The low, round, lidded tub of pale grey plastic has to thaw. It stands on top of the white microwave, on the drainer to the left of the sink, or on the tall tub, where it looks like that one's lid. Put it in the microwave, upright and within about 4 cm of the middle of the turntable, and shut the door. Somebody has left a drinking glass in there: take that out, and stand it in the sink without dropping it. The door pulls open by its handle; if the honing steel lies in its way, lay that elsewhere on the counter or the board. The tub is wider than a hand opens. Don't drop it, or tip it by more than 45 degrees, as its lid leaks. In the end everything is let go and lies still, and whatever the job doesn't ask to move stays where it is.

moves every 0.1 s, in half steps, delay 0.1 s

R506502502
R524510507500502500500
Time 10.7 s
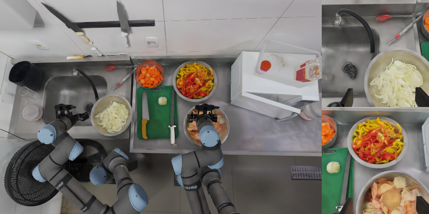C576 R536768305502588548600498499087 L364769307499588548600501501088

R549524513500504502500
R583538519500506502500
R619552519502508504500
R653564515504510502500
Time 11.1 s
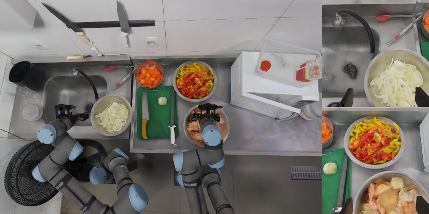C576 R541770306502587548600498498087 L364769307499588548600501501088

R684572506508512502500
R705576490510514501500
R716576472512514499500
R713572454514512497500
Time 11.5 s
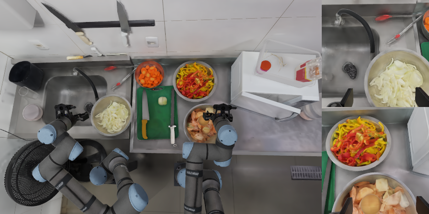C576 R564779307504586551600500492087 L364769307499588548600501501088

R698566443514512495500
R670554439512510495500
R627542447510508495500
R584528463506504496500
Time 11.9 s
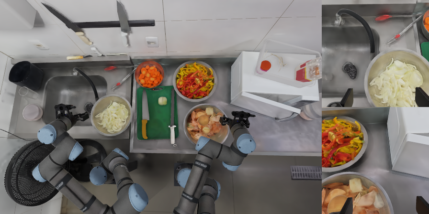C576 R587787301508583555599498487087 L364769307499588548600501501088

R547516477
R525508487
R512504495
R506502496
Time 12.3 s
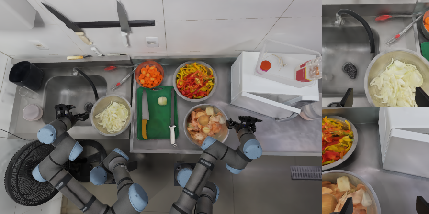C576 R593788298510582556599498487087 L364769307499588548600501501088

R502502498
hold
hold
hold
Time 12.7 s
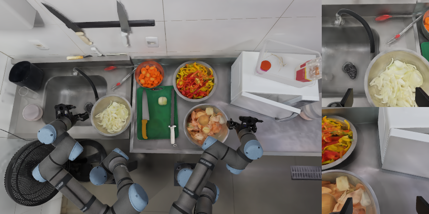C576 R593789298510582556599498487087 L364769307499588548600501501088

R510502505500502500500
R541504516502504500500
R593508529506508502500
R654518541508512502500
R720534542512516503500
R777560528514518501500
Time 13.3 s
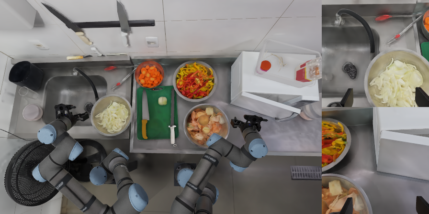C576 R605791302511581558599499483087 L364769307499588548600501501088

R731554517512516501500
R761578491514516499500
R691562485510512499500
R722584462512514497500
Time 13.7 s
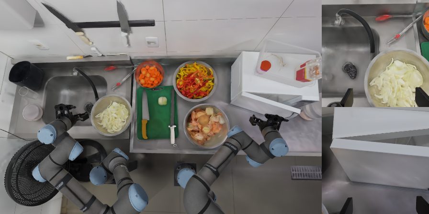C576 R635798303515578561597500476087 L364769307499588548600501501088

R742606436512516497500
R698588443510512497500
R701602423512514497500
R679598418510512497500
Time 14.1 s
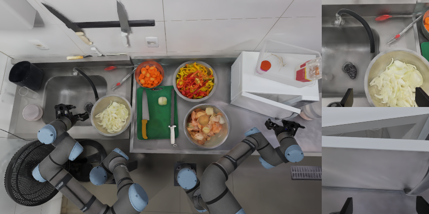C576 R661809297519575564596501471087 L364769307499588548600501501088

R646586424508510496500
R603562444506508496500
R564538464504504498500
R535520482
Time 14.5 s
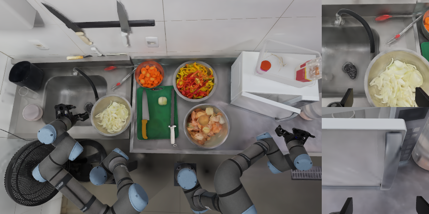C576 R677819289522572565594500467087 L364769307499588548600501501088

R519508491
R508502496
R504500500
hold
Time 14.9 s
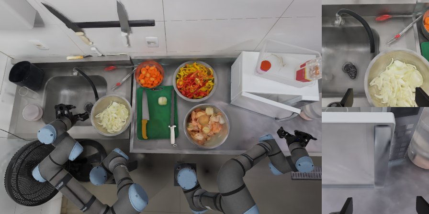C576 R679820288523572565594501467087 L364769307499588548600501501088

hold
hold
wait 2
R503502512496500502483
R507506522490502503483
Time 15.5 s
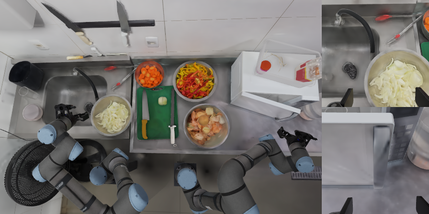C576 R679820288523572566594500467087 L364769307499588548600501501088

R510510533486502503483
R512514539484502505490
R512514541482502505500
R514514543482502507500
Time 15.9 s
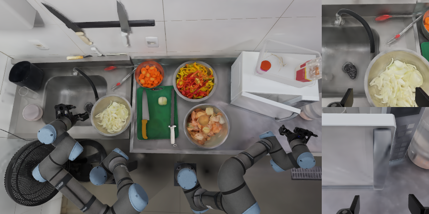C576 R680821292522576561594500466070 L364769307499588548600501501088

R510512537484500505500
R510514537486500505490
R510514535488500505490
R510514533488500503490
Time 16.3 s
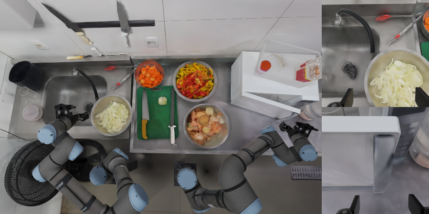C576 R682822296521580556594500466070 L364769307499588548600501501088

R510514533490500503490
R510512531490500503500
R508512529492502504500
R509510525492502504500
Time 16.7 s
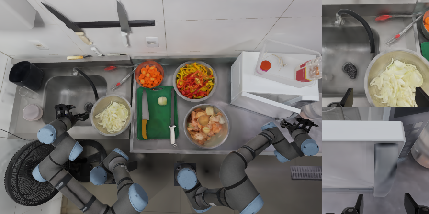C576 R683824300519583553594500466060 L364769307499588548600501501088

R507510522494502504500
R507510520494500502500
R505510518
R505508516
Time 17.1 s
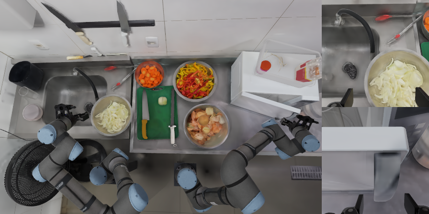C576 R684824302519584551594500465060 L364769307499588548600501501088

R505508514
R505508512
R503508510
R503508510
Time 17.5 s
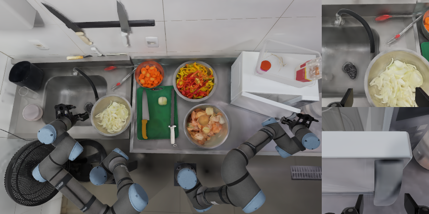C576 R685825304519585550594499466060 L364769307499588548600501501088

R503506510
R504506508
R504504508
R504504508
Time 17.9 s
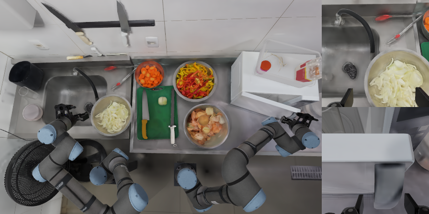C576 R685826305519585550594500466060 L364769307499588548600501501088

R502504508
R502506508
R502506506
R504506506
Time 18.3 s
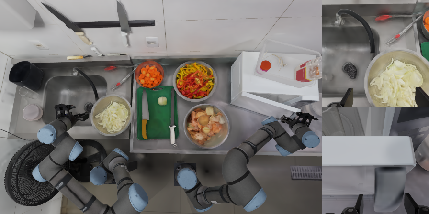C576 R685826306519585550594500466060 L364769307499588548600501501088

R504504506
R504504508
R504504508
R502504506
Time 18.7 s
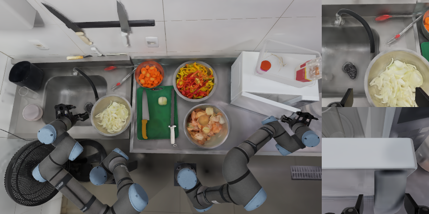C576 R686827307519585550594499466060 L364769307499588548600501501088

R502504504
hold
hold
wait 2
R500500500500500500460
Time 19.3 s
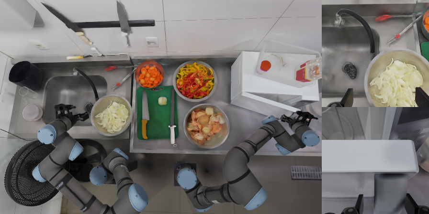C576 R686827308519585550594499466060 L364769307499588548600501501088

R500500500500500500460
R500500500500500500460
hold
R500500500500500500460
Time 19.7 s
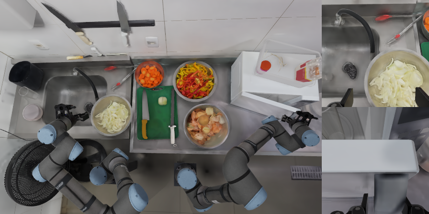C576 R686827308519585550594499466032 L364769307499588548600501501088

R498500500500500500468
R500500498500500500473
R500500498500500500473
R500500498500500500473
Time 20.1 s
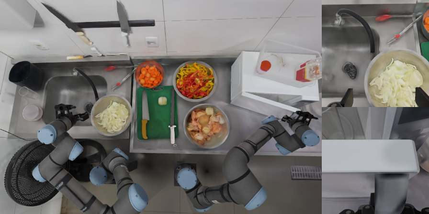C576 R686827308519585550594500466028 L364769307499588548600501501088

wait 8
R495500488500504500490
R489500477500508500490
R484500469500512500490
R480500463500516500490
R476500459500518502490
R476500459500518502490
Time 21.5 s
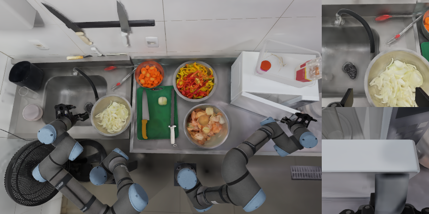C576 R684827304521585549592499461028 L364769307499588548600501501088

R474500458500518502490
R474500458500518500490
R472500460500516500490
R470500460500516500490
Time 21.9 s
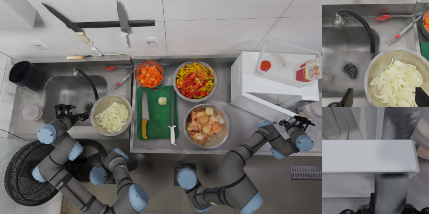C576 R681827299525585547589500454028 L364769307499588548600501501088

R470500460500516500490
R468500460500516500490
R468500462500518500490
R468500462500518502490
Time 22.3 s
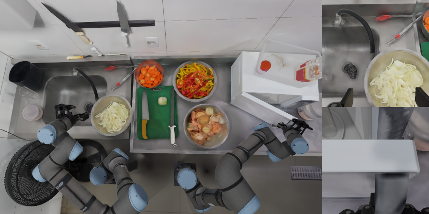C576 R678827294528585545586499448028 L364769307499588548600501501088

R472500466500516502490
R470500468500516502490
R470500468500516500490
R468500468500516500490
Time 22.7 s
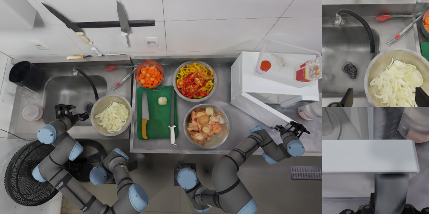C576 R674827289531585543582500443028 L364769307499588548600501501088

R466500466500516500490
R464500466500516500490
R464500466500516500490
R462500468500516500490
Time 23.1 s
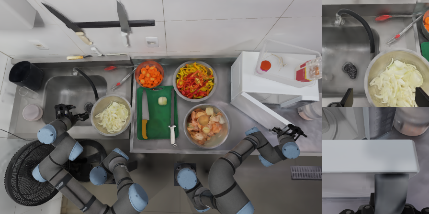C576 R670827285534585541578500437028 L364769307499588548600501501088

R466500470500516500490
R466500472500516500490
R463498474500516500490
R461500474500516500490
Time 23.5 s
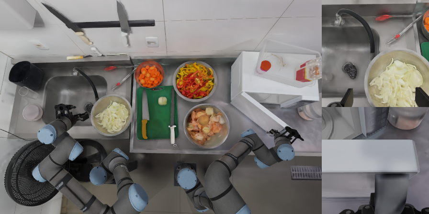C576 R667827282536585539574499433028 L364769307499588548600501501088

R461500474500516500490
R459498474500516500490
R459498474500516500490
R457498474500516500490
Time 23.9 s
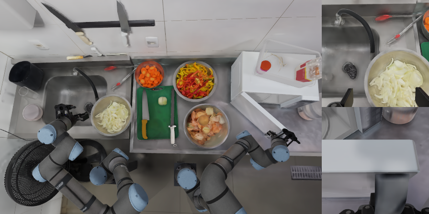C576 R662827278539585536569499428028 L364769307499588548600501501088

R461498476500514500490
R461498478500516500490
R461498480500516500490
R459498480502516500490
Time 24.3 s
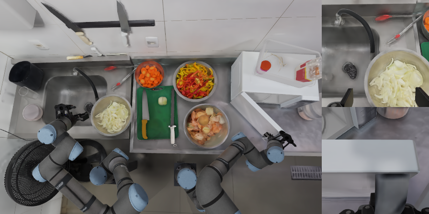C576 R658827274541585533564499423028 L364769307499588548600501501088

R457498480502516500490
R455498479502516500490
R455498479502516500490
R455498479500516500490
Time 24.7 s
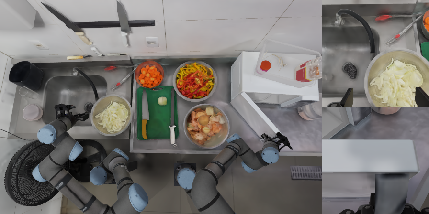C576 R652827271544585530558499418028 L364769307499588548600501501088

R459498484500514500490
R459500484500514500490
R457500486500514500490
R455498485500516500490
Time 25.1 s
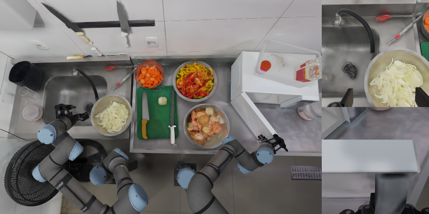C576 R648827268545585527553499415028 L364769307499588548600501501088

R453498485502516500490
R453498487502516502490
R453498487502516500490
R453498487502516500490
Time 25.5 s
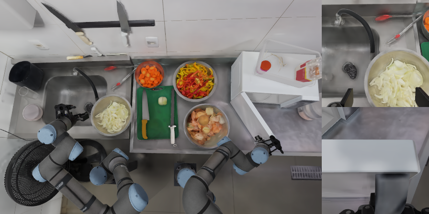C576 R642827266547585524546499411028 L364769307499588548600501501088

R457498490502514500490
R456498492500514500490
R454500491500516500490
R452500491500516500490
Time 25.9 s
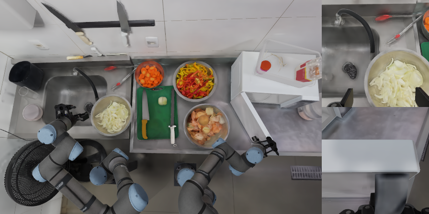C576 R638827264549585521541499409028 L364769307499588548600501501088

R450500493500516500490
R450498493502516500490
R450498493502516502490
R448498493502516502490
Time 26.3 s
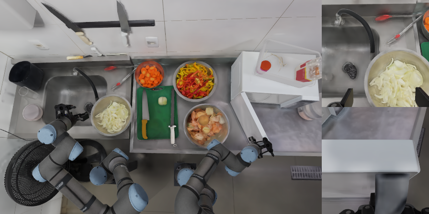C576 R632827262550585517534499406028 L364769307499588548600501501088

R454498495502514502490
R454498497502514500490
R454498497502514500490
R452498499500516500490
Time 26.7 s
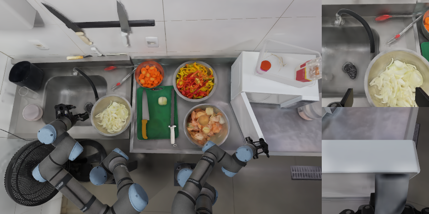C576 R627827261551585514528499404028 L364769307499588548600501501088

R450498499500516500490
R450498501500516500490
R448498501502516500490
R448498501502516500490
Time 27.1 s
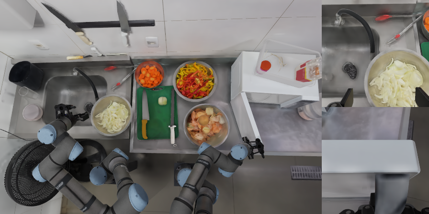C576 R621827260552585510521499402028 L364769307499588548600501501088

R452498501502514500490
R452498503502514500490
R454498505502514500490
R452498505502514500490
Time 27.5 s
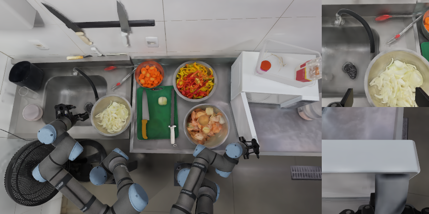C576 R615827259552585507515499401028 L364769307499588548600501501088

R450500507502516500490
R450500507502516500490
R448500507502516500490
R447498509502516500490
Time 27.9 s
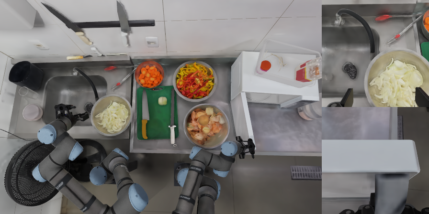C576 R609827259553585503507499400028 L364769307499588548600501501088

R451500509502514500490
R451500509500514500490
R453500511500514500490
R451500513500516500490
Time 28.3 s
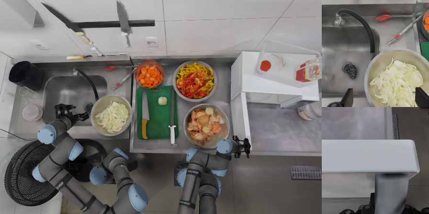C576 R604827259553585500501499400028 L364769307499588548600501501088

R449500513500516502490
R449500515500516500490
R447500515502516500490
R447500515502516500490
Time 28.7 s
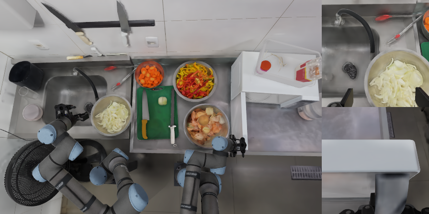C576 R599827260553585496495499400028 L364769307499588548600501501088

R455500515502516500490
R455500515502516500490
R453500517502516500490
R453500517502516500490
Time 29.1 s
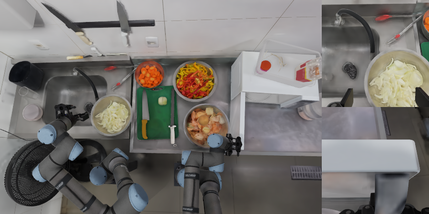C576 R592827261553585492487499401028 L364769307499588548600501501088

R463500516500512500490
R473500513500508500490
R483500511
R491500510
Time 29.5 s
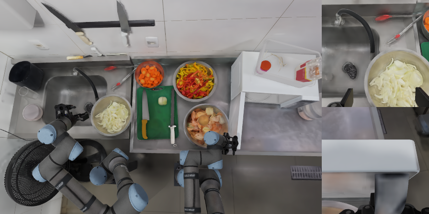C576 R589827262552585490482499402028 L364769307499588548600501501088

R496500508
R496500508
R498500508502500502540
R498500508502500502540
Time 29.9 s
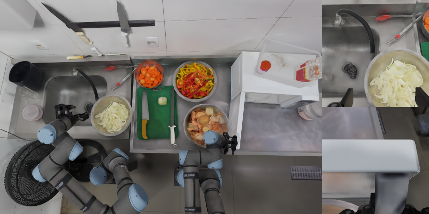C576 R588827262552584489482499402028 L364769307499588548600501501088

R500500508502500500540
R500500508502500500540
R500500504500500500537
R500500502500500500522
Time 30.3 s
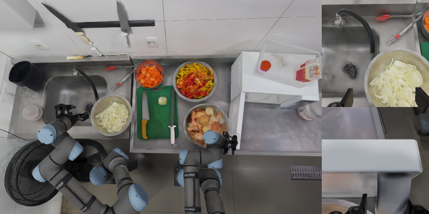C576 R588827263552585490482500402065 L364769307499588548600501501088

R498498502500500500507
R498498500500500500505
hold
hold
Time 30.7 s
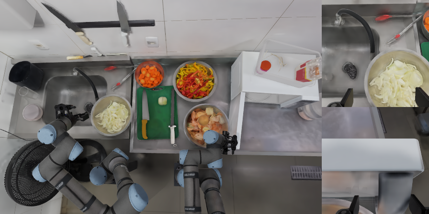C576 R588827263552585490482499402072 L364769307499588548600501501088

hold
hold
hold
hold
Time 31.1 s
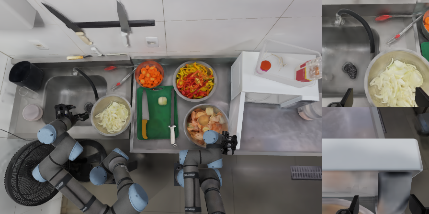C576 R588827263552585490482500402072 L364769307499588548600501501088

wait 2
R498490502500500500512
R494478502500500500512
R492466502500500502512
R490458503500498502512
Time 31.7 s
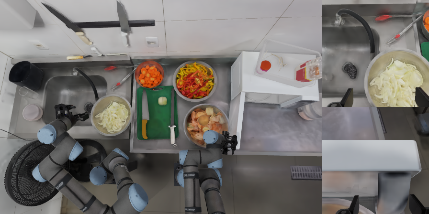C576 R587826263552585490482500402077 L364769307499588548600501501088

R488454503
R488454503
R490460501
R492460502502498504500
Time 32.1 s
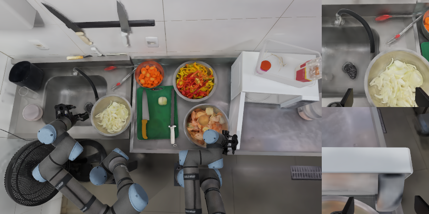C576 R586821263552585490482499402084 L364769307499588548600501501088

R494458502502498508500
R494456502501498510500
R496454500501496512500
R496452500501496514500
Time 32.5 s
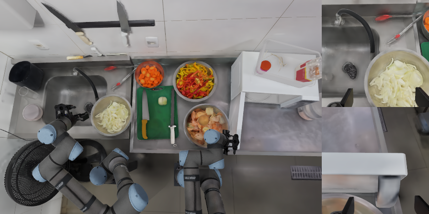C576 R585815264549587491483500401084 L364769307499588548600501501088

R496454500501496514500
R498454500501496516500
R500454500503494518500
R500452500503494520500
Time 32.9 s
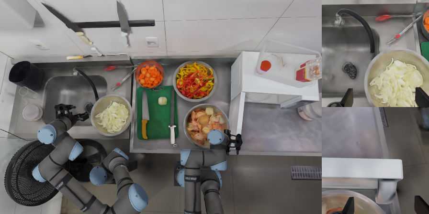C576 R585809264544590493485499401084 L364769307499588548600501501088

R502452498503494520500
R502454500503494520500
R502454500503494520500
R502454500503494520500
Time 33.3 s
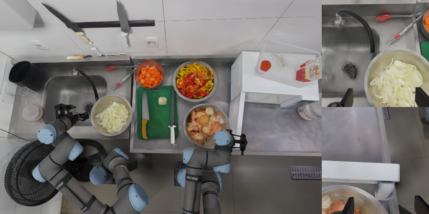C576 R585804264536593495488499401084 L364769307499588548600501501088

R502454500503492520500
R502452500503492522500
R502456500503492520500
R502466500503494516500
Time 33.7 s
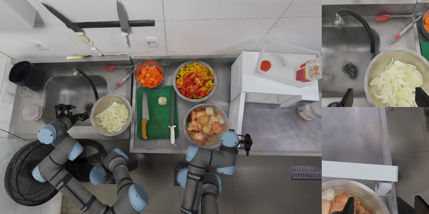C576 R585798264528596497491500400084 L364769307499588548600501501088

R502478500501496510500
R502488500
R500494498
R500498498
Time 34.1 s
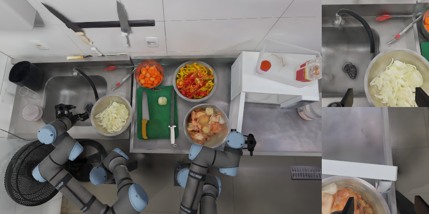C576 R585795264524597498492500400084 L364769307499588548600501501088

hold
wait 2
R498502500500502502500
R494508502499504510500
R486516505499506520500
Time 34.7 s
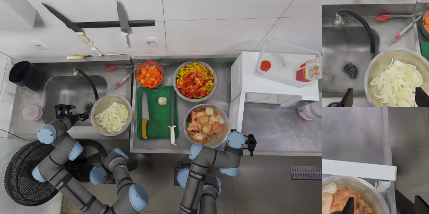C576 R585795263523597498492500400084 L364769307499588548600501501088

R475522509498508534500
R469528516501512546500
R463530524505516560500
R464528536510520571500
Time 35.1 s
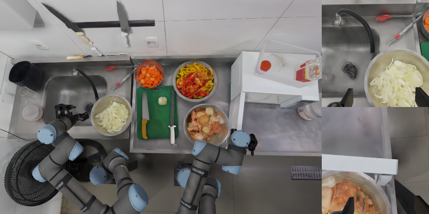C576 R582798264511599497489498401084 L364769307499588548600501501088

R469520548518524579500
R482510563525528584500
R502498574535534586500
R529484584545538587500
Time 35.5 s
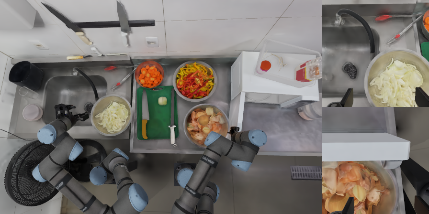C576 R578801270475597505479499402084 L364769307499588548600501501088

R557472587554542581500
R587462585560546575500
R614454577562550568500
R635452564563550558500
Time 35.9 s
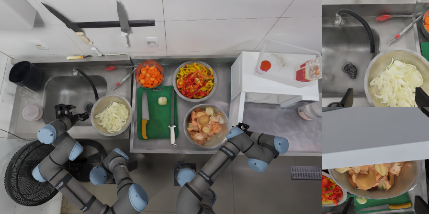C576 R584798281448579531460510409084 L364769307499588548600501501088

R644452548559548547500
R640456532554544539500
R625462519544538529500
R598472510533528520500
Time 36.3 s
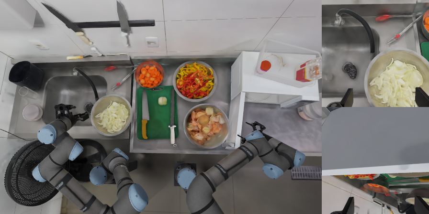C576 R601792287443557559441520422084 L364769307499588548600501501088

R566482504521520511500
R538490502512512507500
R520496501506506504500
R510498501
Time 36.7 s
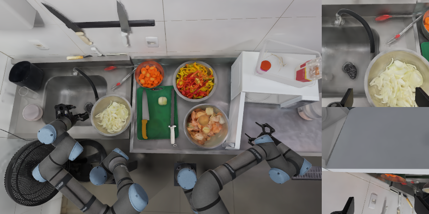C576 R608790287445549568433524429084 L364769307499588548600501501088

R504498500
hold
hold
hold
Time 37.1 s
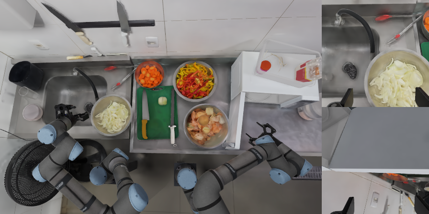C576 R609790287445548568433523430084 L364769307499588548600501501088

R498500504502500500500
R497500516508498506500
R494498534515498515500
R495496554524498527500
R504494578534500538500
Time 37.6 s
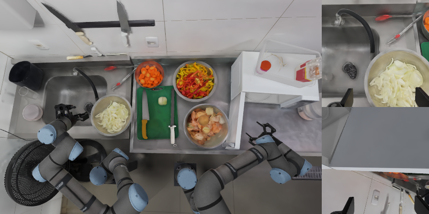C576 R609790289443543570432524430084 L364769307499588548600501501088

R518496599541506546500
R540502616545516551500
R567518632545528553500
R596540640541542552500
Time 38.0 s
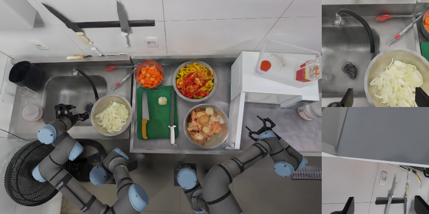C576 R611789301439519577426522436084 L364769307499588548600501501088

R624570643533554548500
R646606640522564543500
R659642631510572537500
R662676617494574528500
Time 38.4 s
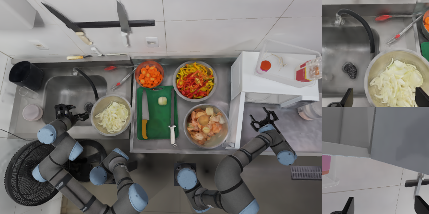C576 R626797318457496590410512457084 L364769307499588548600501501088

R622648583491556520500
R612664566481554513500
R597668550475548509500
R588672539472544506500
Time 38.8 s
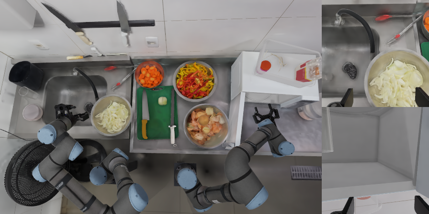C576 R642816328481497598402503482084 L364769307499588548600501501088

R575662528472538504500
R555630519476528503500
R533588512484518501500
R518552507490510499500
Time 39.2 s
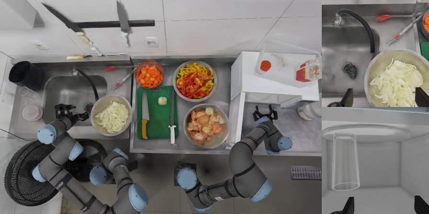C576 R650832331495507600400500495084 L364769307499588548600501501088

R508528504494504500500
R502512502
R500506502
hold
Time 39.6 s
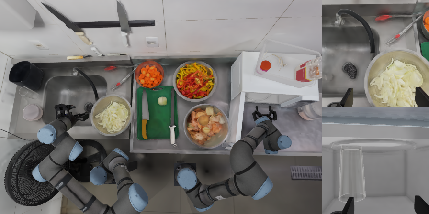C576 R652837332499511599400500499084 L364769307499588548600501501088

hold
hold
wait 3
R538504538504506500500
R604514610508518500500
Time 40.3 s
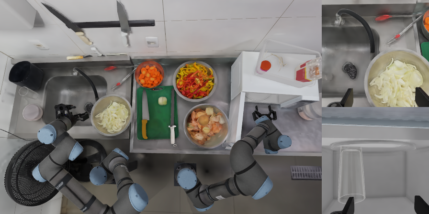C576 R652838332498511599400500498084 L364769307499588548600501501088

R636518646512524501500
R621516629512522501500
R585512591508516500500
R549506553506510500500
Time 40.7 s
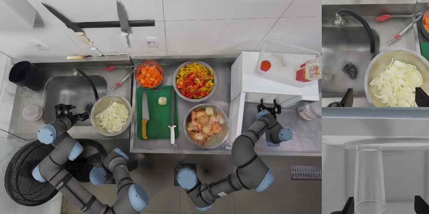C576 R666840347507507600400500507084 L364769307499588548600501501088

R525504525
R511502511
R506500504
hold
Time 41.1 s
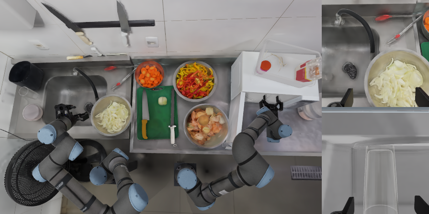C576 R669840351509505599400500509084 L364769307499588548600501501088

hold
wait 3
R499500510
R501500522
R502500534
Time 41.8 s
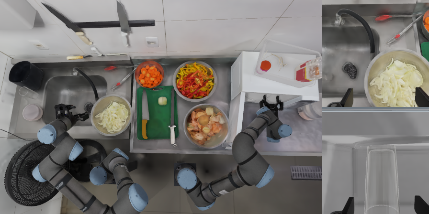C576 R669840351509505599400500509084 L364769307499588548600501501088

R504502544
R503502548498498500500
R503502546
R503502546
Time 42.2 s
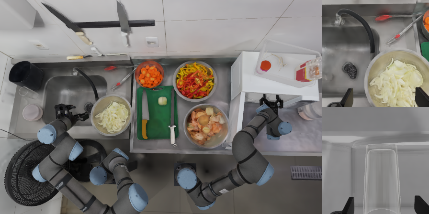C576 R670840356509505599400500509084 L364769307499588548600501501088

R503502546
R503502548
R503500546
R503500546
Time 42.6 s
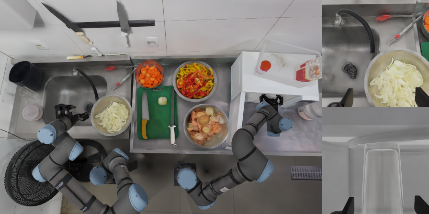C576 R670840361508506599400500508084 L364769307499588548600501501088

R505500546
R505502548
R504502544
R502502532
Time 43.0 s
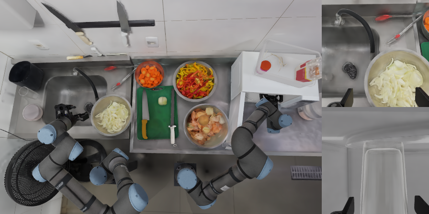C576 R671840367508506599400500508084 L364769307499588548600501501088

R501502522
R501502512
R502500506
hold
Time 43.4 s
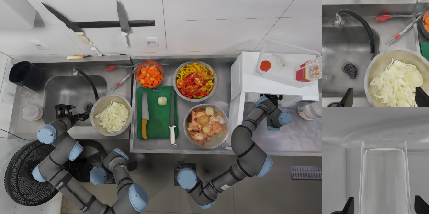C576 R671840370508506599400500508084 L364769307499588548600501501088

hold
R500500498500500500460
R500500498500500500460
R500500498500500500460
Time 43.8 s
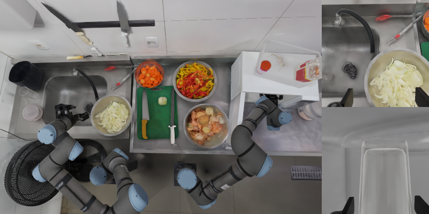C576 R671840370508506599400500508084 L364769307499588548600501501088

hold
R500500498500500500460
R500500498500500500460
R500500498500500500460
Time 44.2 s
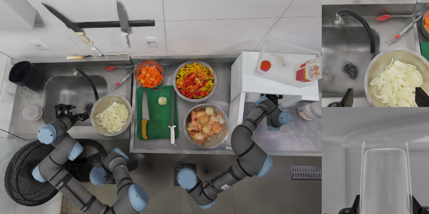C576 R671840370508506599400500508066 L364769307499588548600501501088

R500500498500500500460
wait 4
R499496488
R497492478
R496488466
R496486460
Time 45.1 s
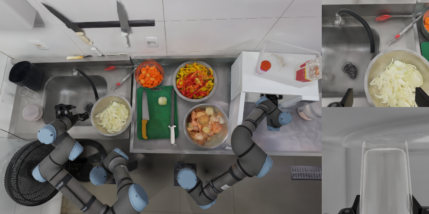C576 R671840369508506599400500508066 L364769307499588548600501501088

R496482456
R496478456
R495480454
R493482454
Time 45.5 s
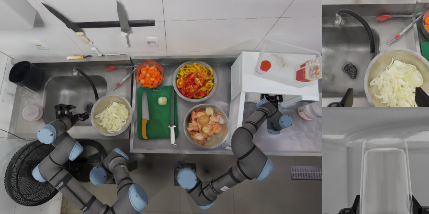C576 R670839363508506599400499508066 L364769307499588548600501501088

R491484453
R491486453
R489488453
R489488453
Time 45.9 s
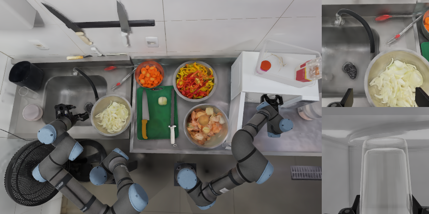C576 R669838357508506599400499508066 L364769307499588548600501501088

R489488453
R488490455
R488488455
R486488457
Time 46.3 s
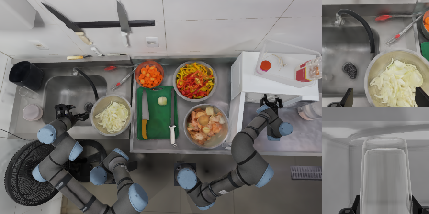C576 R667837352508506599400499508066 L364769307499588548600501501088

R485488455
R485486455
R485486455
R483486455
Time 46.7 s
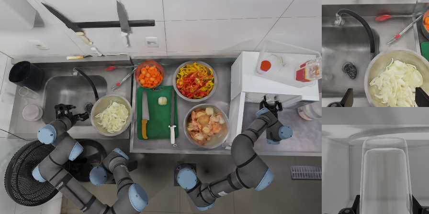C576 R665836346508506599400499508066 L364769307499588548600501501088

R483486455
R484488457
R484488461
R486488463
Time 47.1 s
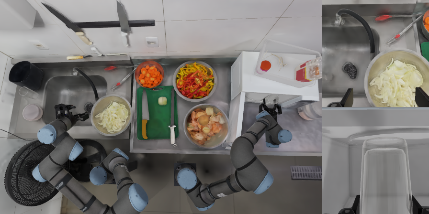C576 R663835341508506599400499508066 L364769307499588548600501501088

R488488467
R490488469
R490490471
R491490475
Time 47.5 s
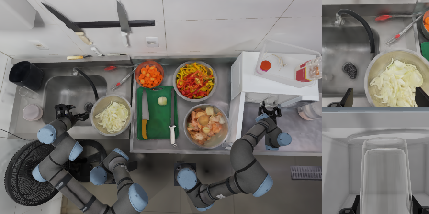C576 R662835337508506599400499508066 L364769307499588548600501501088

R491490477
R493490480
R493492482
R495492484
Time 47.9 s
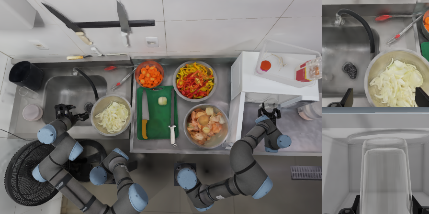C576 R661834334508506599400499508066 L364769307499588548600501501088

R495492486
R497492488
R497492488
R497492490
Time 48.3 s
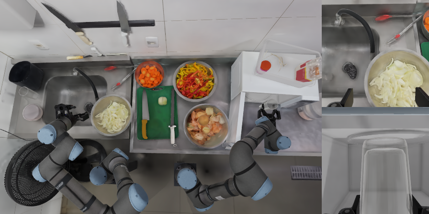C576 R660834332508506599400499508066 L364769307499588548600501501088

R497492490
R498494492
R498494492
R498494492
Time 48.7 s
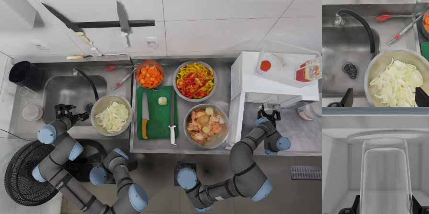C576 R659834331508506599400499508066 L364769307499588548600501501088

R498494494
R498494494
R498492494
R498492494
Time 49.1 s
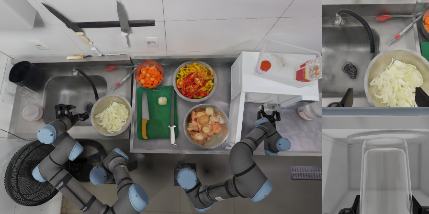C576 R659834330508506599400499508066 L364769307499588548600501501088

R498492492
R498494492
R498494494
R498494496
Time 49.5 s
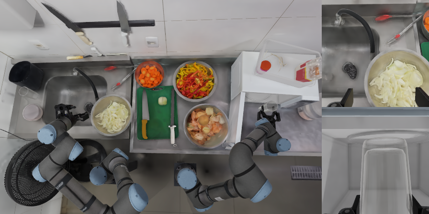C576 R659833329508506599400499508066 L364769307499588548600501501088

R500494498
R500494498
R502494500
R502494500
R500496500
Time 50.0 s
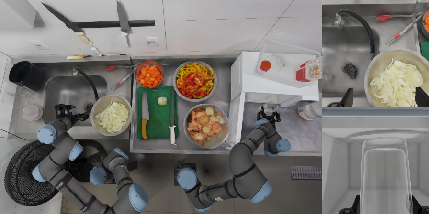C576 R659833329508506599400499508066 L364769307499588548600501501088

hold
hold
hold
hold
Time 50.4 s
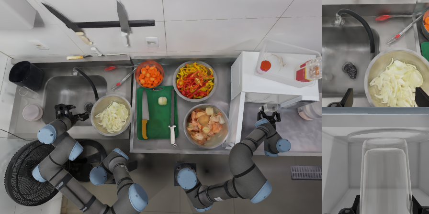C576 R659832329508506599400500508066 L364769307499588548600501501088

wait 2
R492484502500498500490
R464438502500492500490
R422372500500482500490
R370298495500470500490
R382322493500474500490
R343278479498466500490
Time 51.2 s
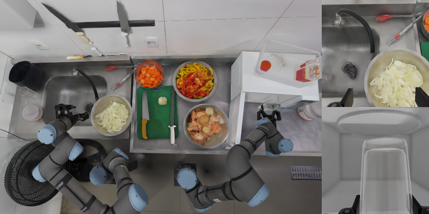C576 R651820329502506600400500502066 L364769307499588548600501501088

R379330481500476500490
R338292465500468500490
R373340471500476500490
R334308453500470500490
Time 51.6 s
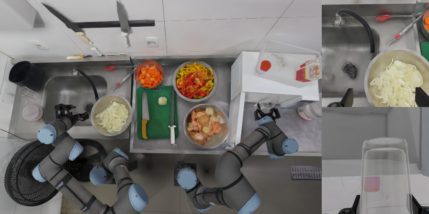C576 R635796326490506599400500490066 L364769307499588548600501501088

R311296437500468500490
R345334445500474500490
R343342439502474500490
R375378449502480500490
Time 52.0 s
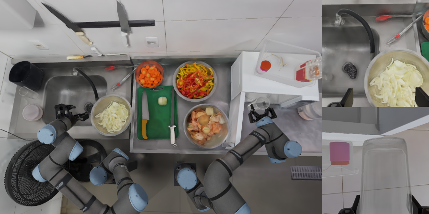C576 R613772319478506597403500478066 L364769307499588548600501501088

R410414463500486500490
R441446477500490500490
R467470486
R484484495
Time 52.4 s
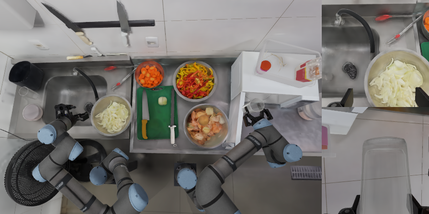C576 R603762315472506596404500472066 L364769307499588548600501501088

R492492498
R496496500
hold
hold
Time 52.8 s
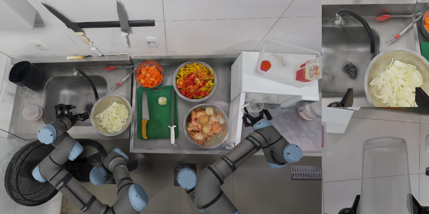C576 R602761314471506596404500471066 L364769307499588548600501501088

hold
R493504510
R470512530500496500490
R432526562500490500490
R384542598498482500490
R331558627498474500490
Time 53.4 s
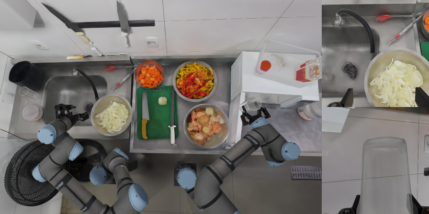C576 R597763319468506595405500468066 L364769307499588548600501501088

R277572646498466500490
R313560616498472500490
R277566614500468500490
R244572604500464500490
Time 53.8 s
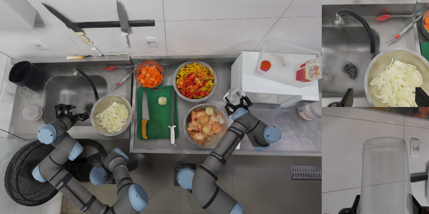C576 R576769333458506591409500458066 L364769307499588548600501501088

R289558578500472500490
R252566570500468500490
R225570553500464500490
R278558536500472500490
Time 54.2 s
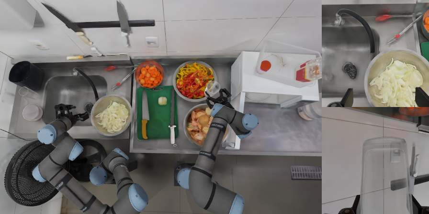C576 R545777345445506583417501445066 L364769307499588548600501501088

R252562520500468502490
R247564502500468502490
R300550495500474502490
R297552483500474502490
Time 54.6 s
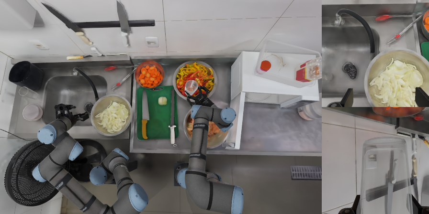C576 R519783348435506576424501435066 L364769307499588548600501501088

R311548473500476502490
R328544468500478502490
R361536470500482502490
R407526477500488502490
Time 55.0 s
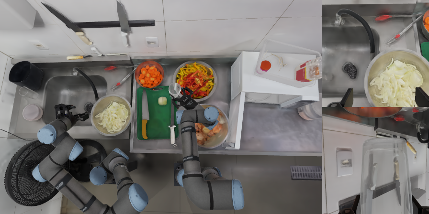C576 R495789346428505569431500428066 L364769307499588548600501501088

R447516485500492500490
R472510490
R488506495
R496506498
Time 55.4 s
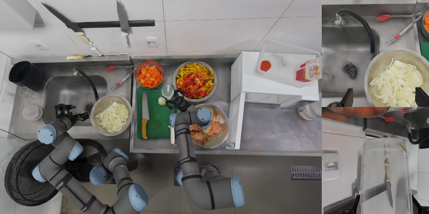C576 R487791343425505566434500425066 L364769307499588548600501501088

R498504500
R500504500
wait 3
L502498502
L506494506498498498500
L511488513496496494500
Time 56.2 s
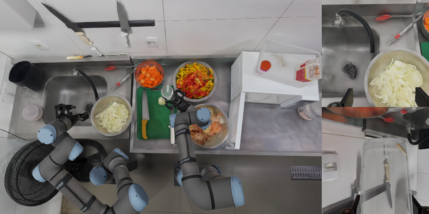C576 R486791343425505565435500424066 L364769307499588548600501501088

L519480521495494490500
L528474530493490486500
L538468540491488481500
L547462551487484479500
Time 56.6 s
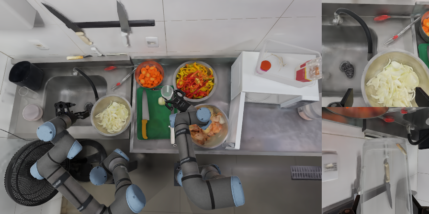C576 R486792343425505565435500424066 L366766310501589546600496504088

L559458559485482477500
L570456570481478475500
L584456579477476475500
L597456586475474475500
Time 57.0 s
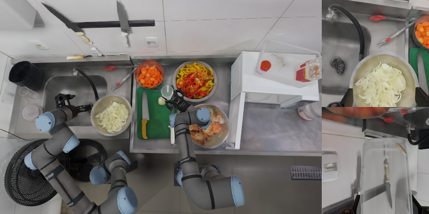C576 R486792343425505565434500424066 L373761317507591540598487513088

L613460592473472476500
L629464597471470478500
L645472598469468480500
L663480599469466482500
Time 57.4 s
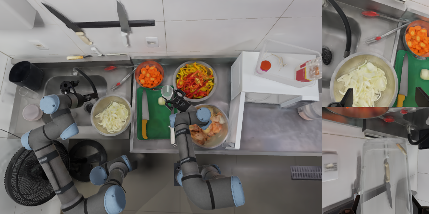C576 R486792343425505565434500424066 L387756328512594531594479526088

L679488596467464486500
L695496591467464490500
L710504582468464494500
L722514571470464498500
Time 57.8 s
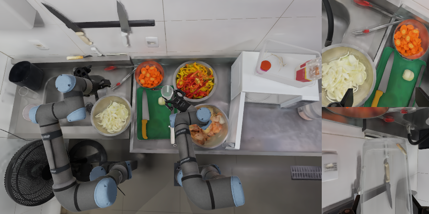C576 R486791343425505565435500424066 L408755340514597519588479543088

L733522557472466502500
L738532543474466505500
L741538528475466509500
L740544513479468509500
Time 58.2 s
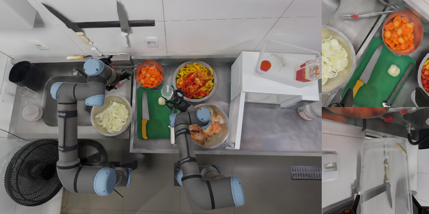C576 R486791343425505565435500424066 L435758347511599510581485557088

L732548499481470511500
L723550487485472511500
L708550476487474511500
L690548469489476511500
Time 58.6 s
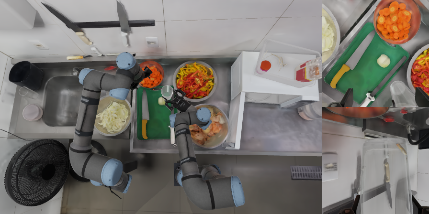C576 R486791343425505565435500424066 L459762347507600504574492567088

L666546465491480512500
L642540466493482510500
L612534468496486508500
L581526477498490506500
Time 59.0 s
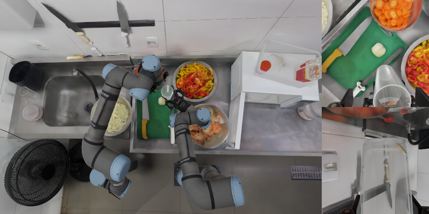C576 R486791343425505565435500424066 L482768343502600500568499574088

L551516483500494504500
L531510490
L516506495
L508504498
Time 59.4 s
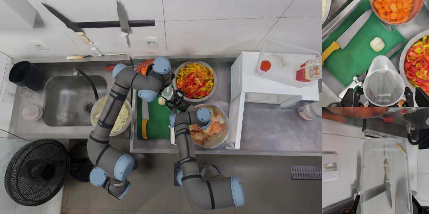C576 R486791343425505565435500424066 L488770341500600500566500575088

L504502500
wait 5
L502512498
L502522498
L504532496
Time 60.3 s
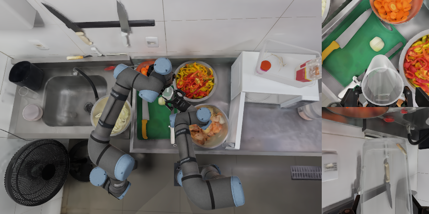C576 R486791343425505565435500424066 L489771341500600500566500575088

L502536496
L502534494
L502532494
L502526496
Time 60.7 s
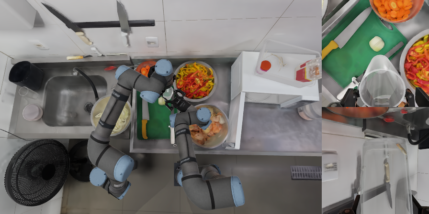C576 R486791343425505565435500424066 L489776341500600500566500575088

L502524496
L502522496
L502520496
L500520496
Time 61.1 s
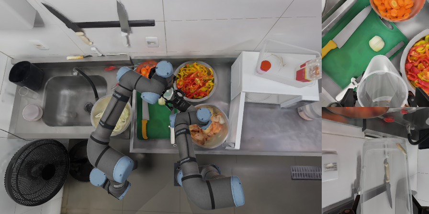C576 R486791343425505565435500424066 L490779341500600500566500575088

L500518496
L500516496
L500514496
L500512496
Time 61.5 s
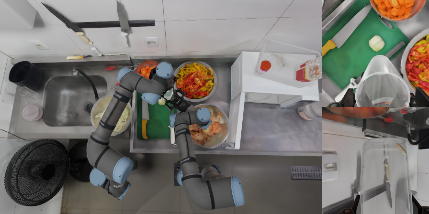C576 R486791343425505565435500424066 L490781341500600500566500575088

L500510496
L500510496
L500508496
L500508496
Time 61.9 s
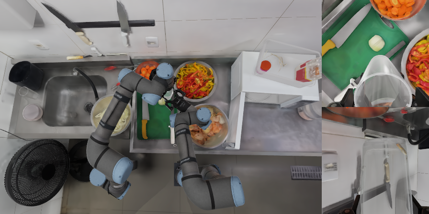C576 R486791343425505565435500424066 L490783341500600500566500575088

L500506496
L500506496
L500506496
L498506498
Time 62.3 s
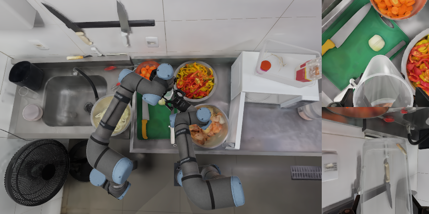C576 R486791343425505565435500424066 L490784340500600500566500575088

L498506498
L498506498
L498506498
L500506496
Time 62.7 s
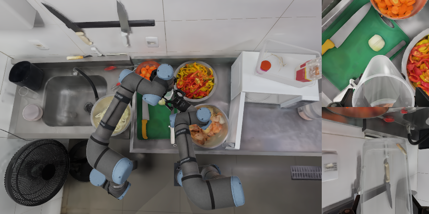C576 R486791343425505565435500424066 L490785340500600500566500575088

L500504496
hold
hold
hold
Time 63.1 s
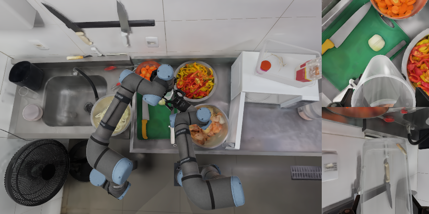C576 R486791343425505565435500424066 L490786340500600500566500575088

hold
hold
L498498500498500500460
L498500500498500500460
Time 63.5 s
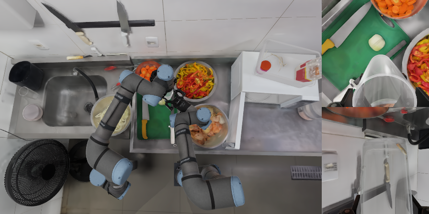C576 R486791343425505565435500424066 L490786340500600500566500575088

L500500500498500502460
hold
L498502502498500502460
L498502502500500502460
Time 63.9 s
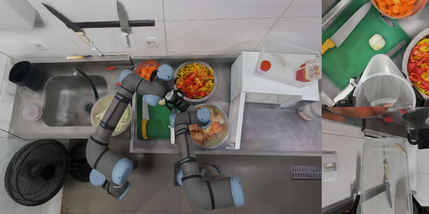C576 R486791343424505565435500424066 L490785340500600499566500575074

L498504502500500500460
hold
hold
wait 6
R500498500500500500522
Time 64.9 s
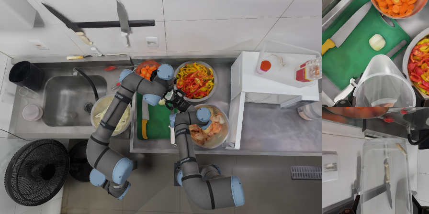C576 R486792343425505565434500424066 L490785340500600499566501575074

R500498500500500500522
R500498500500500500522
R500498500500500500522
R500498500500500502519
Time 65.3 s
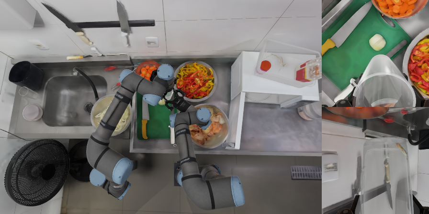C576 R486792343425506566434500425077 L490786340500600499566501575074

hold
hold
hold
L502496500
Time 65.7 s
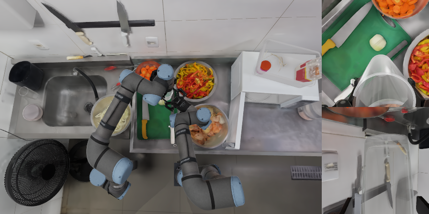C576 R486791343425505566434500425088 L490786340500600499566501575074

L502496500
hold
hold
hold
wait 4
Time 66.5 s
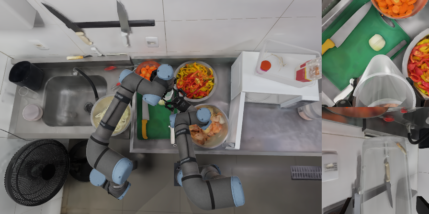C576 R486791343425505566434499425088 L490786340500600500566500575074

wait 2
L492502508
L466500530
L426500566
L374498609
L315498648
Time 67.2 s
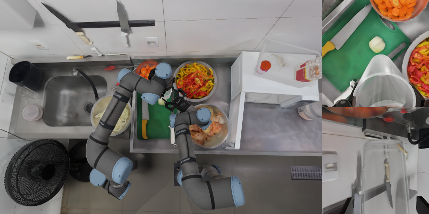C576 R486791343425505566434500425088 L485785345500600500566500575074

L341500625
L294498643
L243498656
L283500626
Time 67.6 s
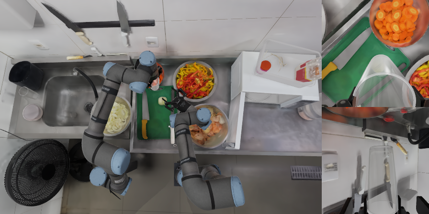C576 R486791343425505566434500425088 L463784361500600500566500575074

L224498637
L288500598
L224498605
L283500576
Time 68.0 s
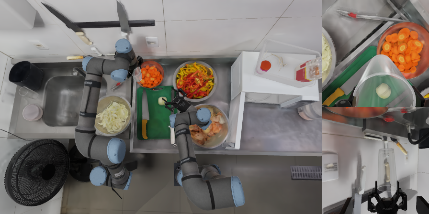C576 R486791343425505566434500425088 L437784375500600500566500575074

L209500580
L272500557
L199500553
L264500537
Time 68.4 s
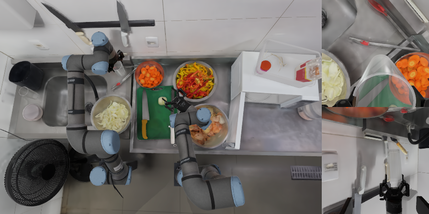C576 R486791343425505566434500425088 L404784385500600500566500575074

L192498527
L261500515
L194500497
L262500493
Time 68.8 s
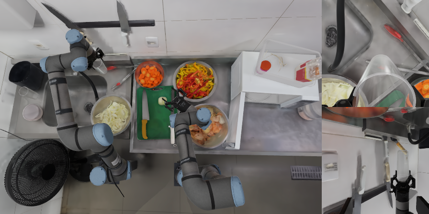C576 R486791343425505566434500425088 L375783388500600500566500575074

L203500469
L271500471
L220500448
L288500456
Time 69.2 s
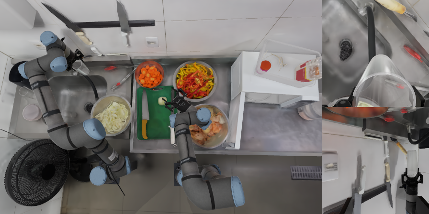C576 R486791343425505566434500425088 L344783386500600500566500575074

L245500432
L307502443
L276502421
L265502405
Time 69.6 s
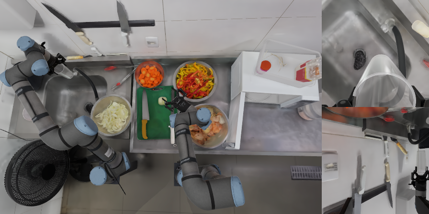C576 R486791343425505566434500425088 L313782379500600500566500575074

L310502419
L313502411
L340502417
L372502431
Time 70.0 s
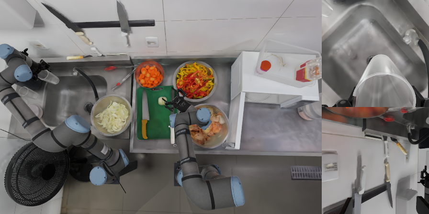C576 R486791343425505566434500425088 L290782369500600500566500575074

L409502449
L444502469
L469502482
L484502491
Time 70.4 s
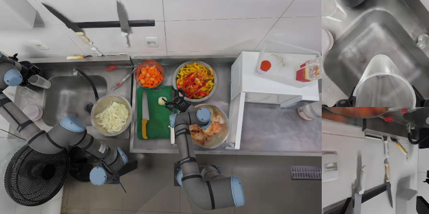C576 R486791343425505566434500425088 L279782363500600500566500575074

L490504495
L494504498
L496504498
hold
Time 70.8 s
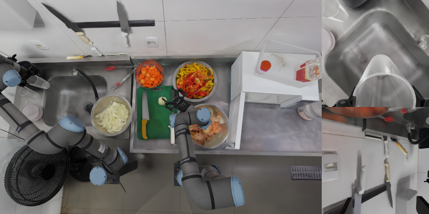C576 R486791343425505566434500425088 L278782362500600500566500575074

hold
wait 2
L498512504
L489542513
L476588529
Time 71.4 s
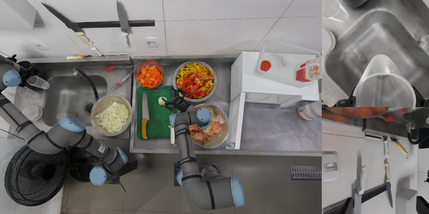C576 R486791343425505566434500425088 L278783362500600499566500575074

L464644542
L455702552
L453756553
L466712540
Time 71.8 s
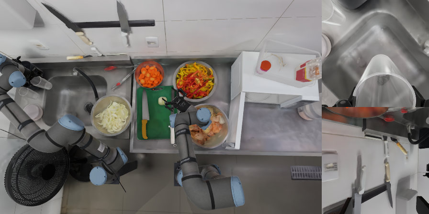C576 R486791343425505566434500425088 L273802367500600499566500575074

L474742533
L485766523
L493714516
L504742506
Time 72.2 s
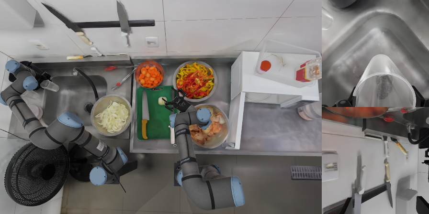C576 R486791343425505566434500425088 L269827371500600499566500575074

L516756493
L517704491
L527716479
L536712470
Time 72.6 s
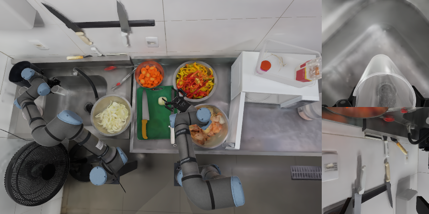C576 R486791343425505566434500425088 L270858371500600499566500575074

L542708464
L544686462
L538644468
L527594477
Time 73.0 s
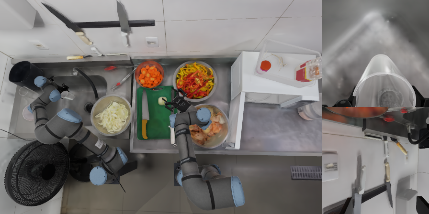C576 R486791343425505566434500425088 L274880367500600499566500575074

L519554487
L510528493
L506512498
L504504500
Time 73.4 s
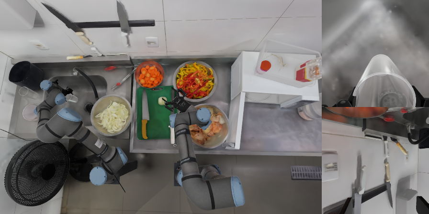C576 R486791343425505566434500425088 L277889365500600499566500575074

hold
L500496502
L500496502
L498496502
L498496502
L498496502
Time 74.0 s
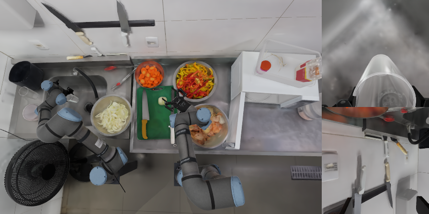C576 R486791343425505566434500425088 L277890364500600499566500575074

L498496502
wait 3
L500504500
L500508500
L500512500
L500514500
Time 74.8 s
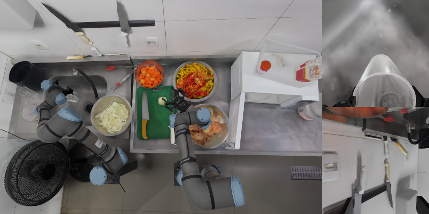C576 R486791343425505566434500425088 L277889365500600500566500575074

L500518498
L500518498
L500516498
L500516498
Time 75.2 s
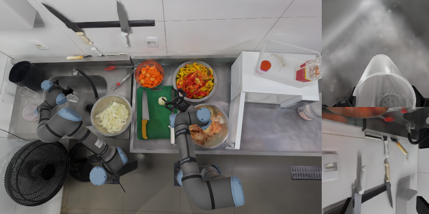C576 R486791343425505566434500425088 L277890365500600500566500575074

L500516496
L500514496
L502514496
L502514496
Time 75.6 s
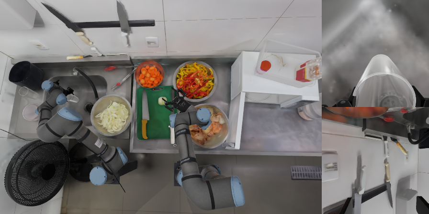C576 R486791343425505566434500425088 L277891365500600500566500575074

L502516496
L502516496
L500516498
L500514498
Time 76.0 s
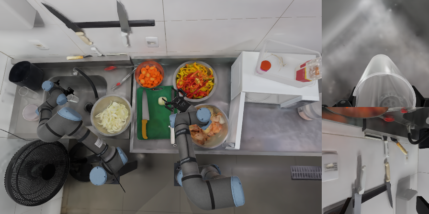C576 R486791343425505566434500425088 L277892365500600500566500575074

L500514498
L500514498
L500512498
L500508498
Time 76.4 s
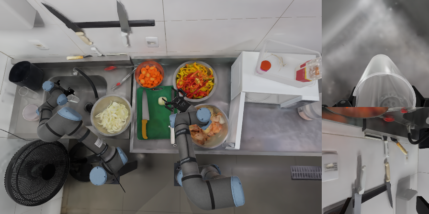C576 R486791343425505566434500425088 L277894365500600500566500575074

L500506498
L500506498
L500506498
L500506496
L502506496
L502506496
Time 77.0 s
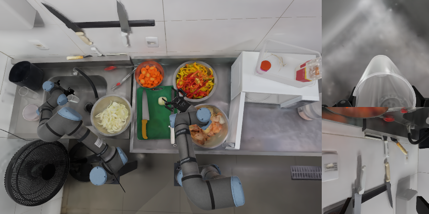C576 R486791343425505566434500425088 L276894365500600500566500575074

L502506496
L502506496
L502506496
L502506496
L502506496
L504506496
L504504494500500500514
L504504494500500500514
L504504494500500500514
L504504494500500498514
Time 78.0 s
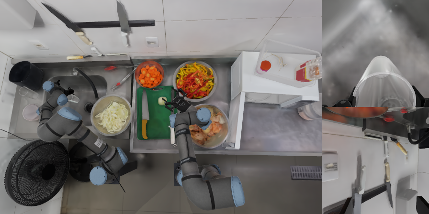C576 R486791343425505566434500425088 L276894365499600500566500575075

L502502496500500498510
hold
hold
hold
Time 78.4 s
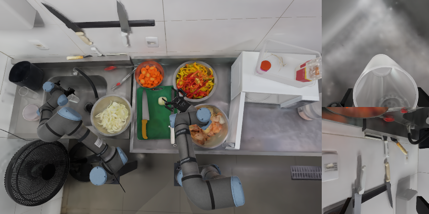C576 R486791343425505566434500425088 L277895365500600500566500575087

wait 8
L500486502
L500474502
L500464502
L500456502
L500452502
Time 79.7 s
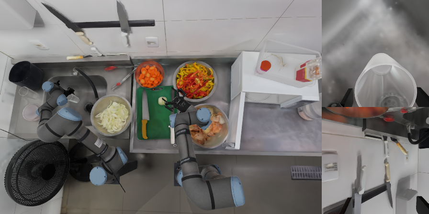C576 R486791343425505566434500425088 L277892364500600500566500575087

L500450502
L500450502
L500456502
L500468502
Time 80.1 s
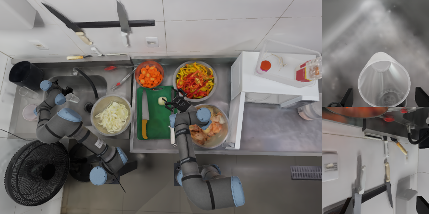C576 R486791343425505566434500425088 L277886364500600500566500575087

L500478502
L500488502
L500492502
L500496502
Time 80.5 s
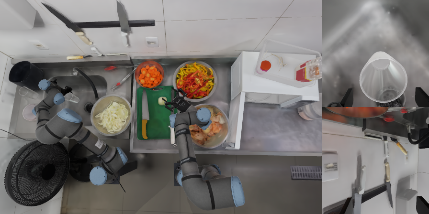C576 R486791343425505566434500425088 L277884364500600500566500575087

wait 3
L496498498500498504500
L489490487499490512500
L477478473501478526500
L467462452504462538500
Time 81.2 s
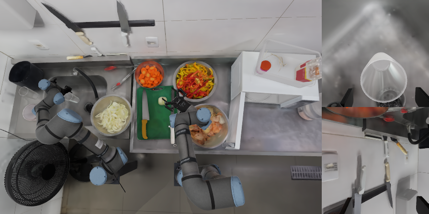C576 R486791343425505566434500425088 L276883364497600500564502577087

L458444434507448552500
L453424413512436563500
L452404399520428569500
L458390385526424572500
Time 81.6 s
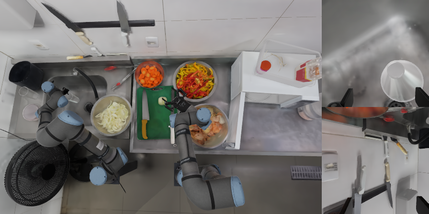C576 R486791343425505566434500425088 L271875356475597500544511589087

L467382380532424570500
L479384383534430564500
L488396393531438556500
L497420416526454542500
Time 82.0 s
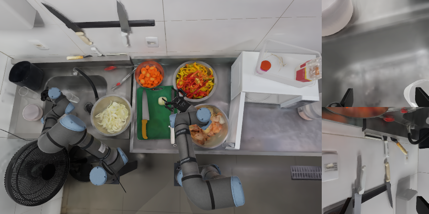C576 R486791343425505566434500425088 L266861343448586500512507599087

L499448442517470527500
L502470464511482517500
L501486480506490508500
L503496490502496504500
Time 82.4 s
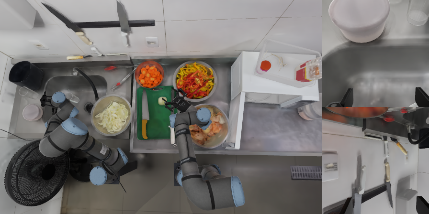C576 R486791343425505566434500425088 L266855336439579499499501600087

L502500494
L502502496
hold
hold
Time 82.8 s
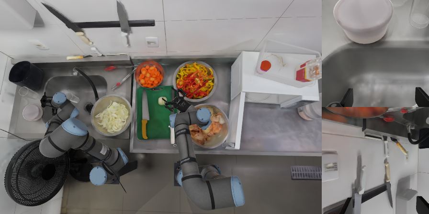C576 R486791343425505566434500425088 L266855335438579499498500600087

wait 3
L492500502500500498500
L476498503498502492500
L450494501495506484500
L418486497491510473500
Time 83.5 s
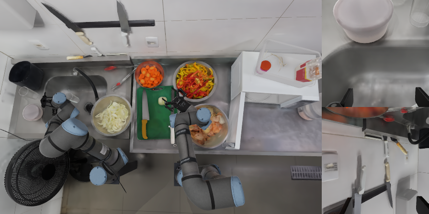C576 R486791343425505566434500425088 L265855335440580499499501600087

L394476492490512463500
L377462481490516455500
L368450469493516450500
L368438457497518448500
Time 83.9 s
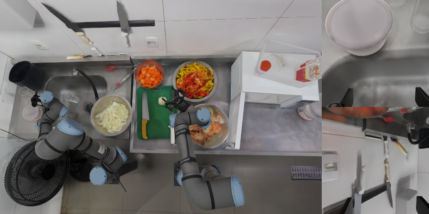C576 R486791343425505566434500425088 L255852335450587498504505600087

L377428447501516450500
L393424444503516454500
L415430447506512460500
L438444456506510470500
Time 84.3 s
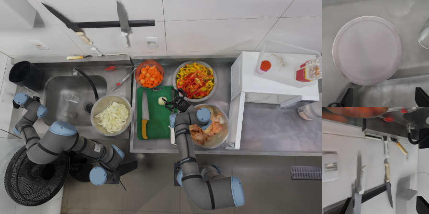C576 R486791343425505566434500425088 L238843329471596501513503599087

L460462470505506480500
L475478481503504488500
L487490489500502494500
L492496494
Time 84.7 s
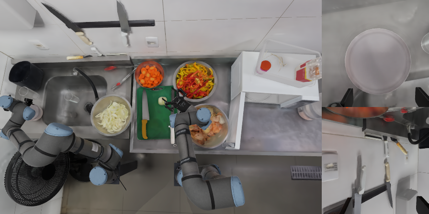C576 R486791343425505566434500425088 L234838325479598503516500599087

L496500498
L496502498
hold
hold
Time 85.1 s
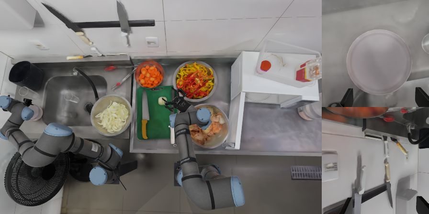C576 R486791343425505566434500425088 L234838325480598503516500599087

hold
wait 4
L490500503502502502492
L477504509502504504492
L467506510504506506492
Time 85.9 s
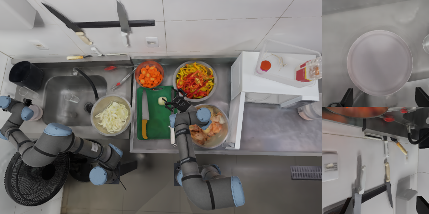C576 R486791343425505566434500425088 L233839325479598503516500599087

L459508514504508508490
L455508514504510508500
L453508515504510508500
L451508515502510508500
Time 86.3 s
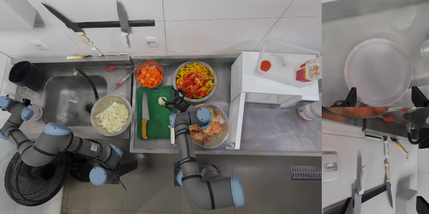C576 R486791343425505566434500425088 L228840327477597505520500598077

L459506514502508508500
L459508512502508508494
L459508512502508508494
L457508514502508508494
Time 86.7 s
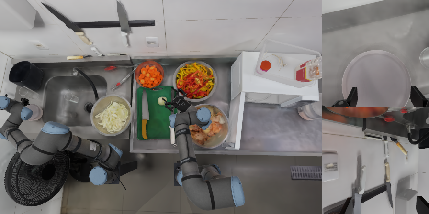C576 R486791343425505566434500425088 L224840328474596507523499597077

L455508514504510508490
L453508515504510508500
L451508515504510508500
L451510515504510508500
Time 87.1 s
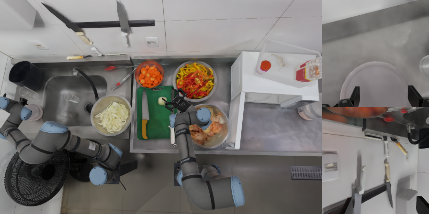C576 R486791343425505566434500425088 L218842330471595509527499596067

L459508512502508508500
L459508512502508508495
L459508512502508508495
L457510514502510508495
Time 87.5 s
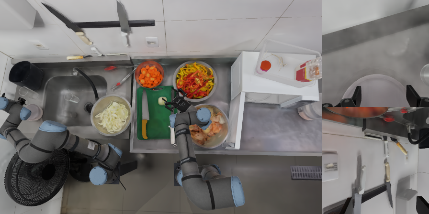C576 R486791343425505566434500425088 L213843331468594511530499595067

L455510514504510508490
L453510515504510508500
L453510515504510508500
L453510515504510508500
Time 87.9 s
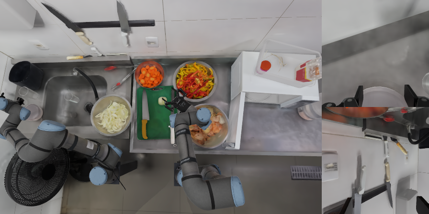C576 R486791343425505566434500425088 L207844333465593513534499594058

L461508512502508506505
L467516510502506506500
L473524509502506506500
L476534507502506504500
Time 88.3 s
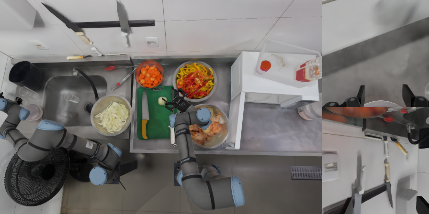C576 R486791343425505566434500425088 L203846334463592515537499593062

L478540507502504504500
L478542507500504504500
L484544505
L490546503
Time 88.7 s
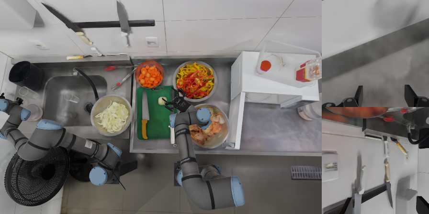C576 R486791343425505566434500425088 L200850335462591516539500592062

L494546502
L498548500
L502546498
L512536495
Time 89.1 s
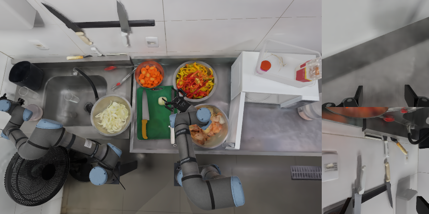C576 R486791343425505566434500425088 L199855336461591516539500592062

L525526489
L535518486
L533510486
L537500484
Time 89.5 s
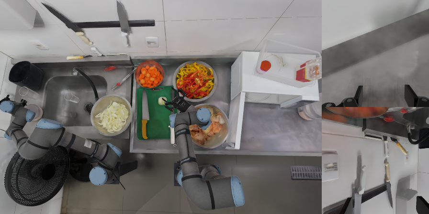C576 R486791343425505566434500425088 L202859334462591516539500592062

L539496484
L543496482
L537496486
L539496484
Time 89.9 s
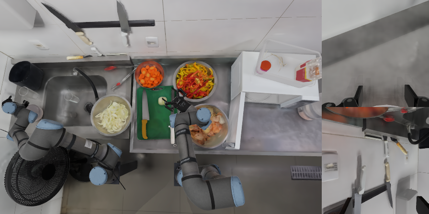C576 R486791343425505566434500425088 L206859332462591516539500592062

L541496484
L543496484
L539496486
L529496492
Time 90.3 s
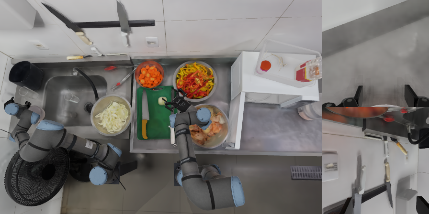C576 R486791343425505566434500425088 L210859330462591516539500592062

L518496495
L512496499
L508494500
L504484502502500500507
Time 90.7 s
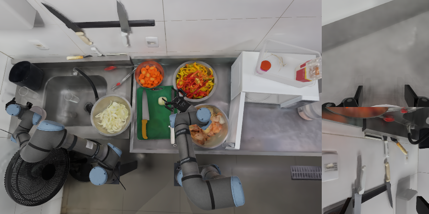C576 R486791343425505566434500425088 L213859329462591516539500592062

L500472502502500500507
L496462504500500500507
L494456504500500500507
L490450503
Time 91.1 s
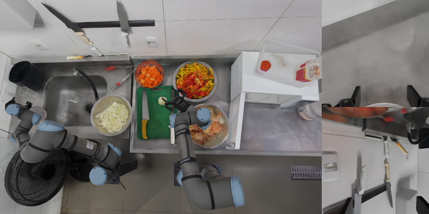C576 R486791343425505566434500425088 L213857329462591516539500592069

L490448503
L492456504
L494456504500500500518
L496456502500500500518
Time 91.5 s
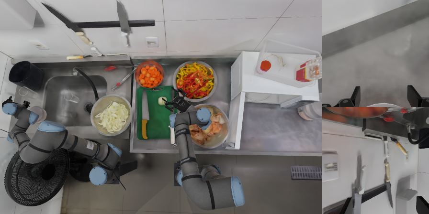C576 R486791343425505566434500425088 L212852330461591516539500592069

L498452502500502500518
L500450500500502500518
L500448500
L500446500
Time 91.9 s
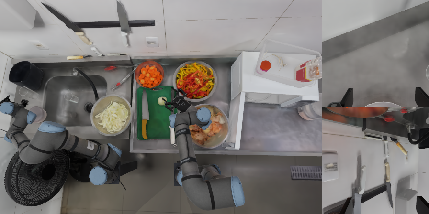C576 R486791343425505566434500425088 L212847330462591516539500592087

L500454500
L498466500
L498476500
L498486500
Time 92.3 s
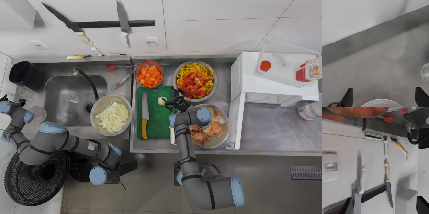C576 R486791343425505566434500425088 L213841330462591517540500592087

L498490500
L498494500
L496496500
L496496500
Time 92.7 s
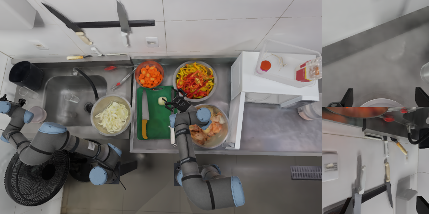C576 R486791343425505566434500425088 L213840330462591517540500592087

hold
hold
hold
hold
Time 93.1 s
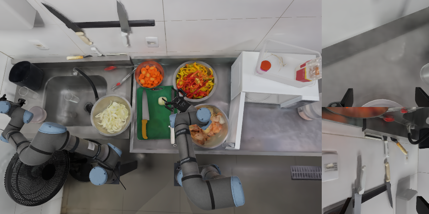C576 R486791343425505566434500425088 L212840330462591517540500592087

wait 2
L500514502500498500473
L500526502500498500473
L498538504500498500472
L500548504
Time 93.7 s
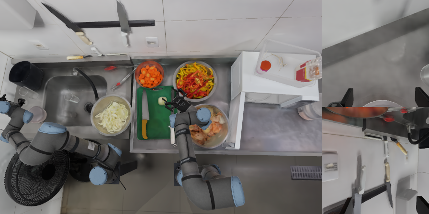C576 R486791343425505566434500425088 L212841330461591517539500592073

L500554504500500500487
L502544504
L502546504
L502546504
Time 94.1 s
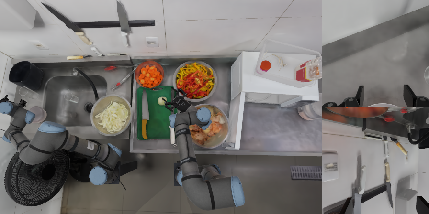C576 R486791343425505566434500425088 L211846330461591517539500592060

L502550502
L504544502
L504546502
L504548502
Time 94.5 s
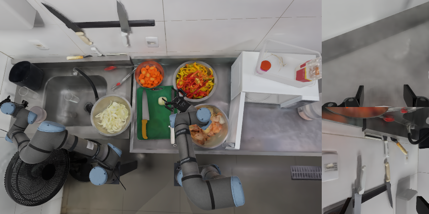C576 R486791343425505566434500425088 L211850330461590517539500592060

L504550502
L504546502
L512540499
L520536495
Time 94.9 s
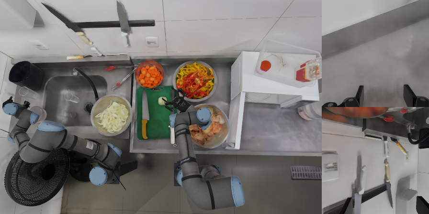C576 R486791343425505566434500425088 L211856330461590517539500592060

L529526492
L535520488
L529512492
L522502495
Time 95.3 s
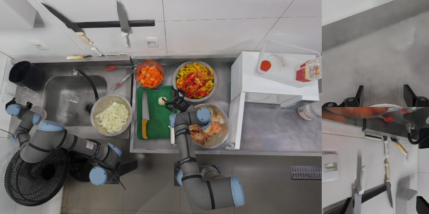C576 R486791343425505566434500425088 L214859329461591517539500592060

L514502497
L510500501
L504488502500500500510
L500476502500500500510
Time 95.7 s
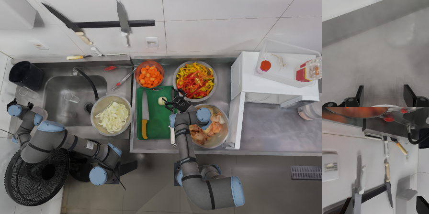C576 R486791343425505566434500425088 L215859328461591517539500592060

L498464504500500500510
L494456504500500500510
L492450506
L492450506
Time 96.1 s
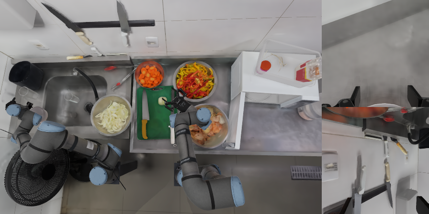C576 R486791343425505566434500425088 L215855329461591517539500592070

L494458506
L496456504500500500518
L498456502500500500518
L500452502500500500518
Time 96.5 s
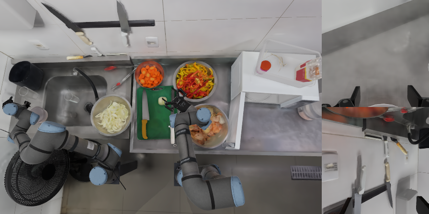C576 R486791343425505566434500425088 L215850329462591517539500592070

L502450500500500500517
L502448500
L504448500
L502454500
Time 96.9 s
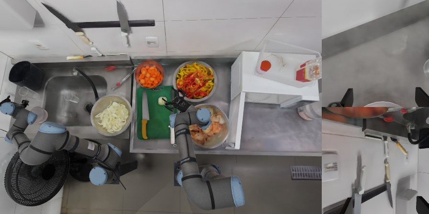C576 R486791343425505566434500425088 L215844329462591516539500592087

L502466500
L502478502
L500486502
L500492502
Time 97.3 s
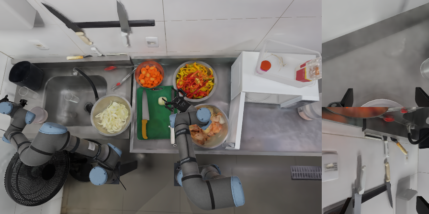C576 R486791343425505566434500425088 L215841329462591516539500592087

L500494502
L500496502
L500496502
hold
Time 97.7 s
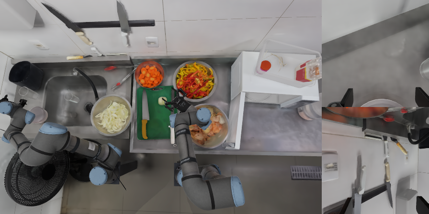C576 R486791343425505566434500425088 L215840329462591517539500592087

hold
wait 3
L510502501498500500500
L538502502490500497500
L580502503478498495500
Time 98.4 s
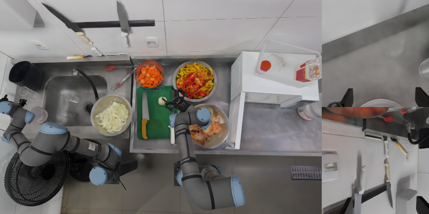C576 R486791343425505566434500425088 L215840329461591516539500592087

L630502499462498492500
L679494490448498491500
L720480478434498492500
L747460462422502498500
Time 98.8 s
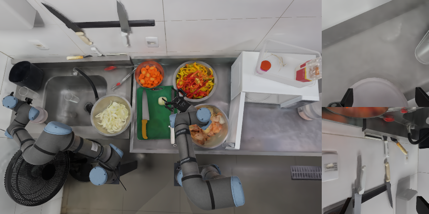C576 R486791343425505566434500425088 L232839329464593501539514591087

L696462463436502500500
L701444451432506506500
L700424441427512514500
L706402431423518520500
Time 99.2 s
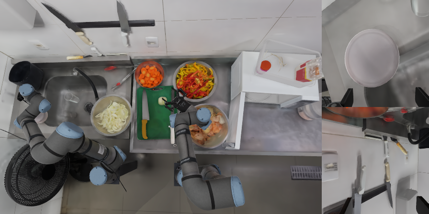C576 R486791343425505566434500425088 L257834325464590474539540583087

L702382427420524528500
L686374430424528532500
L658376439432530532500
L625390451444528529500
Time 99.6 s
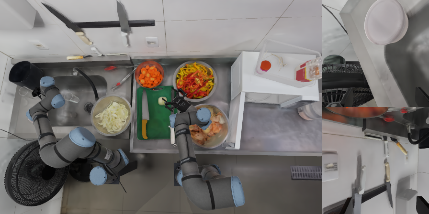C576 R486791343425505566434500425088 L281820316451573452540568561087

L590416465459524524500
L557444479473516517500
L533470488483510509500
L516486493492506506500
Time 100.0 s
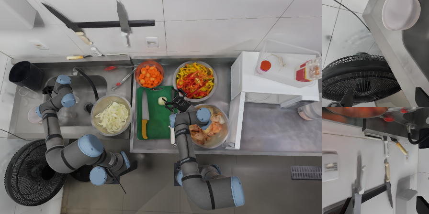C576 R486791343425505566434500425088 L291810312440559446538580546087

L508496496
L504500498
hold
hold
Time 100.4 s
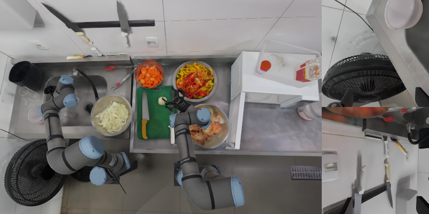C576 R486791343425505566434500425088 L292809312439558446538582544087

L498502496498498500500
L489504487494496506500
L473508474487494513500
L456512459479492523500
L439516448468492532500
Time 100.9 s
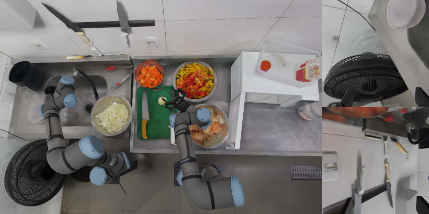C576 R486791343425505566434500425088 L291809310438554443534584542087

L425516442462494540500
L411518445455498548500
L402520454453506553500
L394528470451516555500
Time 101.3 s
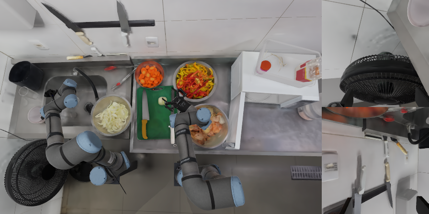C576 R486791343425505566434500425088 L283811304432535435520593530087

L390540490451528555500
L389556514455542550500
L392578536460552542500
L399602554466562532500
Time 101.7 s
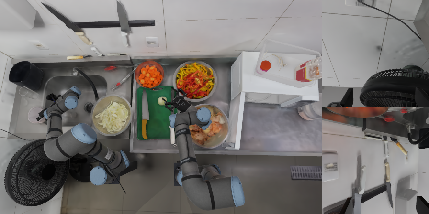C576 R486791343425505566434500425088 L271814302421505438499600509087

L410628569473568521500
L424650576479572509500
L440668577486572497500
L458676574493568488500
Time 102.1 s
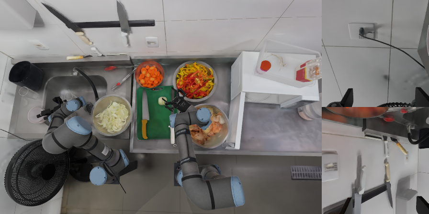C576 R486791343425505566434500425088 L259827309408489462488599498087

L472676565497562482500
L487664553501552478500
L496642542503542478500
L500608528503530482500
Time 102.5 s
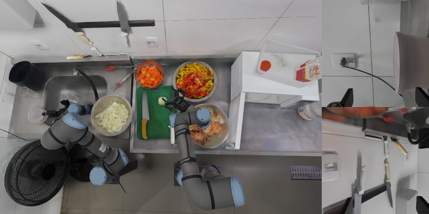C576 R486791343425505566434500425088 L255847318401493488493600499087

L501572516503518488500
L500544508500510492500
L498524502
L498514498
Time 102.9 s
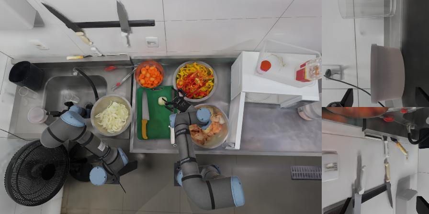C576 R486791343425505566434500425088 L256856321400499498499600500087

L498508498
L498506496
L498506496
L498504498
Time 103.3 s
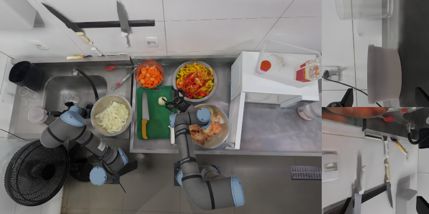C576 R486791343425505566434500425088 L256858321400500499500600500087

hold
hold
hold
hold
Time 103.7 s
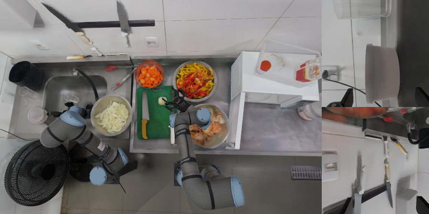C576 R486791343425505566434500425088 L256858321400500498500600500087

hold
L488498501
L476498501
L464500502
L456502502
L454502501
L460502502
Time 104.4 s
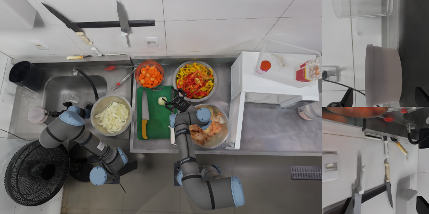C576 R486791343425505566434500425088 L252858321400500498500600500087

L458502500
L458502500
L454502499
L464502500
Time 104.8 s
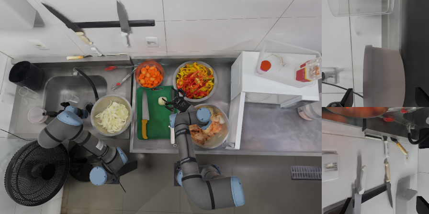C576 R486791343425505566434500425088 L247858321400500498500600500087

L464502500
L462502500
L464502500
L472500500
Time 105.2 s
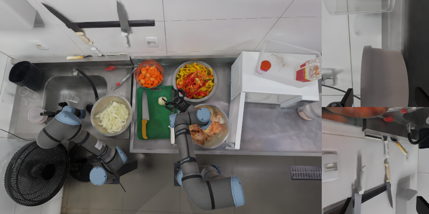C576 R486791343425505566434500425088 L242858321400500498500600500087

L482500501
L490500499
L496500500
hold
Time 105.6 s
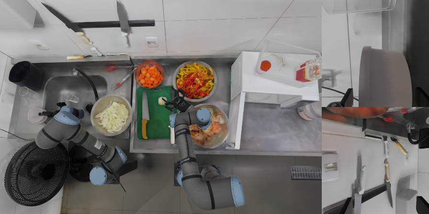C576 R486791343425505566434500425088 L239858321400500498500600500087

hold
L500502500500498500460
L500500500500498502460
L500500500500498502460
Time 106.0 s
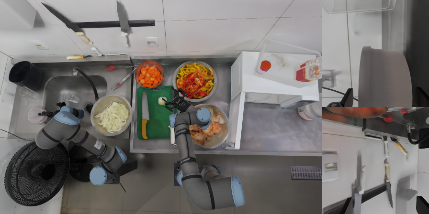C576 R486791343425505566434500425088 L239858321400500498500600500087

hold
L502500502500500500460
L502500502500500500460
L500498502502500500460
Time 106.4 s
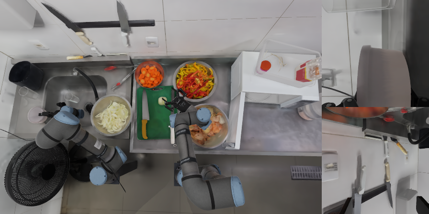C576 R486791343425505566434500425088 L239858321400500498500600500062

L500500502500500500460
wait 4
L506488498
L510478499
L516466499
L520458499
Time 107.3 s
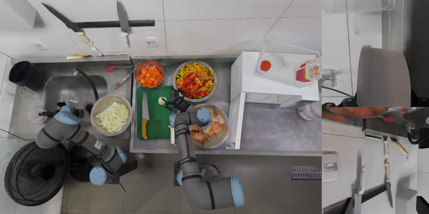C576 R486791343425505566434500425088 L240857321400500498500600499062

L520454499
L520454499
L520452499
L520450499
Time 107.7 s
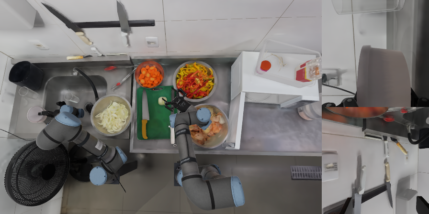C576 R486791343425505566434500425088 L242852321400500498500600499062

L520450499
L516458499
L512470499
L508480498
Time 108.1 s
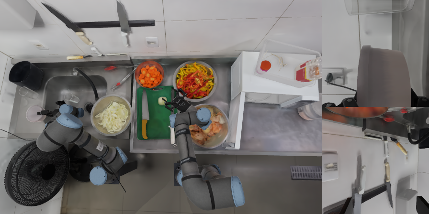C576 R486791343425505566434500425088 L244847321400500498500600499062

L506488498
L504492500
L502496500
hold
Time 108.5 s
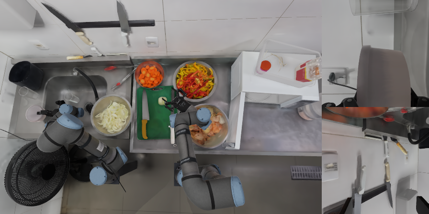C576 R486791343425505566434500425088 L245846321400500498500600499062

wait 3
L507484520500506500490
L530440574500522500490
L572378646500546500490
L630306716500570500490
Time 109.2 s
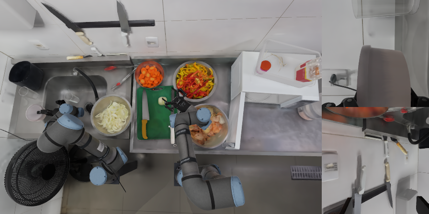C576 R486791343425505566434500425088 L247842325400500502500600499062

L618328689502562500490
L596368640502546500490
L638340654502556500490
L693302671500570500490
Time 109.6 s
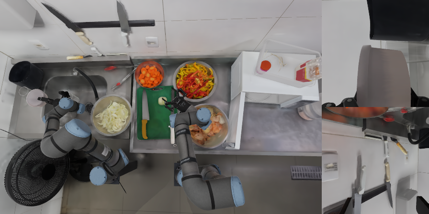C576 R486791343425505566434500425088 L259824345403500525500600500062

L672326646500562500490
L636366608500548500490
L663356599500552500490
L679352590500552500490
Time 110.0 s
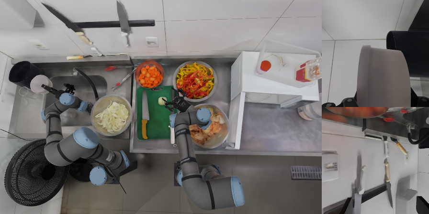C576 R486791343425505566434500425088 L280803364413500549500600500062

L652376573500544500490
L635392558500538500490
L590430535500524500490
L555456519500516500490
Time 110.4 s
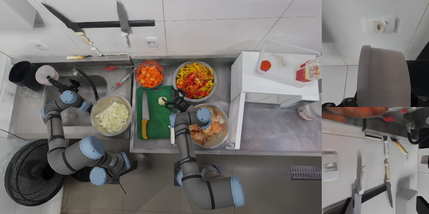C576 R486791343425505566434500425088 L296790372422500563500600500062

L529476512500508500490
L514486505
L506492504
L502494502
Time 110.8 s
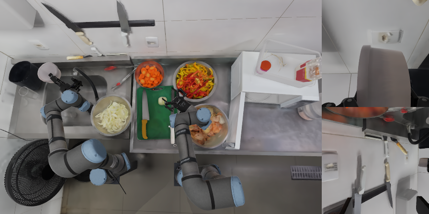C576 R486791343425505566434500425088 L301786374425500567500600499062

L502496502
hold
hold
hold
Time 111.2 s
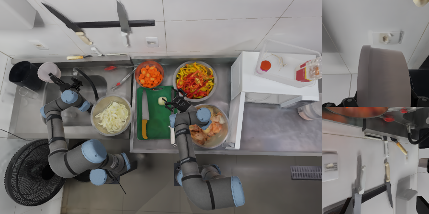C576 R486791343425505566434500425088 L302786374426500567500600500062

hold
L508502504500504500490
L533502520500512500490
L576504544500526500490
L628506567500542500490
L689508589500560500490
L747510598500576500490
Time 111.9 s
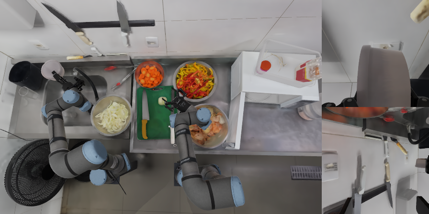C576 R486791343425505566434500425088 L312786380434500575500600500062

L708508578500564500490
L750510572500574500490
L791512558500584500490
L740510542500570500490
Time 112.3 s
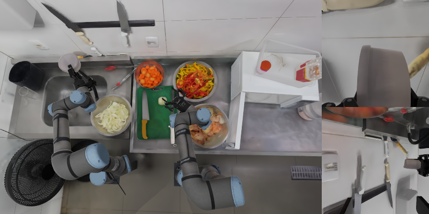C576 R486791343425505566434500425088 L340787390460500592500600500062

L789512526500582500490
L716508512500560498490
L767510493500574498490
L810512467500586500490
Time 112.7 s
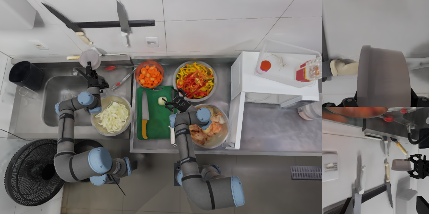C576 R486791343425505566434500425088 L371787394489500599500600500062

L758510466500572500490
L792512438500584500490
L713510446498562500490
L743510420498572500490
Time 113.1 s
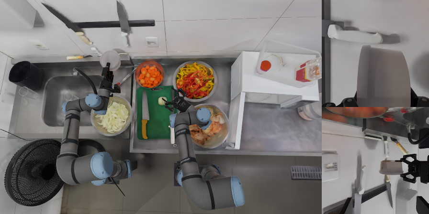C576 R486791343425505566434500425088 L401788390518500598500600500062

L761512390498578500490
L712510406500564500490
L719512382500568500490
L708510371500568500490
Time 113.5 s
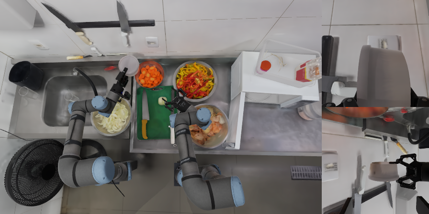C576 R486791343425505566434500425088 L432789379549500587500600500062

L698510363500568500490
L672510369500560500490
L630508395500548500490
L584506429500532500490
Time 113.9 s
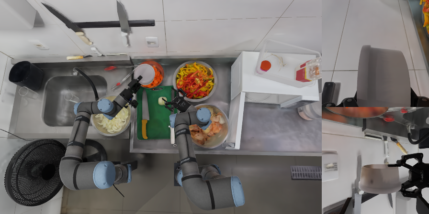C576 R486791343425505566434500425088 L453790366568500573500600500062

L549506457498518500490
L523504475498510500490
L511504487
L504504492
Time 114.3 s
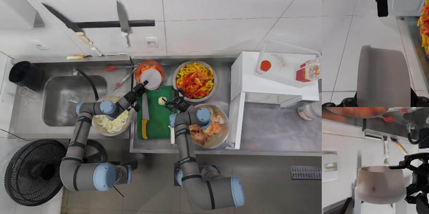C576 R486791343425505566434500425088 L461790359575500566500600500062

L502504496
L502504498
hold
hold
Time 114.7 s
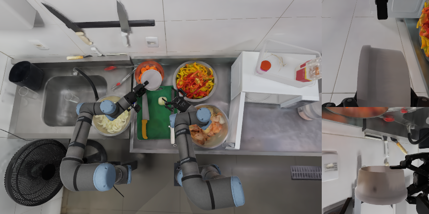C576 R486791343425505566434500425088 L461790358576500565500600500062

hold
R500500500502500498500
R500500500506500494500
R498500502513498489500
R498500502519498483500
R496500504527498477500
R496498506536496470500
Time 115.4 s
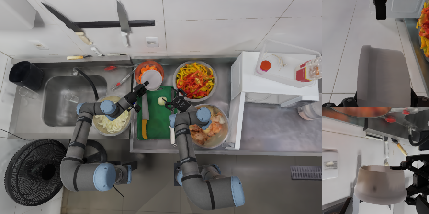C576 R486792343425505566435507424088 L461791358576500565500600500062

R494498506544496464500
R492496508552496459500
R492496508559494453500
R491496510563494449500
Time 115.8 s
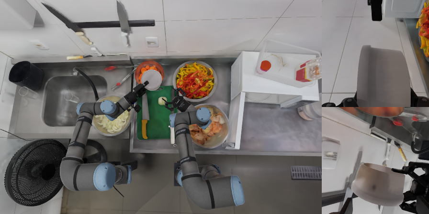C576 R486791344424504565439531427088 L461791358576500565500600500062

R491496510567494448500
R489496509569494446500
R489496509571496444500
R489496509573496444500
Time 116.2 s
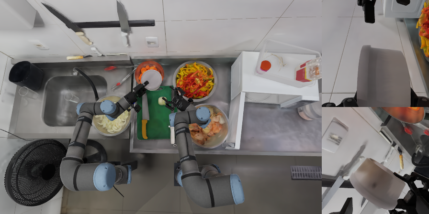C576 R485791345424503565449558437088 L461791358576500565500600500062

R489496509573496444500
R491498512571496444500
R491498510569496446500
R491498510565496450500
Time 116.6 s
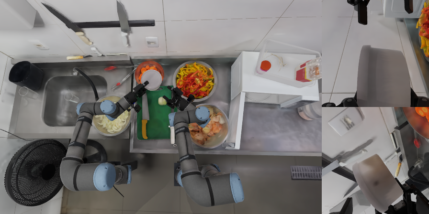C576 R484791346423502564470587461088 L461791358576500565500600500062

R492498508561496451500
R492496508557498457500
R492496508550498461500
R492496506544498468500
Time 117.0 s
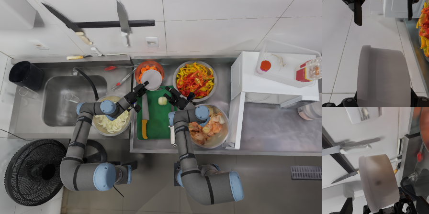C576 R483791347423501563488598484088 L461791358576500565500600500062

R494498506536498474500
R496498504525500481500
R496498502517500489500
R498498502510500493500
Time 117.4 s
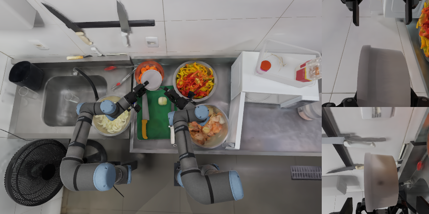C576 R482790347422500563498600497088 L461791358576500565500600500062

R498500502504500496500
hold
hold
hold
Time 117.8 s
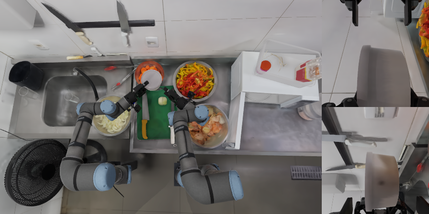C576 R482790348422500563500600500088 L461791358576500565500600500062

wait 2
R492498508
R481500515
R473500521
R469500524
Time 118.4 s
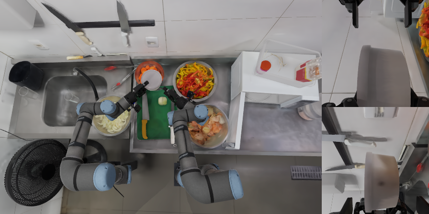C576 R481790349422500563500600500088 L461791358576500565500600500062

R466500526
R468500526
R473500523
R475500521
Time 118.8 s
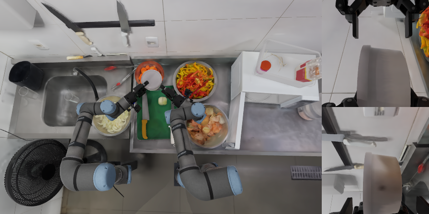C576 R477790352422500563500600500088 L461791358576500565500600500062

R477500519
R479500517
R479500515
R481500515
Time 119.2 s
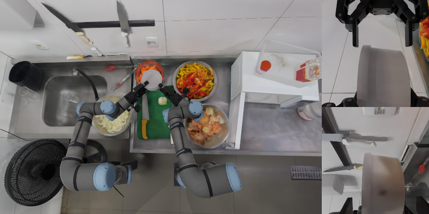C576 R474790354422500563500600500088 L461791358576500565500600500062

R483500513
R485500513
R487500511
R487500509
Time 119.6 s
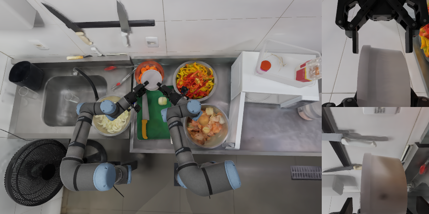C576 R472790356422500563500600500088 L461791358576500565500600500062

R490500507
R490500507
R492500508
R492500506
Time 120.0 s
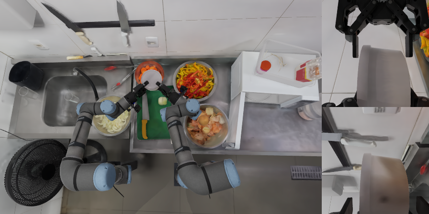C576 R471790357422500563500600500088 L461791358576500565500600500062

R494500506
R494500506
R494500506
R494500506
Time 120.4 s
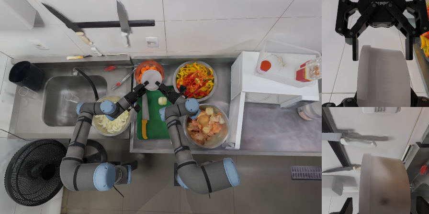C576 R470790357422500563500600500088 L461791358576500565500600500062

R494500506
R494500506
R494500506
R494500504
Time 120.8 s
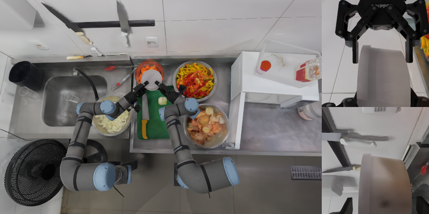C576 R469790358422500563500600500088 L461791358576500565500600500062

R494500504
R494500504
R496500504
hold
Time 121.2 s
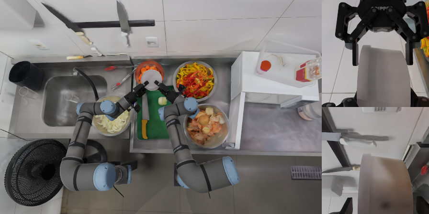C576 R468790359422500563500600500088 L461791358576500565500600500062

hold
hold
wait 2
R500500498500500500460
R500500498502500500460
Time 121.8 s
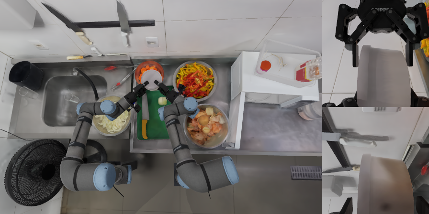C576 R468790359422500563500600499088 L461791358576500565500600500062

R500500498502500500460
hold
R500502498500500500460
R500500498500500500460
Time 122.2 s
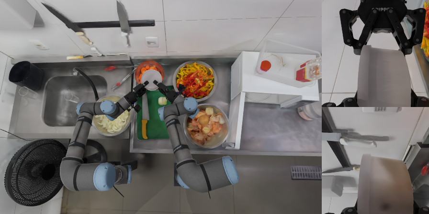C576 R468790359423500563500600500061 L461791358576500565500600500061

R500500498500498500460
R500500500500498500460
hold
hold
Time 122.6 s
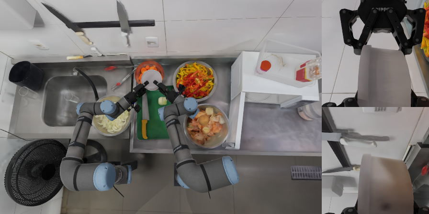C576 R468790359422500563500600500060 L461791358576500565500600500061

hold
hold
hold
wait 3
L498500500500498500527
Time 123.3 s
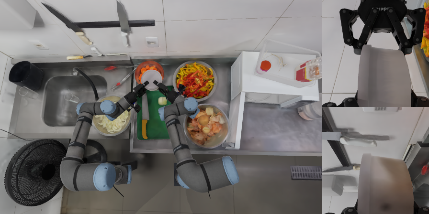C576 R468791359422500563500600500060 L461791358576500565500600500061

L498500500500498500527
L498500500500498500527
L500500500500500500527
R500500502500502500460 L500500500500500500521
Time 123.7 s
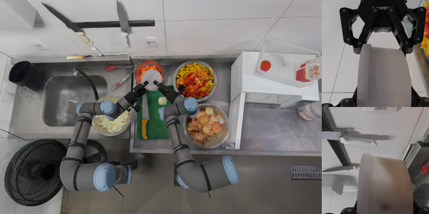C576 R468791358422500562500600500062 L461790358575500566500600500081

R500500502500502500460 L500502498500500500507
R500500502500502500460
hold
hold
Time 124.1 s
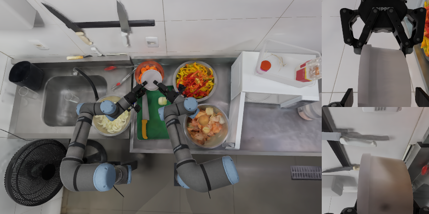C576 R468791359422500563500600500062 L461791358575500566500600500088

hold
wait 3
L492500494
L483500485
L473500478
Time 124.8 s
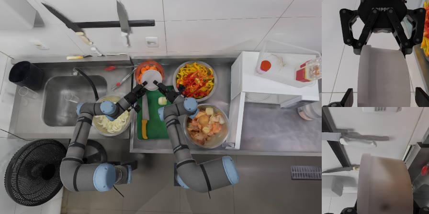C576 R468791359422500563500600500062 L461791358575500566500600500088

L465500474
L464500470
L462500470
L464500470
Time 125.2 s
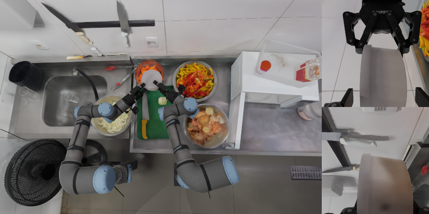C576 R468791359422500563500600500062 L457791354575500566500600500088

L469500476
L471500478
L473500478
L475500481
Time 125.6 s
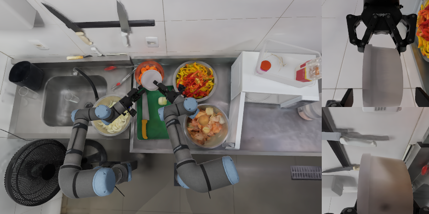C576 R468791359422500563500600500062 L454791352575500566500600500088

L475500481
L477500483
L479500485
L481500485
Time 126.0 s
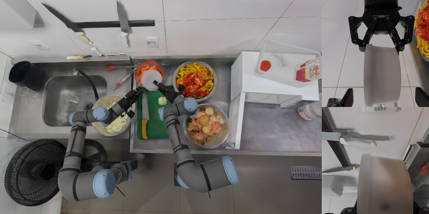C576 R468791359422500563500600500062 L451791349575500566500600500088

L483500487
L485500489
L485500489
L486500491
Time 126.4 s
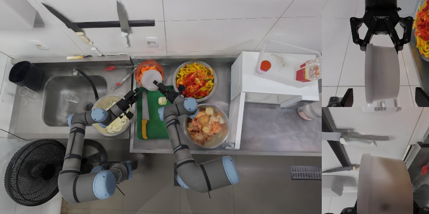C576 R468791359422500563500600500062 L449790347575500566500600500088

L488500491
L488502491
L490502493
L490502493
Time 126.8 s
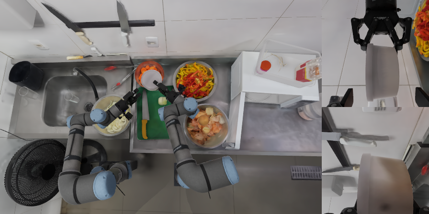C576 R468791359422500563500600500062 L448790346575500566500600500088

L492500496
L492500496
L492500496
L492500496
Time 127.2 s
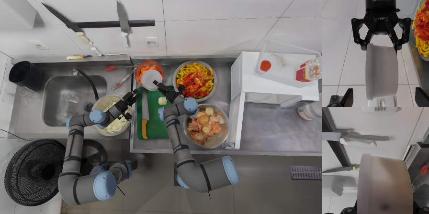C576 R468791359422500563500600500062 L447790346575500566500600500088

L492500494
L492500494
L492502494
L492502496
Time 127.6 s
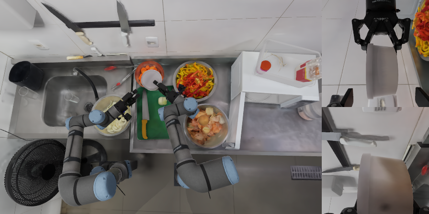C576 R468791359422500563500600500062 L446790345575500566500600500088

L492502496
L492500498
L494500498
L496500500
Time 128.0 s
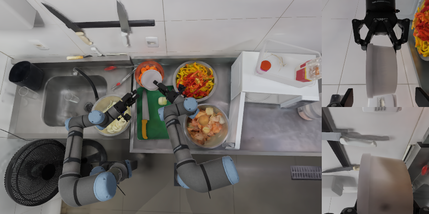C576 R468791359422500563500600500062 L445791344575500566500600500088

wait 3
R514498503
R547496513498508498490
R603494524496516494490
R668490534493528490490
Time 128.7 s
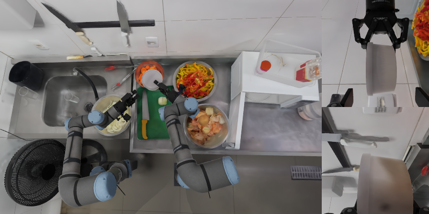C576 R471790360423501564500600500062 L445790344575500566500600500088

R738486535489540485490
R703486527491534487490
R749480516489542487490
R793474494485550485490
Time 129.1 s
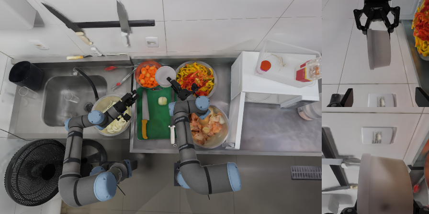C576 R496789364434507575505600495062 L445791344575500566500600500088

R743478490489542489490
R791472462485550487490
R716478464488536491490
R762472433484544491490
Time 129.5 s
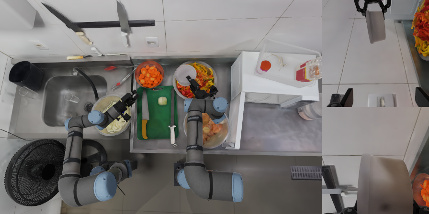C576 R528787362450515585509599488062 L445791344575500566500600500088

R700476443488534493490
R748468406484544493490
R687474422488534495490
R729466383484542495490
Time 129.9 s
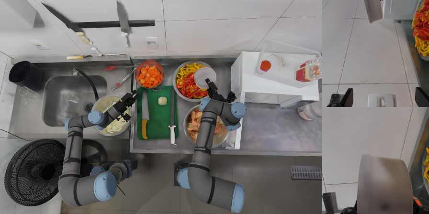C576 R552784356463521591510598482062 L445791344575500566500600500088

R753458346482550497490
R706464365484540497490
R716458336482546499490
R705456315482546499490
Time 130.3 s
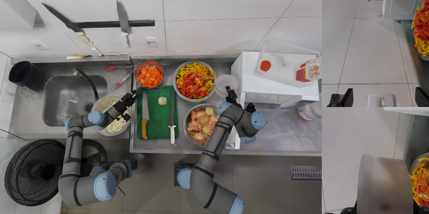C576 R583780339482528594507596473062 L445791344575500566500600500088

R657464351486536499490
R647462338486538501490
R627464341488534501490
R609466350490532503490
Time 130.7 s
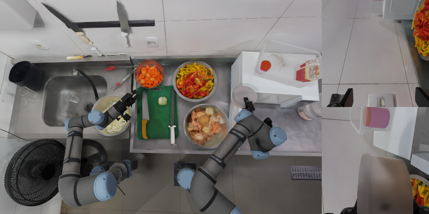C576 R601776322497534594502594466062 L445791344575500566500600500088

R583470376492526502490
R555478415496518502490
R531486450498510502490
R516492473
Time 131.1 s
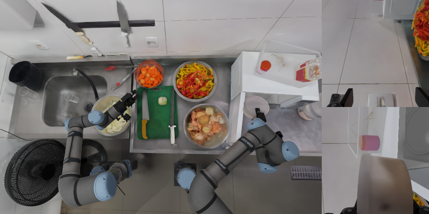C576 R613772306508537592497593463062 L445791344575500566500600500088

R505496486
R502496494
R500498498
hold
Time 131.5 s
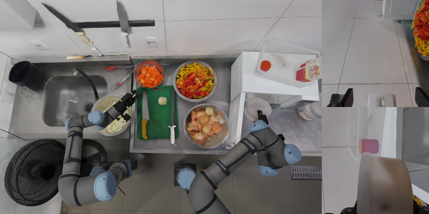C576 R614772304508537592496593463062 L445791344575500566500600500088

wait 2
R512514507
R545554525
R592616545
R637686560
R621666551
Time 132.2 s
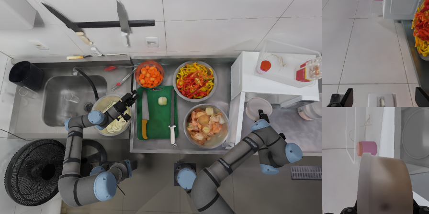C576 R620780308508537592496593463062 L445791344575500566500600500088

R639714552
R644750544
R614708532
R611730522
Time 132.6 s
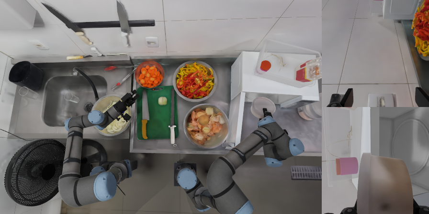C576 R637806314508537592496593463062 L445791344575500566500600500088

R595722513
R576692506
R552640503
R530588500
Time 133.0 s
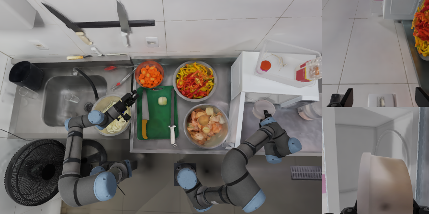C576 R648830316508537592496593463062 L445791344575500566500600500088

R516548499
R508524500
R504510500
hold
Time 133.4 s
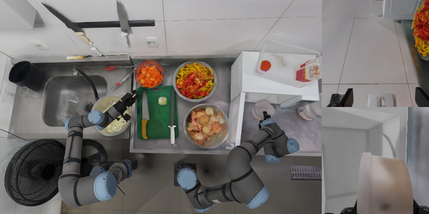C576 R650836315508537592496593463062 L445791344575500566500600500088

R498494500
R498492500
R496492500
R498492500
R498492500
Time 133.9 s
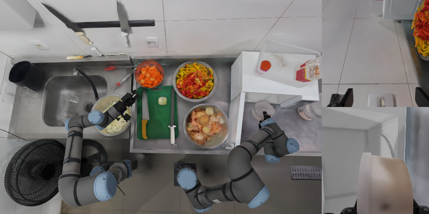C576 R650836315508537592496593463062 L445791344575500566500600500088

R498494500
hold
hold
hold
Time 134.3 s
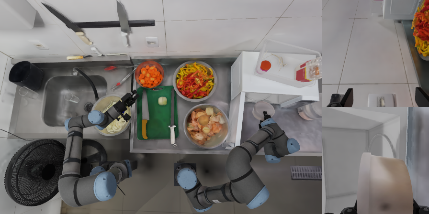C576 R650835315508537592496593463062 L445791344575500566500600500088

R500504500
R500504500
R511512551
R529532662498500500490
R533548776
R528544754
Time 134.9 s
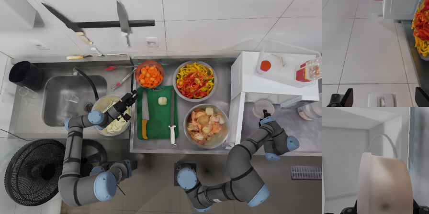C576 R651837322508538592496593463062 L445791344575500566500600500088

R517532697
R504528673
R500520614
R499514580
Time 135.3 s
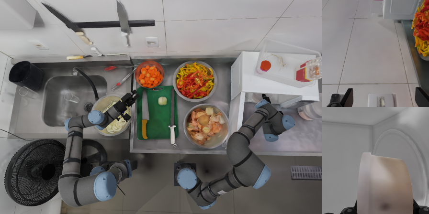C576 R654842351508538592496592462062 L445791344575500566500600500088

R499508548
R501504524
R501502512
R502502506
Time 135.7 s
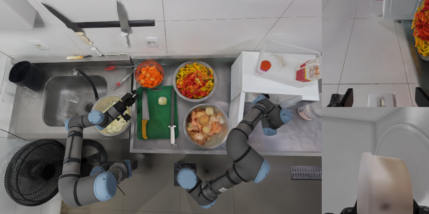C576 R654842356508538592496592462062 L445791344575500566500600500088

hold
hold
hold
hold
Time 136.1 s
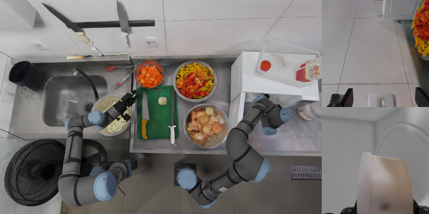C576 R654843357508538592496592462062 L445791344575500566500600500088

hold
R502506506
R501514516502500498490
R503518520
R501522524
R501526522
R501520516
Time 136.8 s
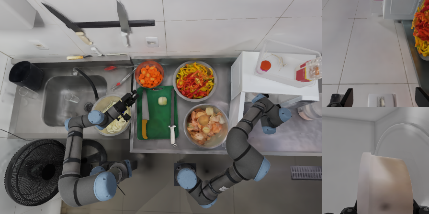C576 R654845359508537592497593463062 L445791344575500566500600500087

R501514512
R500508506
R500504504
hold
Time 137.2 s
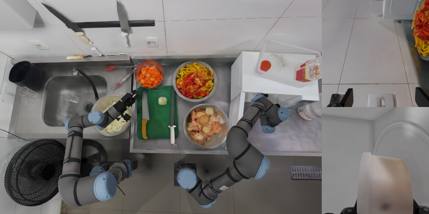C576 R654847360508537592497593463062 L445791344575500566500600500087

hold
R500500502500500500526
R500500500500500500526
R500500500500500500526
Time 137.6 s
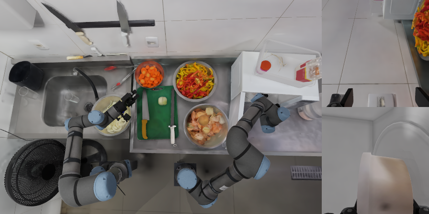C576 R654847361508537592497593463062 L445791344575500566500600500087

R500500500500500500526
R500500500500500500523
R500500500500500500507
hold
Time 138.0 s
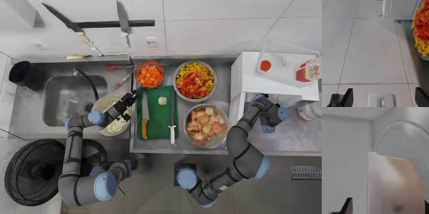C576 R654847361508537592497593463088 L445791344575500566500600500087

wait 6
R499504488
R497508478
R497508478
R498508468
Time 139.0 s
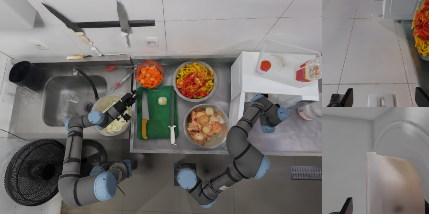C576 R654848360508537592497593463087 L445791344575500566500600500087

R498504462
R496502456504498500500
R497500454506496500500
R497498454508496500500
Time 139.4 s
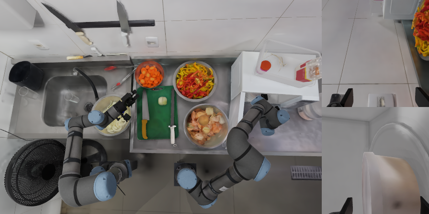C576 R654849356508537593497593463087 L445791344575500566500600500087

R496496456510496501500
R496496458510496499500
R496496462510496499500
R496496466510496499500
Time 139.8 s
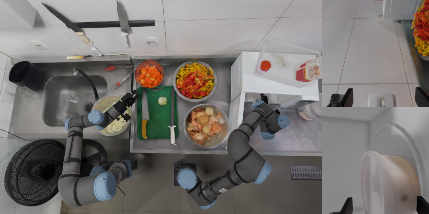C576 R653849351506533594498594467087 L445791344575500566500600500087

R498498468510496499500
R498498472510496501500
R497498474508496500500
R497496476508496500500
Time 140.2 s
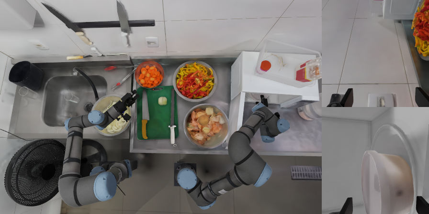C576 R653849348505530595498596470087 L445791344575500566500600500087

R497496478508496500500
R497496480506496500500
R499496480506496498500
R499496482506496498500
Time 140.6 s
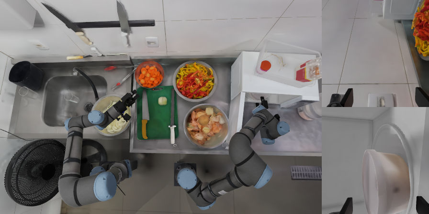C576 R652848345503526596499596474087 L445791344575500566500600500087

R499498484506498498500
R499498486
R499498486504498500500
R499498488
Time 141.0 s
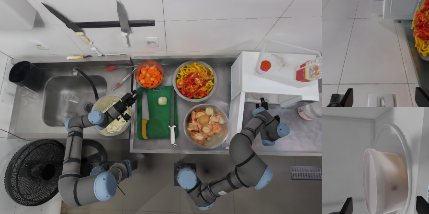C576 R652848344502524597500597476087 L445791344575500566500600500087

R499498488
R499498488504498500500
R499498488
R499498488
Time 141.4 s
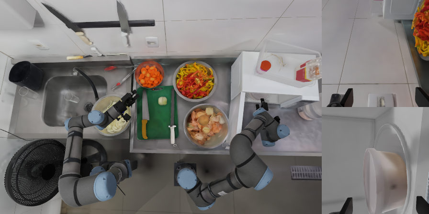C576 R652848342501523597500597477087 L445791344575500566500600500087

R499498488504498500500
R499498490
R499498490
R499498490504498500500
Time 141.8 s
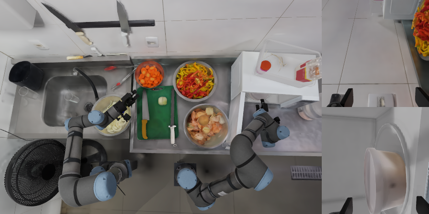C576 R652848341501522598500598478087 L445791344575500566500600500087

R499498490
R500498492
R500500494
R500500496
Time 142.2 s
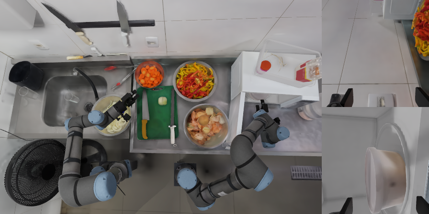C576 R652848341500521598500598479087 L445791344575500566500600500087

hold
hold
hold
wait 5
R506504494500500500477
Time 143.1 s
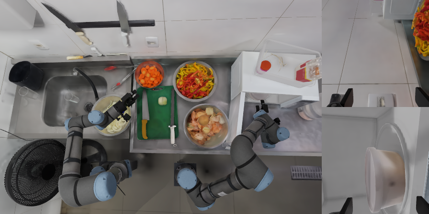C576 R652848340500520598500598480087 L445791344575500566500600500087

R513510491498500500477
R511510491498500500460
R510508493500500500460
R506504496500500500460
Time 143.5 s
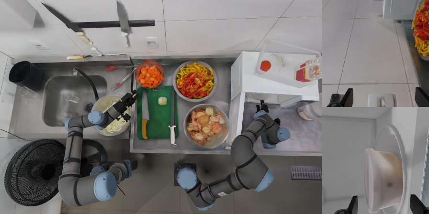C576 R653849339500521598500598479069 L445791344575500566500600500087

R504502498500500500460
R504500500500500500460
R502500500500500500460
R502500500500500500463
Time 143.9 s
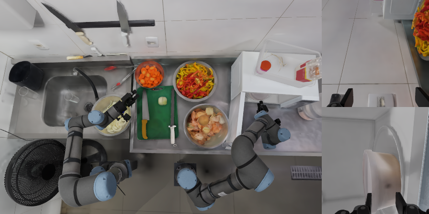C576 R653849339500521598499598479026 L445791344575500566500600500087

R500500500500500500474
R500500500500500500486
R500500500500500500492
hold
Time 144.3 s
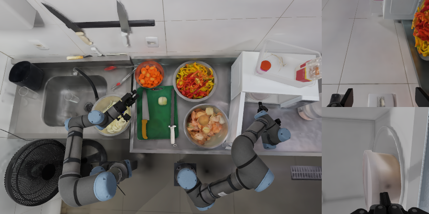C576 R654849339500521598499598479001 L445791344575500566500600500087

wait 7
R499502512
R501502524
R502504536
R501504546
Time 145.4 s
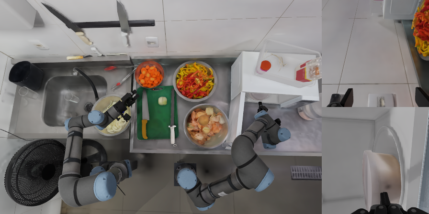C576 R654850340500521598499598479000 L445791344575500566500600500087

R501504550
R502504540
R502502540
R502502538
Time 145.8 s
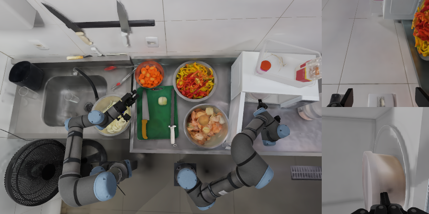C576 R654850345500521598499598479000 L445791344575500566500600500087

R500500538
R500500538
R500500536
R500500534
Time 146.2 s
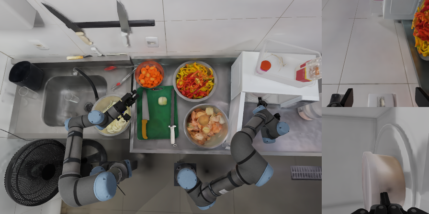C576 R654850349500521598499598479000 L445791344575500566500600500087

R500500530
R500500528
R501500524
R501500524
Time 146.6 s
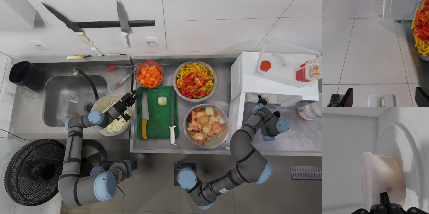C576 R654850353500521598499598479000 L445791344575500566500600500087

R499500522
R499500520
R499500518
R499500516
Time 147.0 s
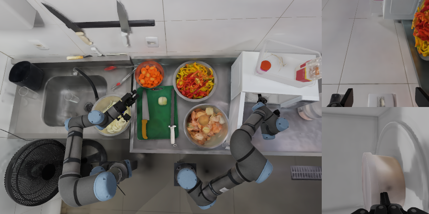C576 R654850355500521598499598479000 L445791344575500566500600500087

R499500516
R499500514
R499500514
R499500512
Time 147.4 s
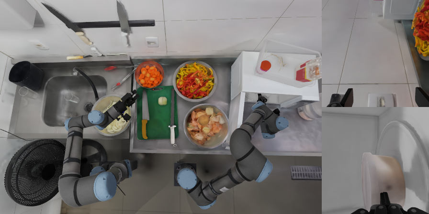C576 R654850356500521598499598479000 L445791344575500566500600500087

R499500512
R499500512
R499500512
R499500512
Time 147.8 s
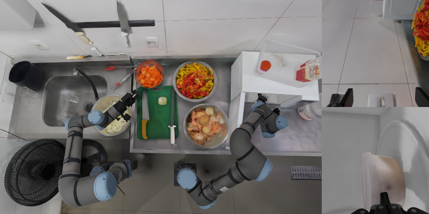C576 R655850357500521598499598479000 L445791344575500566500600500087

R499500512
R499500512
R499500512
R499500510
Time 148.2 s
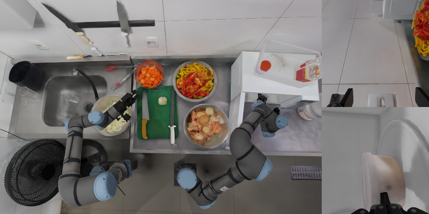C576 R655850358500521598499598479000 L445791344575500566500600500087

R499500510
R500500508
R500500506
R500500504
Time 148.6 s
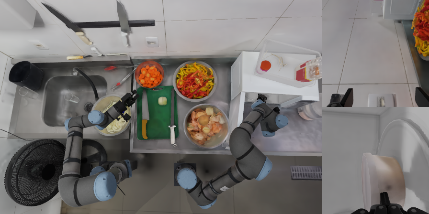C576 R655850359500521598499598479000 L445791344575500566500600500087

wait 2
R504478458498504500500
R510434360494510500500
R505392264490516499500
R504398280490516499500
R494404287492514500500
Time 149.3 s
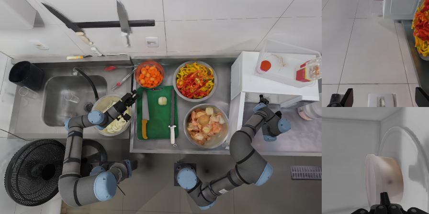C576 R656842343504524597498597476000 L445791344575500566500600500087

R490434353494510500500
R491458405496506500500
R493476446
R496486472
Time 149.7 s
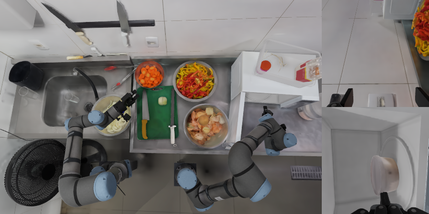C576 R655835327508526596497597474000 L445791344575500566500600500087

R497492484
R499494490
R498496494
hold
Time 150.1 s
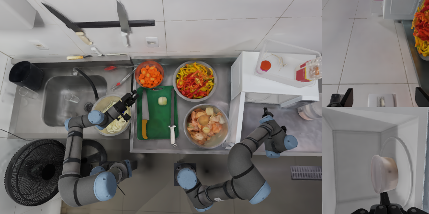C576 R655834325508526596497596474000 L445791344575500566500600500087

hold
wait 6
R498496508
R485476519498504502500
R464448538494508506500
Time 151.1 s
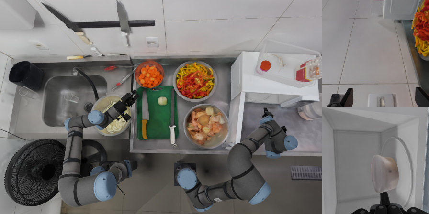C576 R654834325508526596497596474000 L445791344575500566500600500087

R437412557490512507500
R404378569485516511500
R372350571483522513500
R340328561481526513500
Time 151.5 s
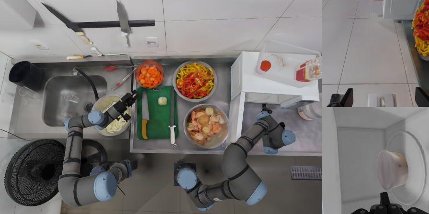C576 R646823332512531594493595470000 L445791344575500566500600500087

R315314540481530513500
R351354520485524509500
R340350491486526507500
R334350459486528505500
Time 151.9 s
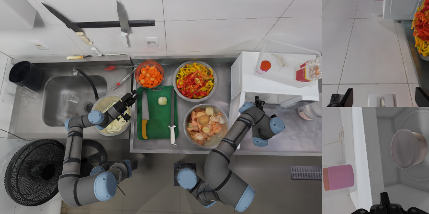C576 R627802338521538590484592464000 L445791344575500566500600500087

R322342426488532505500
R358376430490526503500
R363378400492528502500
R375386377494528500500
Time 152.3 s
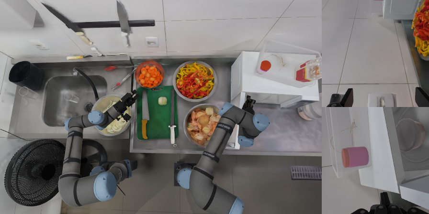C576 R608785331531543585478590462000 L445791344575500566500600500087

R384386351496530498500
R397392332498530496500
R420406327500528496500
R443422337502526496500
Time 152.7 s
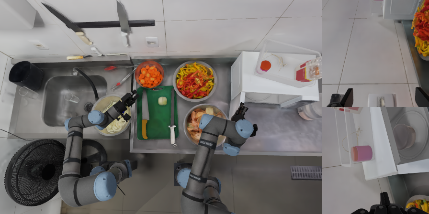C576 R595773317540544580475589463000 L445791344575500566500600500087

R464442360502522496500
R478460395502516496500
R490476431502510498500
R494488460
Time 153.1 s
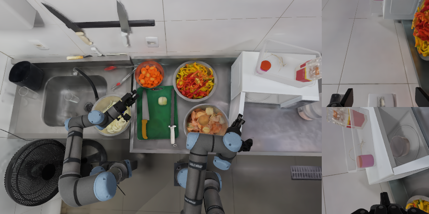C576 R589764298548543577473590467000 L445791344575500566500600500087

R499494478
R499498488
R500500494
R500502496
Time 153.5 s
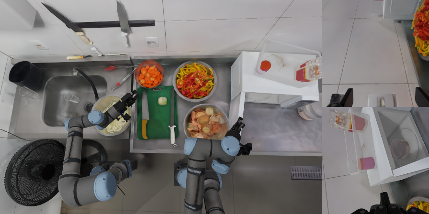C576 R589764296549542576473591467000 L445791344575500566500600500087

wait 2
R500508502498502500500
R502528508496506506500
R503560518491512512500
R503596526487520517500
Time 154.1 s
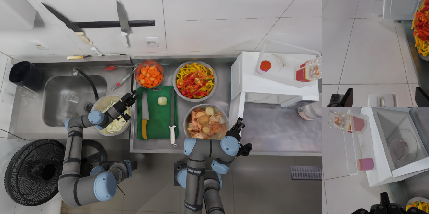C576 R589765296550543575472590467000 L445791344575500566500600500087

R502630530483528521500
R502656530481536523500
R501672526479542521500
R499676520479546517500
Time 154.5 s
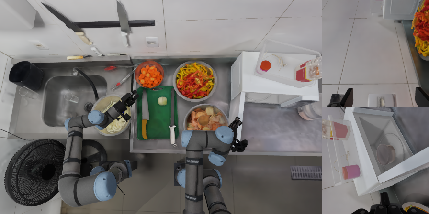C576 R589782300554554565459584465000 L445791344575500566500600500087

R497672512481548511500
R496658504484546503500
R496640498488544497500
R496618494492538492500
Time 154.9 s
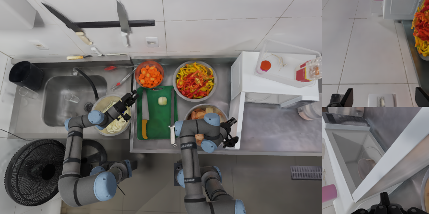C576 R589800301561560551449579467000 L445791344575500566500600500087

R496596494495532488500
R498572494497526488500
R498550496499518490500
R498530498500512492500
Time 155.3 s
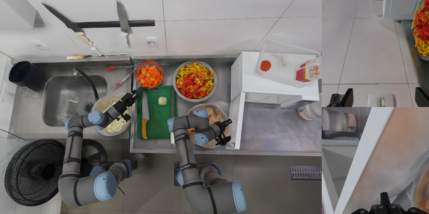C576 R589813300571559539448581473000 L445791344575500566500600500087

R498518498500506496500
R500508500
R500504500
hold
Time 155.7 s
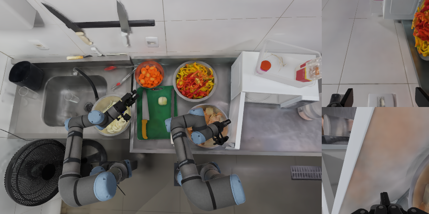C576 R589815300573557537449582474000 L445791344575500566500600500087

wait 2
R512502499
R522502497500496500500
R534502494
R540500492500494500500
R544498492500492500500
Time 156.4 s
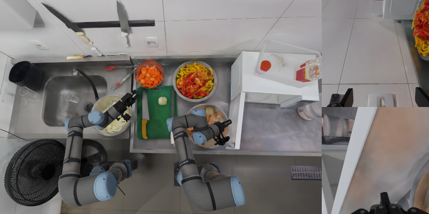C576 R591816299573558538449582473000 L445791344575500566500600500087

R547498491500492500500
R549498491500492500500
R546498493502492500500
R546496493502490500500
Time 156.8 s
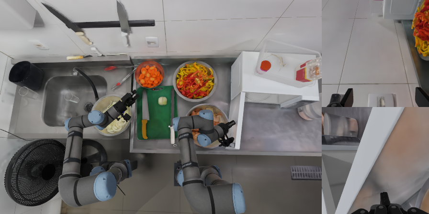C576 R597816298571558540450582471000 L445791344575500566500600500087

R546496495502488500500
R548496495500486500500
R548496497500484500500
R550496497500482500500
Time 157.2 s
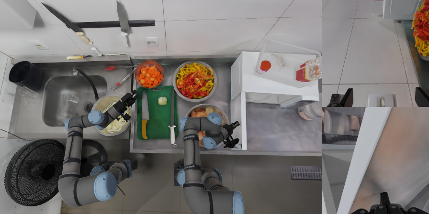C576 R603816297569558543451582469000 L445791344575500566500600500087

R550496497502482500500
R550494497502482500500
R544494496502484498500
R544494498502484498500
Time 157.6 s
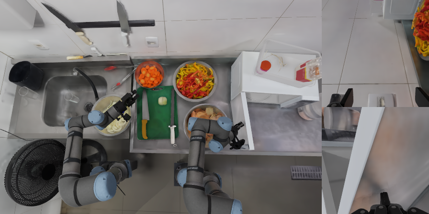C576 R608816297566558548453581465000 L445791344575500566500600500087

R544494502500484498500
R546494505500482498500
R548496507500482500500
R548496507500482500500
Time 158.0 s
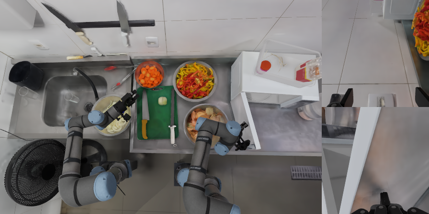C576 R614816297562558553456582462000 L445791344575500566500600500087

R550496507502482500500
R550496507502482500500
R544496506502484500500
R544496508500484498500
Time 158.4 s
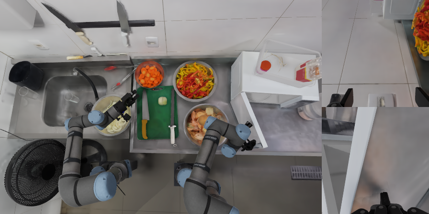C576 R618816297559558557458582460000 L445791344575500566500600500087

R543496510500484498500
R543496514500482498500
R545496517500482500500
R547496517500482500500
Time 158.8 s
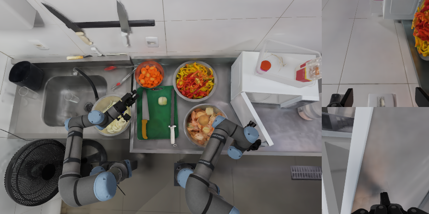C576 R624816299554558561462582457000 L445791344575500566500600500087

R547496519500482500500
R547496519502482500500
R541496514502484500500
R541496516502484498500
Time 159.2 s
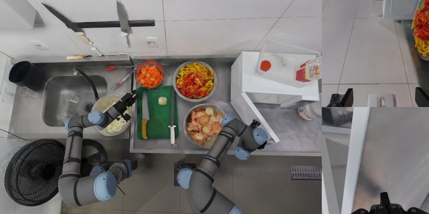C576 R629816301550558564464581454000 L445791344575500566500600500087

R539496520500484498500
R541496522500484498500
R543496526500482500500
R543496526500482500500
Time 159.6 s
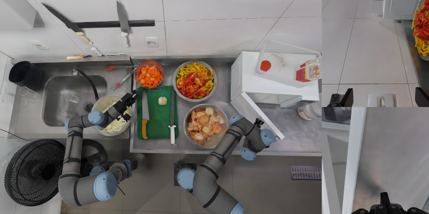C576 R634816303545558568468582452000 L445791344575500566500600500087

R542496528500482500500
R542496528500482500500
R537496524502484500500
R535496526502484500500
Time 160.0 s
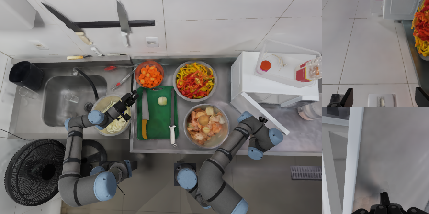C576 R638816306541558571471581450000 L445791344575500566500600500087

R534496528502484498500
R534496530500482498500
R534496534500482498500
R534496534500482500500
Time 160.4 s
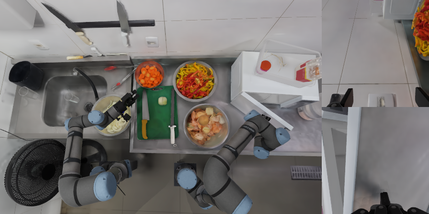C576 R643816310535558574475582448000 L445791344575500566500600500087

R534496536500482500500
R536496536500482500500
R530496532500484500500
R528498532500484500500
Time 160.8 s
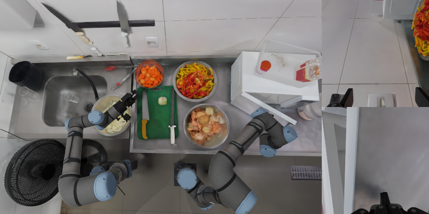C576 R647816314530558576479582446000 L445791344575500566500600500087

R526498534500484500500
R526498538502484498500
R526496540502482498500
R526496542502482498500
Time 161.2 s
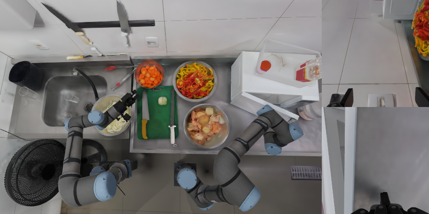C576 R650816318525558578482582445000 L445791344575500566500600500087

R524496541500482500500
R524496539500484500500
R522498535500484500500
R517498527500488500500
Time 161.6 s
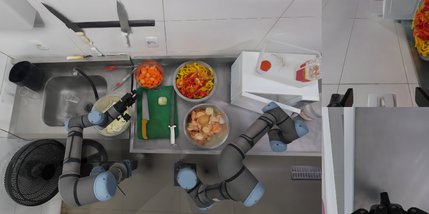C576 R652816323519558579486582444000 L445791344575500566500600500087

R515498525500490500500
R513498523500490500500
R511496523500490500500
R511496523500492498500
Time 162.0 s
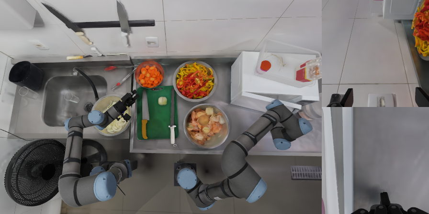C576 R654816326515558580489582443000 L445791344575500566500600500087

R509496521502492498500
R509496521502492498500
R507496518502492500500
R507498516500494500500
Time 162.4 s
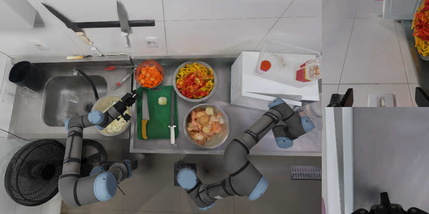C576 R655816329513557581491582443000 L445791344575500566500600500087

R507498514500494500500
R505498512
R505498510
R503496510500496500500
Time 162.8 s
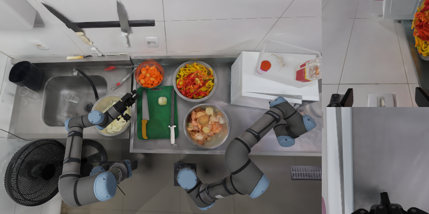C576 R656816330511558581492582443000 L445791344575500566500600500087

R503496510
R503496510
R501496510500496500500
R501496510
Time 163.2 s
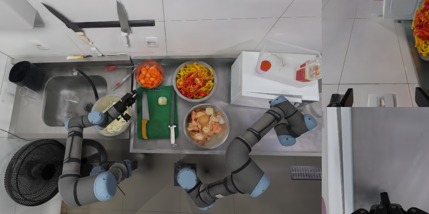C576 R656816331510558581492582443000 L445791344575500566500600500087

R501498510500496498500
R501498510
R501498510502496498500
R501498510
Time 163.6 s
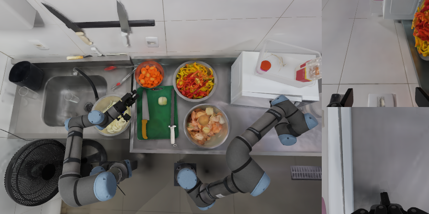C576 R657816332510558581493582443000 L445791344575500566500600500087

R501496510502496500500
R501496510
R501496510500496500500
R502496508
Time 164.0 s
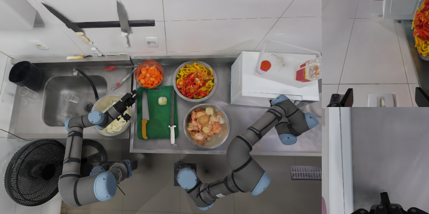C576 R657816333509557581494582443000 L445791344575500566500600500087

R502496506
R500498504
R500498504
hold
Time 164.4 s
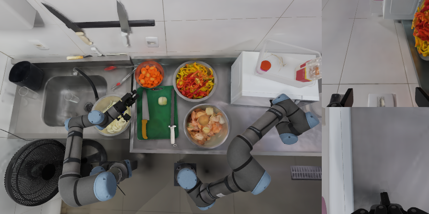C576 R657816334508558581494582443000 L445791344575500566500600500087

hold
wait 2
R510478459504502500500
R528438361512510499500
R535398266518518497500
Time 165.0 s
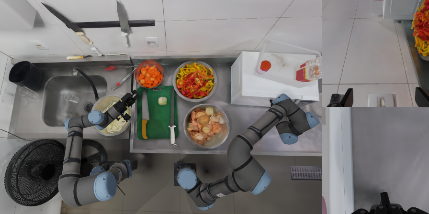C576 R657815332508557582494582443000 L445791344575500566500600500087

R532406279516518497500
R522410287514518497500
R510440354510514499500
R503462406506508498500
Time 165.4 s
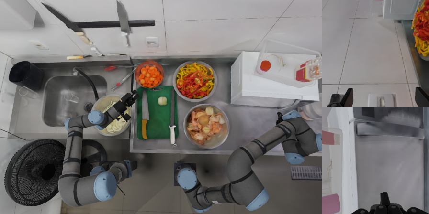C576 R662804306514551585491586449000 L445791344575500566500600500087

R501478446504506500500
R500488472
R499494484
R499496490
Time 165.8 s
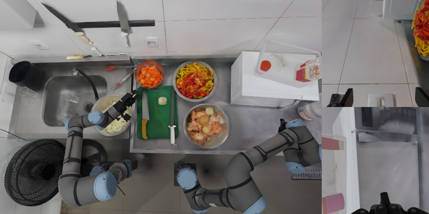C576 R662801300516550585490587451000 L445791344575500566500600500087

R498498494
hold
hold
hold
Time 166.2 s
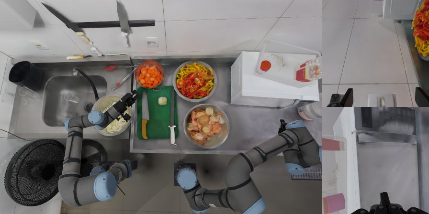C576 R661801299517550585490587451000 L445791344575500566500600500087

hold
hold
R502500502500500498540
R502500502500500498540
R502500502500500500540
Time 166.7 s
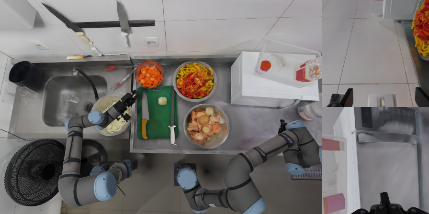C576 R662801299517550585490587451000 L445791344575500566500600500087

R500500502500500500540
R500500502500500500540
R500500500500500500540
R500500500500500500540
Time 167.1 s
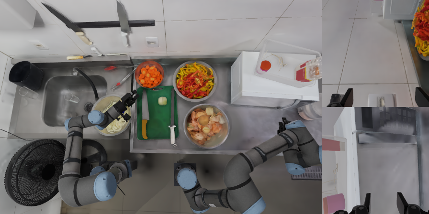C576 R662801299517550585490587451040 L445791344575500566500600500087

R500500500500500500540
R500500500500500500537
R500500500500500500523
R500500500500500500510
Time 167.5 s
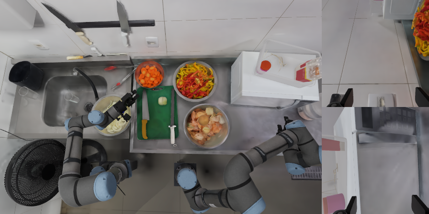C576 R662801299517550585490587451080 L445791344575500566500600500087

R500500500500500500507
hold
hold
hold
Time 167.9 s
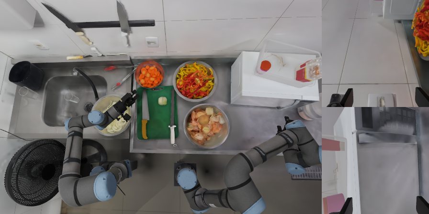C576 R662801299517550585490587451088 L445791344575500566500600500087

hold
hold
hold
hold
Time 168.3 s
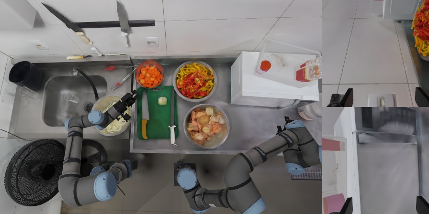C576 R662801299517550585490587451088 L445791344575500566500600500087

hold
hold
hold
hold
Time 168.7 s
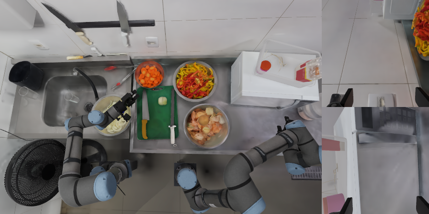C576 R662801299517550585490587451088 L445791344575500566500600500087

hold
hold
hold
hold
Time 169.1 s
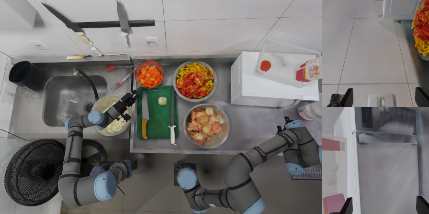C576 R662801299517550585490587451088 L445791344575500566500600500087

done
